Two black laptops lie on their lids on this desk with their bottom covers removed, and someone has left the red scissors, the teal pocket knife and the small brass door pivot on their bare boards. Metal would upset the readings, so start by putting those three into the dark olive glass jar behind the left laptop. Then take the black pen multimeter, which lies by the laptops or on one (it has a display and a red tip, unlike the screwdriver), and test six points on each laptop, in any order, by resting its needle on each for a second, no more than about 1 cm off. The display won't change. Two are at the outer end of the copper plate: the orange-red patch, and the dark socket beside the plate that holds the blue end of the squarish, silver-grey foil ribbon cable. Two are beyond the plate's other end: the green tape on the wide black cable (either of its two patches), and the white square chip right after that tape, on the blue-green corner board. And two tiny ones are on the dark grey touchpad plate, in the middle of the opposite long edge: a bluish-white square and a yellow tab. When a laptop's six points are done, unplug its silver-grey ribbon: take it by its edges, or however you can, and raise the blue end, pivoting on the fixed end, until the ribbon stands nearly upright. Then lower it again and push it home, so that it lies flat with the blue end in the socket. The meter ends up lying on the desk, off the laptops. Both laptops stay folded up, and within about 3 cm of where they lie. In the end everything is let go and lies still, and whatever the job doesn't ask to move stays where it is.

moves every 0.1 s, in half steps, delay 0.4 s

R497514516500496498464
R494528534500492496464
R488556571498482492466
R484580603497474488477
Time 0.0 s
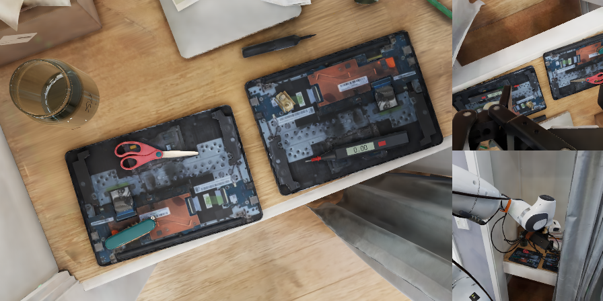C591 R546642193481596519402481497089e542548067

R479600633495468486487
R479614653493466484500
R479622665491464486500
R480626671491464486500
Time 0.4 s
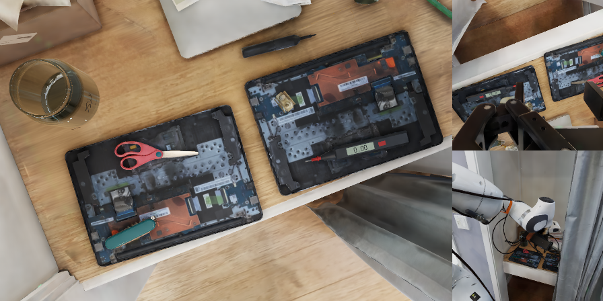C591 R544647198483597518402485492056e541547075

R480624673493462486500
R478624674493462486500
R474622674493462488500
R474620674493462488500
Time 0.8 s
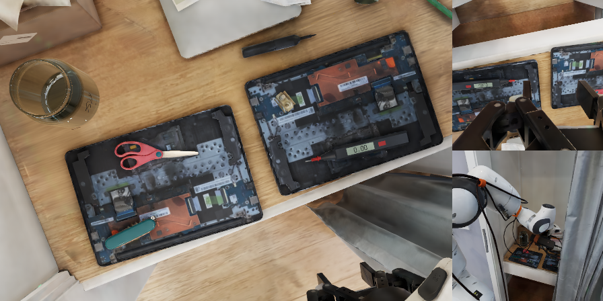C591 R540663216488599512404492475052e537549101

R474620672491462490500
R473618668489462491500
R478606651490466493500
R486594637490470493500
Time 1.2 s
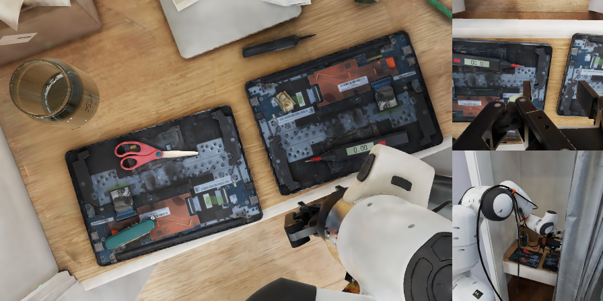C591 R537681238495600507409498458052e532560129

R494568609492476494500
R501548586494482496500
R505522558496488498500
R506504538496492498500
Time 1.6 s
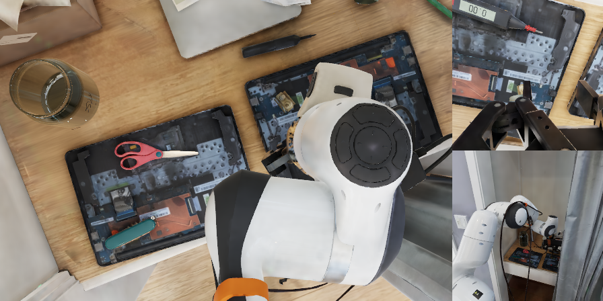C591 R532698257498600503418500443052e528578148

R507494522498494498500
R505490514
R504490508
R504492504
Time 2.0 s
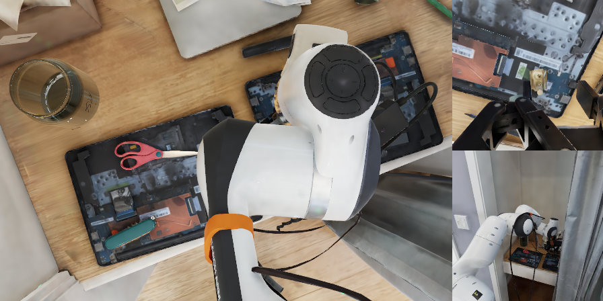C591 R531705266500600501421500438052e527590156

R504496504
R504498504
hold
hold
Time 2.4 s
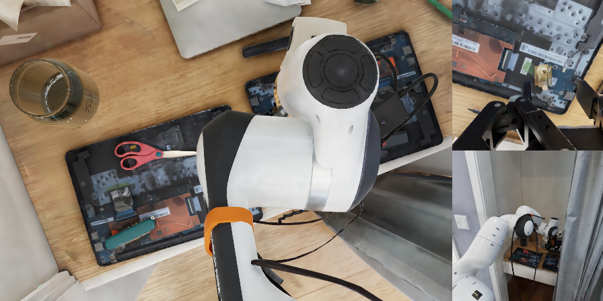C591 R532704268501600500422501437052e528592157

hold
hold
hold
hold
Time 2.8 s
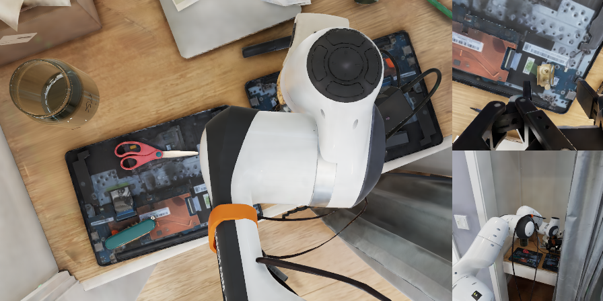C591 R532704268500600500423500437052e528592158

hold
R498518502
R496538506
R496552508
R497558512
R497546514
R499538516
R499530516
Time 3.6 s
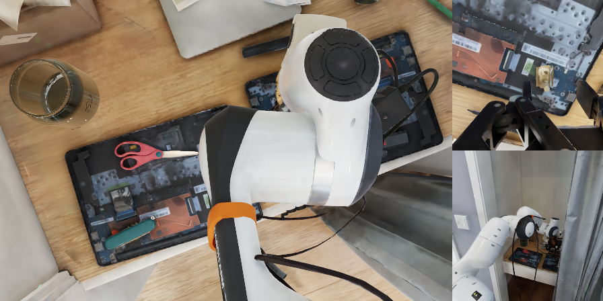C591 R532707268500600499423500436052e528594159

R499526516
R499520514506502502500
R499520514506502502500
R499520514
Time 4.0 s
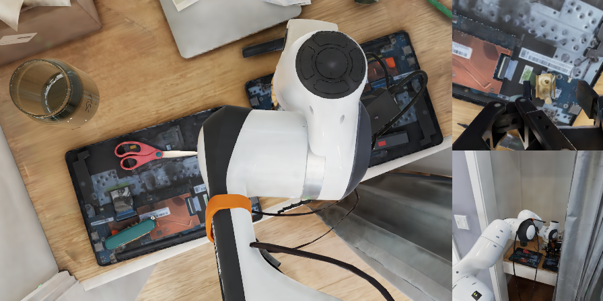C591 R532713267501600497423499436052e528598160

R499522514
R499520514
R499516512
R499510512
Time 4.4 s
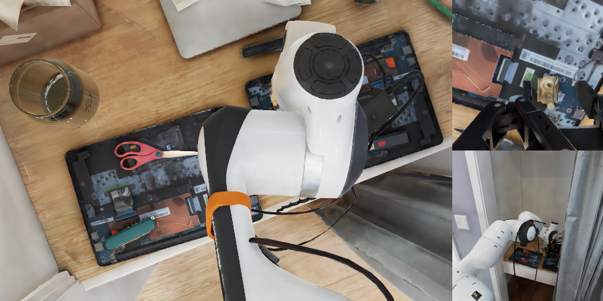C591 R532716268501600498423499436052e528600161

R499506512
R499504512
R499502512
R499504510
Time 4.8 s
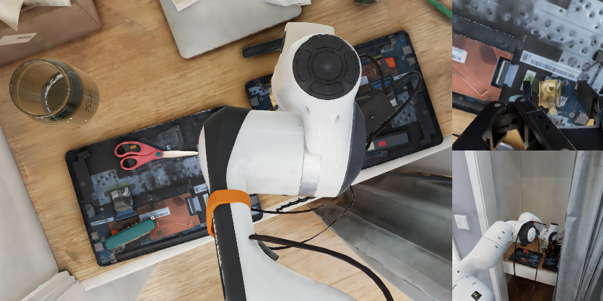C591 R532718268501600498423499436052e528602161

R498504506
R496502502
hold
hold
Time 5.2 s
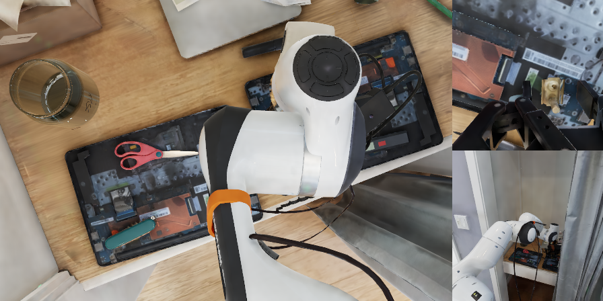C591 R532718269501600499423500436052e528602162

hold
R498498498498502502460
R498498498498502502460
R500500498498502500460
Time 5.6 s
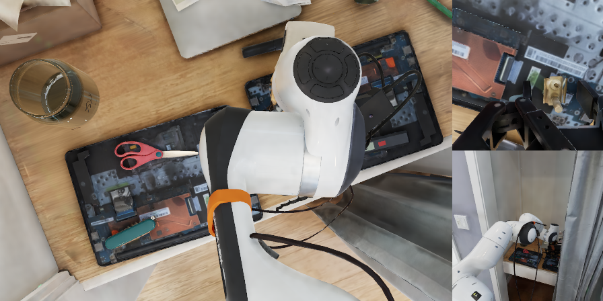C591 R532719270501600500423501436052e528602162

R500500498498502500462
R500500498498500500472
R500500498498500500478
R500500498498500500478
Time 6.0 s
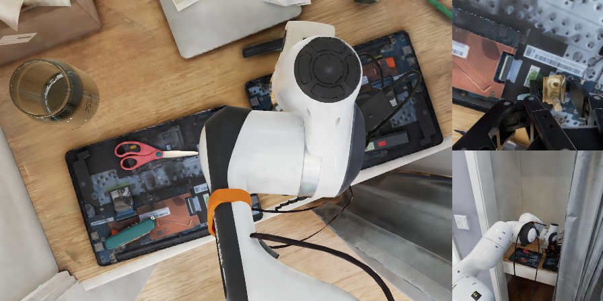C591 R531719270500600500423500437029e528602162

R500500496498500500478
hold
hold
hold
hold
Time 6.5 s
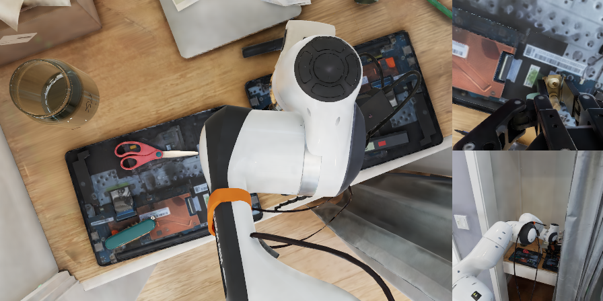C591 R531719270500600500422500437023e528602162

R502478500
R500458500
R486428501502496502490
R472406498502494504490
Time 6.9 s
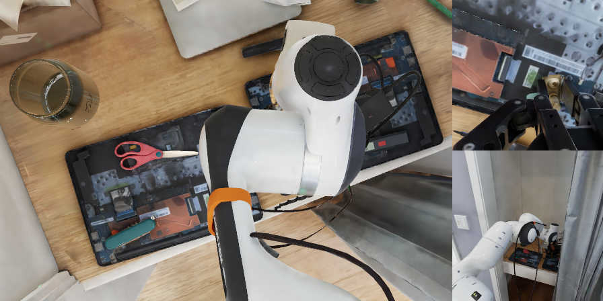C591 R531719269500600500422500437023e528602162

R430394494505486510490
R389390490507478516490
R355396484511470519490
R341402479511466521490
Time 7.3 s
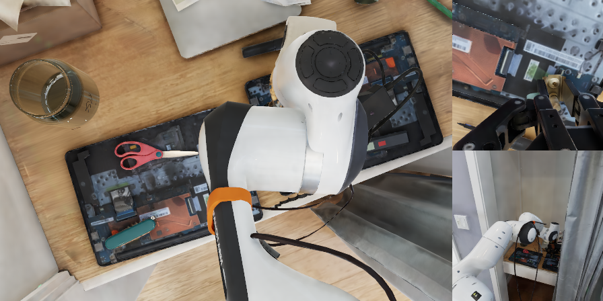C591 R530713271499600500422500437023e528600161

R340406475513466521490
R343408479515466521490
R347410481519466519490
R347412485521466519490
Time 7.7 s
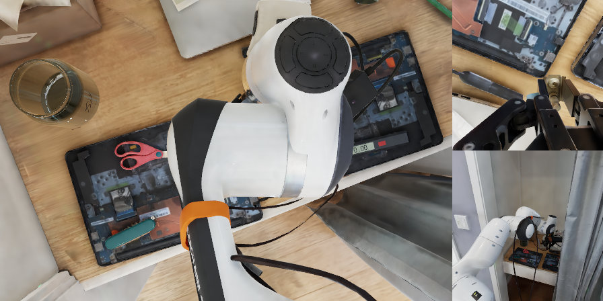C591 R511698273489599504430496429023e526593158

R343424487521470517490
R339434487521472515490
R337450491519476513490
R333460495519478511490
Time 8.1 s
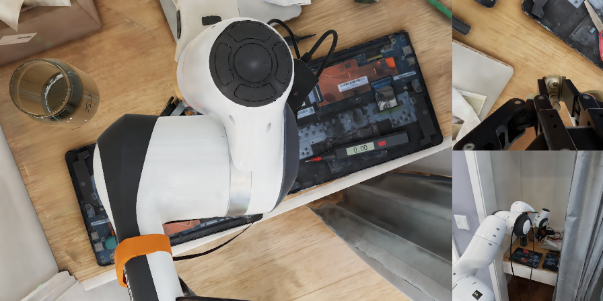C591 R486685272477597508442493419023e522587154

R348472502517482509490
R362480510516486507490
R397492516514490505490
R425498518512494505490
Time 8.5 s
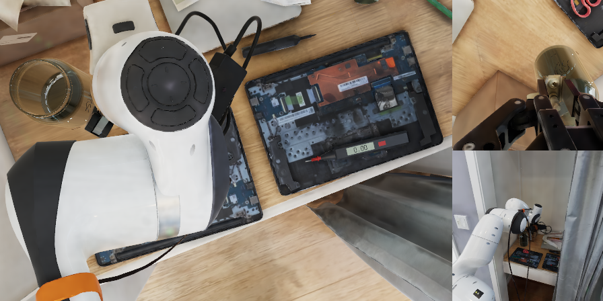C591 R461676270468594511453495412023e517586152

R457500518510498503490
R477500517508500502490
R487500515506500500490
R489498513506500500490
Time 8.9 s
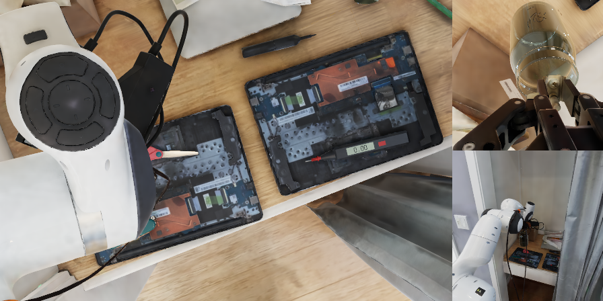C591 R444673269463592513459497409023e512588152

R491500511
R490500507
R490500505
R492500504
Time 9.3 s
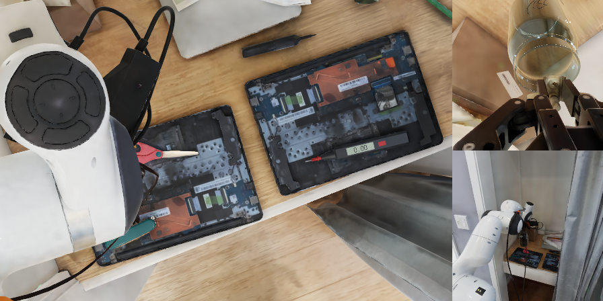C591 R442673270463592514460497409023e511590153

R498500504
R502502504
R506502504
R506502502
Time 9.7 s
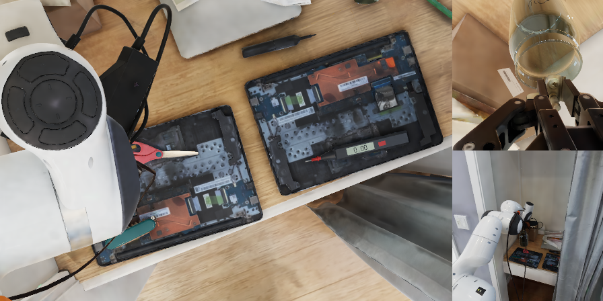C591 R440673271462591515460498408023e510591153

R506502502
R506500502
R504500500
hold
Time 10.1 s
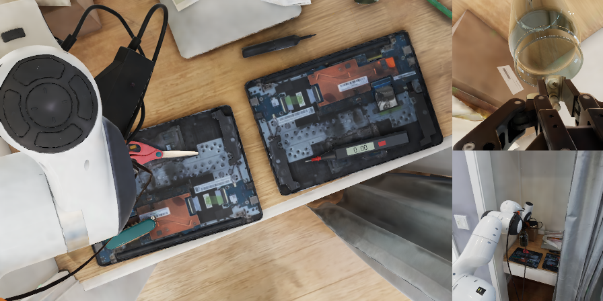C591 R440673271462591516460499408023e510591153

hold
hold
R498520500
R496540500
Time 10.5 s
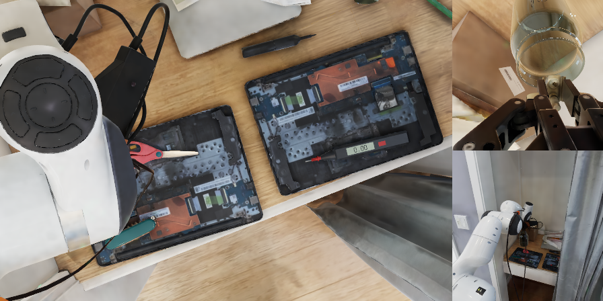C591 R441673271463591516460500409023e510592153

R496566500
R494584500
R494578498
R496566498
R496538498
R496514498
hold
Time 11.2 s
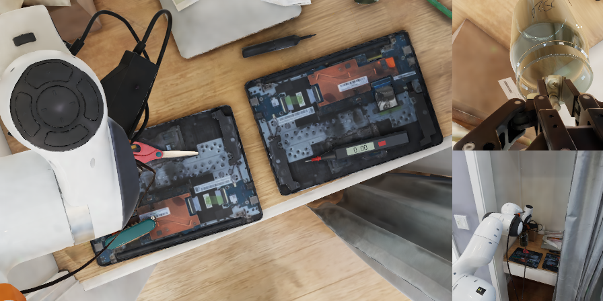C591 R440683272463592516458499409023e509595154

R496496498
R496496498502496502514
R498496498502496502512
R498498496500498502512
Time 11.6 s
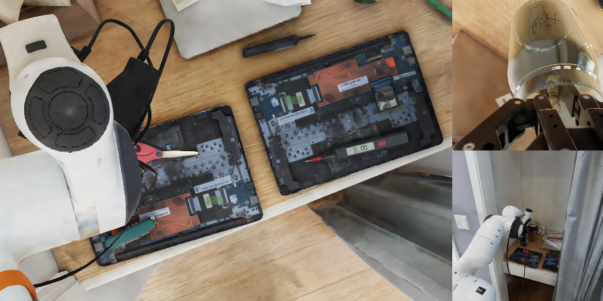C591 R440689272464592516458499409023e509598156

R498498494
R498498494
R500498494
R500500496
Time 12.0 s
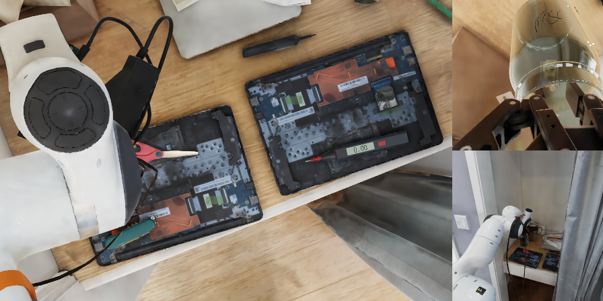C591 R440688272464592517459500409036e509598156

R502500496
R502500496
R502500496
R502498496
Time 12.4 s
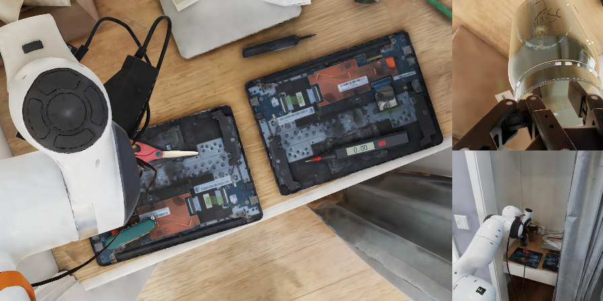C591 R440688272463592516459500409036e509598156

hold
hold
hold
hold
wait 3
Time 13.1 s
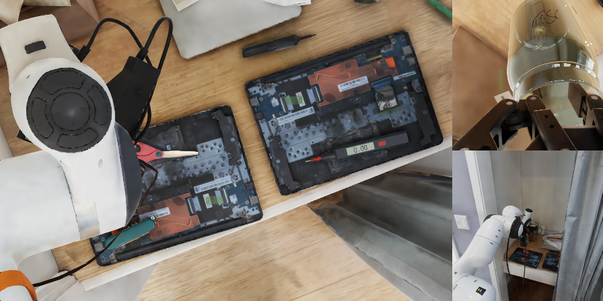C591 R440688271463591516459499409036e509597155

hold
R502480502
R502458500
R506420498
R510390493
R536398472
R561418453494500496500
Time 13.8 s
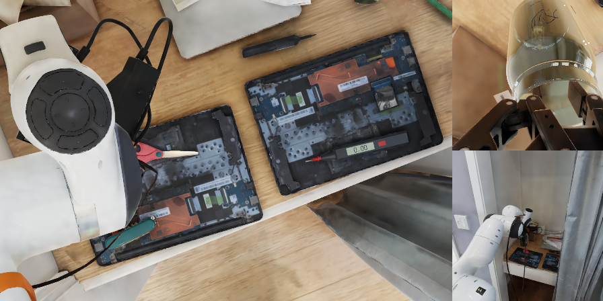C591 R440686272462591517459500409036e509595155

R594470419492492498511
R614510389490482501511
R617554367490464509509
R610580358491448515500
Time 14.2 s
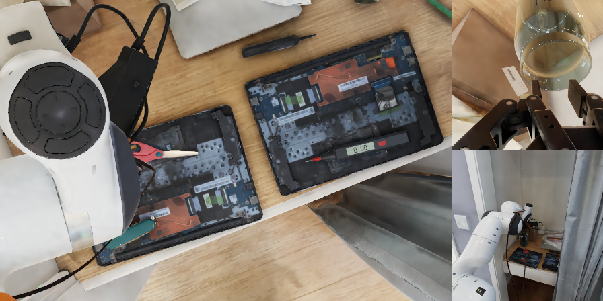C591 R442671272462590519459502409036e513588152

R598596352493436520500
R588600355497430526500
R578600359498430532500
R574594362500430538500
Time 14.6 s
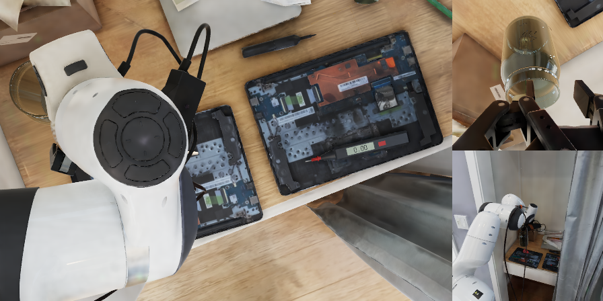C591 R458676257456590508474496404047e522577147

R564580382502438538500
R553572403502446538500
R532552434502460532500
R518536457501472526500
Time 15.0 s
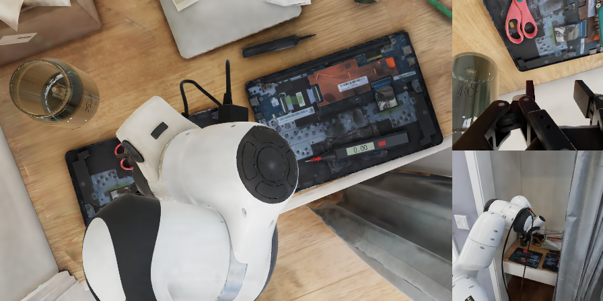C591 R472692235445582489510493401047e535574146

R503518482501484518500
R496504498501490510500
R492496506498496506500
R492494508
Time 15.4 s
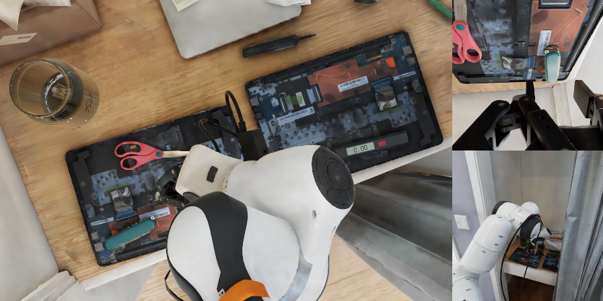C591 R480703221437574476534498406047e544576147

R495494510
R499496510
R499496512
R501498512
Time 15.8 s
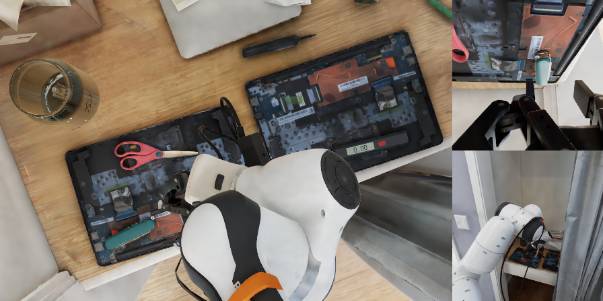C591 R480704219436572474537500407047e546578148

R501502510
R500504506
R500506502
hold
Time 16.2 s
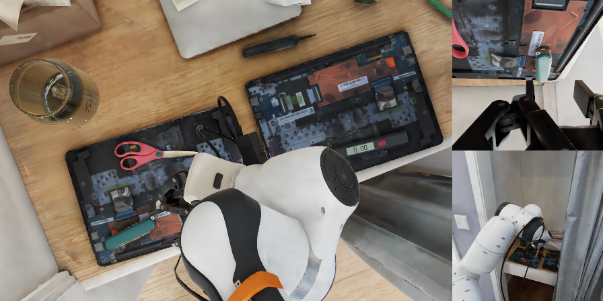C591 R480702220435571474538500407047e546578149

hold
hold
hold
hold
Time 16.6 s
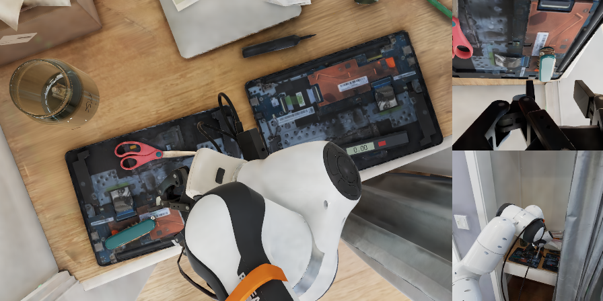C591 R479703221434570473537500407047e546579149

R485512491500496498500
R469526486500494498500
R471526486500494498500
R467536486500492498500
R471542492502494498500
R480540497504496498500
R488542503506496496500
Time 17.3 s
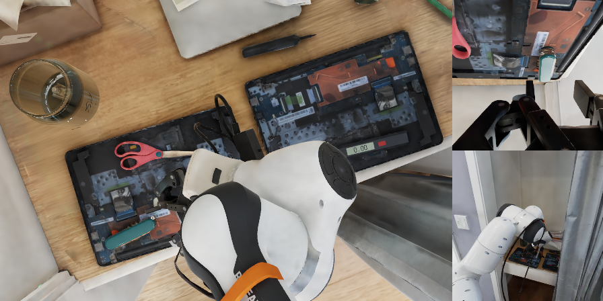C591 R477704219434570471539499408047e546580150

R494542504506496496500
R496540506508496496500
R498536508508496496500
R500534508508496496500
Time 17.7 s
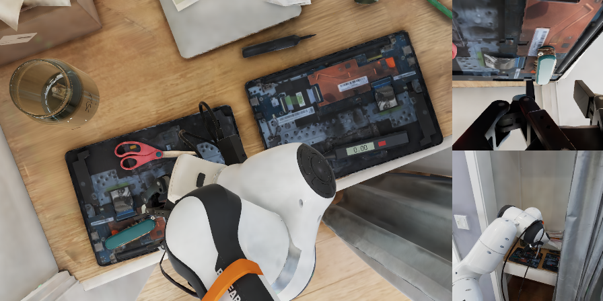C591 R473708217434569469540498409047e544583152

R502534508508496496500
R502534508508496496500
R502534508508496496500
R502530508508496496500
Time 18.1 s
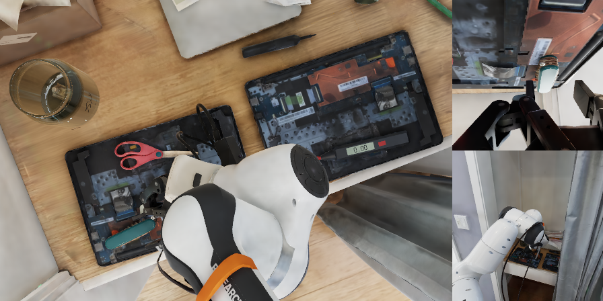C591 R472712216434569469540497409047e544585153

R502524508508496496500
R502520508508496496500
R504516508508496496500
R504516506508496496500
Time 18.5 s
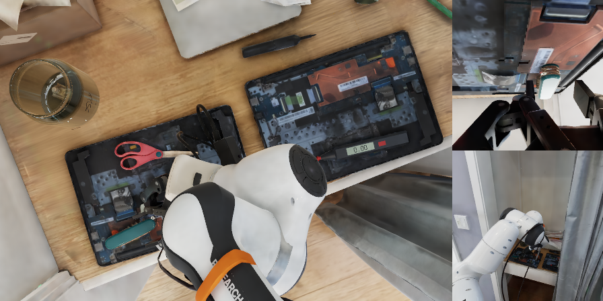C591 R472714216434568469540497408047e544586154

R502514504506496496500
R500510502
R500504502
hold
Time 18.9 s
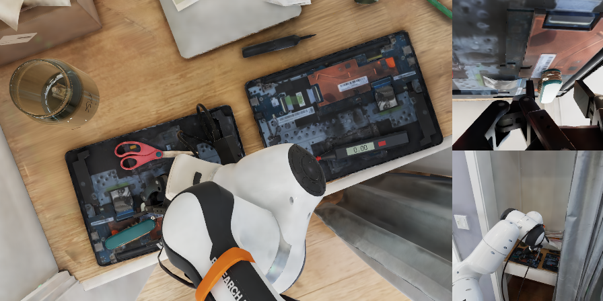C591 R472715217435569470541498409047e544587155

hold
R502500500500500502460
R502500498500500502460
R500498498500500502460
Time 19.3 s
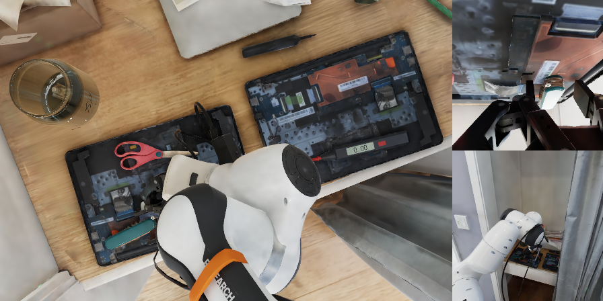C591 R472717217436571470542499409047e543587155

R500498498500500502468
R500498498500502500478
R500498498500502500479
R500498498500502500479
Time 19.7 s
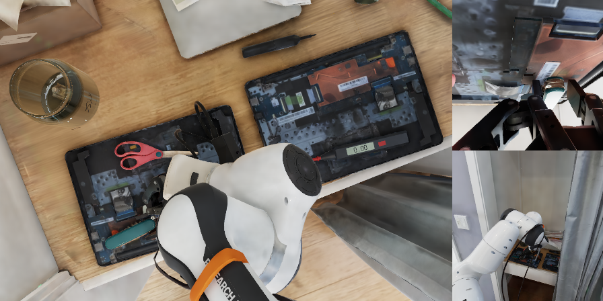C591 R472717218436571470542500409023e543587155

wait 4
R500476498
R500452498
R498426502492510496490
R494404502486518493490
R486396509465542484490
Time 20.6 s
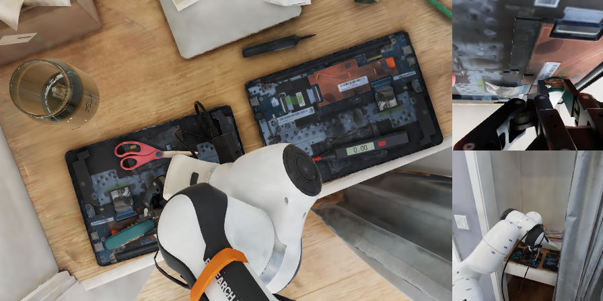C591 R472717218436571470542500409023e544587155

R481396511449564477490
R477404515436580472490
R475412517430588470490
R473416520426592470490
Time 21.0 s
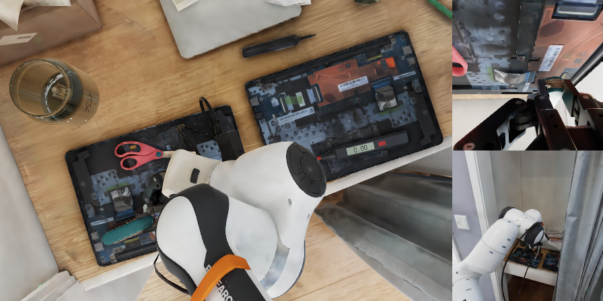C591 R472709221436572473533495406023e543583152

R473416524424594470490
R473416528424596474490
R472414532427596476490
R472414534427598478490
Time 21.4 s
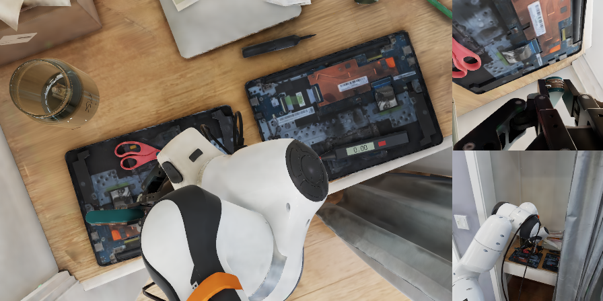C591 R469697225436574479488463408023e539576148

R470414532425598480490
R470414532425600482490
R468414532425600486490
R468414532425600488490
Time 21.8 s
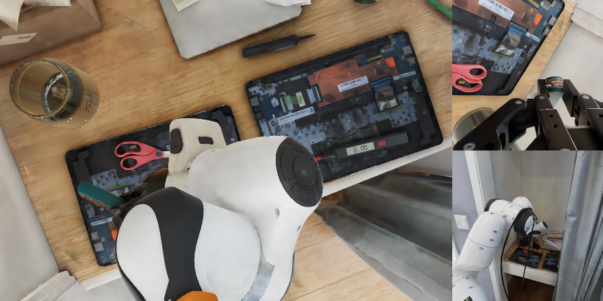C591 R466688230437576484443440444023e534572144

R468414532425600490490
R466414534425600492490
R464416536426602494490
R453422551426600496490
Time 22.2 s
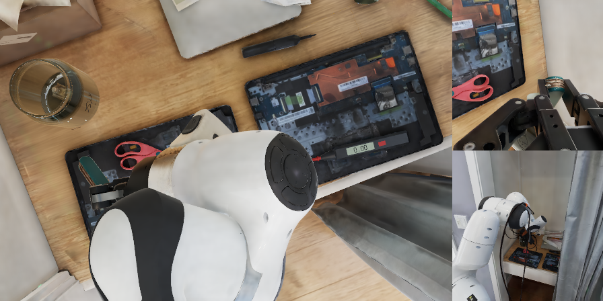C591 R463678236437577491422437503023e529569141

R444430567426600498490
R425442596428598500490
R409456621428596502490
R405474627434586504490
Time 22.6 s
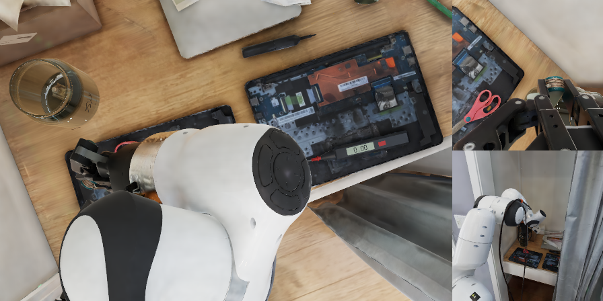C591 R459668242438578497437452562023e526568140

R407488627440576503490
R426500602454556503490
R442502579464538500490
R463502548476520497490
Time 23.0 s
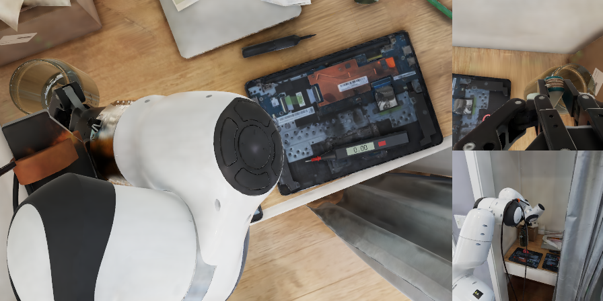C591 R450658257437577504480479596023e521573143

R477500527486510497490
R485498513492502496490
R488496501492500496490
R488494497494498496490
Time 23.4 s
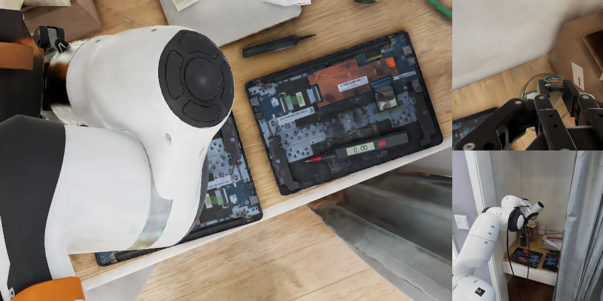C591 R441658269436576506505497600023e515585151

R490496495494498494490
R490496497496498496490
R492498498
R496498500
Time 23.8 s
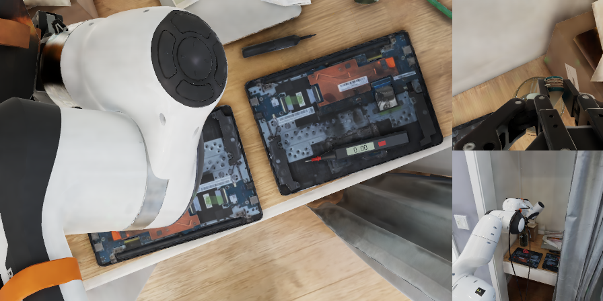C591 R441658272436576506508499600023e514589153

hold
hold
hold
hold
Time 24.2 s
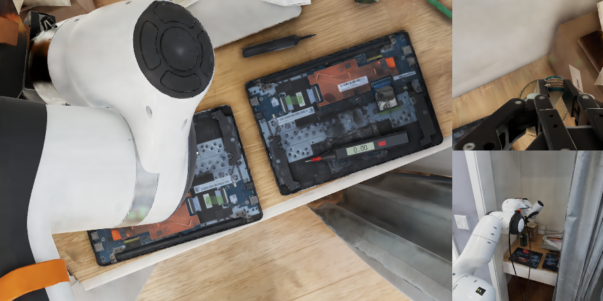C591 R439658271437578504507500600023e513590154

hold
hold
R500518498
R500538498
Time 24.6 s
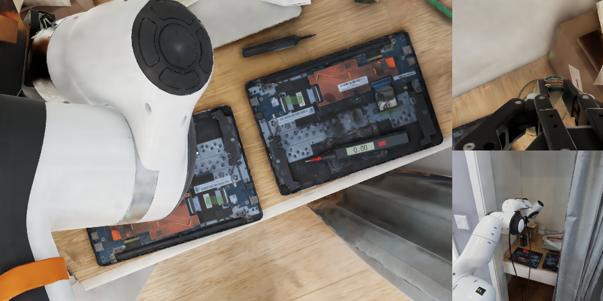C591 R439658271437578504507500600023e513591154

R500562498
R500580498
R496590502
R494590502
R488588503504500504490
R486584503506500506490
R486568505506500506490
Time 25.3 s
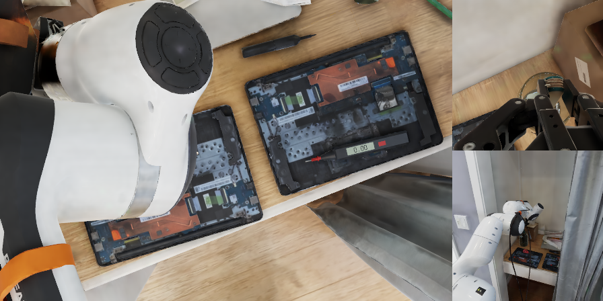C591 R440668271439579502507503600023e513594155

R486554507506500506490
R486528507506502508490
R486508509506502508490
R486496509506502508490
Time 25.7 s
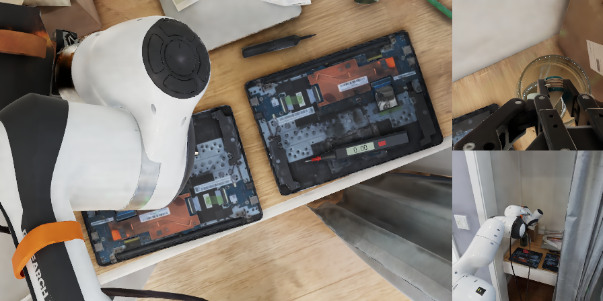C591 R440682270440580501506503600023e512599157

R486492509506502508490
R486492507506502508514
R486494507506500508511
R490496503504500506511
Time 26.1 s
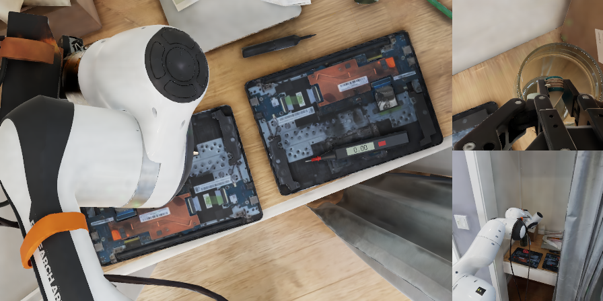C591 R440686270440580502506503600023e512601158

R496500500
R500504498
R502506498
R502504496
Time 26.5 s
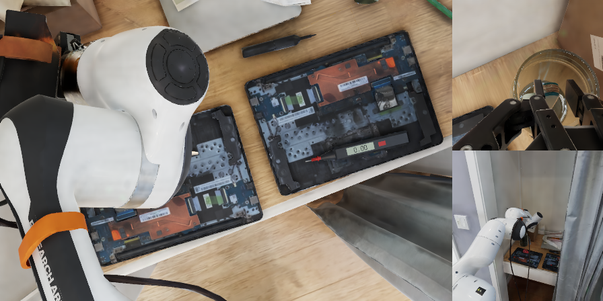C591 R439685271438578503506501600034e511601158

hold
hold
hold
hold
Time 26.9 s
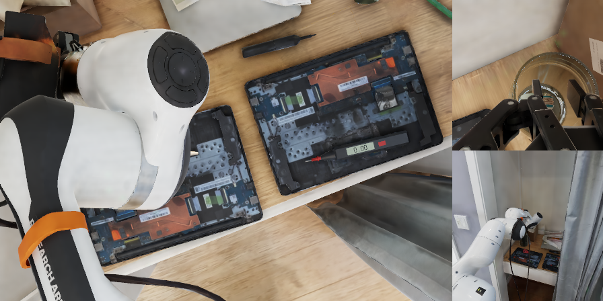C591 R439685271437578504507500600034e511601158

hold
hold
hold
hold
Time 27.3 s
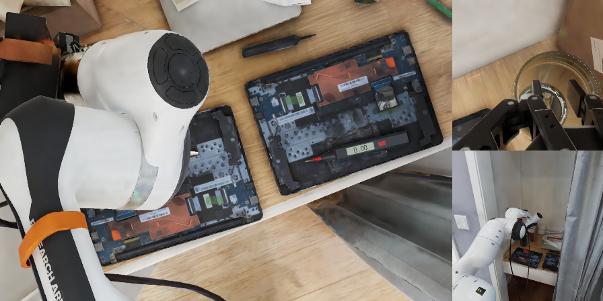C591 R439685271437578504507500600034e512601158

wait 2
R504476500
R508454498
R514422495
R521398489
R552414461
R582440433494500498500
R613496412492498498512
R631538399492496500512
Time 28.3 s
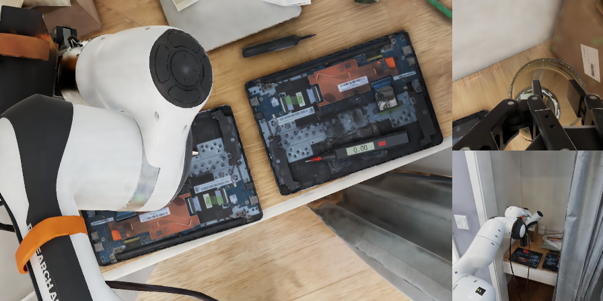C591 R440675273436577506507497600034e514595156

R633584402494496504509
R627610413496496508500
R616626423501496510500
R610628434501496510500
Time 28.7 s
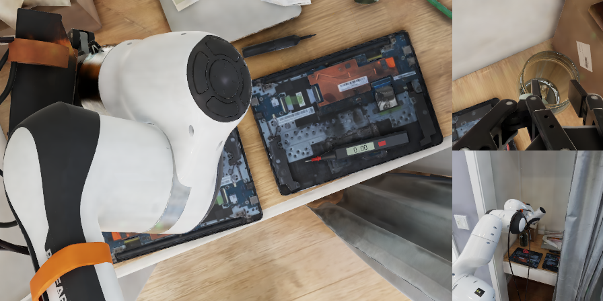C591 R452671266436577504506499600045e518585152

R595612447502496508500
R582596461502496508500
R555572479502498506500
R537554490502498506500
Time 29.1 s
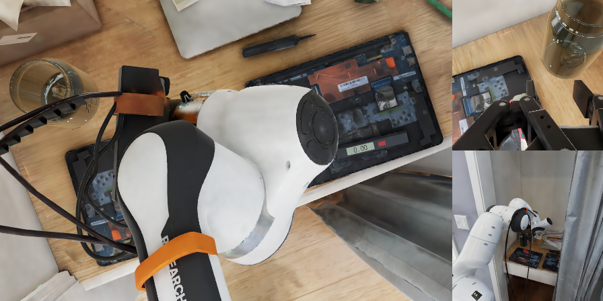C591 R471689253432574501503501600046e526580150

R516532501
R504518508
R499508512
R497506512
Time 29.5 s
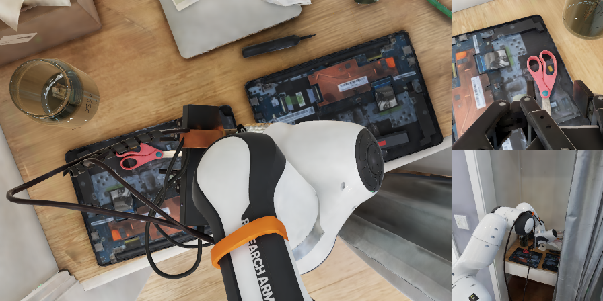C591 R483701246430571500502501600045e532581152

R499506512
R501506514
R501506512
R503504510
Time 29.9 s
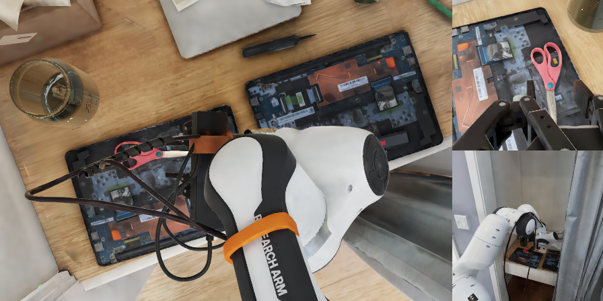C591 R483703246429571500501501600045e533582152

R500502506
hold
hold
hold
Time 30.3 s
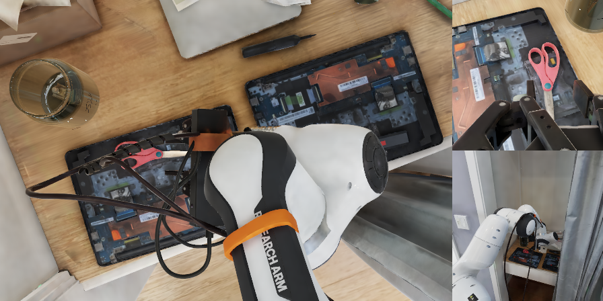C591 R483703247429571501501500600045e533583153

hold
hold
hold
hold
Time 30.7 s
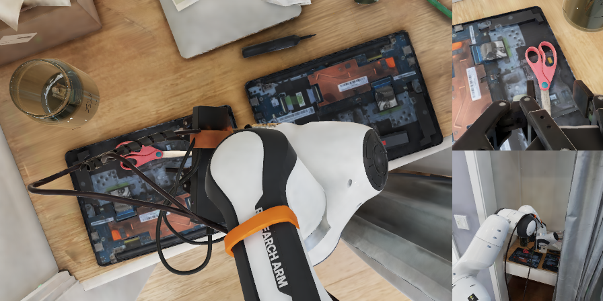C591 R483704248429571501501500600045e533584154

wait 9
R482514497
R464528498498498500500
R466530498
R464542502
R466546510
R473544518
R481546519
R487544521504502498500
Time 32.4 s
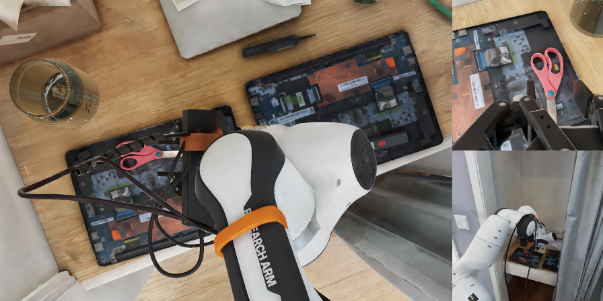C591 R479706245428570498499502600045e532585154

R493540520
R495536520
R497532520
R497532520506500498500
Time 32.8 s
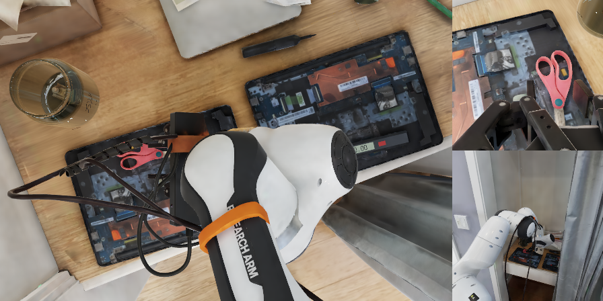C591 R475710245428570498499503600045e530588156

R497532520506500498500
R497534518506500498500
R497528518506500498500
R497524518506500498500
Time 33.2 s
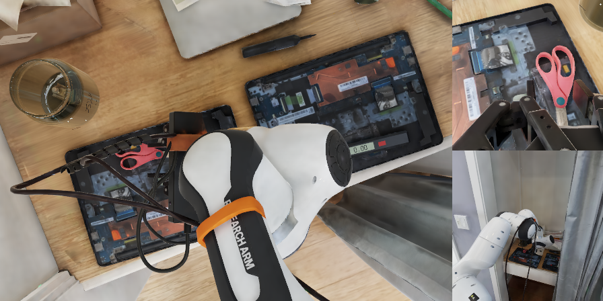C591 R475714245429570497499503600045e530590157

R497518518506500498500
R497514518506500498500
R499514516506500498500
R499514516506500498500
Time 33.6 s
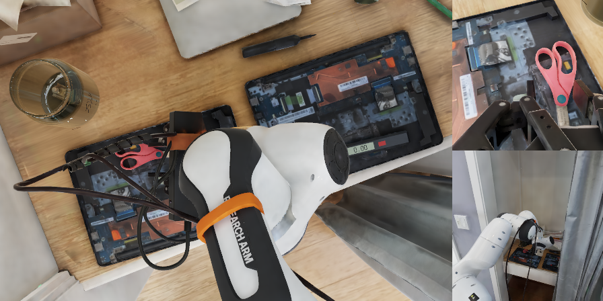C591 R475716245429570497499503600045e530592158

R499514512
R498512508
R498506506
hold
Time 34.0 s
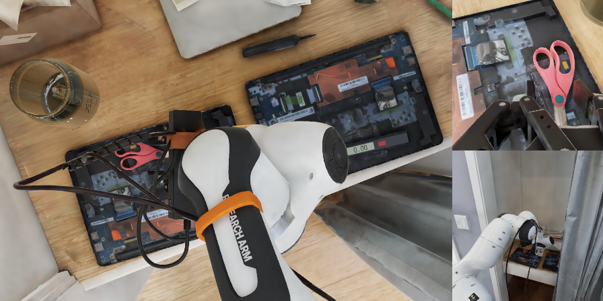C591 R475716246429570498499502600045e530593158

hold
hold
R502502498500500500460
R502502498500500500460
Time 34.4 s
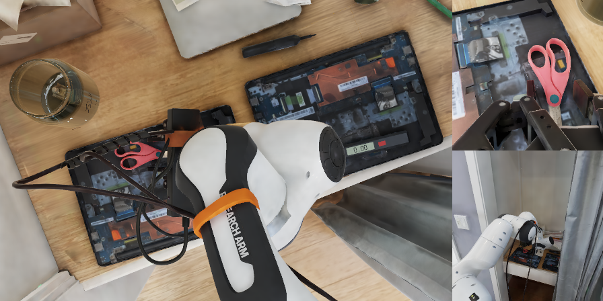C591 R475717248429571499499500600045e529594159

R502502496500500500460
R502504494498500500469
R502506494498500498478
R502506494498500498478
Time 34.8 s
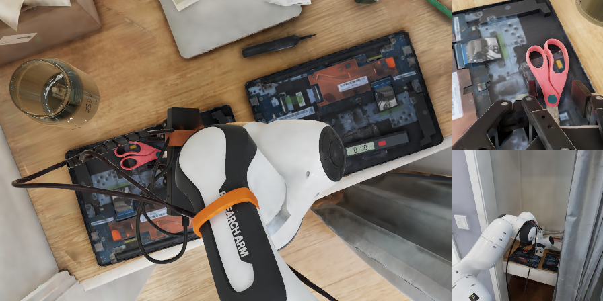C591 R474717248429570500499500600032e529594159

R502506494498500498478
R502506494
R502504494
R502506494
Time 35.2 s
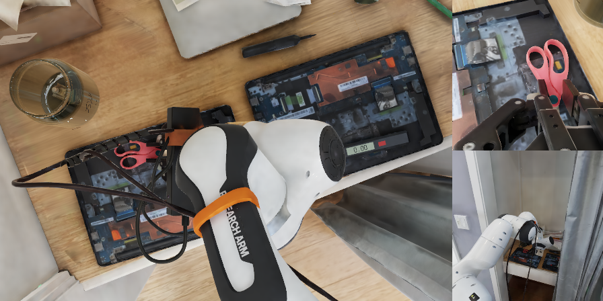C591 R474717248429570500499500600023e529593158

R502506494
R502504494
R502504494
R502504494
R502506494
R502504494
R502506494
R502506494
R502504494
R502482494
R502460494
R500430496510492497490
R498400496520486495490
R494380498547464489490
R492372492569446484490
R489374487587430477490
R489380481595422471490
R491384478596416467490
R493386478596414463490
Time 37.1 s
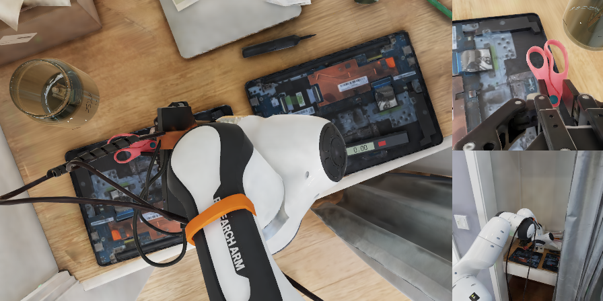C591 R472705253430571505487480597023e528587155

R495388480594412459490
R495388482594412455490
R493390484591412451490
R491390486591410447490
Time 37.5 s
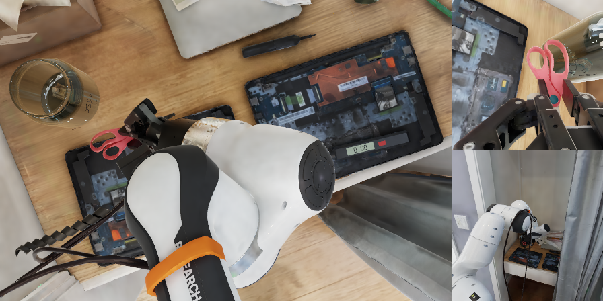C591 R468689255435574516450442564023e527577148

R476400497587412445490
R462408508581416445490
R431428528573422448490
R408444547567428448490
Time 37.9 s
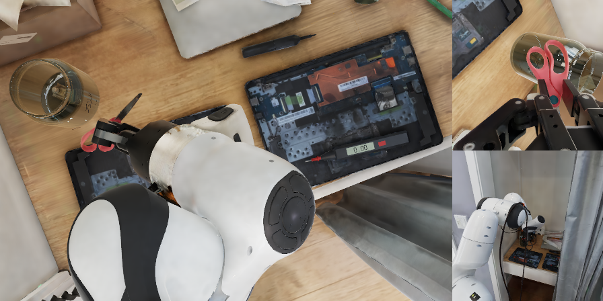C591 R465674257442577527421439505023e525569141

R397458562558438455490
R396470574550446461490
R422484570538460470490
R447490563529472476490
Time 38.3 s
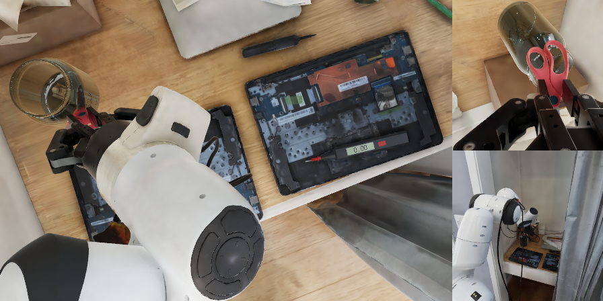C591 R456663261449578536418469453023e522567138

R477494547519482483490
R494490534513490489490
R503488524510494491490
R507486516508496494490
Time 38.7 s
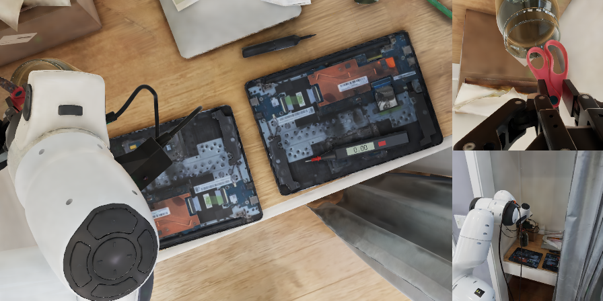C591 R441660268453578541428492431023e515572141

R507486512506496494490
R506486508506496494490
R506490506504498496490
R504494502
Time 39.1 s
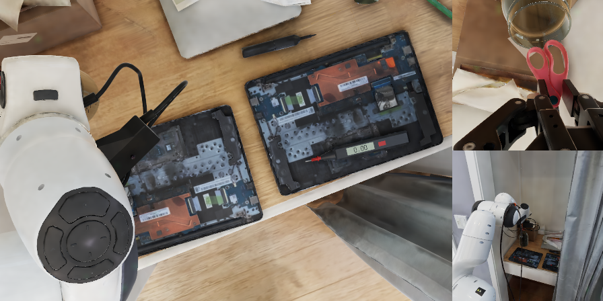C591 R439660271453578542430496429023e513575143

R504496500
R502498498
hold
hold
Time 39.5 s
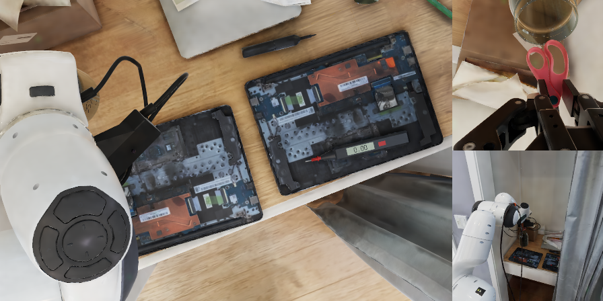C591 R440659272454577544431500428023e513575143

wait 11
R502500496
R502502496
R502502496
R500522496
R500540498
R498562500
R496578506
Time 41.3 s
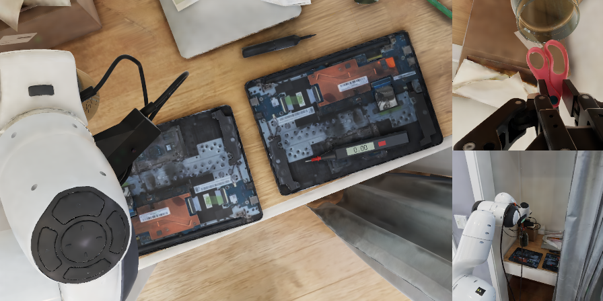C591 R440658272454577544430500428023e513575143

R495590512
R493596516
R489594517506498504490
R489592519506498504490
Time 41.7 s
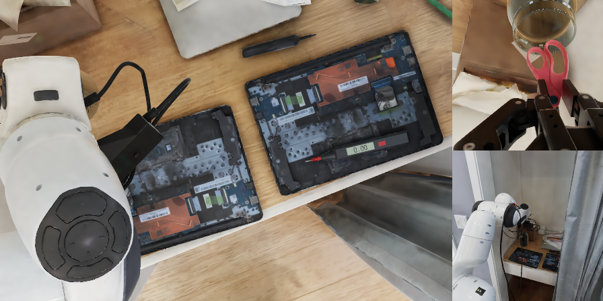C591 R440664270456579542430499428022e513577144

R491574521506498506490
R491558523506498506490
R491532525506498506490
R489514527506498506490
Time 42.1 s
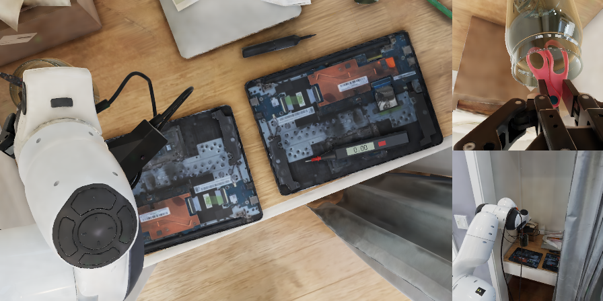C591 R441679269457580541430499428022e512582148

R489502525506498506490
R489500523506500506490
R489502521506500506514
R489504521506500506511
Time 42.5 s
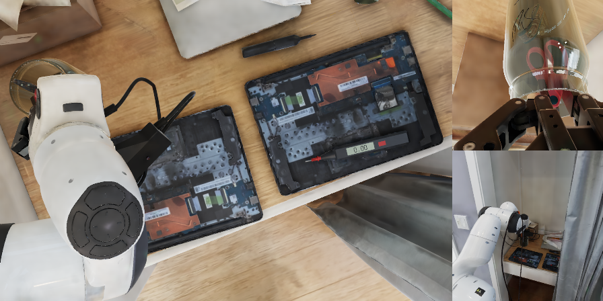C591 R441686269457580541430500428022e512585150

R491504519504500506511
R495506514
R499504510
R498500504
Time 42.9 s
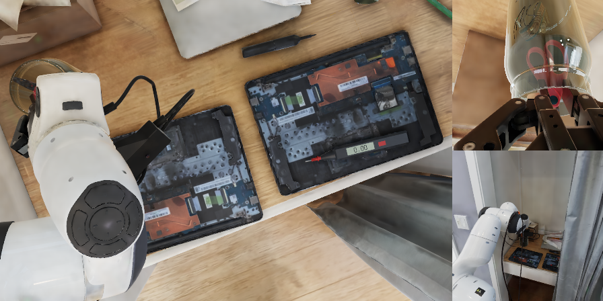C591 R440685270456579542431500428030e512586151

hold
R498496498
R500498496
hold
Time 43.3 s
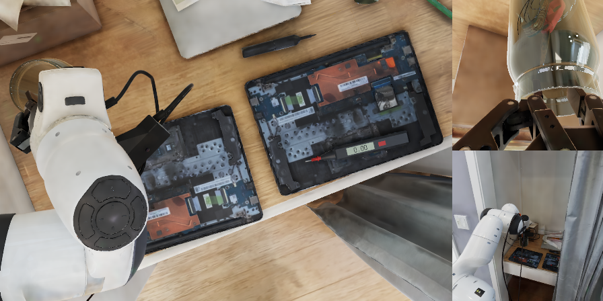C591 R440686273455578543430500428034e512588152

R502500496
R502500496
R502500496
R502500496
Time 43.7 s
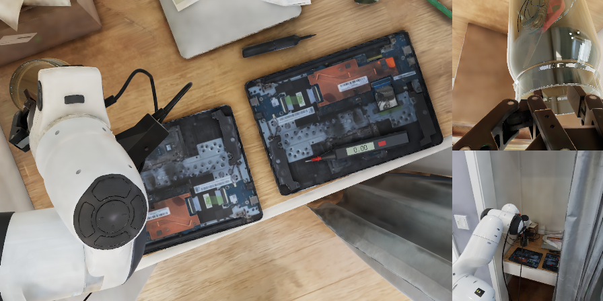C591 R439686272455578543430499428034e512588152

R502500496
R502500496
R502500496
R502500496
R502500496
R502500496
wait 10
R502478498
R504454496
R509420489
R517396481
R556414457
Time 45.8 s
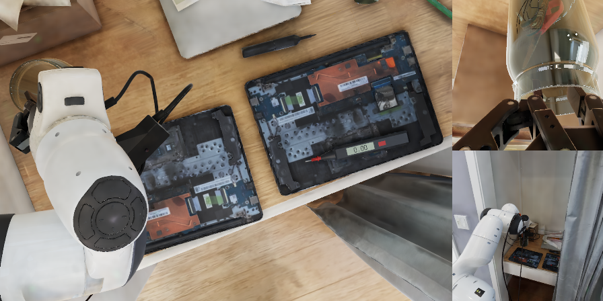C591 R440686272455578543431500428034e512587151

R592442433492502502500
R636488422478518507514
R662518421465530514514
R674538432449548521511
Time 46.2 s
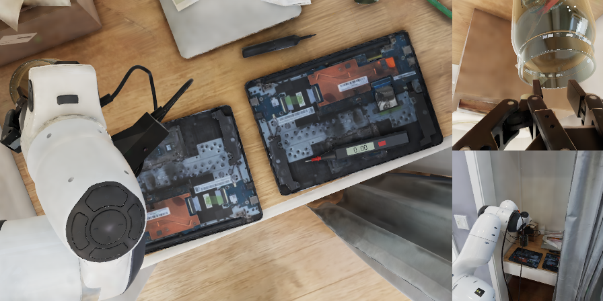C591 R441673272455577545430501428034e515581148

R671546442437562528500
R668548455430576530500
R666548463425584528500
R664548467427588526500
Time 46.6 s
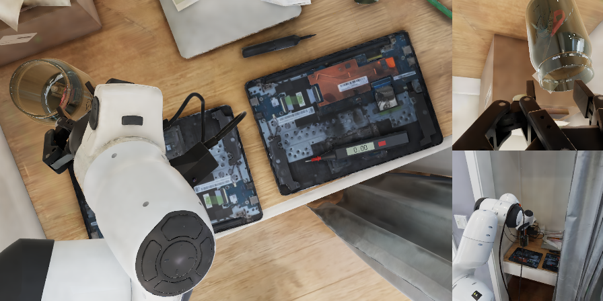C591 R464673264457580541421488440048e523571142

R661548471427590522500
R659550475429590520500
R659552479429592516500
R662554487431594512500
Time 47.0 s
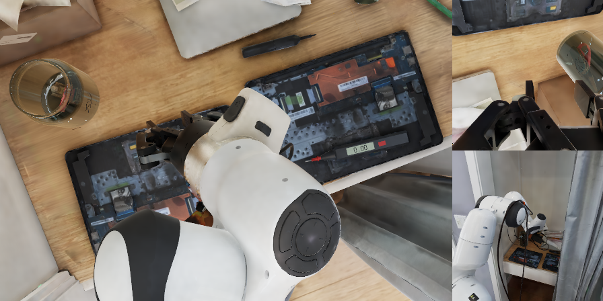C591 R492681258460587528409462485048e530568140

R666562493430594506500
R668570497430594500500
R668574499430592496500
R652572502436584494500
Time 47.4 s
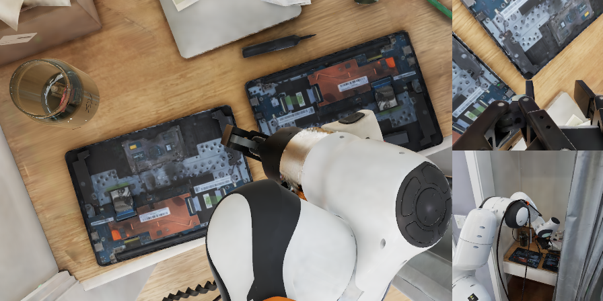C591 R518687252461591515419459542048e535569141

R638568504441574491500
R605558508455556490500
R577548510465540490500
R543536512477522491500
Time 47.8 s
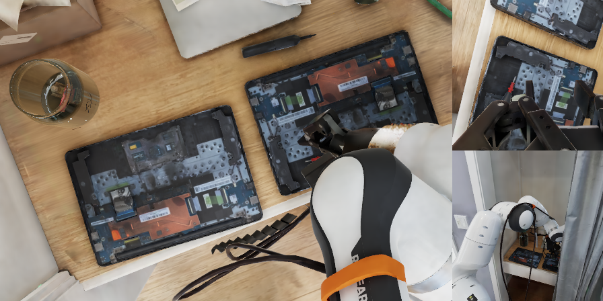C591 R543694248463593502452479585047e540574146

R523526511484510493500
R513520509488504495500
R510518507490502495500
R510518505492500494500
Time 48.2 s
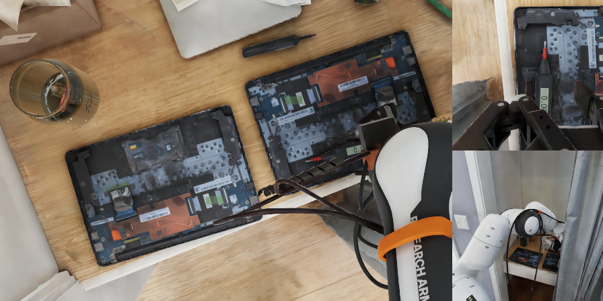C591 R556699247465593496475495597047e543581151

R512520503492500494500
R510518505494500496500
R506512508
R502504508
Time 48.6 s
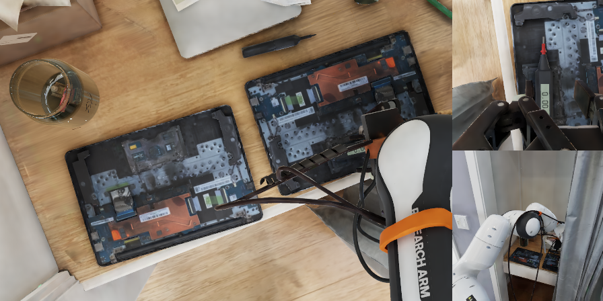C591 R557699248465594494477498597047e543583152

R498498506
R496494504
R496494500
R496496498
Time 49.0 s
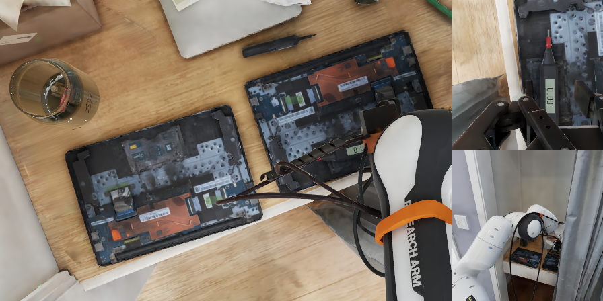C591 R558702248467594491477501597047e544585154

R498498496
R498498496
R498498496
R500498496
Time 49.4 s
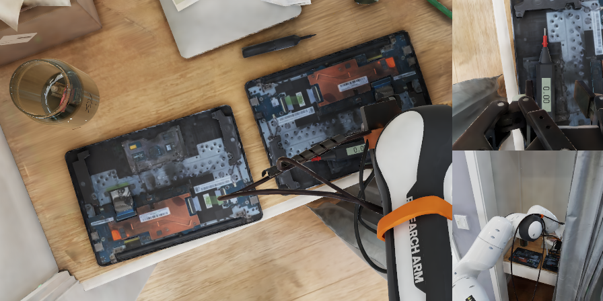C591 R558702249467594491477501597047e544586154

R500498496
R500498496
R500498496
R498498496
R498498496
R498498496
R498498496
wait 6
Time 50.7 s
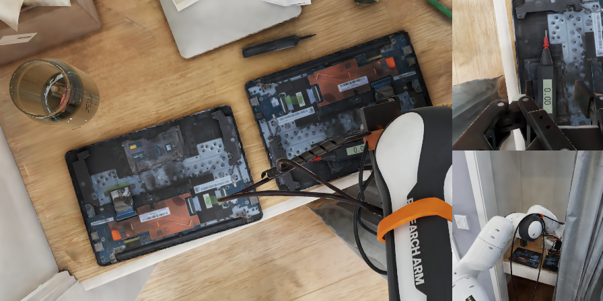C591 R558702249467594491477501597047e544585154

R494522500
R486542499
R482558501
R484564503
R490556509
R495550510
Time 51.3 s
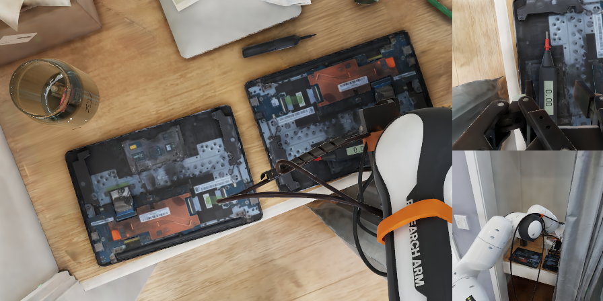C591 R557703248466594491477501597047e544585154

R499544514
R499538514
R501534516
R501532516
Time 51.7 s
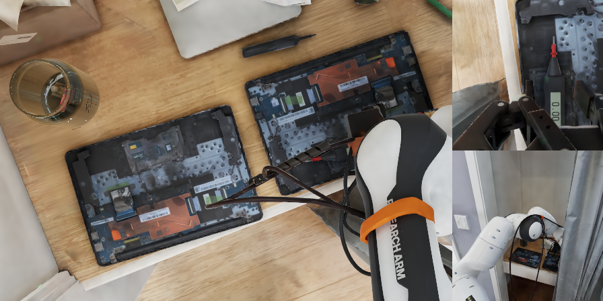C591 R554709246467594490477502597047e544587155

R501532516
R499534518
R499532518
R499528518
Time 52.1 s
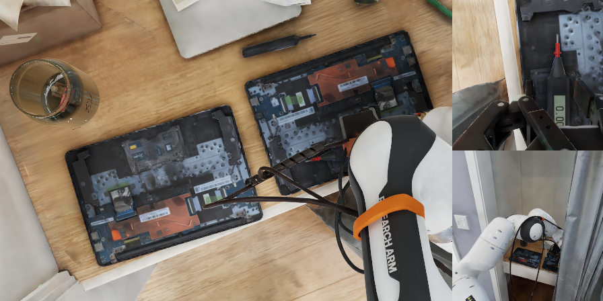C591 R554713246467594490477503597047e543589156

R499522520
R501518520506500502500
R501514520506500504500
R499514520506500504500
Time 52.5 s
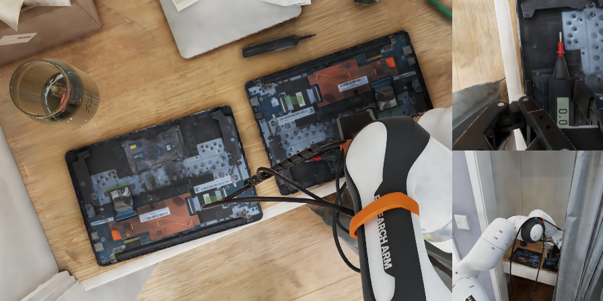C591 R554715246468594489477503597047e543590156

R499514520
R501514518
R503510514
R505506510
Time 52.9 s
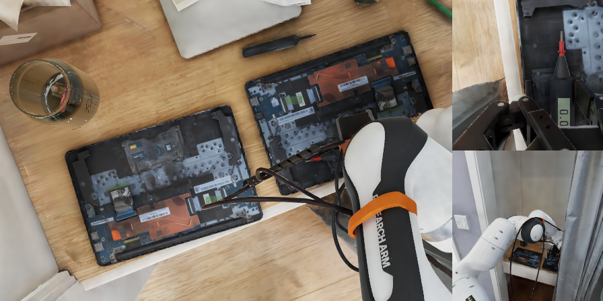C591 R554716246468594490477502597047e543590157

R504502506
R504498502
R504496500
R502496498
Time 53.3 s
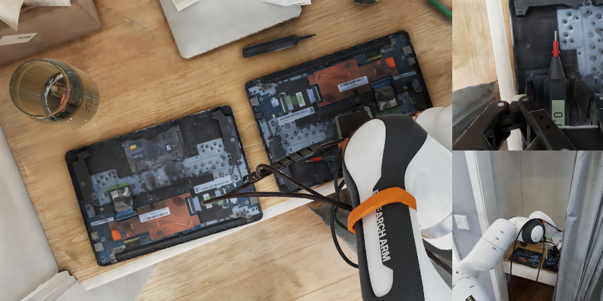C591 R554718248466594492477500597047e543592157

R500498496
R498498494
R498498494
R498498494
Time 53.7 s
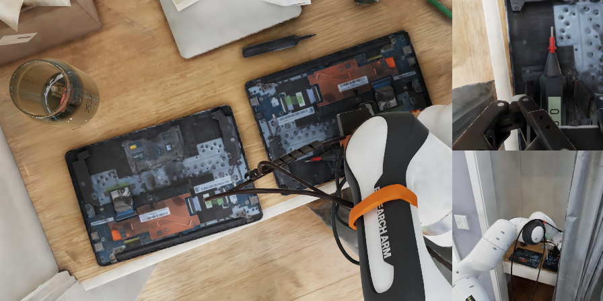C591 R554718249467594492477500597047e544592158

R498498494
R498498494
R498498494
R498498494
R498498496
R498498496
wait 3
R500498498500500500460
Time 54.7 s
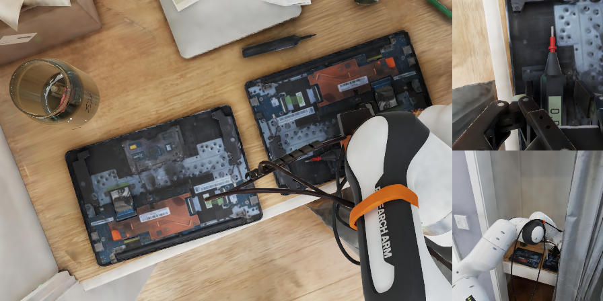C591 R554718248466594492477500597047e544592158

R500498498500500500460
R500498498500500498460
R500498498500500498467
R500498500500500498476
R500498500500500498476
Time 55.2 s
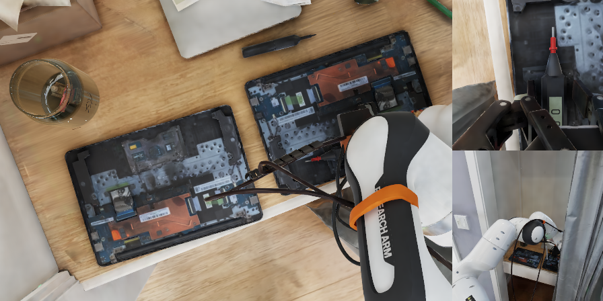C591 R554718248466594492477500597034e544592158

R500498500500500498476
hold
hold
hold
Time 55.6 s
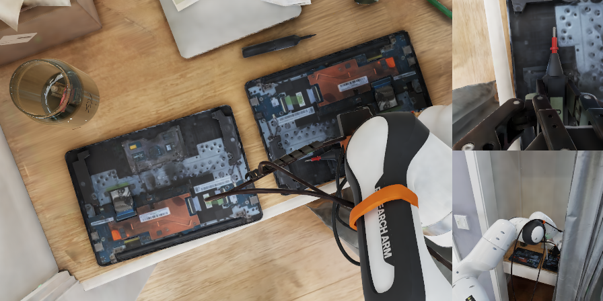C591 R554718248466594492477500597025e544592158

hold
R502478500
R502456500
R502424498500498500490
R500398492500494500490
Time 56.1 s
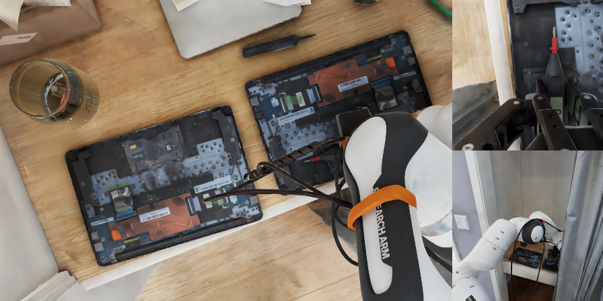C591 R554717248467594492476500597025e543592157

R497388476506478496490
R496386462511464489490
R488392437519434483490
R485394417527410476490
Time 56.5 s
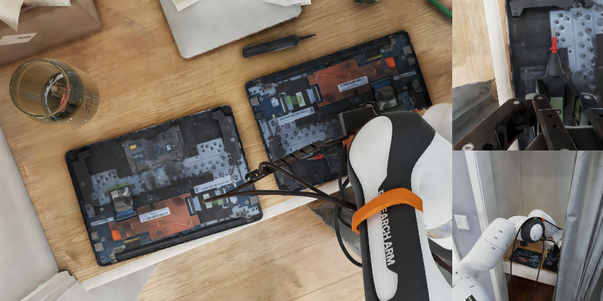C591 R554710249466594493476498597025e543587155

R481404411529396476490
R479410409529390478490
R473424415525388487490
R472436425524388493490
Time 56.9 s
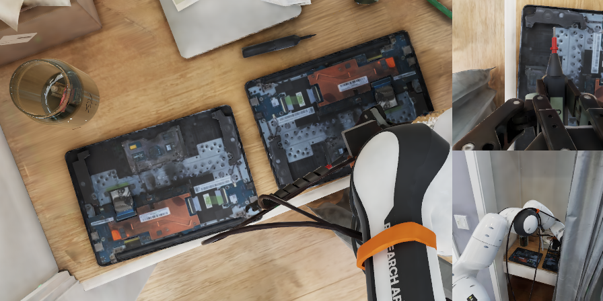C591 R554693244474596493451493587025e540575146

R465454442522388503490
R461468456521388509490
R454488472519390519490
R449502485520390529490
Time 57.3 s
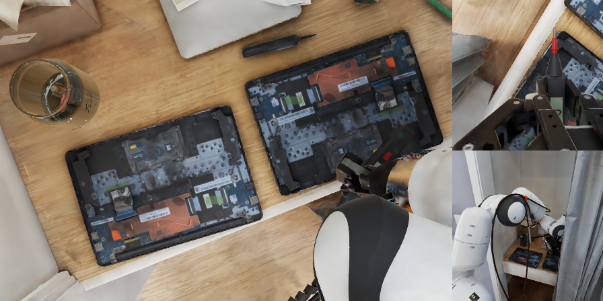C591 R550681232485599494412490547025e537562133

R440518497520394543490
R432528506519398553490
R431536516523402561490
R429542526528404565490
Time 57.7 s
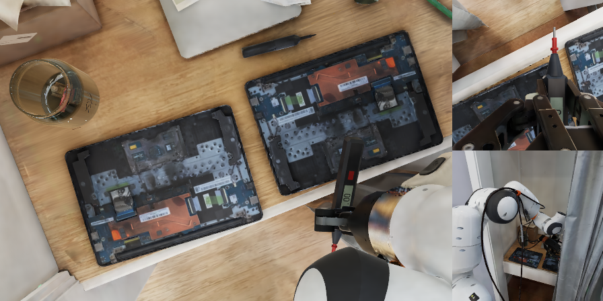C591 R542677225481598493402481492025e537557126

R428544536536408568490
R426546540540412570490
R424544542548416573490
R422544544552418577490
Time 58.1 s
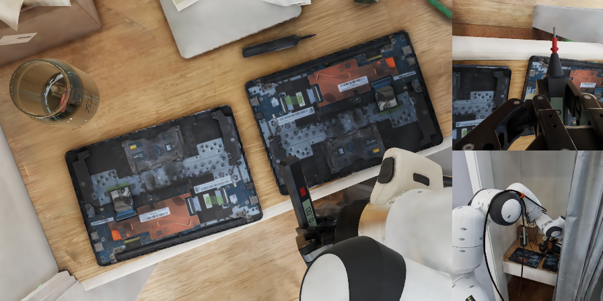C591 R532681221460591487427460444025e540560130

R424542544558424579490
R426540544561430581490
R434534546558444575490
R442528545556454569490
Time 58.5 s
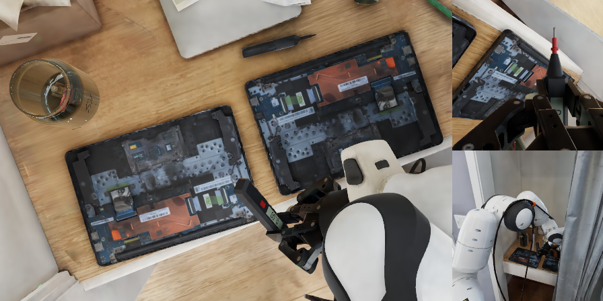C591 R520688221439577480475457413025e546567138

R458518544545470556490
R470508542535480544490
R482498539522490529490
R492492537515496519490
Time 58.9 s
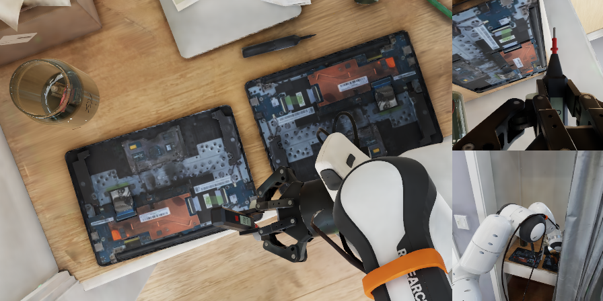C591 R510695222423558474517481403025e552577146

R496488534511498513490
R498486532507500512490
R500488530507502512490
R500492528505502512490
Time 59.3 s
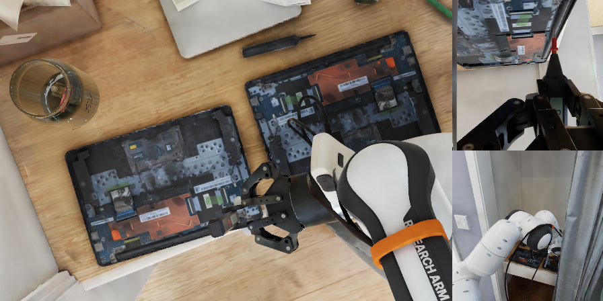C591 R506697223418551473528495404025e556584150

R501496524505502510490
R501500516502502508490
R499502510
R498500504
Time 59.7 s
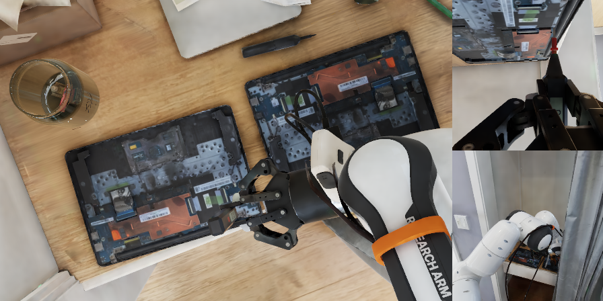C591 R506696225417549474529498404025e557585151

hold
R498496498
R500496496
R500498496
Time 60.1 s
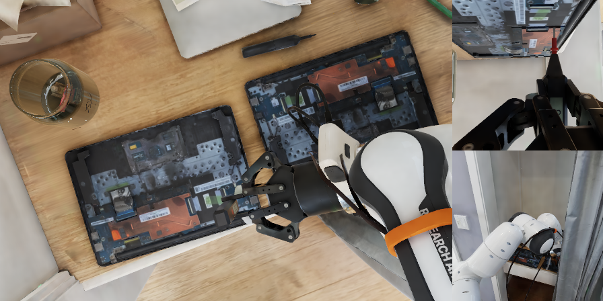C591 R506696228415546475528500404025e558587152

R502498496
R502498496
R502498496
R502498496
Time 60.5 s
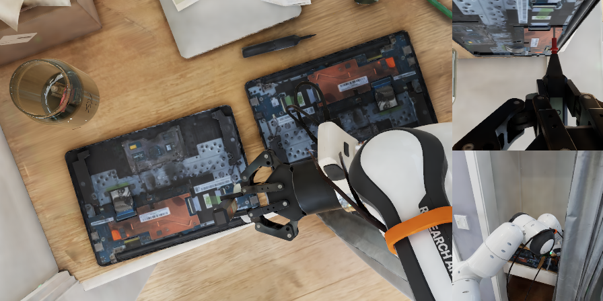C591 R506696228415546475528500404025e559588152

R502498496
R502498496
R500500494
R500500494
R500502494
R502502496
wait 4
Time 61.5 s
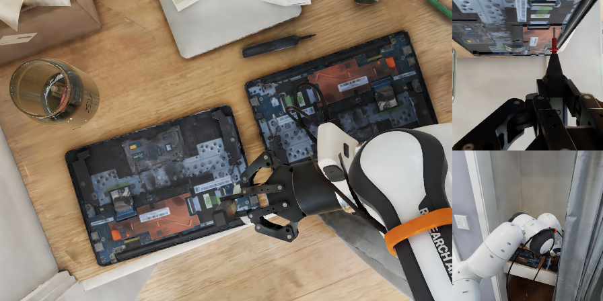C591 R506696227415546475528500404025e558587152

hold
hold
R496516502
R494528502
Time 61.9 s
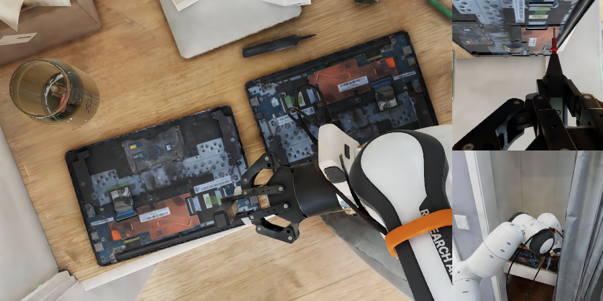C591 R506696227415546475528500404025e558587152

R494536502
R494538504
R496538506
R498538508
R499532510
R499526512
R499520512
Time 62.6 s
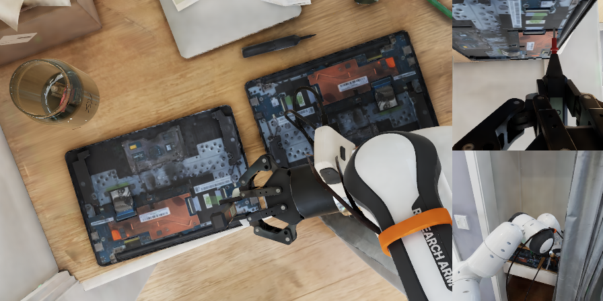C591 R505699226415547474528498404025e558588152

R499522514
R501524514
R501528514
R499530514
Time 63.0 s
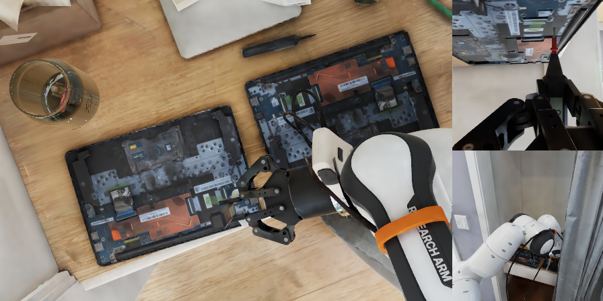C591 R505700226415547475528497404025e558589153

R501530514
R501528514
R501524516
R501520518
R501518518
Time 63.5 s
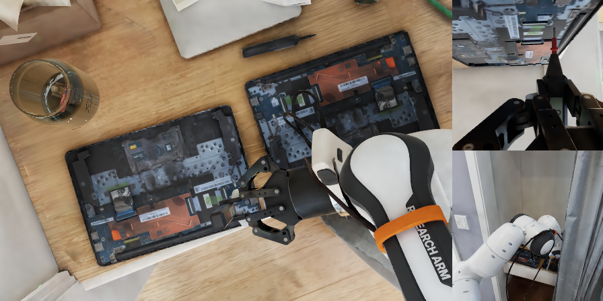C591 R505702225415547475527497404025e558589153

R501518518
R501518516
R501516514
R501512510
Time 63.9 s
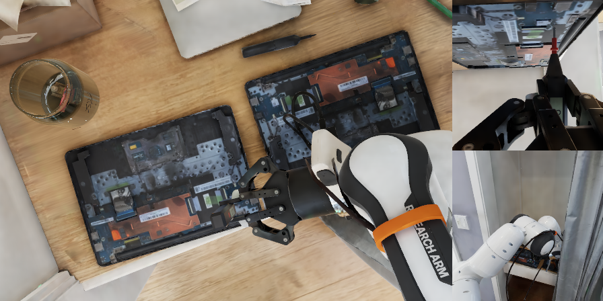C591 R505703225415547475527497404025e558590153

R500508506
R500508504
R500508502
R500508502
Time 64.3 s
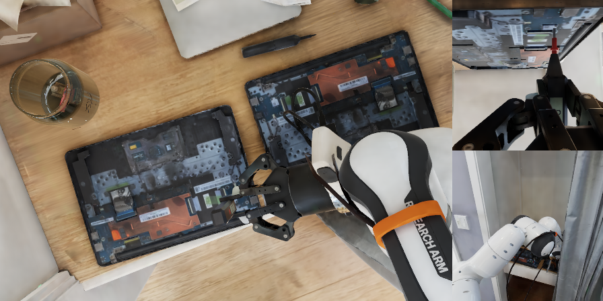C591 R506704227415547475527499404025e558592154

R500508500
R500508500
R500508500
R500508500
R500508500
R500474500
R500438500
R482440499
R465444492
R455458486
R453470481494500500490
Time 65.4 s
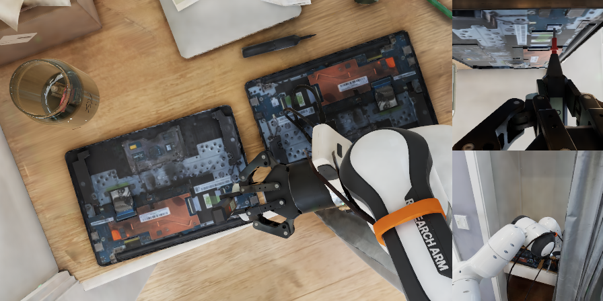C591 R506703228415547476527500404025e558592154

R467492480494502498490
R481504483494504498490
R491510486494506498490
R495510488494506500490
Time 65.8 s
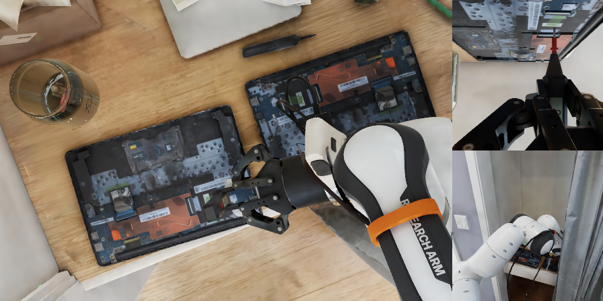C591 R501699230415547475530502405025e557590154

R497510488494506500490
R497504490494504500490
R498498492496504500490
R498492494
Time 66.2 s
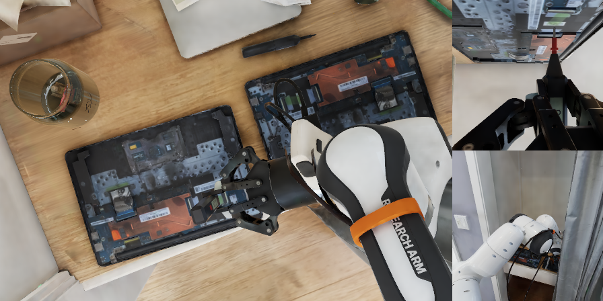C591 R499702229416548474530501405025e556591154

R498488494
R498488494
R498488494
R498488494
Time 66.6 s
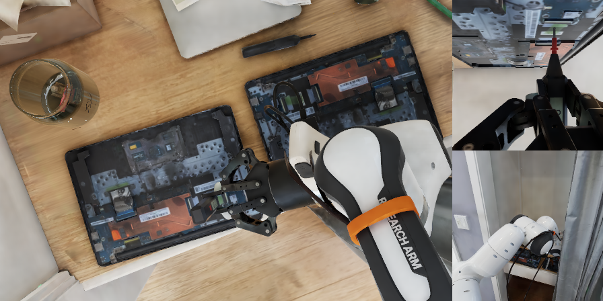C591 R499704228416548474530501404025e556592155

R498492494
R500496494
R500500494
R500504494
R502504494
R502506496
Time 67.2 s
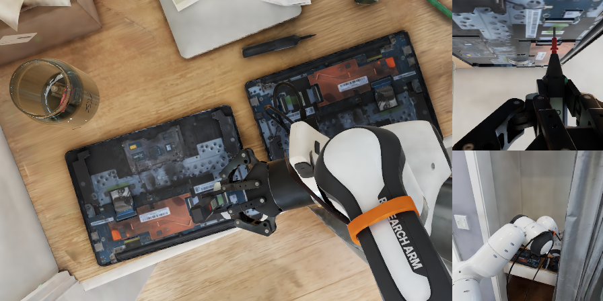C591 R498704228416547475529500404025e556592155

R502506496
R504506496
R504506496
R504506496
R504506496
R504506496
R504506496
R504506496
R504506496
R502506496
R502506496
R502506496
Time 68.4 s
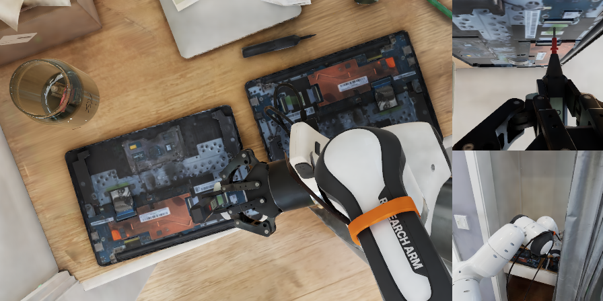C591 R498704228415547475528500404025e556591155

R502506496
R502506496
R502506496
R502506496
R502472496
R502438496
R485438513
R466442532
R445458549
R429474564
R428486572
R424494580
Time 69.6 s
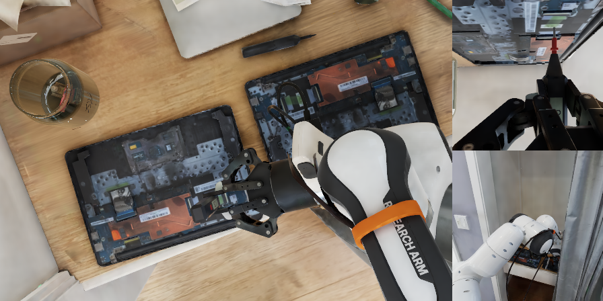C591 R498699229415548476527499404025e555590154

R425498586
R432500582
R442500575
R450500567
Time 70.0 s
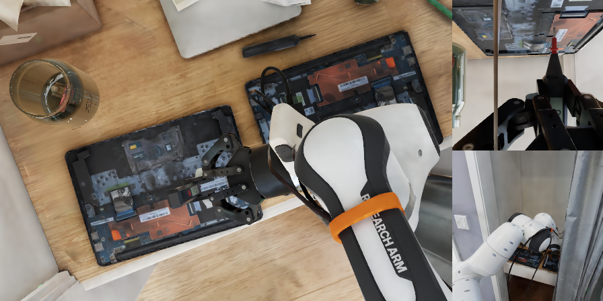C591 R489696236416548476527499404025e552592156

R467512550
R480520533
R489524521
R495524514
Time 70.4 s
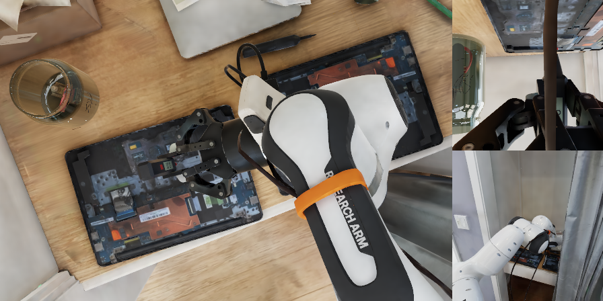C591 R480697245416548476526499404025e548599160

R495520512
R495512510502494502490
R495504510502494500490
R494498508502492500490
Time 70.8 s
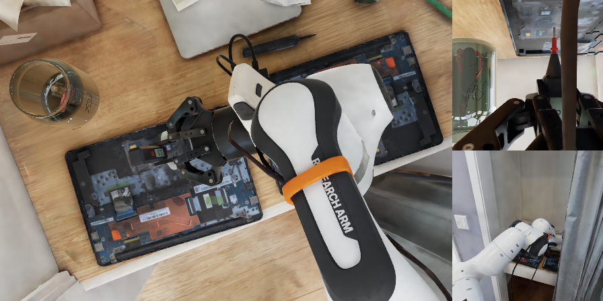C591 R479701248415547477525499403025e547604162

R494494508504492500490
R492494508502492500490
R492494506502492500490
R494494504502494500490
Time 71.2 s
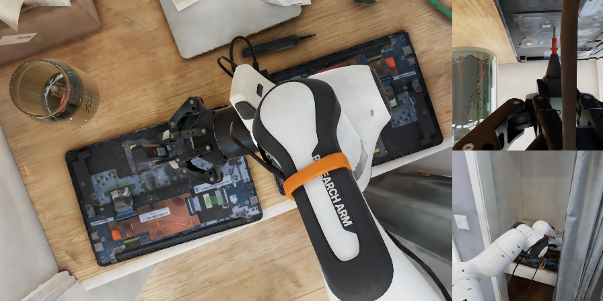C591 R479703248415547477525498403025e547607162

R496498504
R500504502
R502508500
R502510500
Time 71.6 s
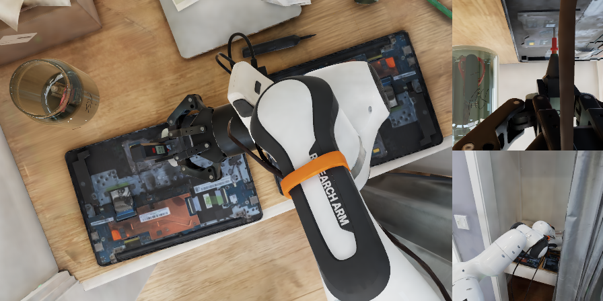C591 R478703249415547476527500404025e546608163

R502508500
R502508500
R502508500
R504508500
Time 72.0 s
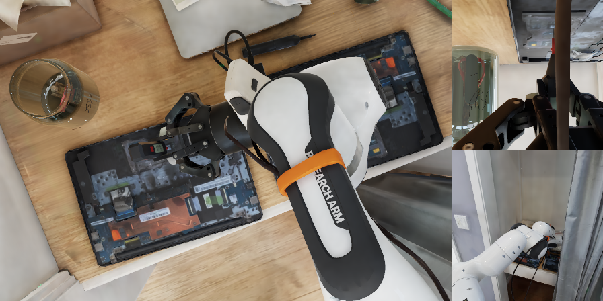C591 R478704249415548476528500404025e546609163

R504508500
R504508500
R504508500
R504508500
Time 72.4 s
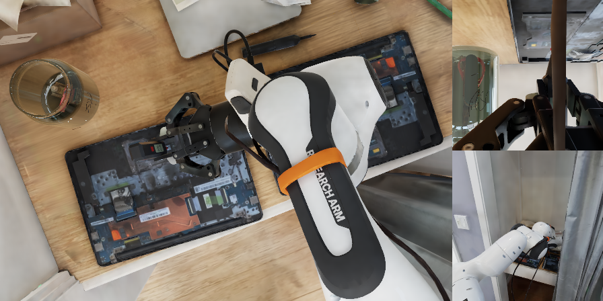C591 R478704249415547475528500404025e546609163

R504508500
R504508500
R504508500
R504508500
R504508500
R504508500
R504508500
R504508498
R504508498
R504508498
R504472498
R504438500
R484438499
R466442498
R438456493
R423472490
R433482492
R444486495
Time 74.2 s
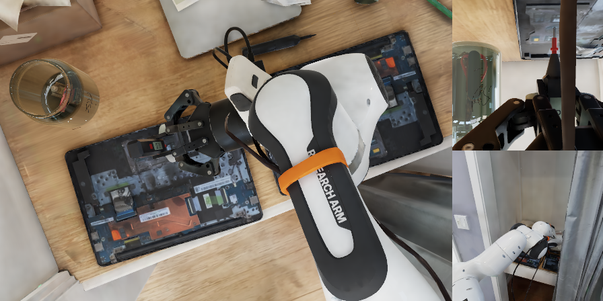C591 R476700251415547476527500404025e545609163

R456486498
R472498502
R484508501
R490514503
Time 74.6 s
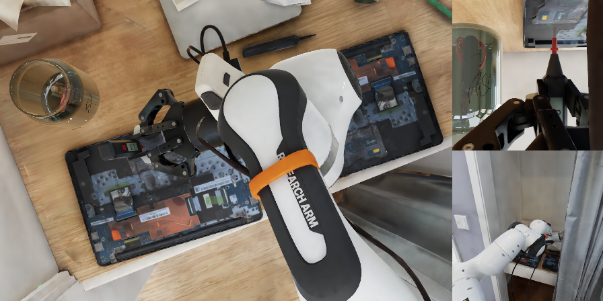C591 R467699249416547474529499404025e542608163

R492516502
R494512504
R492502508
R493494510
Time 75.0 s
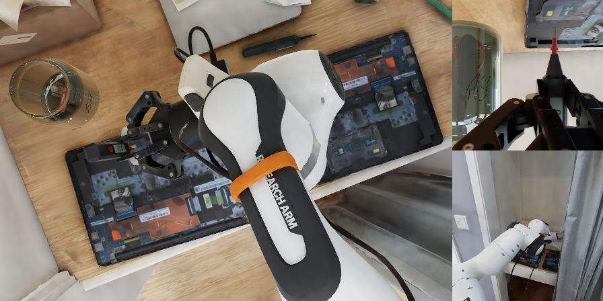C591 R464701249416548474529498404025e540609164

R493488510
R492488508
R492488508
R492488506
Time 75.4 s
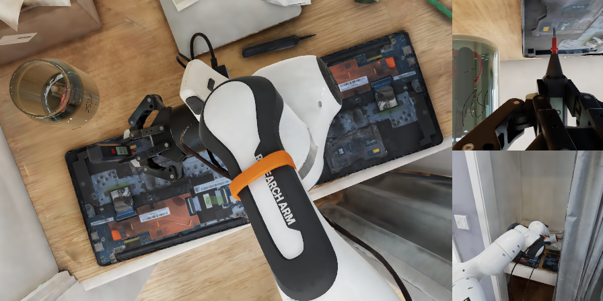C591 R464704248416548474528497404025e540610164

R494488504
R496494502
R498500500
R500504500
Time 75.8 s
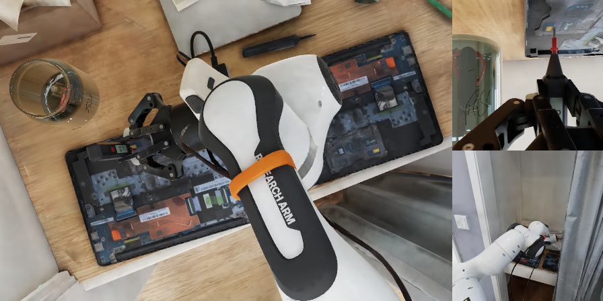C591 R464704249416548475528498404025e540610164

R500508498
R500510498
R502512498
R502510498
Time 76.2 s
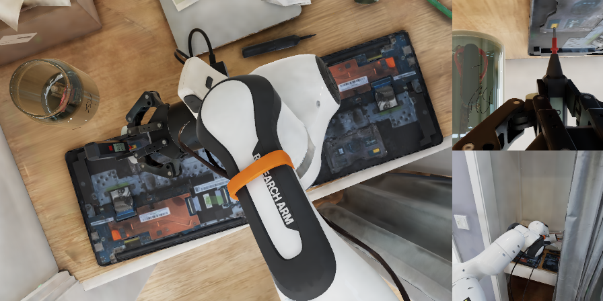C591 R463703250416548475528500404025e540611164

R502508500
R502506500
R502506500
R502506500
R504506500
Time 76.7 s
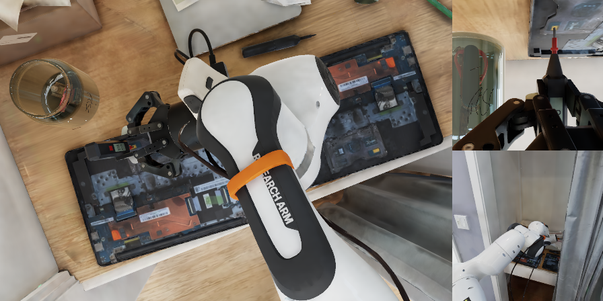C591 R463704250415548476528500404025e540611164

R504508498
R504508498
R504506498
R504506498
R504506498
R504506498
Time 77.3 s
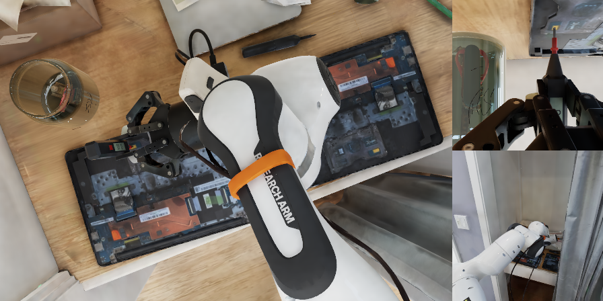C591 R463704250415547476527500404025e540610164

R504506498
R504506498
R504506498
R504506498
R504468498
R504430498
R501432474
R499438448
R497454414
R496470392
R498476388
R495476382
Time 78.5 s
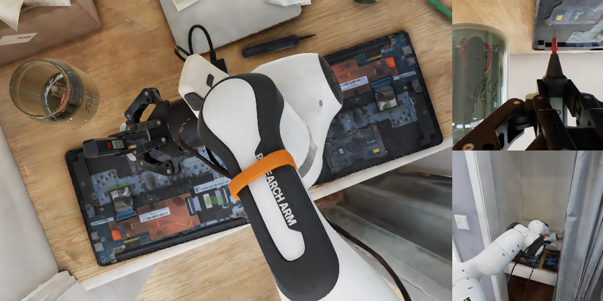C591 R463699250415547476527501404025e540607163

R497474380
R498474388
R498474400
R499472412
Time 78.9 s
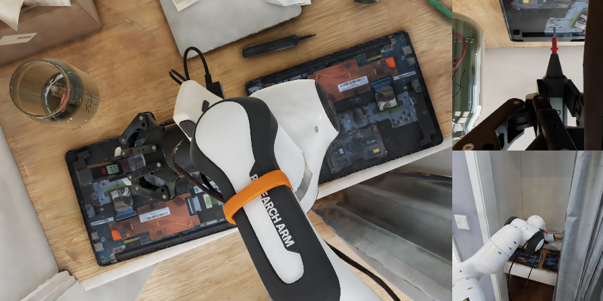C591 R461699238415546476528500404025e541597160

R500486434
R503496454
R502504468
R501504478
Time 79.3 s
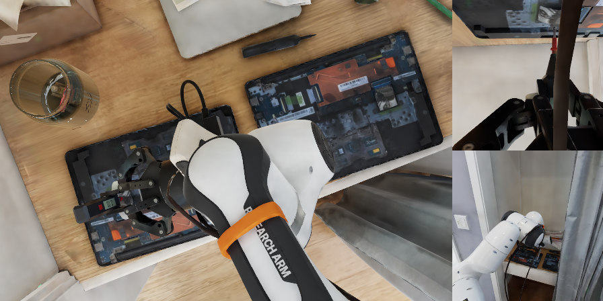C591 R460699227415546475528500404025e542590156

R499504484
R497498488
R497494490
R497490490
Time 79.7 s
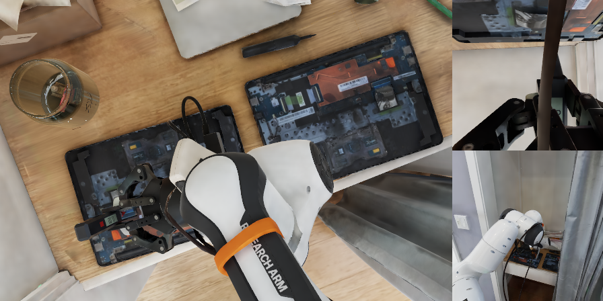C591 R461701222416548475528499404025e542587155

R496488492
R496488492
R498488492
R500490494
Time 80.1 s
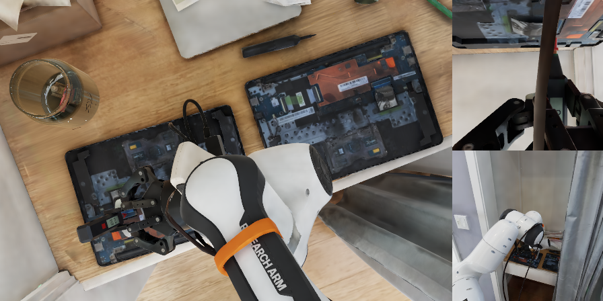C591 R461703222416548475528499404025e543588155

R502496494
R502502496
R502508498
R500512498
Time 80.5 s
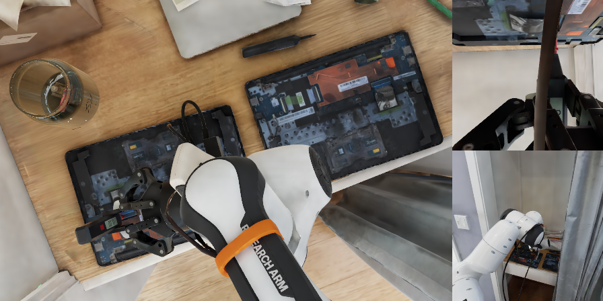C591 R460702221415547476527500404025e543587155

R500512500
R502510500
R502510502
R502508502
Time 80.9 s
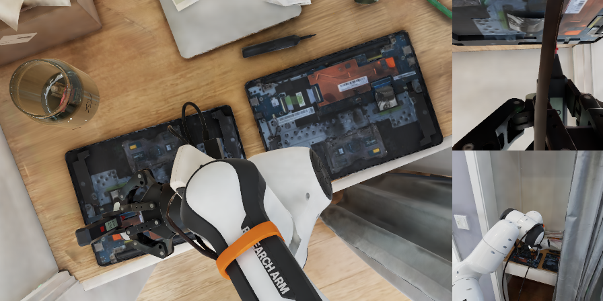C591 R460702221415547476527500404025e544587155

R502508504
R500508504
R500508504
R500508502
R500508504
R500506504
R500506504
R500504504
R500504504
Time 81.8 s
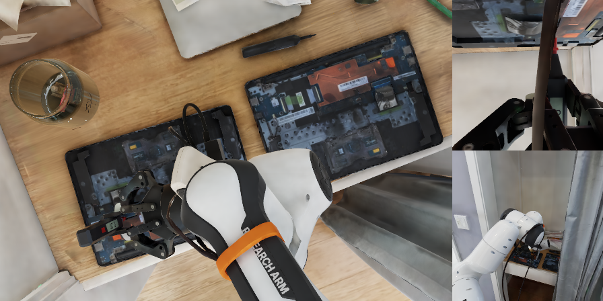C591 R461703220415547476527500404025e544587155

R500504504
R500504504
R500504502
R500504500
R500504498
R500504498
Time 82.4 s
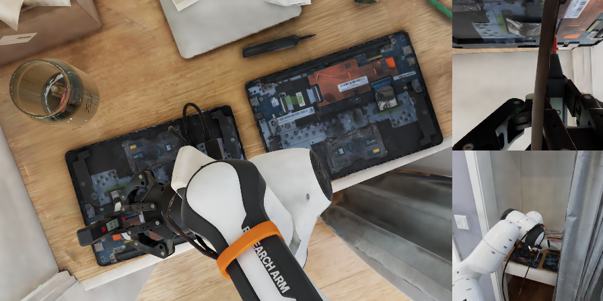C591 R461703221415547476527500404025e544588155

R500470498
R500436498
R489438477
R477444451
R470456434
R468468426
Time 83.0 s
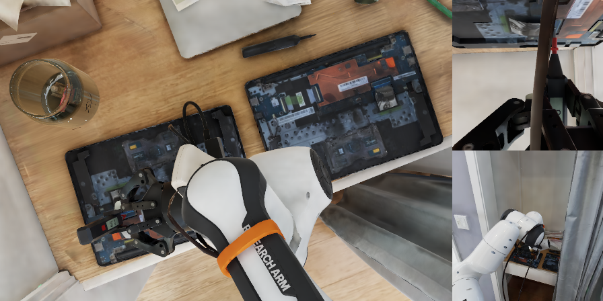C591 R461702222415547476527501404025e543587155

R479488441
R490502461
R499508474
R501508482
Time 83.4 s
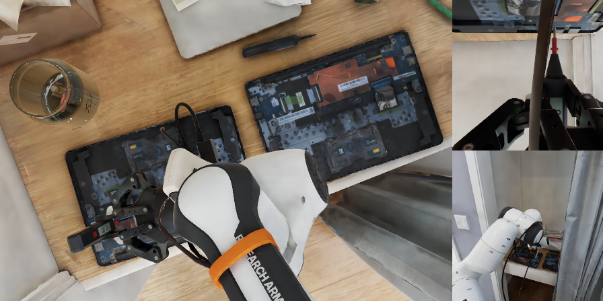C591 R457698217415546474529500404025e543584153

R499508488
R497504490
R497498490
R498492492
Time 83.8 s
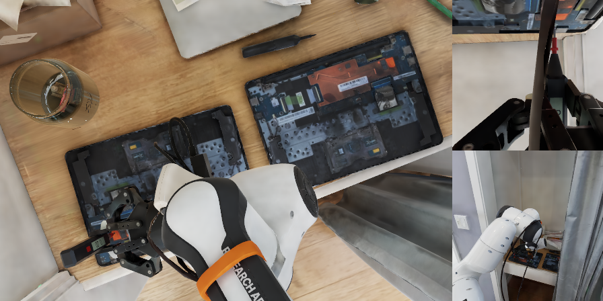C591 R456701214416548474529499404025e542583153

R498488494
R498486494
R498486494
R498488492
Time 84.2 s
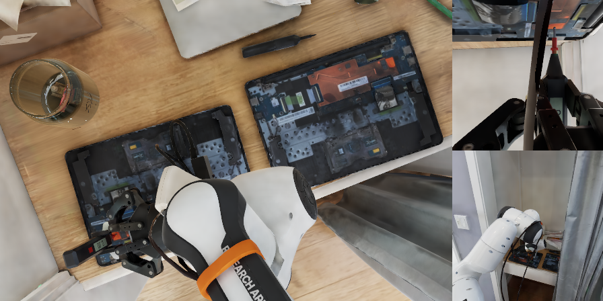C591 R456703213416548474529499404025e542584153

R500492492
R502496492
R502500494
R500504496
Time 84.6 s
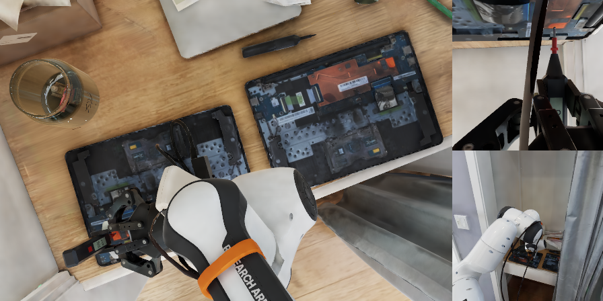C591 R456703213415547475528499404025e542584153

R500504496
R500504498
R502504498
R502504498
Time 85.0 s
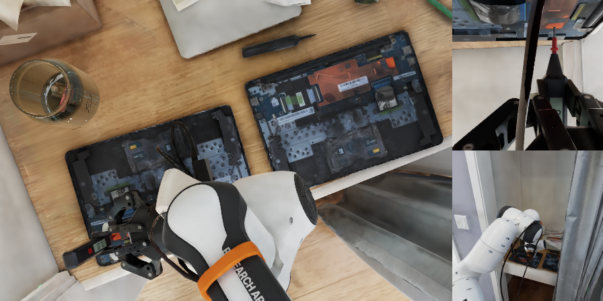C591 R456703213415547475528500404025e542584153

R502504498
R502504498
R502504498
R502504498
R502504498
R502504498
R502504498
R502504498
R502504500
R502504500
R502504500
R502504500
R500504500
R500504500
R500482500
R500462500
R504430502496502496490
R508398506493504490490
R525386521478516469490
R544388530463528450490
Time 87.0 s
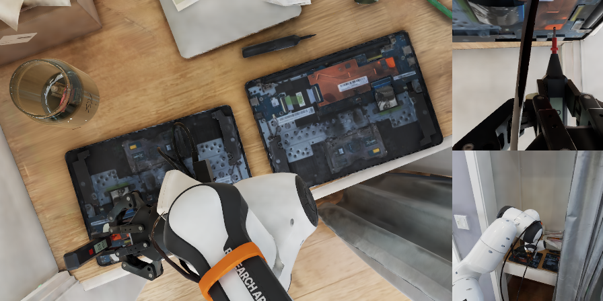C591 R456703213415547476527500404025e542583152

R560400537454540432490
R570414542451550421490
R571422546453562416490
R569426552457568418490
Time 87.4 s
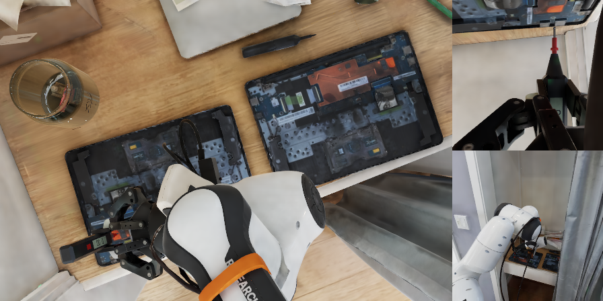C591 R459693217418553478519490402025e541577148

R567426556465576420490
R568428562472582421490
R570434564478586425490
R568438566484590427490
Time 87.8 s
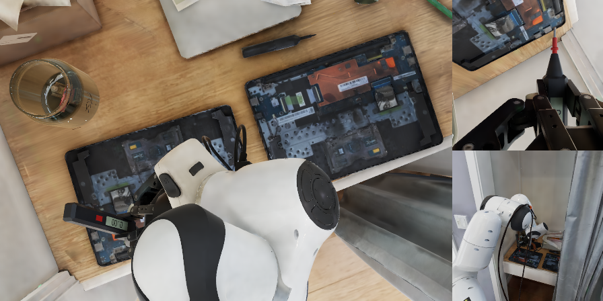C591 R471685223439577482483465408025e534567139

R570450568492594430490
R570458568500596432490
R570468568508596433490
R568476568514596435490
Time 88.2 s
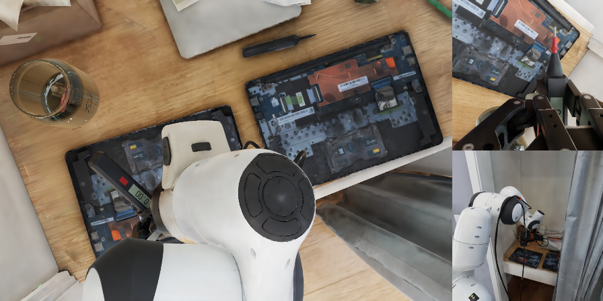C591 R482678231467594490435470430025e528563134

R566490572523598439490
R568502576529598440490
R570516578539598442490
R571522582545596441490
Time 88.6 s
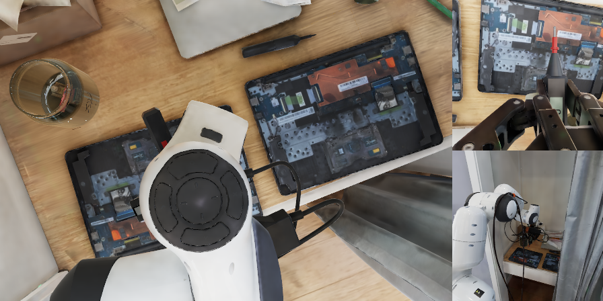C591 R494675239498600499405498468025e522564133

R569530584555592443490
R569532586563588444490
R567534588571584446490
R567534590579580448490
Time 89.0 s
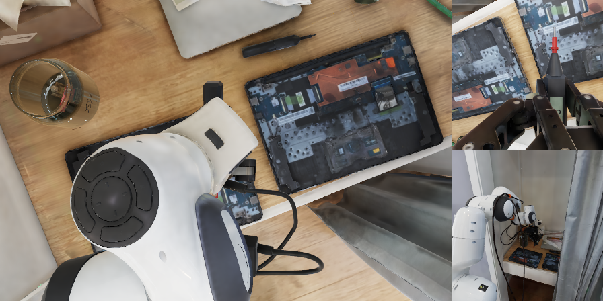C591 R505679247528596507405526518025e513569136

R565530595585574449490
R561528597591566449490
R551518591586554453490
R541510584580544457490
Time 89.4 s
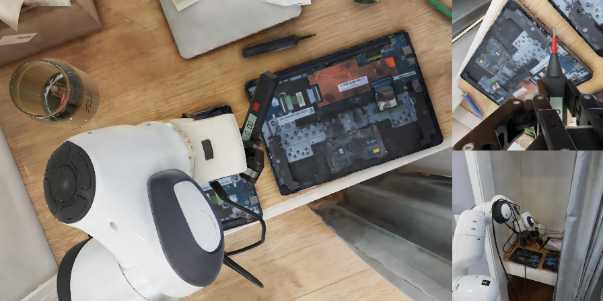C591 R517689255556582514432536564025e502581142

R524494569564530464490
R511480557550522471490
R496466542535514478490
R488456533523508485490
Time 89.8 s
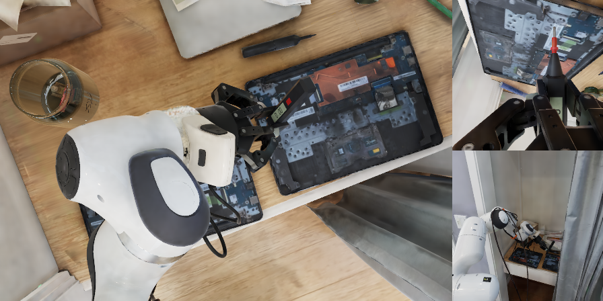C591 R528699263576562520462517591025e492597147

R483452525515504489490
R483450519512504491490
R485452515510504491490
R485456513510504491490
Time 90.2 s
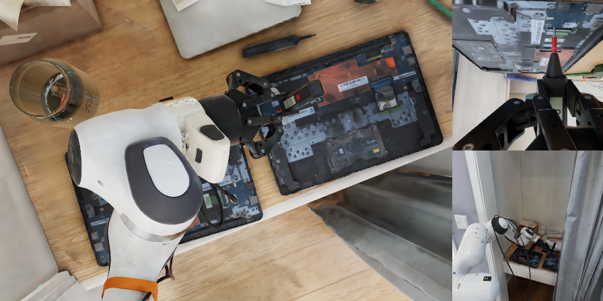C591 R532703268583551523471504596025e489609149

R485464511508502492490
R490478505506500494490
R496492502
hold
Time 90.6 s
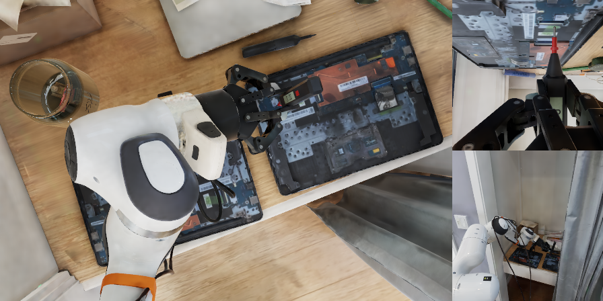C591 R531699270584549524472501596025e489610149

R506504500
R506502500
hold
hold
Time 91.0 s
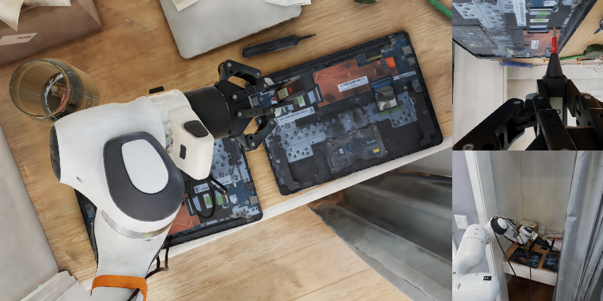C591 R529696271585546525472500596025e488610148

hold
hold
R500514502
R504524504
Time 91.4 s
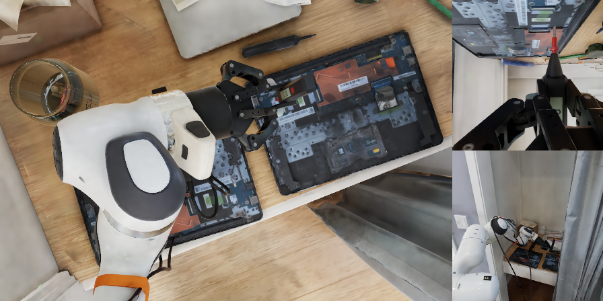C591 R530697271585546525472500596025e488611148

R506532504
R504530506
R502530508
R499530510
R499526510
R496522508
R496518508500500506490
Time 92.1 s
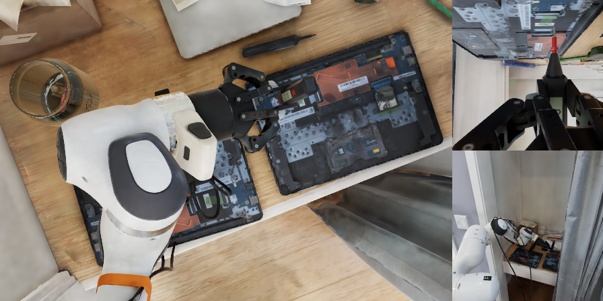C591 R531699270586545525472501596025e488612149

R496518508500500506490
R496522508500500506490
R498526506498500506490
R498528504498500506490
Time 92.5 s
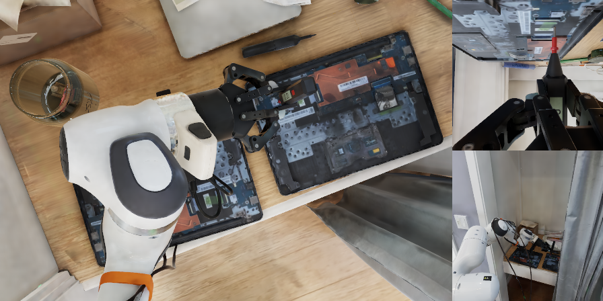C591 R531701270586544525472501596025e488614149

R496524504498500506490
R494522504500500506490
R494518502500500506490
R494516502500500506490
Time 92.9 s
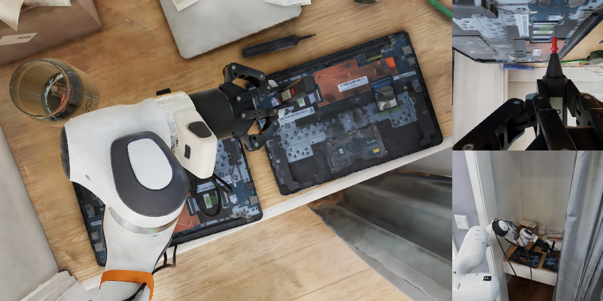C591 R531702271586544525472501596025e488615150

R494514502500500506490
R494512502500500506490
R494512502
R494512500
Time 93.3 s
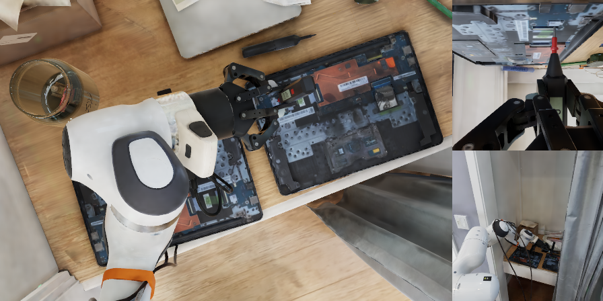C591 R531703271586544525472501596025e488615150

R496512500
R498510500
R498510500
R498510498
R498510498
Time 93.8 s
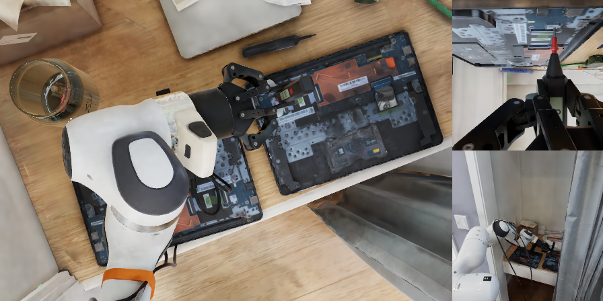C591 R531703271586545526471500596025e488615150

R498508498
R498508498
R496508498
R496508498
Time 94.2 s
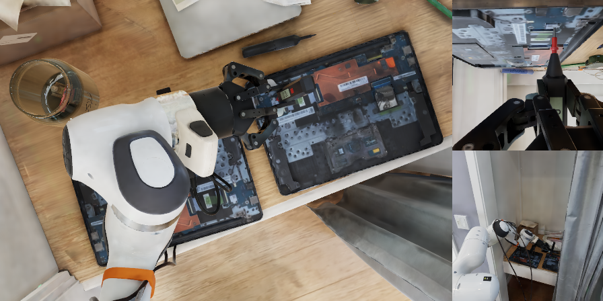C591 R531704271585545525472499596025e489615150

R496508498
R496472498
R496436498
R514438497
R534446494
R547464487
R553480485494500498490
R539498484494500496490
R523508485494498496490
R511510487494498494490
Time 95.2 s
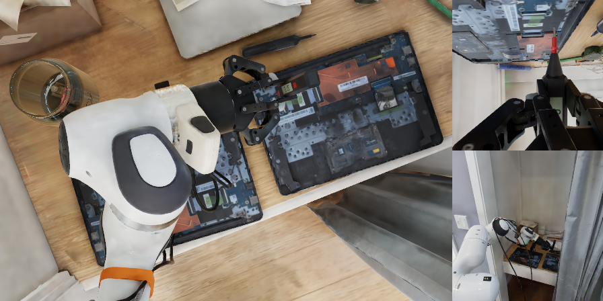C591 R533698273584547526473497596025e489612150

R505512490496496494490
R503514490496498494490
R504508492496498496490
R504500494
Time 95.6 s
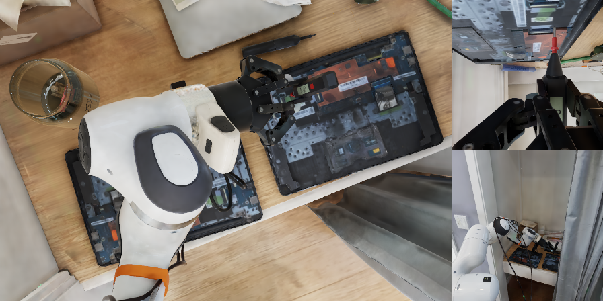C591 R537700272584548525473498596025e490612151

R504494496
R504490498
R504490498
R504490498
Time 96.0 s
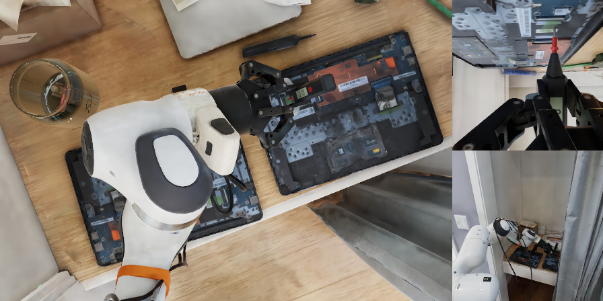C591 R537703271584548525473499596025e490613151

R504490498
R504494498
R504498498
R504502498
R504506498
R504508496
R504508498
R502506498
R500504498
R500504498
R500504498
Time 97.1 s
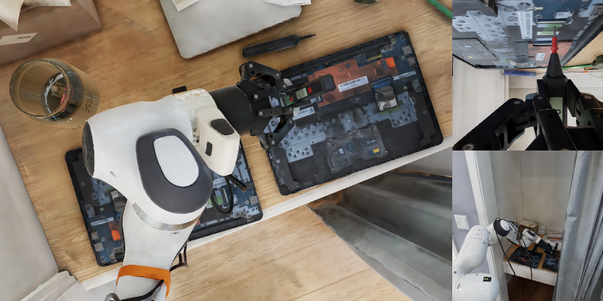C591 R537704271584548524472500596025e490613151

R500504498
R500504498
R500504498
R500504498
R502504498
R502504498
R502504498
R502504498
R502504498
R502504498
R502504498
R500504498
R500470498
R500436498
R519436479
R536442460
R555458437
R566472422
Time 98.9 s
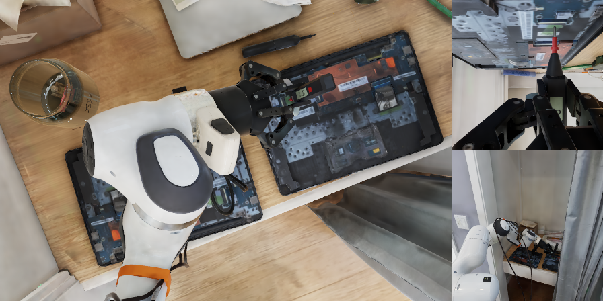C591 R537703272585547525472500596025e490612150

R566480418
R565482414
R563482410504500506490
R555482417504500506490
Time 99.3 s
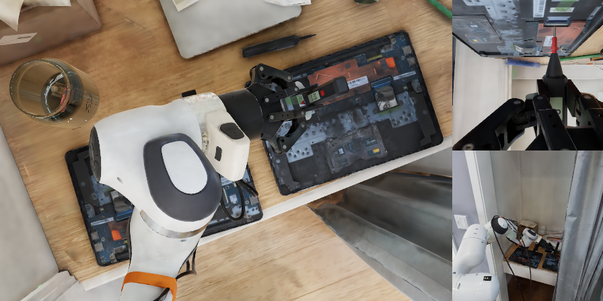C591 R544698268586545524472502596025e489608148

R546482423504500506490
R538482432504500508490
R521482451504500508490
R508496465504500508490
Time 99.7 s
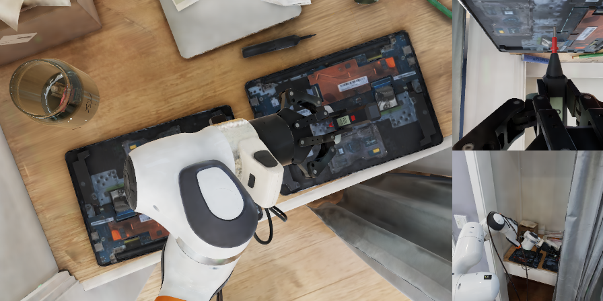C591 R555698258586544524472503596025e487602145

R499506478504500508490
R495512484504500506490
R493516488504500506490
R494516492504500504490
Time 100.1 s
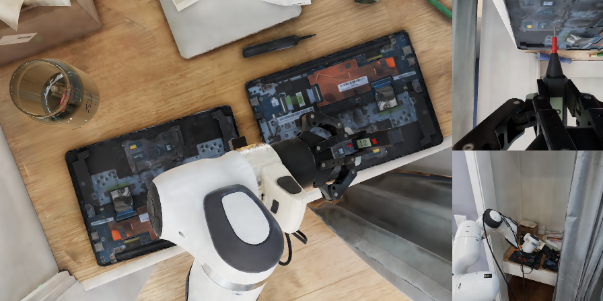C591 R560698252586545524472503596025e486599143

R496512494504500504490
R498506498506500504490
R498500500506500504490
R496496500506500504490
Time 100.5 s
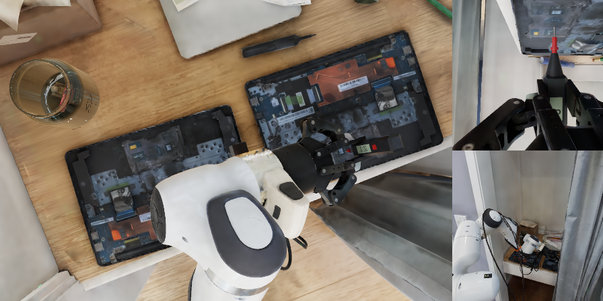C591 R560701250586546524472503596025e486599143

R496496500504500504490
R496494500504500504490
R496494500
R498498500
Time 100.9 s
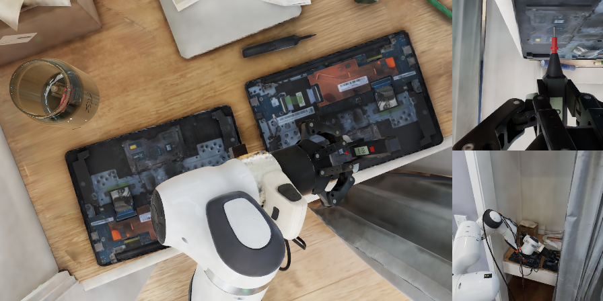C591 R560702250586545524472503596025e485600143

R498502498
R500506496
R500510496
R500512496
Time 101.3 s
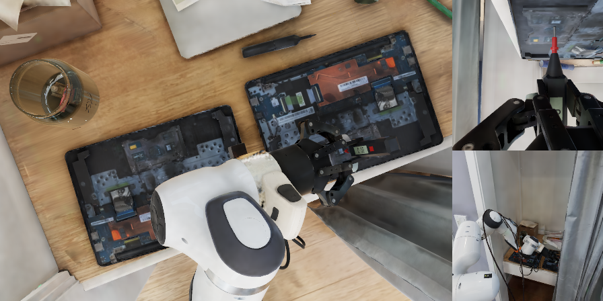C591 R559702250586545525472501596025e485600143

R500512496
R500510496
R502508496
R502508496
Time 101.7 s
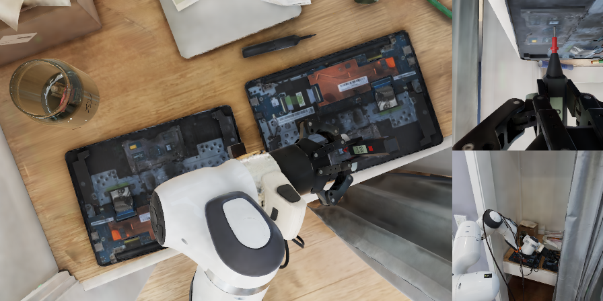C591 R559703250585546525472500596025e485600143

R504508498
R504506498
R504506498
R502504498
R502504498
R502504498
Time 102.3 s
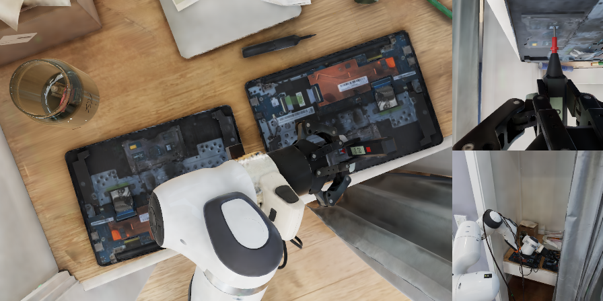C591 R559704250585546525472500596025e486600143

R502504498
R502504498
R502504498
R500504498
R500504498
R500504498
R500504498
R500470498
R500436498
R518436499
R536442498
R562458497
R574474498
R562480501
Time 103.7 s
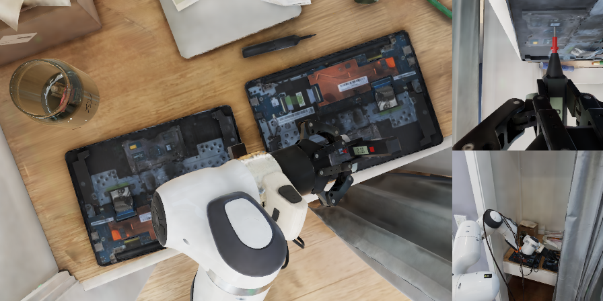C591 R560701250585546525472499596025e487598143

R550482503
R537480508
R521490509
R509500510
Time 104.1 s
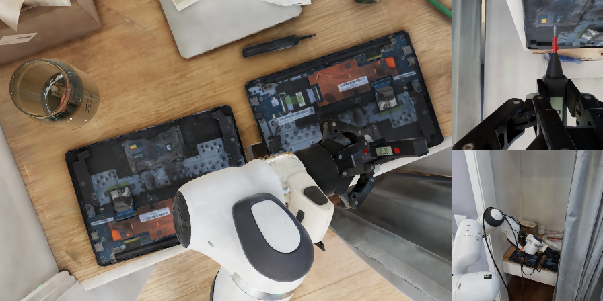C591 R570699249585547524473499596025e490595144

R503506510500496496490
R499510510500496494490
R499510510
R497506512
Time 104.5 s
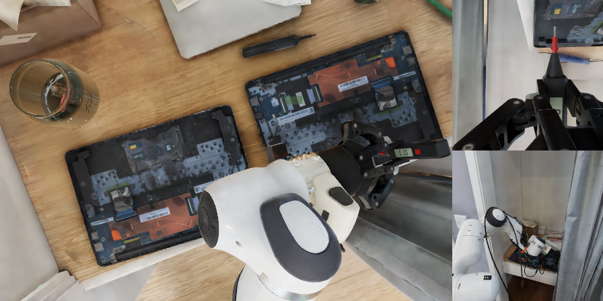C591 R574700249584548523474499596025e492596146

R497498514
R497492516
R497488518
R497486518
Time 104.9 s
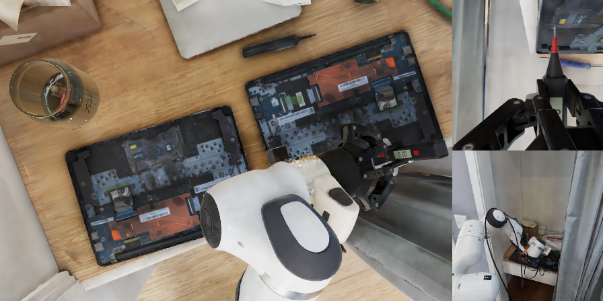C591 R575703248584548523473501596025e491597146

R497486518
R497486516
R501492512
R502500506
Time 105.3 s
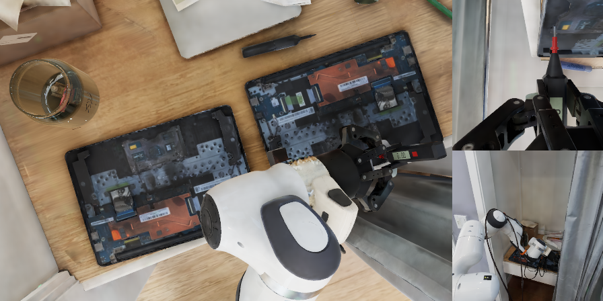C591 R575703248584548524472501596025e491598147

R502506500
R500510498
R500508498
R498508498
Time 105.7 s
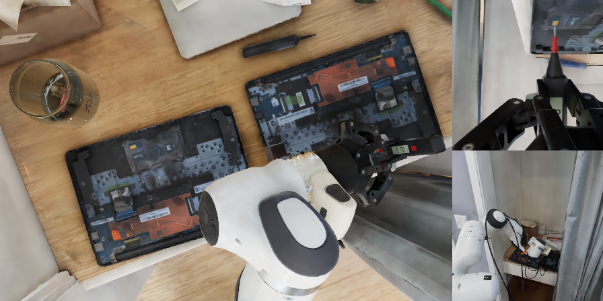C591 R574703250585547525471500596025e491599147

R496504496
R496504496
R496504496
R496504496
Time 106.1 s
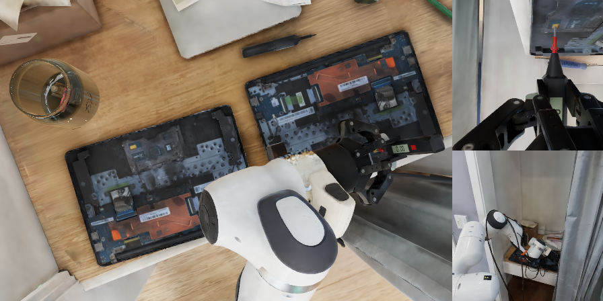C591 R575704251585546525471501596025e491601147

R496504496
R496504496
R496504496
R494504496
R496504496
R496504496
R496504496
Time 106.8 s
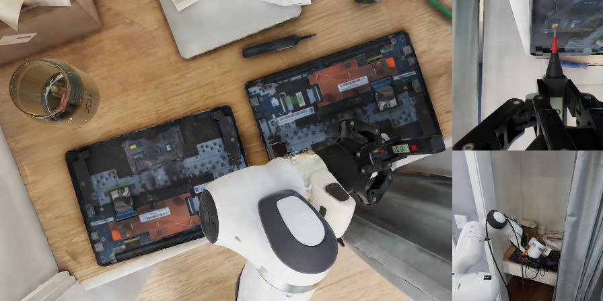C591 R575704250585546525472500596025e490601147

R496504496
R496504496
R496504496
R496504496
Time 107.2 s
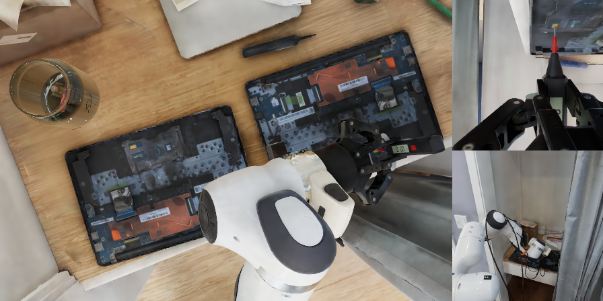C591 R574704251585546525472500596025e490601147

R496504496
R496466496
R496430496
R499430520
R504440538
R511462557
R516476577
R519486583
R521492593
R521494597
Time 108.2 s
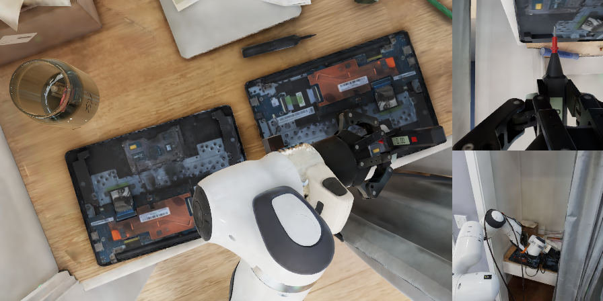C591 R573697256585545527471498596025e491600147

R521494591
R519494581
R518492571
R517502549
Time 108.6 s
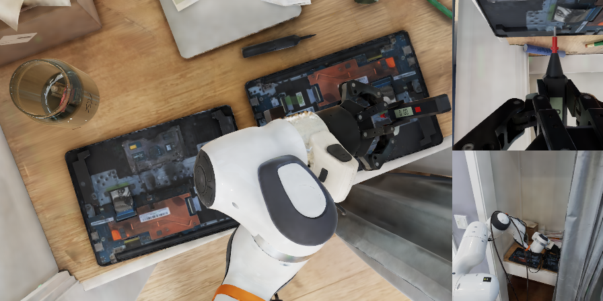C591 R573696267584547526471498596025e496604152

R516510531
R515514517
R515512511
R515508509
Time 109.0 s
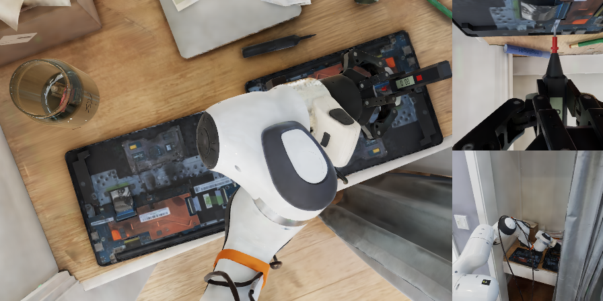C591 R574698277584547526471499596025e501610156

R514498507
R514490507
R514488507
R514488505
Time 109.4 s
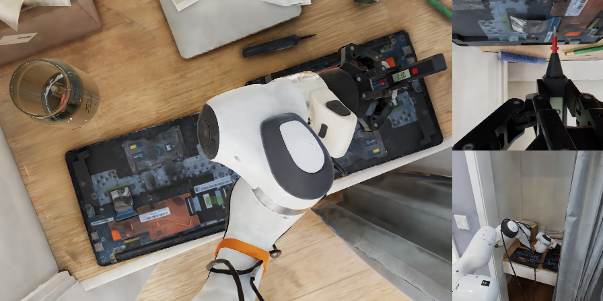C591 R574702278584547526471500596025e503614158

R514488505
R514488505
R514488505
R510492503
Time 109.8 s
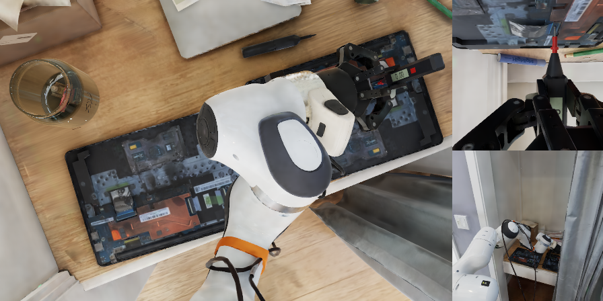C591 R574703278585546526471500596025e503615158

R504498502
R500506500
R496510498
R496510498
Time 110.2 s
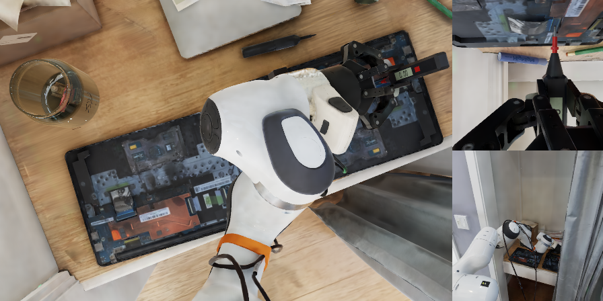C591 R576702279585546525472500596025e505615159

R498508498
R498506498
R498506498
R498506498
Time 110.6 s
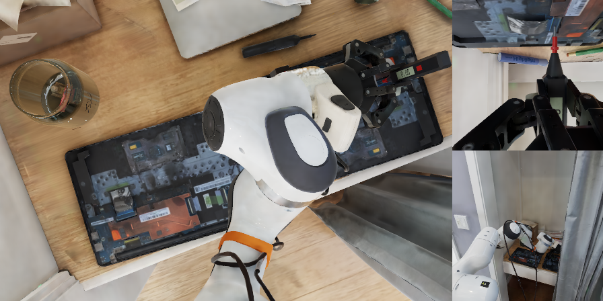C591 R576703279585547524473500596025e505616159

R498506498
R498506498
R498506498
R498506498
R498506498
R498506498
R498506498
R498506498
R498506498
R498506498
R498506498
R498506498
R498506498
R498470498
R498436498
R507438520
R518442539
R527458547
R531474550
R524502539
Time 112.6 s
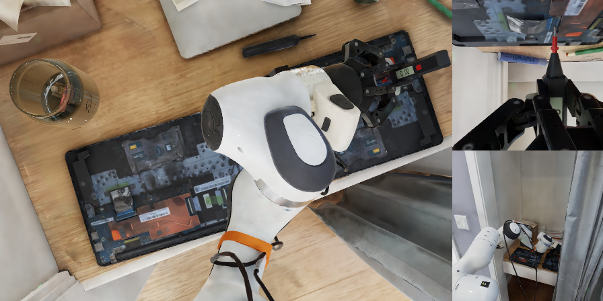C591 R576700280585547525472500596025e506616160

R514520527
R503528516
R497526510
R496518508
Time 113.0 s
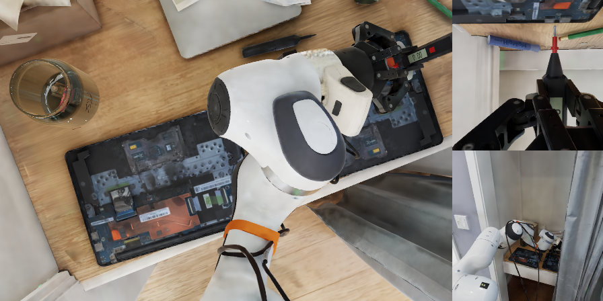C591 R579696286585546525472501596025e510617161

R498506508
R500496506
R502490506
R502488506
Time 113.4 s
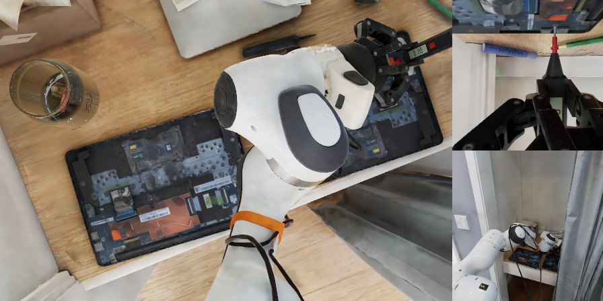C591 R580702287585546525471502596025e512621162

R500488504
R500490504
R500490502
R502496502
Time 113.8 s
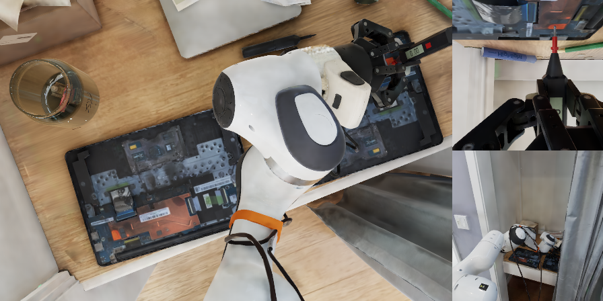C591 R580702287585546525471502596025e513623163

R502502500
R502508500
R500512500
R498512500
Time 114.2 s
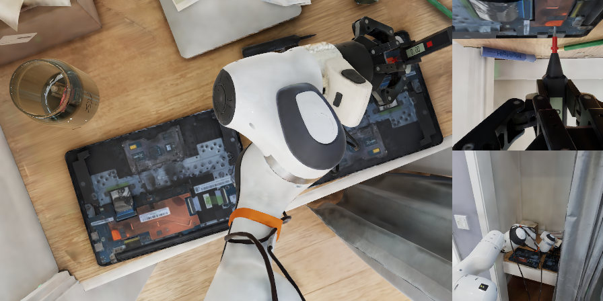C591 R579702288585546525472500596025e513623163

R498512500
R498508500
R498506500
R498506500
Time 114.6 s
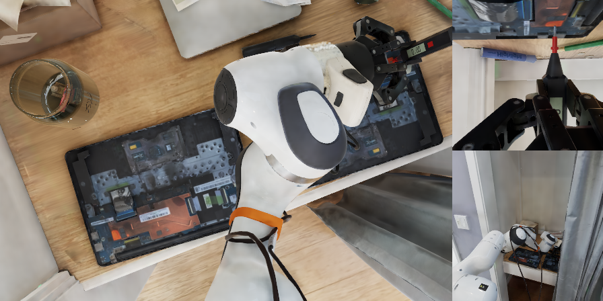C591 R580702287585546524472500596025e513623163

R498506500
R498506500
R498506500
R498506500
R498506500
R498506500
R498506500
R498506500
R498506500
R498506500
R498506500
R498506500
R498506500
R498484500
R498462500
R488434499500500504490
R478408495498500508490
R429420484491500527490
R386446468482500545490
R345480451475500559490
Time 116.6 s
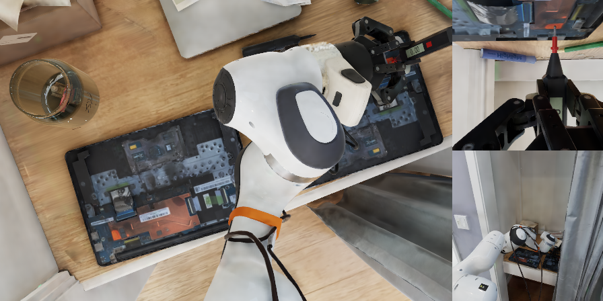C591 R579702288585546525472500596025e513622163

R320500442472500568490
R314510440472498572490
R316514442472498572490
R325514444474496572490
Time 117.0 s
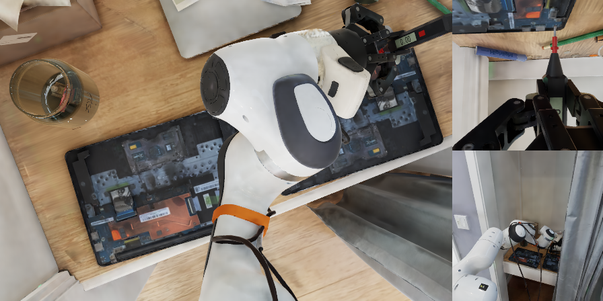C591 R566695289576560523472498596025e512614161

R329514447474496570490
R327512452474496570490
R325512454476496569490
R321512458476496569490
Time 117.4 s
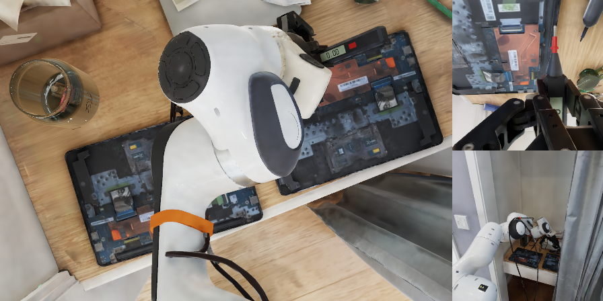C591 R537700283549586515472500596025e513606160

R321512460476496569490
R324514462478496567490
R328520468480496565490
R366540475485496551490
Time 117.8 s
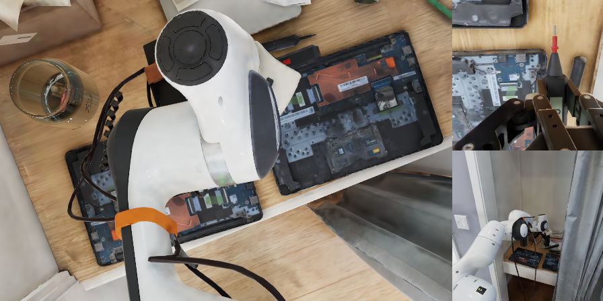C591 R509704277513599504471500596025e516604160

R401558481488496537490
R445564489491496521490
R470560494495498510490
R484538497
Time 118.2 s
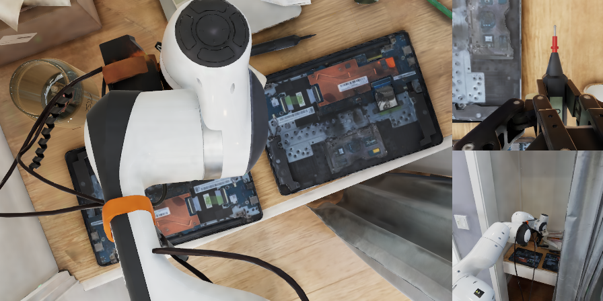C591 R483706271479597493470500595025e519609162

R490518497
R490502497
R492496494
R492496492
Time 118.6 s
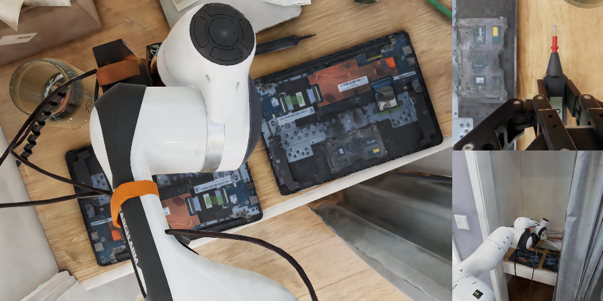C591 R477715270470595490470500595025e520616164

R493498490
R493500490
R496500492
R496500494
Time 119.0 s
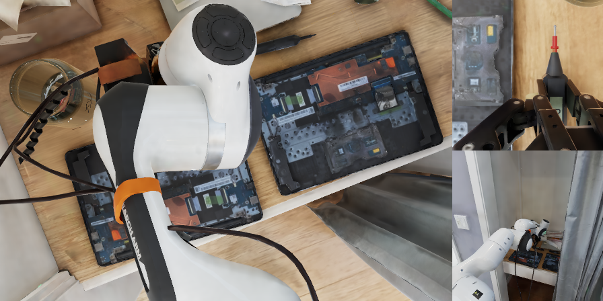C591 R477715271469595491470499595025e520619164

hold
hold
hold
R504500500
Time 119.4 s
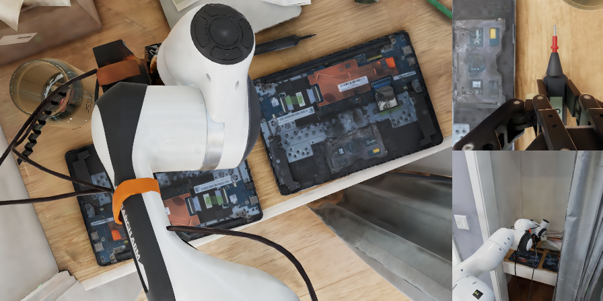C591 R476715270469595490469500595025e519619164

R506500500
R506500500
R504500500
hold
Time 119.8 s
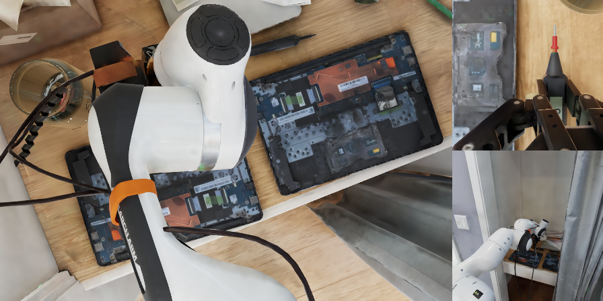C591 R475715270469595490469500595025e519619164

hold
R500508498
R500514498
R500518500
R500524500
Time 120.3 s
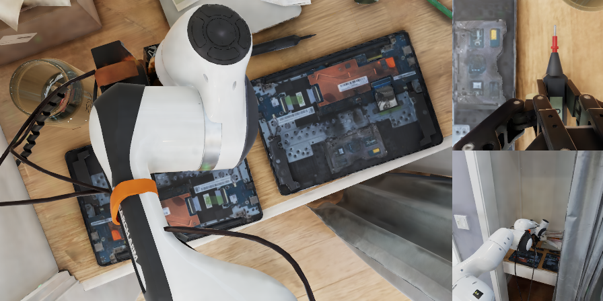C591 R476716270470595490469500595025e519619164

R500528500
R500526502
R498522504
R498520508
R497516510
R497516510
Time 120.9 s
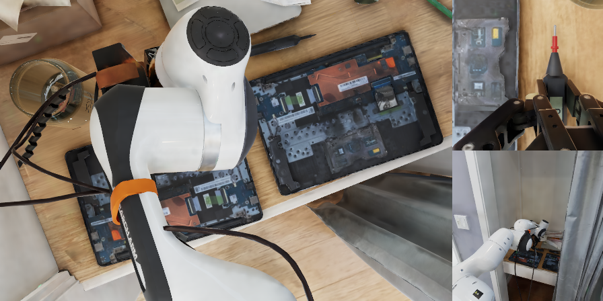C591 R476718269470595489469502595025e519619164

R497514512
R497512512
R497510512504500500514
R497510512504500500514
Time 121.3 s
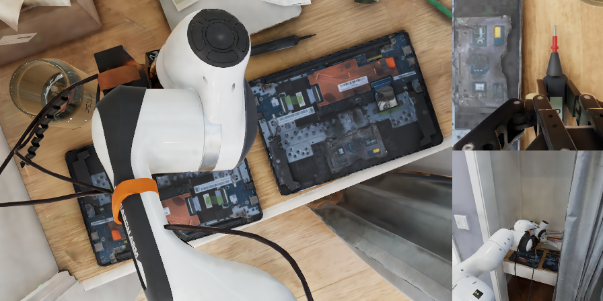C591 R476719269470595488469502595025e519620164

R497510510504500500514
R499510510504500500506
R500508508
R500506508
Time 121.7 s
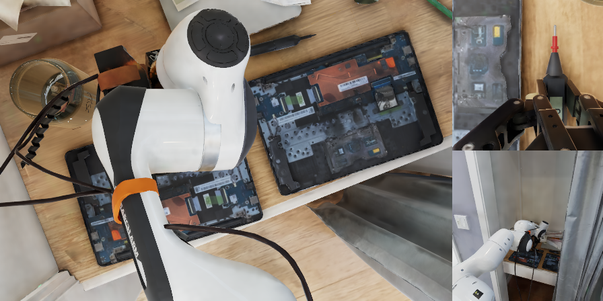C591 R476720269471595488469502595032e519621164

R500504506
hold
hold
hold
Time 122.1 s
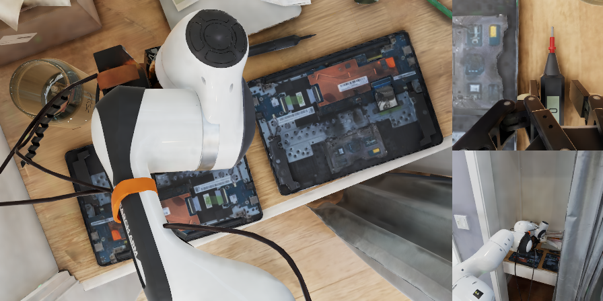C591 R476721270470595489469501595039e519622164

hold
hold
hold
hold
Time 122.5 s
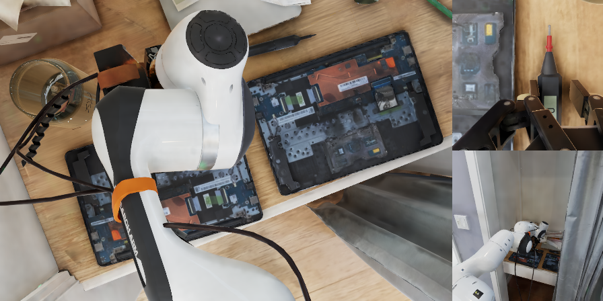C591 R476721270470595490469500595039e519623164

hold
R502476498498500500512
R504452498498500500512
R506416498498500500510
R510388495
R511392487
R511408479492500498500
R511444473492502498500
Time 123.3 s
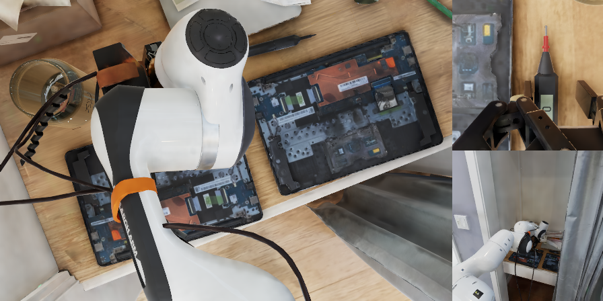C591 R476718272470595492469498595051e519621164

R510474471490502499500
R508492471490502499500
R508498471490502499500
R509496475492502500500
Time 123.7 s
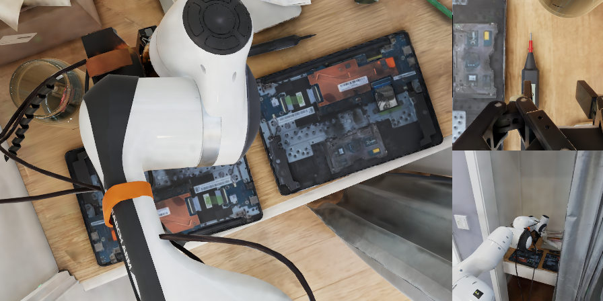C591 R476703274470595493468496595051e519615163

R507494478492502500500
R507490482494502500500
R505490486494502500500
R501492490
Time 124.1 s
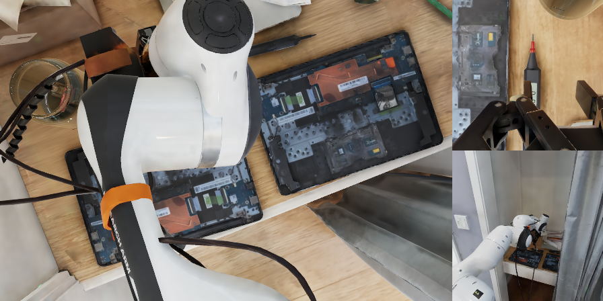C591 R476703273470595492468498595051e519613163

R500496496
hold
R496504502
R496504502
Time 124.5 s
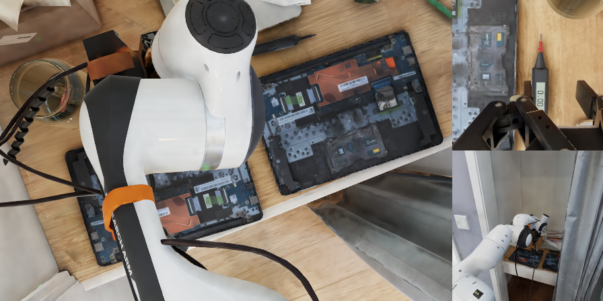C591 R477702271471595490468501595051e520611163

R496502502
R496502504
R496502504
R496502504
R498502504
R498502504
R500502504
R500502504
R500502504
R498502504
R498502504
R498502504
R502502504502500498500e500498500
R512506505506498494500e498490498
R526512505511492485500e498478494
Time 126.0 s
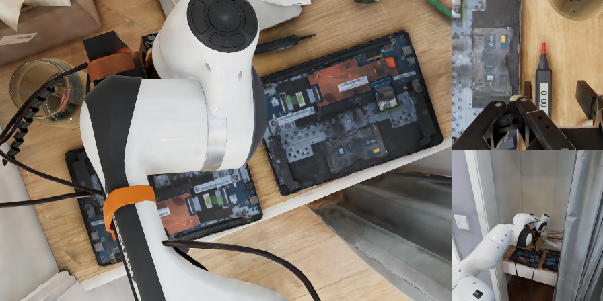C591 R477702270470595489468501595051e520610163

R542520506517484475500e495462490
R556524499522476465500e493444484
R560518493528466458500e493424476
R557506483531456454500e490404468
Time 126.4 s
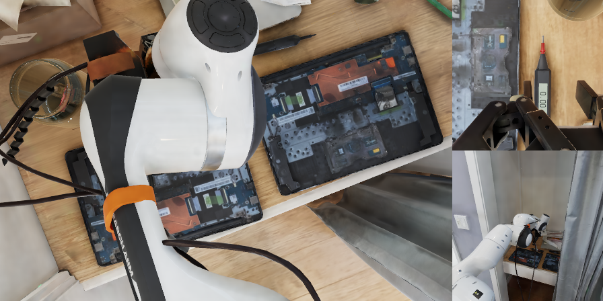C591 R478702271471595490468500595051e520610163

R548494471531444452500e490388461
R536482458533434452500e491378454
R519476443533424454500e495372446
R498472426532414458500e497368440
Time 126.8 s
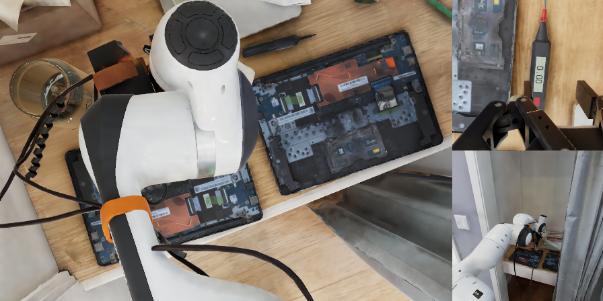C591 R486708275489599501458494590051e519607162

R475470403528406462500e500368434
R455470380526402466500e502370428
R438470359523400473500e504376424
R429474336517400479500e506382422
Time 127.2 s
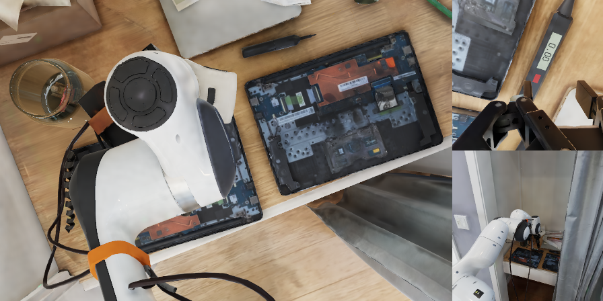C591 R488708274508598520430492571051e518597158

R426478320511402485500e508390421
R431480310507408488500e510400423
R439482311504416492500e510410427
R452482324502426494500e510422433
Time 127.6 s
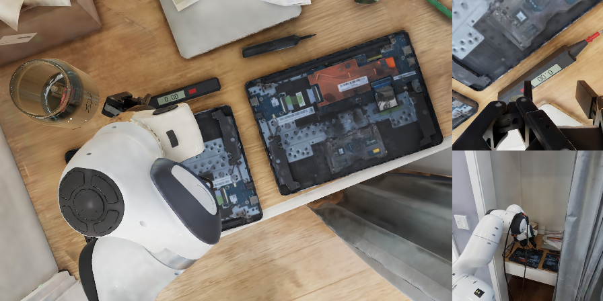C591 R478706262508592538405496530051e517585151

R467482348500440496500e509434441
R486482385500456496500e509448451
R498482420500472496500e508460462
R505482448500482496500
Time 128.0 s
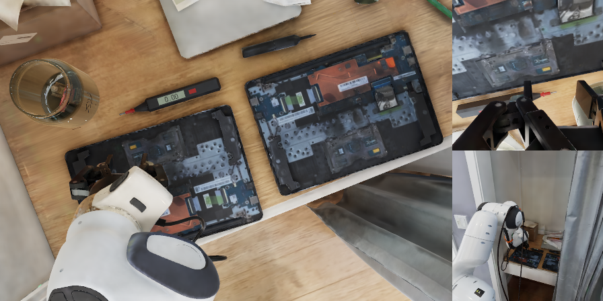C591 R465706240494590542401498490051e517576145

R506484462500486496500
R506486468500488496500
R508488469500490498500
R510490469500490498500
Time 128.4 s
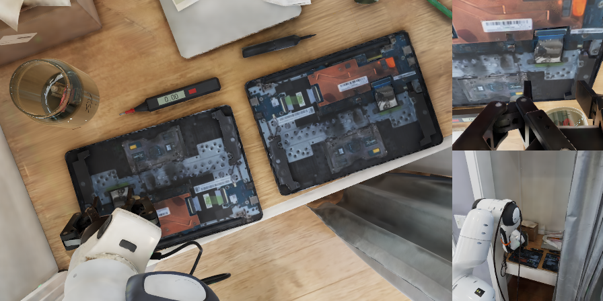C591 R462706230489591541403499476051e518571141

R511490473500492498500
R509492481
R507494490
R504498498
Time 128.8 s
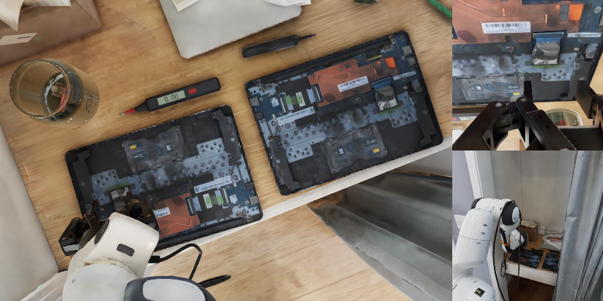C591 R462705228488591540404499473051e518570140

hold
R498504504
R498504504
R496504504
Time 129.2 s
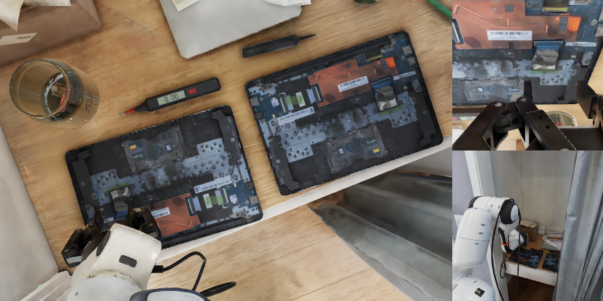C591 R463704225488591540404500471051e519568138

R496504504
R496504504
R496504504
R496504504
R496504504
R496504504
R496504504
R496502504
R496502504
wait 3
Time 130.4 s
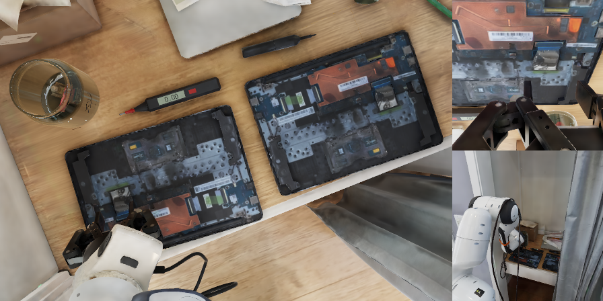C591 R463704226488591540404500471051e519568138

hold
hold
hold
R500518506
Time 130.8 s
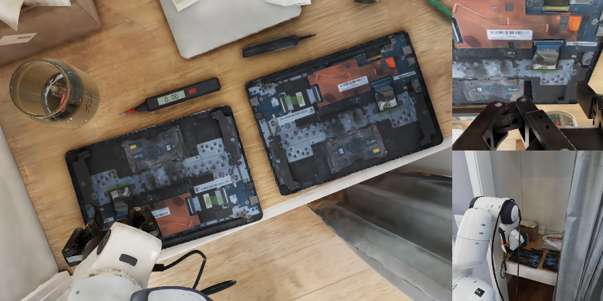C591 R463704226488591540404500471051e518569139

R499536514
R497534514
R495542514
R493542514
R495536512
R495532510
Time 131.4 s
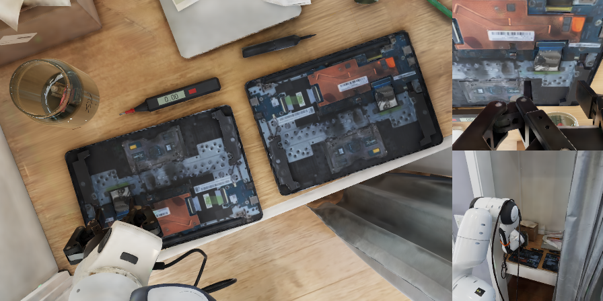C591 R463707227488591540404501471051e517570140

R494528508
R494526506
R496520504
R496518504
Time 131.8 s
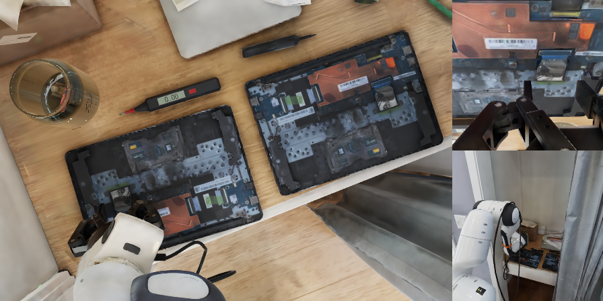C591 R463713228488591540404500471051e515574143

R496518504
R496518504
R496518504
R496512502
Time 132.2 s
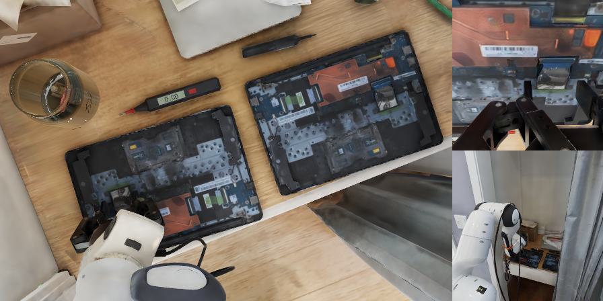C591 R463716229488591540404500471051e513577145

R498508502
R498502502
hold
R498500502500502502460
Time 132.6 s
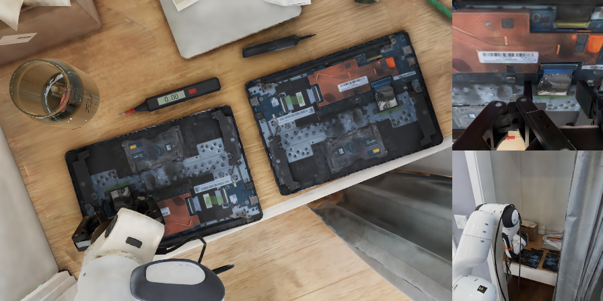C591 R463718229488591540404501471051e512578145

R498500502500502502460
R500500500500502502460
R500504498500500500463
R500504498500500500466
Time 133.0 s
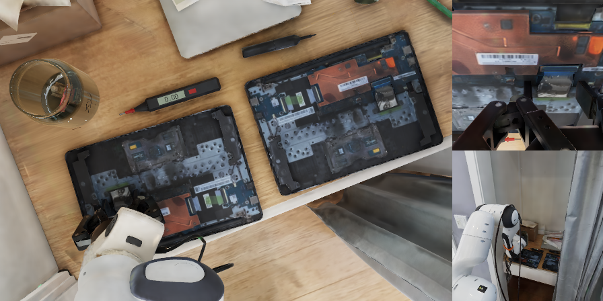C591 R463719229488591540404500471048e511579146

R500504498500500500466
R500504498500500500466
R500504498
R500504498
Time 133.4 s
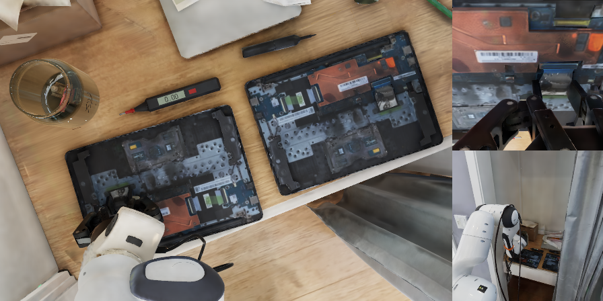C591 R462718229488591540404500471035e511579146

R500504498
R500504498
R498502502494500498490
R496502508488500497490
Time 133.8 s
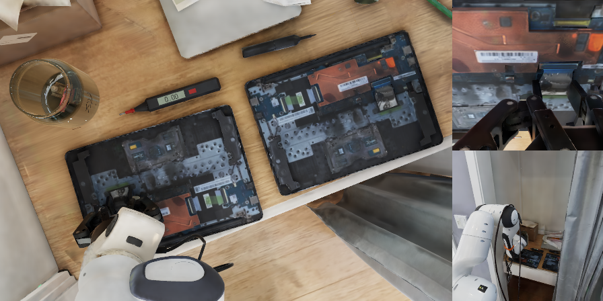C591 R462718229488591541404500471035e511579146

R497500514476500493490
R495498518467500490490
R495496518461498488490
R495494520459496488490
R495494520459496490490
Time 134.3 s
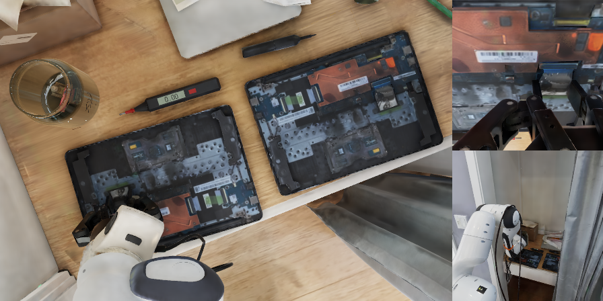C591 R462718230489592537404500472035e515579147

R495494522459496490490
R493494524457496490490
R493494524457496490490
R493494526458496492490
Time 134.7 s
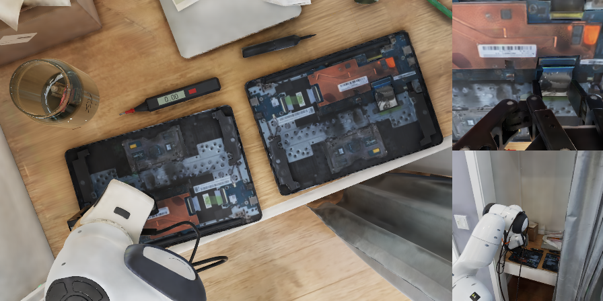C591 R462718230496598520404501473035e523582151

R493494526458496494490
R497494518464496496490
R498496508470496498490
R500496506480496501490
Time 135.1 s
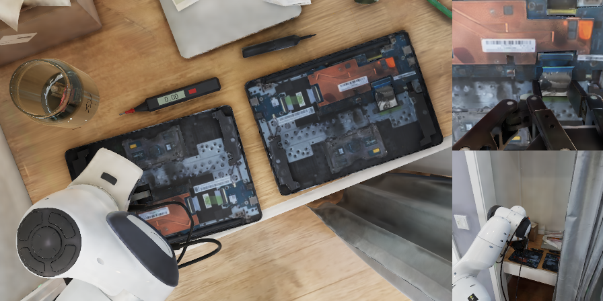C591 R462717230503600500404503473035e524587154

R500498506486496503490
R500498506490496505490
R500498506492496506490
R500498506494496506490
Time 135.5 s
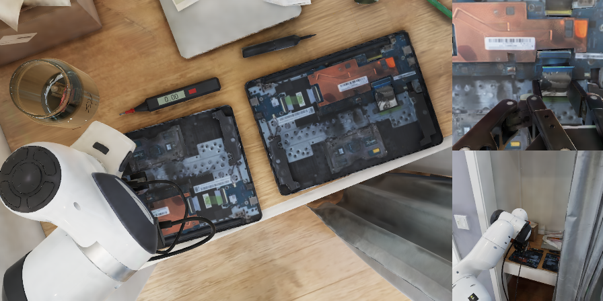C591 R462716230508599486404503473035e523594158

R500498506494496506490
R500498506494496506490
R500498506494496506490
R500498506494496506533
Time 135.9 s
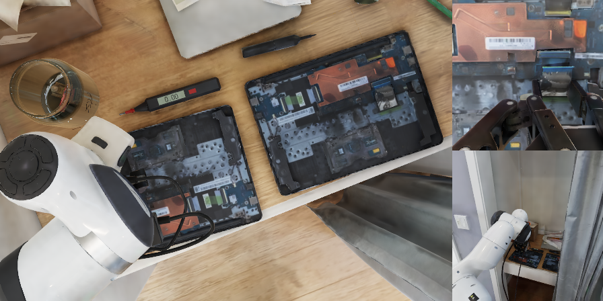C591 R462716230508598484404503473035e522595158

R500498506494496506533
R500498506494496506533
R498494504494496506524
R496486500494496506514
R496482496496496504500
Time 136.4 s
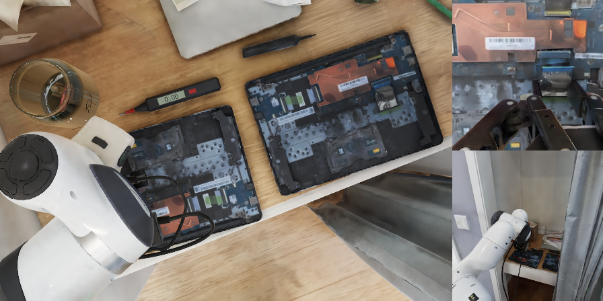C591 R462717231508598484404503473043e522596158

R498482492
R499486488
R499488488
R501490490
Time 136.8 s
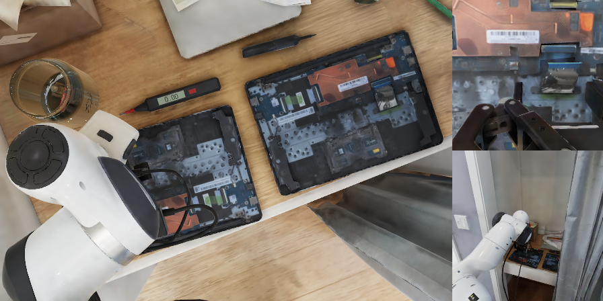C591 R462718232505598483404500472067e522597159

R504492494
R506496496
R506498496
R509502479504500500500
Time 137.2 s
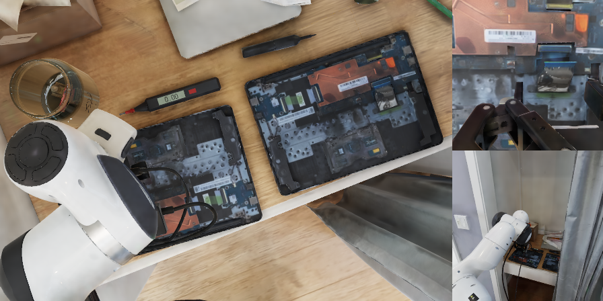C591 R462717232505598482404500471067e522597159

R510502465508500502500
R513502449516502505500
R517500439524502507500
R522496433526502507500
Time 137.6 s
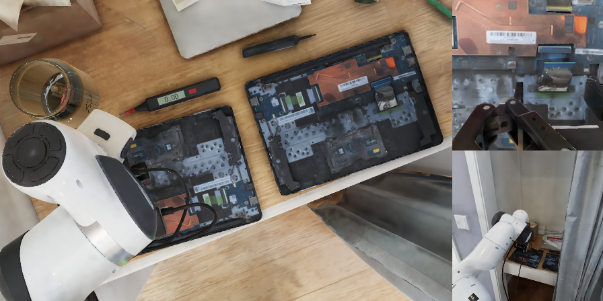C591 R462716231506598481404500471067e523595158

R528494432528502504500
R523492447526502503500
R516490463522502503500
R509492483518500501500
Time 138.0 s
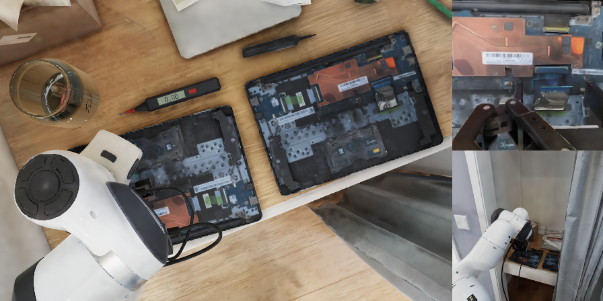C591 R463717224502599487404498471067e526588155

R504494498514500499500
R502496508510500499500
R499498512510500499500
R497500516510500501500
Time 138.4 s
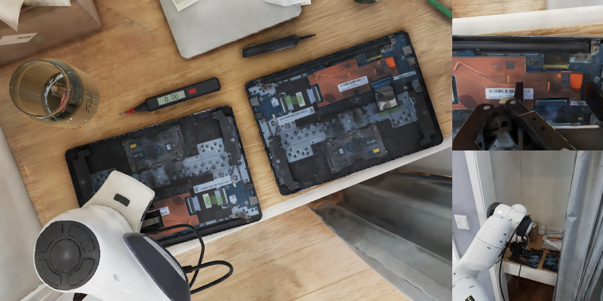C591 R466717216500600495404499471067e529580151

R497500512508500500500
R498500508504500500460
R498500504502500500460
R498500502502500500460
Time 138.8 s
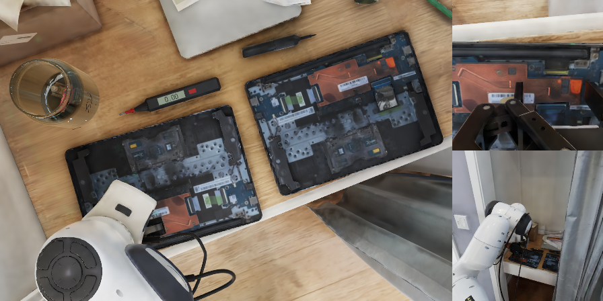C591 R466716216500600498404499471067e529578149

R498500502500500500460
R498500500500500500468
R498500500500500500478
R498500500500500500488
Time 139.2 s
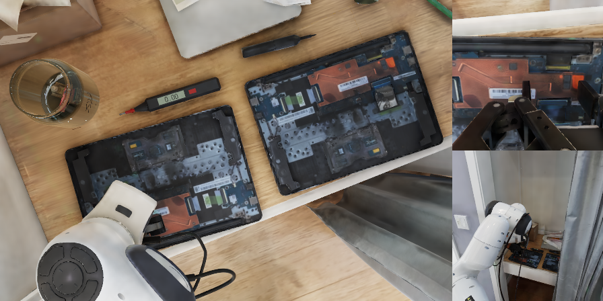C591 R466716217500600500404500471043e529578149

hold
hold
hold
hold
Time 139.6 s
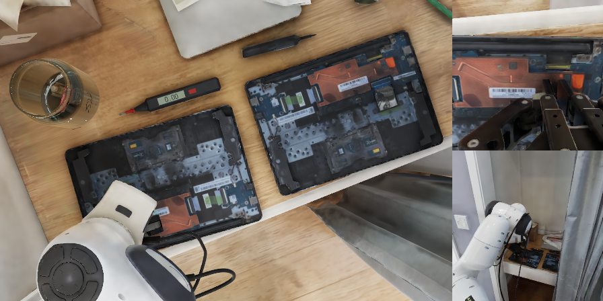C591 R466716217500600500404500471011e529578149

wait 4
R495502516
R490504531
R485500547
R481498551
R484502539
R486504535494498498500
R488506529492498498500
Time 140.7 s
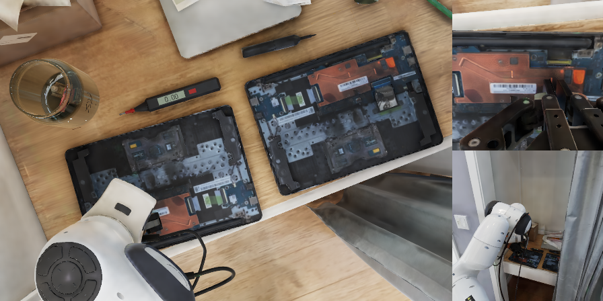C591 R466715220500600502404500471011e528579150

R488506529492498500500
R487506525492498500500
R491510517492498500500
R491512515492496500500
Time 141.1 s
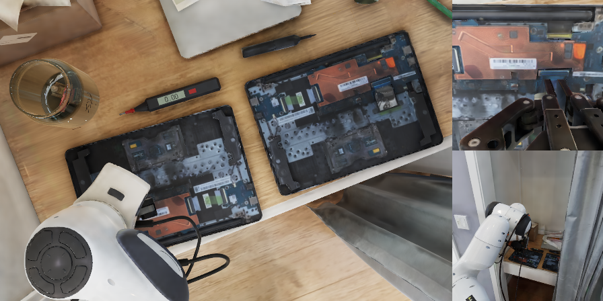C591 R464713225500600503404501472011e527580151

R491512515490496501500
R491512517490496501500
R491512517490498501500
R491514511492498502500
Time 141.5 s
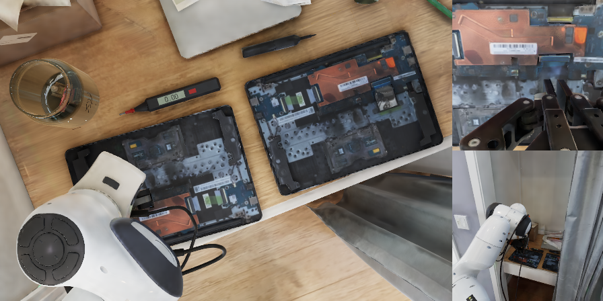C591 R463712229501600504404502473011e527582152

R492514506492498502500
R494514500492498502500
R496512500492498500500
R496512500492496500500
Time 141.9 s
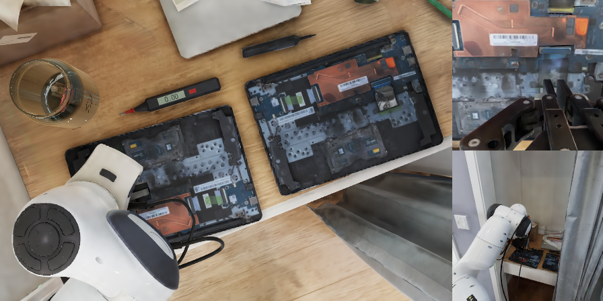C591 R463712231501600504404502473011e526583152

R496512500492496500500
R496512500492498502500
R496508500
R498504500
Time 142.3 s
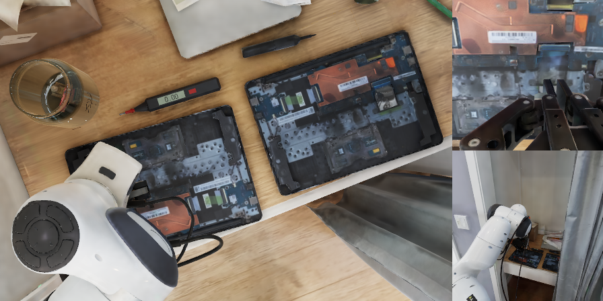C591 R462712231501600503404502472011e526584153

hold
hold
R498496498
R498496496
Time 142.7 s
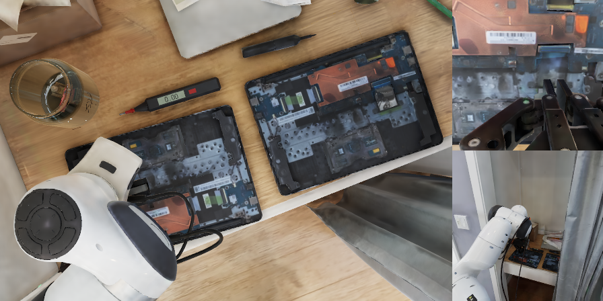C591 R462714231500600500404500471011e526586154

R500498498
hold
hold
hold
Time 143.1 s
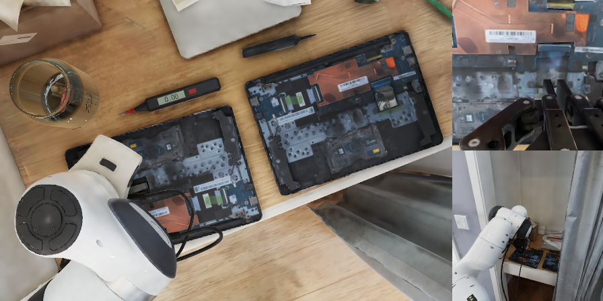C591 R462714231500600500404500471011e526586154

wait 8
R502480494
R503458490
R502442500
R503430510
R494444540
R484462571
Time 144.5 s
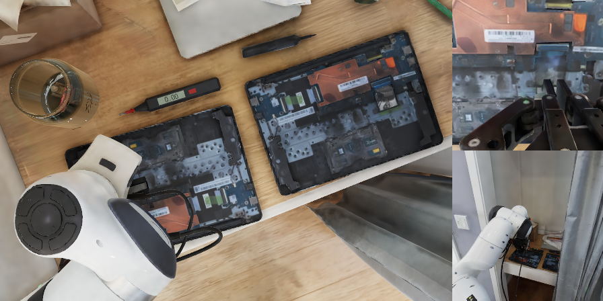C591 R461713231499600499404499471011e527585154

R482500571
R479536561
R486560529
R494570504
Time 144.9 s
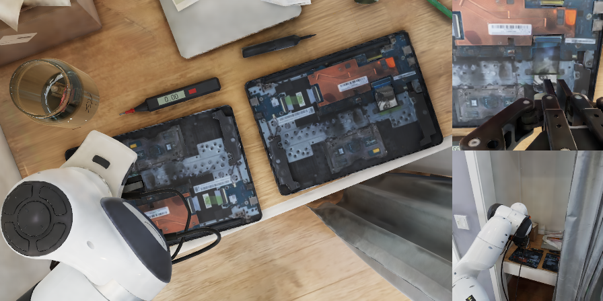C591 R461704235500600500404500472011e527584153

R503552482
R508530471506498498500
R514518465508498498500
R520514461510498495500
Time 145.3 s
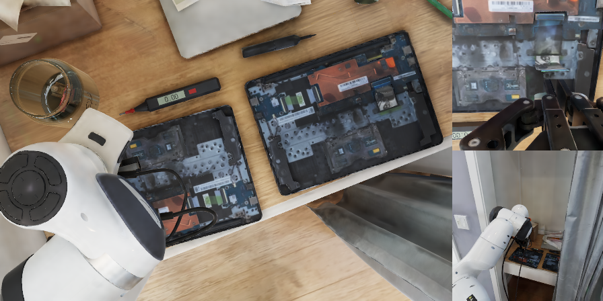C591 R460708238499600497404498472011e526588155

R526512464510500495500
R528512470510500495500
R525514481510500495500
R523516487510502495500
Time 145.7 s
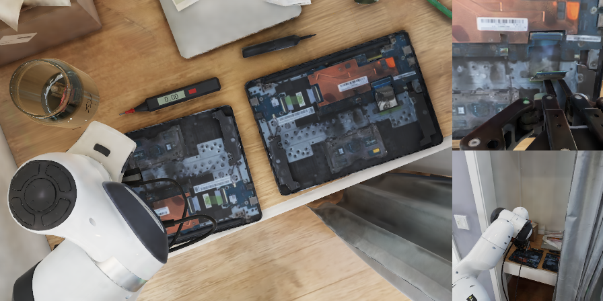C591 R459714232498600495404497471011e526589156

R518514495510502495500
R514512501510500497500
R514512503510500495500
R514516503510500495500
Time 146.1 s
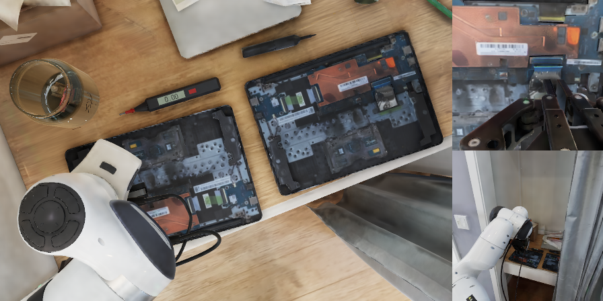C591 R461716227499600495404497471011e527587155

R514516503510500495500
R514516503508500496500
R514516503508500496500
R514516503508500496500
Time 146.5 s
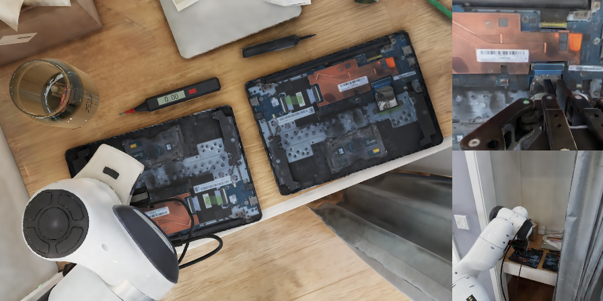C591 R461717227499600496404498471011e527587155

R514516503508500496500
R514516503508500496500
R514516503508500496500
R514516503508502496500
R514494503508502496500
R514474503508500496500
R520444507508506496540
R529416510508512496540
R563422523504544496537
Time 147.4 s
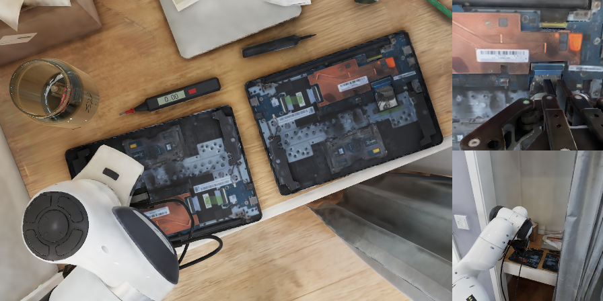C591 R461717227499600497404498471011e527586154

R598438531502572496527
R630464541500596494518
R651484550498610494508
R655494553498618494500
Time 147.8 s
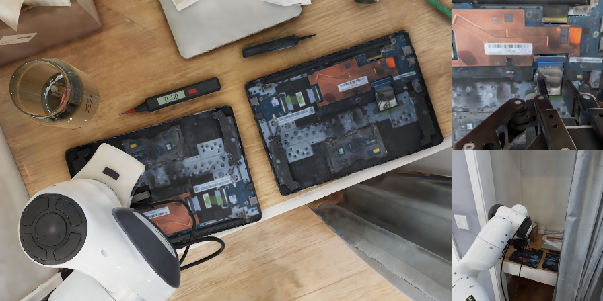C591 R464710229499600499403499477033e529583152

R651494556500622494500
R646490560500622492500
R642488564500624492500
R640486566500624492500
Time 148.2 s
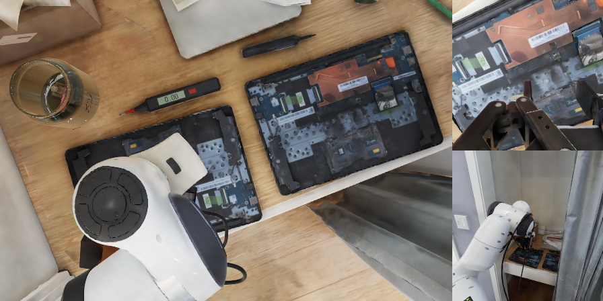C591 R484706236499600497404500528051e533579150

R642488568500624492500
R640492568500622492500
R638496572500622492500
R638502574500622492500
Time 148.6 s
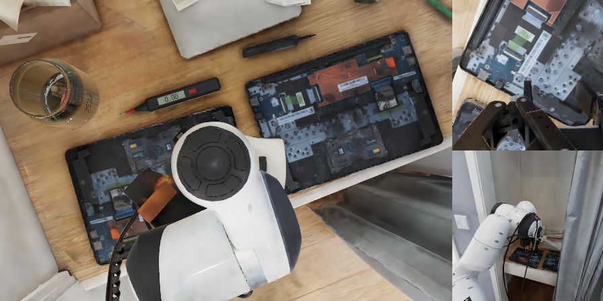C591 R507706244500600496439504579051e537579150

R639506578499624490500
R639508580499624490500
R641508584499624490500
R637508586501622488500
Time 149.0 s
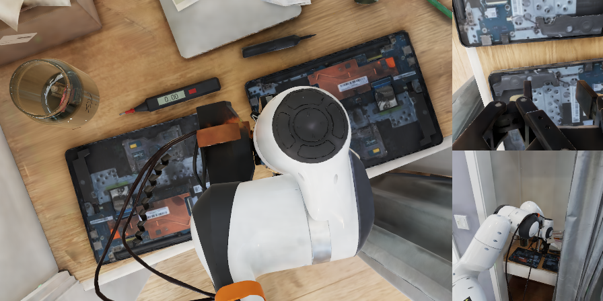C591 R529703252501600494497506600051e540581151

R637508586501620488500
R621508581501606488500
R606510576501594490500
R580510566502570492500
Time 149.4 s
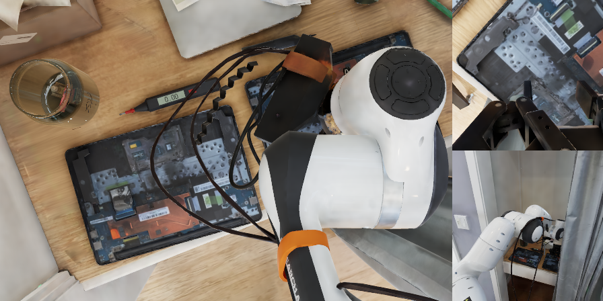C591 R551703261501600492557506582051e544589156

R557510557504552492500
R533508544504532494500
R514506533504518494500
R505502526504510496500
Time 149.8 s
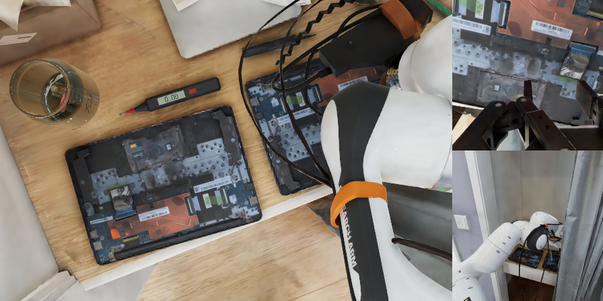C591 R569703268501600490589504545051e547601160

R503498520502506496500
R503498518502504496500
R503498516502504496500
R503500514
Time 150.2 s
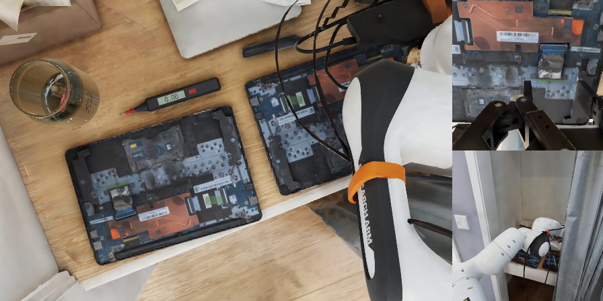C591 R572705272501600491594502534051e549609163

R503500510
R500500506
hold
hold
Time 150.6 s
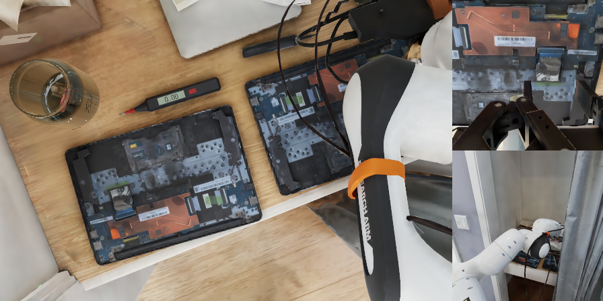C591 R573704273502600491595501533051e549611163

hold
R502498496
hold
hold
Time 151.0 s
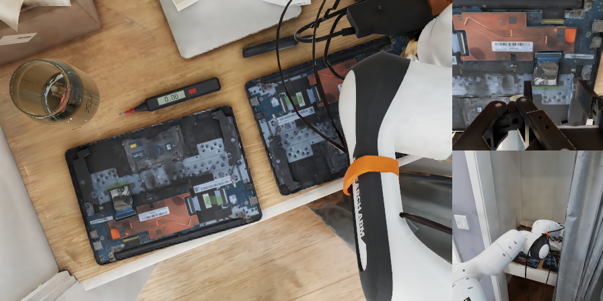C591 R573705274503600491595500532051e548613163

hold
hold
hold
hold
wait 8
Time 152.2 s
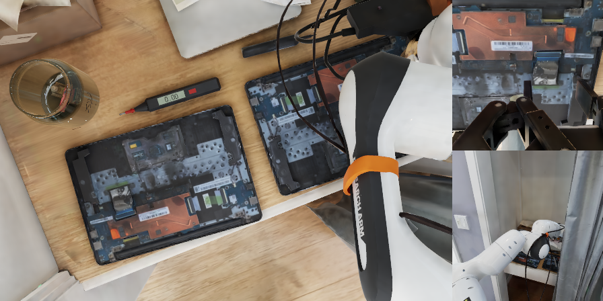C591 R573705274503600491595500532051e548612163

hold
hold
R500502504
R500522502
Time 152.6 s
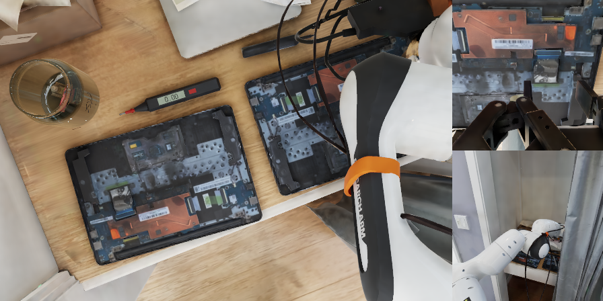C591 R573704273503600491595500532051e548612163

R500540500
R500556500
R500560502
R500550504
R500544508
R501538510
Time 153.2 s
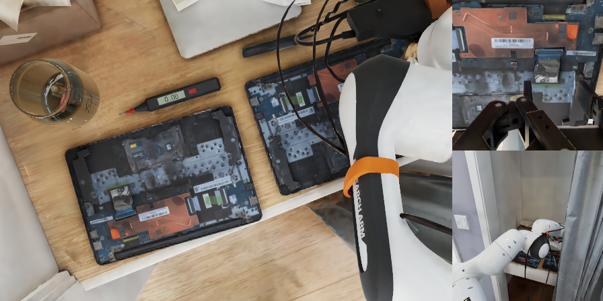C591 R573707272503599490595501532051e548612163

R499534512
R499530512e492528506
R499528512e490530507
R503528514
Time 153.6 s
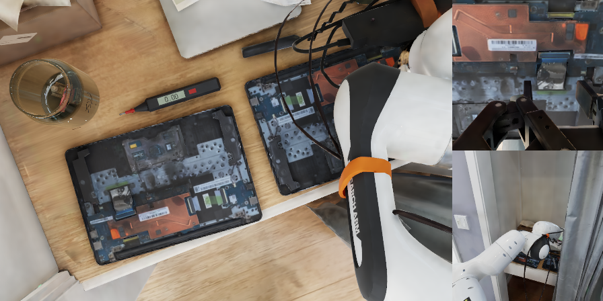C591 R573713271503599490595501532051e548614164

R503528514504496496500
R501528514504496496500
R501522514502496496500
R501516512502496496500
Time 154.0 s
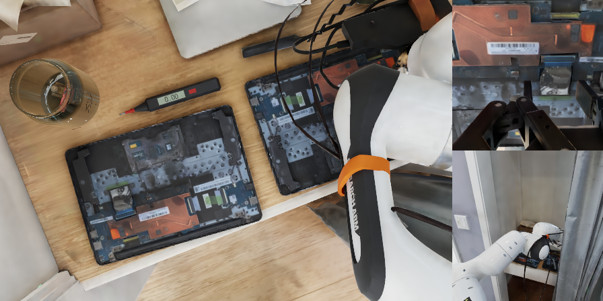C591 R573716271501600490595503530051e548615164

R501512514502496496500
R501510514502496496500
R501510514502496496500
R501510514502496496500
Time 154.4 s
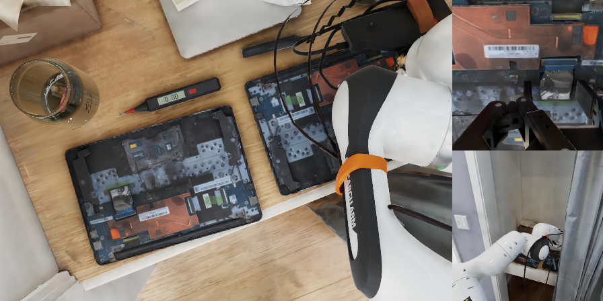C591 R573718271501600490595502530051e548616164

R501508512
R502504508
R502502504
hold
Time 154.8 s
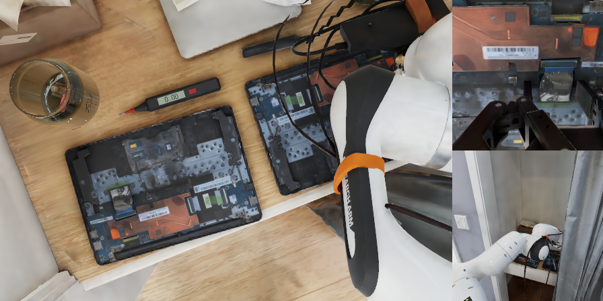C591 R573719272502600491595501531051e548617164

hold
hold
R502502496500500500460
R502500496500500500460
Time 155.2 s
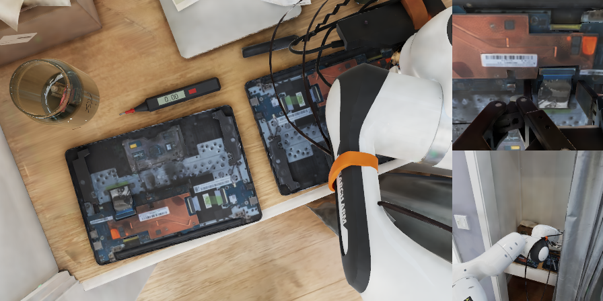C591 R573719273503600492595500532051e547619165

R502502496500500500460
R504504494498500500463
R502506492498500500466
R502506492498500500466
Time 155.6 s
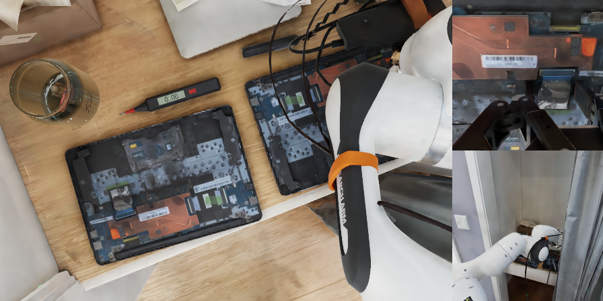C591 R572719274503600492595500533038e547620165

R502506492498500500466
R502506492
R502506492
R502506492
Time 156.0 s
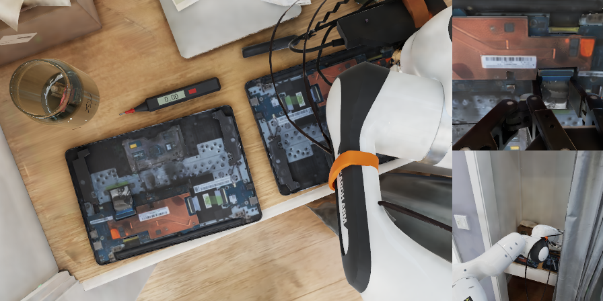C591 R573719274503600492595500533035e547618165

R502506492
R503504490502500502490
R503504486506500504490
R505502484512500505490
R507500480518500507490
R507498480525500509490
R507496480527500511490
R507494480527498511490
R507494480527498511490
R507492480527498509490
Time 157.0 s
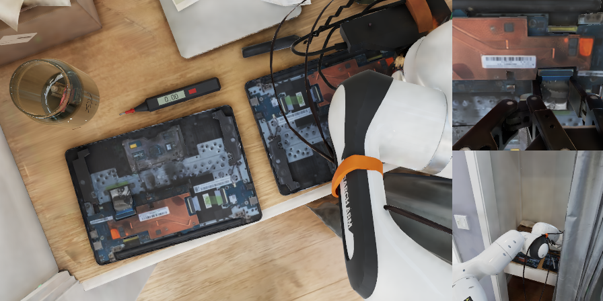C591 R573719274500600499595500532035e547612163

R507492480527498509490
R507492480527498509490
R507492480527498509490
R507492480527498509490
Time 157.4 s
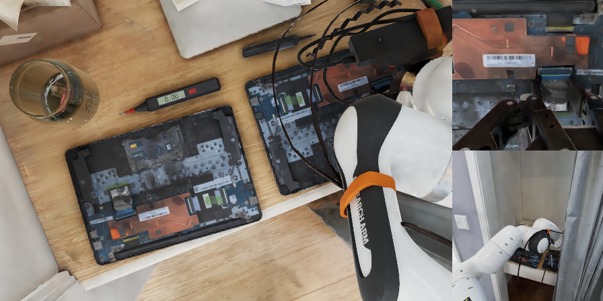C591 R573718274495599512595501531035e549603161

R507492480527498509490
R507494480527498509490
R507494480526498507490
R507494482526498507490
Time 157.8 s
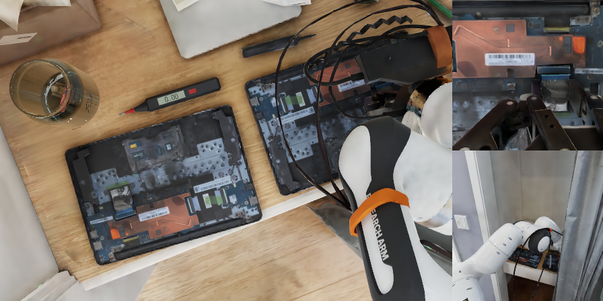C591 R573717274491596526595501531035e552597158

R507494482526498507490
R505494486522496505490
R504496492516496503490
R504498494510496501490
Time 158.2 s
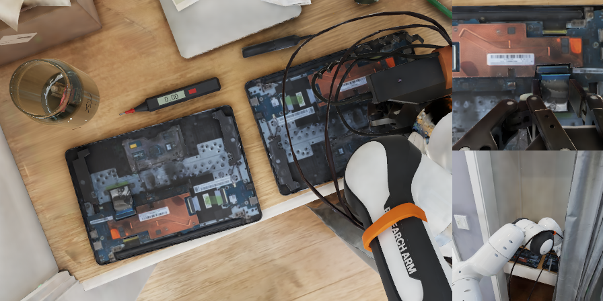C591 R573716274486591539595501531035e558594155

R504498494506496500490
R504498494
R504500494
R504500494
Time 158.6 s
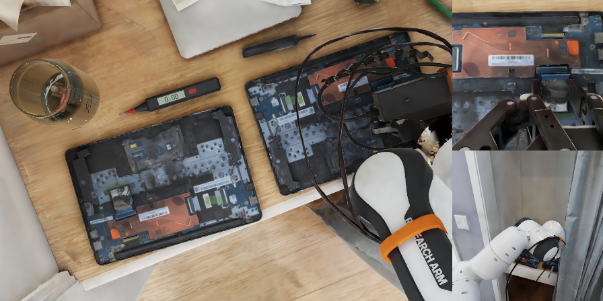C591 R573715273483586547595502531035e564594153

R504500494
R504500494
R504500494
R504500494502498498533
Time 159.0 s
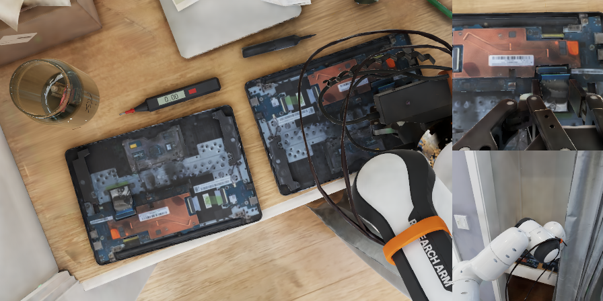C591 R573715273483586548595502531035e565594152

R504500494502498498533
R504500494502498498533
R500496498502498498524
R492486502502498500514
R498484504502500500505
R500486504
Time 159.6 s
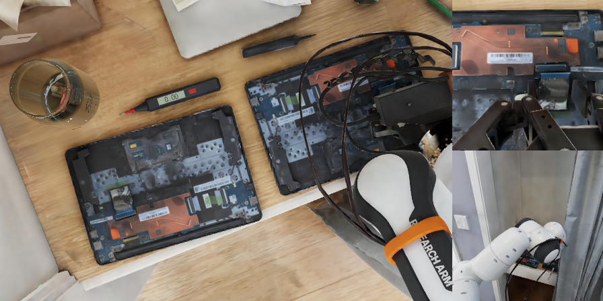C591 R574717272483586548595501532053e565594152

R496488502
R492488502
R490490503
R490494501
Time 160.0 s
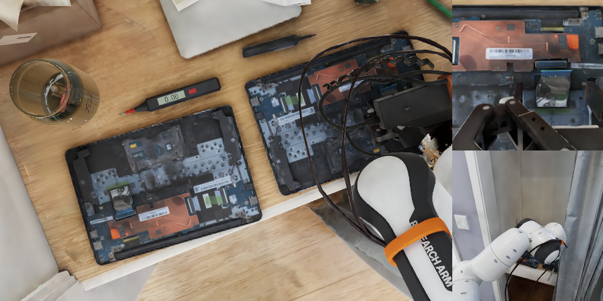C591 R574717272484586548595500532067e566594152

R494498498
R496502496
R492504500494500496500
R488504507490502493500
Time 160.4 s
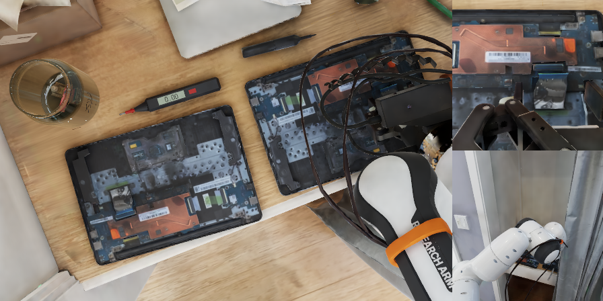C591 R574715273483586549595500532067e566594152

R487502513485504485500
R487498523481504481500
R490496529481504477500
R496498528479504475500
R502500528478504473500
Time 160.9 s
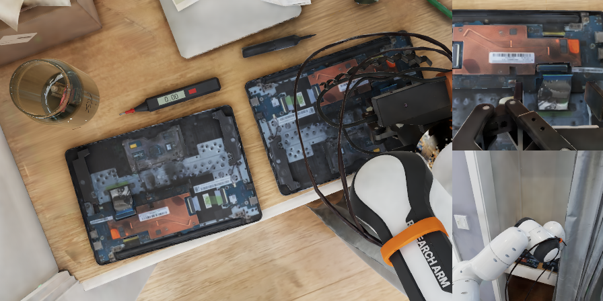C591 R572716273485587546595499532067e562593153

R505504526478504473500
R506506530478504473500
R506512532478504471500
R506516536480504471500
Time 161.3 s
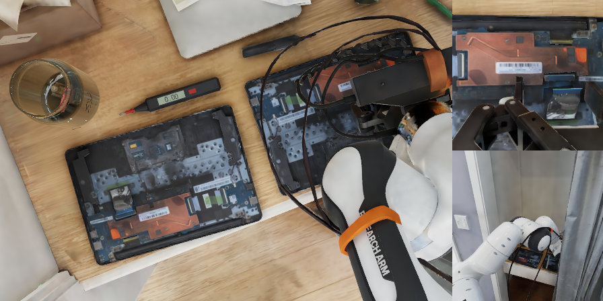C591 R569715275494592538595493531067e550593157

R504518538480504469500
R504518538480504469500
R504516540480504467500
R506514542482504467500e452596529
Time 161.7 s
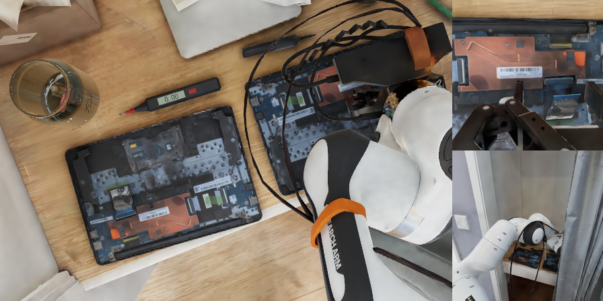C591 R569713277505596528594487530067e541595159

R506512542482502467500e455606527
R510514535486502471500
R506514532491500476500
R505516526495500484500
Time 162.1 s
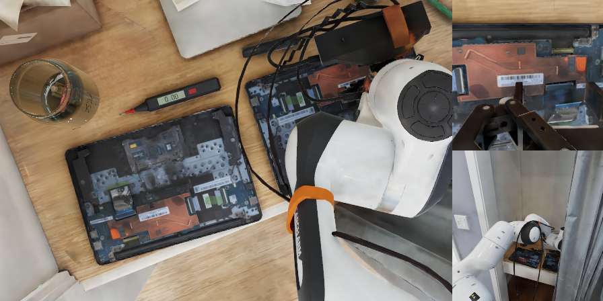C591 R568714279516597517593480530067e534602162

R507514522497500488500
R507510520500500492500
R503508518500500492500
R501508516500500494500
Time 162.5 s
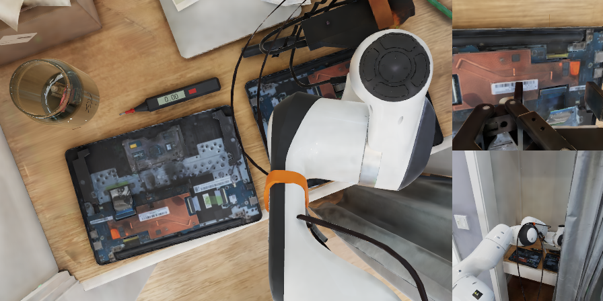C591 R569714281525596510591473531067e530609164

R501506514502500494500
R501502512502498496460
R500498508502498496460
R500494506500500498460
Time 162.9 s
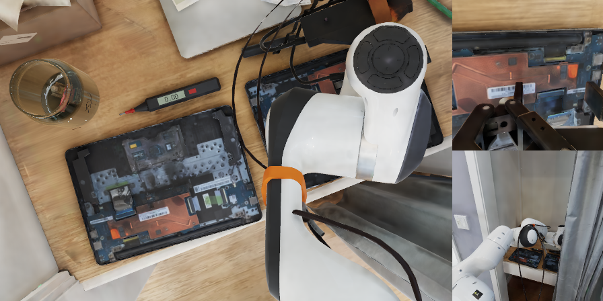C591 R569715282527596509591472531067e530612164

R502496500500500498460
R502498498500500498468
R502498498500500498478
R502498498500500500488
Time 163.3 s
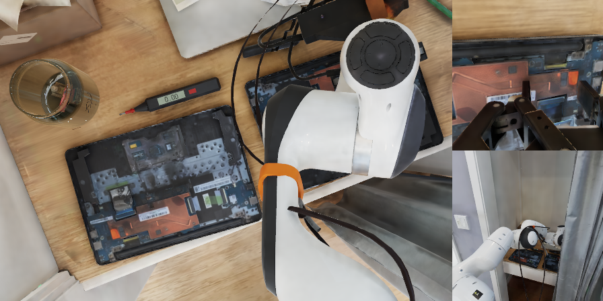C591 R569716284528595510590470531039e530615165

hold
hold
hold
hold
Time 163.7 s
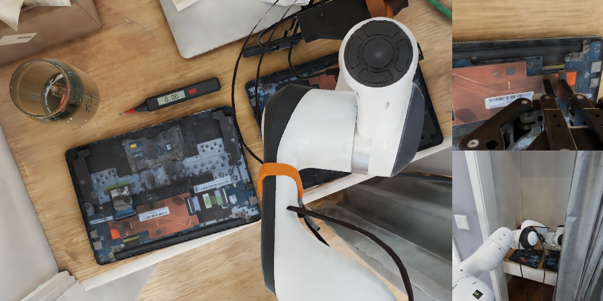C591 R569716284529595510590469531011e530615165

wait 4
R505502482
R510504465
R513496453e465448486
R511488447e457440482
R502482456
R496480460
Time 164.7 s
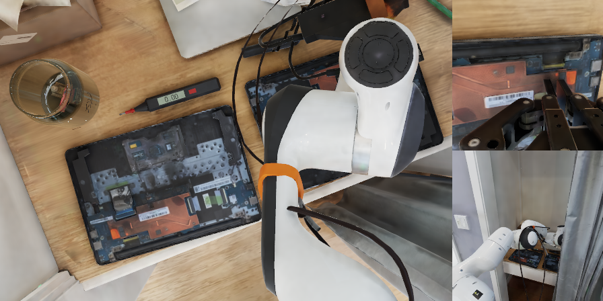C591 R570716282529595509590469530011e529614164

R496482462
R500484466
R500486468
R497490476502496504500e473476487
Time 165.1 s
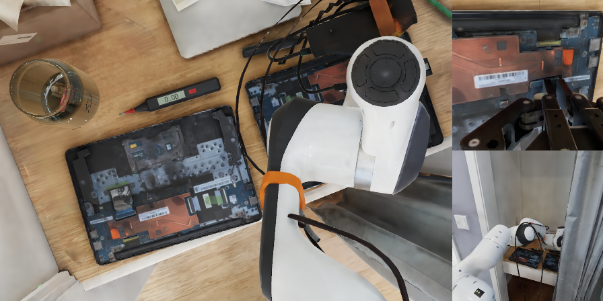C591 R573715277531595509590468530011e526609163

R495492478502496504500e471480490
R493494480
R493494480
R495494482502498504500
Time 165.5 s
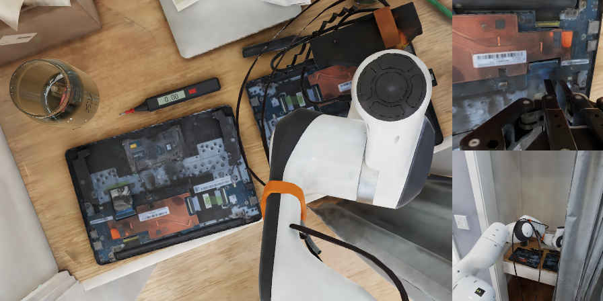C591 R575714273531595508590468530011e524604162

R497492488502498506500
R496492494504498506500
R494492498504496506500
R492494500504496506500
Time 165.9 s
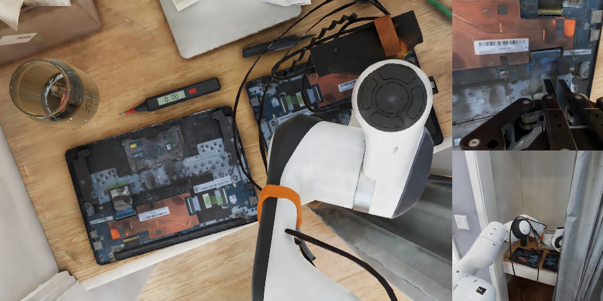C591 R575714270532595508590468530011e522603161

R490494501504496506500
R490496501504498506500
R492496500
R494496500
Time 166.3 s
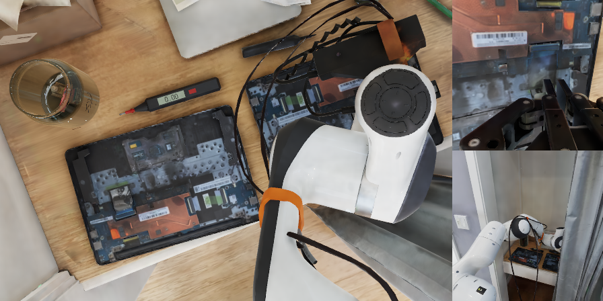C591 R576714269531595508590468530011e521602161

R498496500
hold
hold
hold
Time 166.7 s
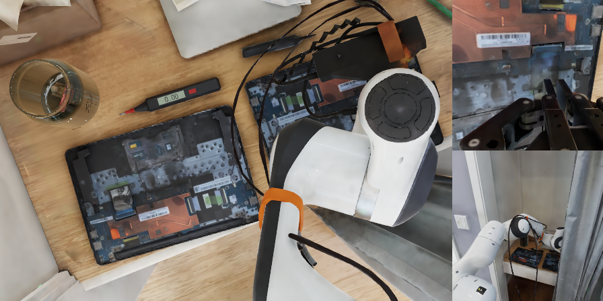C591 R574713269529595510590470530011e521601160

hold
R498482506
R498460508
R500444500
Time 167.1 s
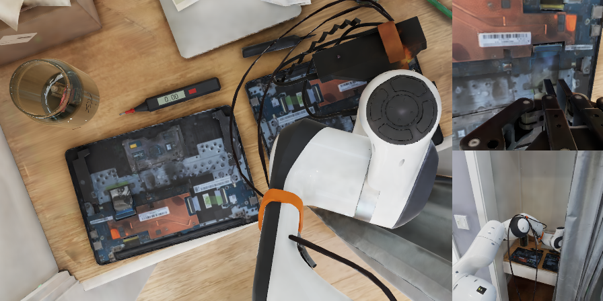C591 R574712269529595510590470530011e521600160

R503434486
R513452447
R521472415494500500500
R519506415494500500500
R512532431
R500546470
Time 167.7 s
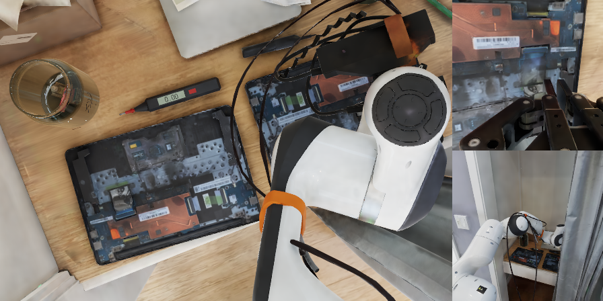C591 R575705270529595513590468530011e520596158

R490550503
R480538537
R477528561
R480524573
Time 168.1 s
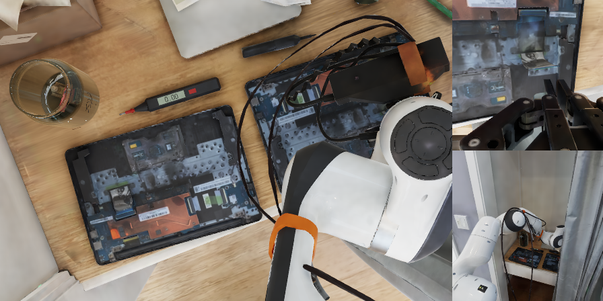C591 R579706259529595510590469530011e519591156

R484528575
R490534565e514578533
R493540556e514580531
R497542546
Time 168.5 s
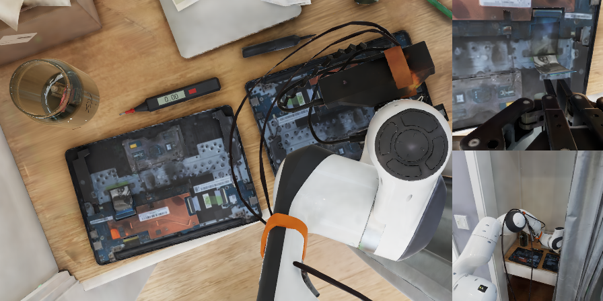C591 R575709263530595511589468532011e519594157

R500540538
R504536530
R505532524
R507528518
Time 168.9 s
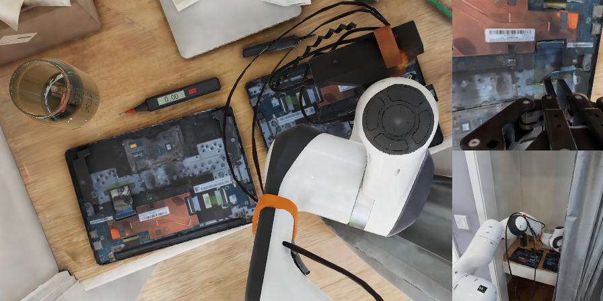C591 R572712269529595512590469532011e519600159

R505526516496506500500
R505522514496506500500
R503518514
R503518512
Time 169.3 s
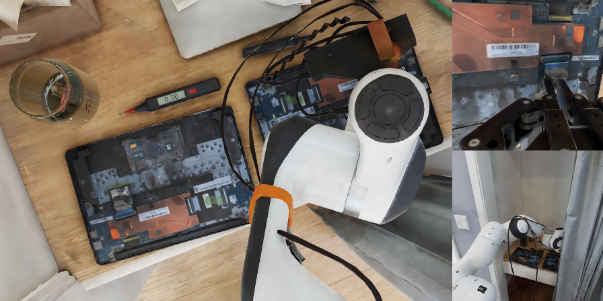C591 R572715271529595512589468532011e519604161

R503518512
R505518510
R505518510
R505518510
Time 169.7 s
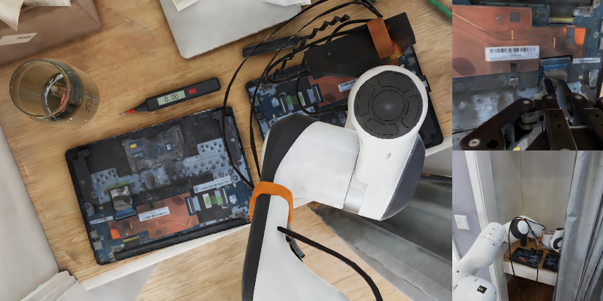C591 R572716272529595511589469532011e519605161

R505518510
R505518510
R505518510
R503518510
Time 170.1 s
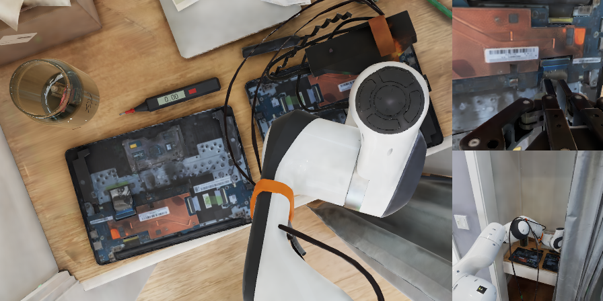C591 R572716272529595510590470531011e520606161

R503498510
R505480510
R504446508
R504414504
R507384482500498500540
R508364460500498500540
R509368437498496502540
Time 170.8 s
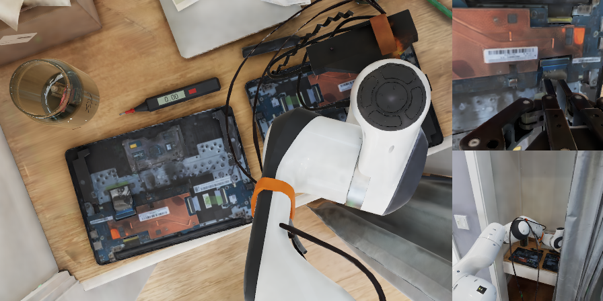C591 R573715272529595509590470530011e520605161

R506380424496496502537
R500408426496496502527
R494432436496494502518
R489458453496494500509
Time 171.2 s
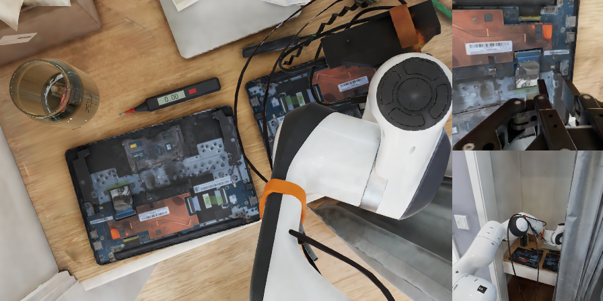C591 R577701272530595511590468528033e520598159

R490472466496494500500
R491480478498494498500
R493482484498494498500
R493482488498494496500
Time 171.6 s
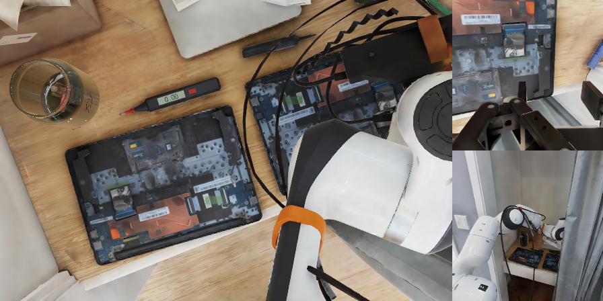C591 R579690264528595510591470528061e518588154

R493480490500494496500
R494480492
R494484494
R498492498
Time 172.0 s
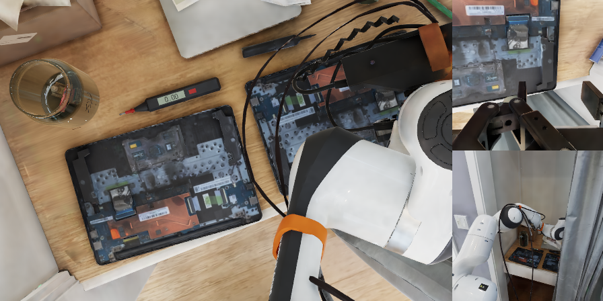C591 R578691262528595509591470529061e518585152

hold
R504502504
R502504504
R502504504
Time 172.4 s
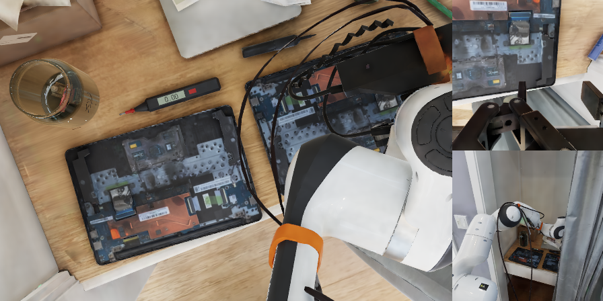C591 R577688261529595509590470531061e518584151

R500504506
R500504504
R500504504
R500504504
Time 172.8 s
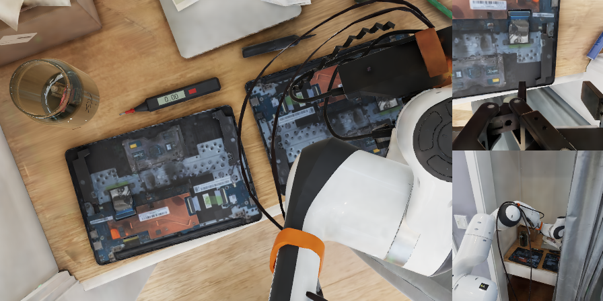C591 R577688261529595510590469530061e518583150

R500504504
R500504504
R500502504
R500502504
R500502504
R500500504
R500500504
R500498504
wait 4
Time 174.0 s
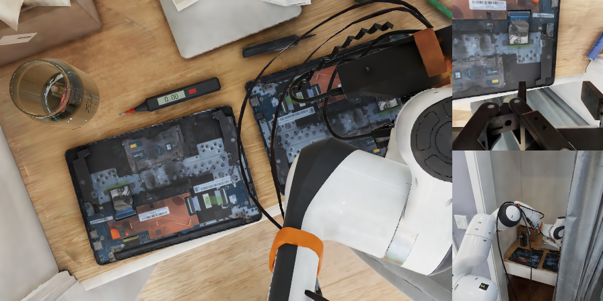C591 R577688261530595510590469531061e517583151

hold
hold
hold
hold
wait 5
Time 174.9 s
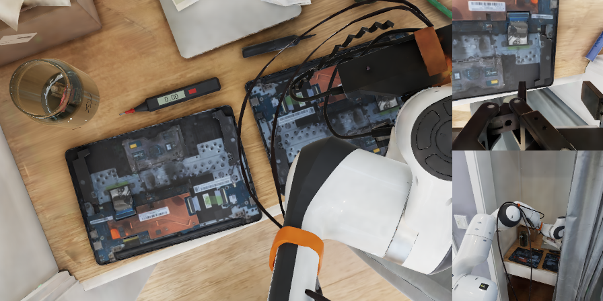C591 R578688262530595510590469531061e518583151

hold
hold
hold
hold
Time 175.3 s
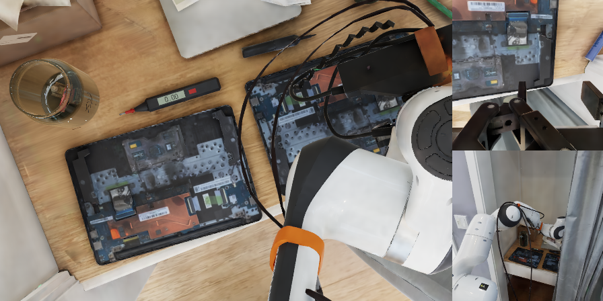C591 R578688262530595510590469531061e518583151

done
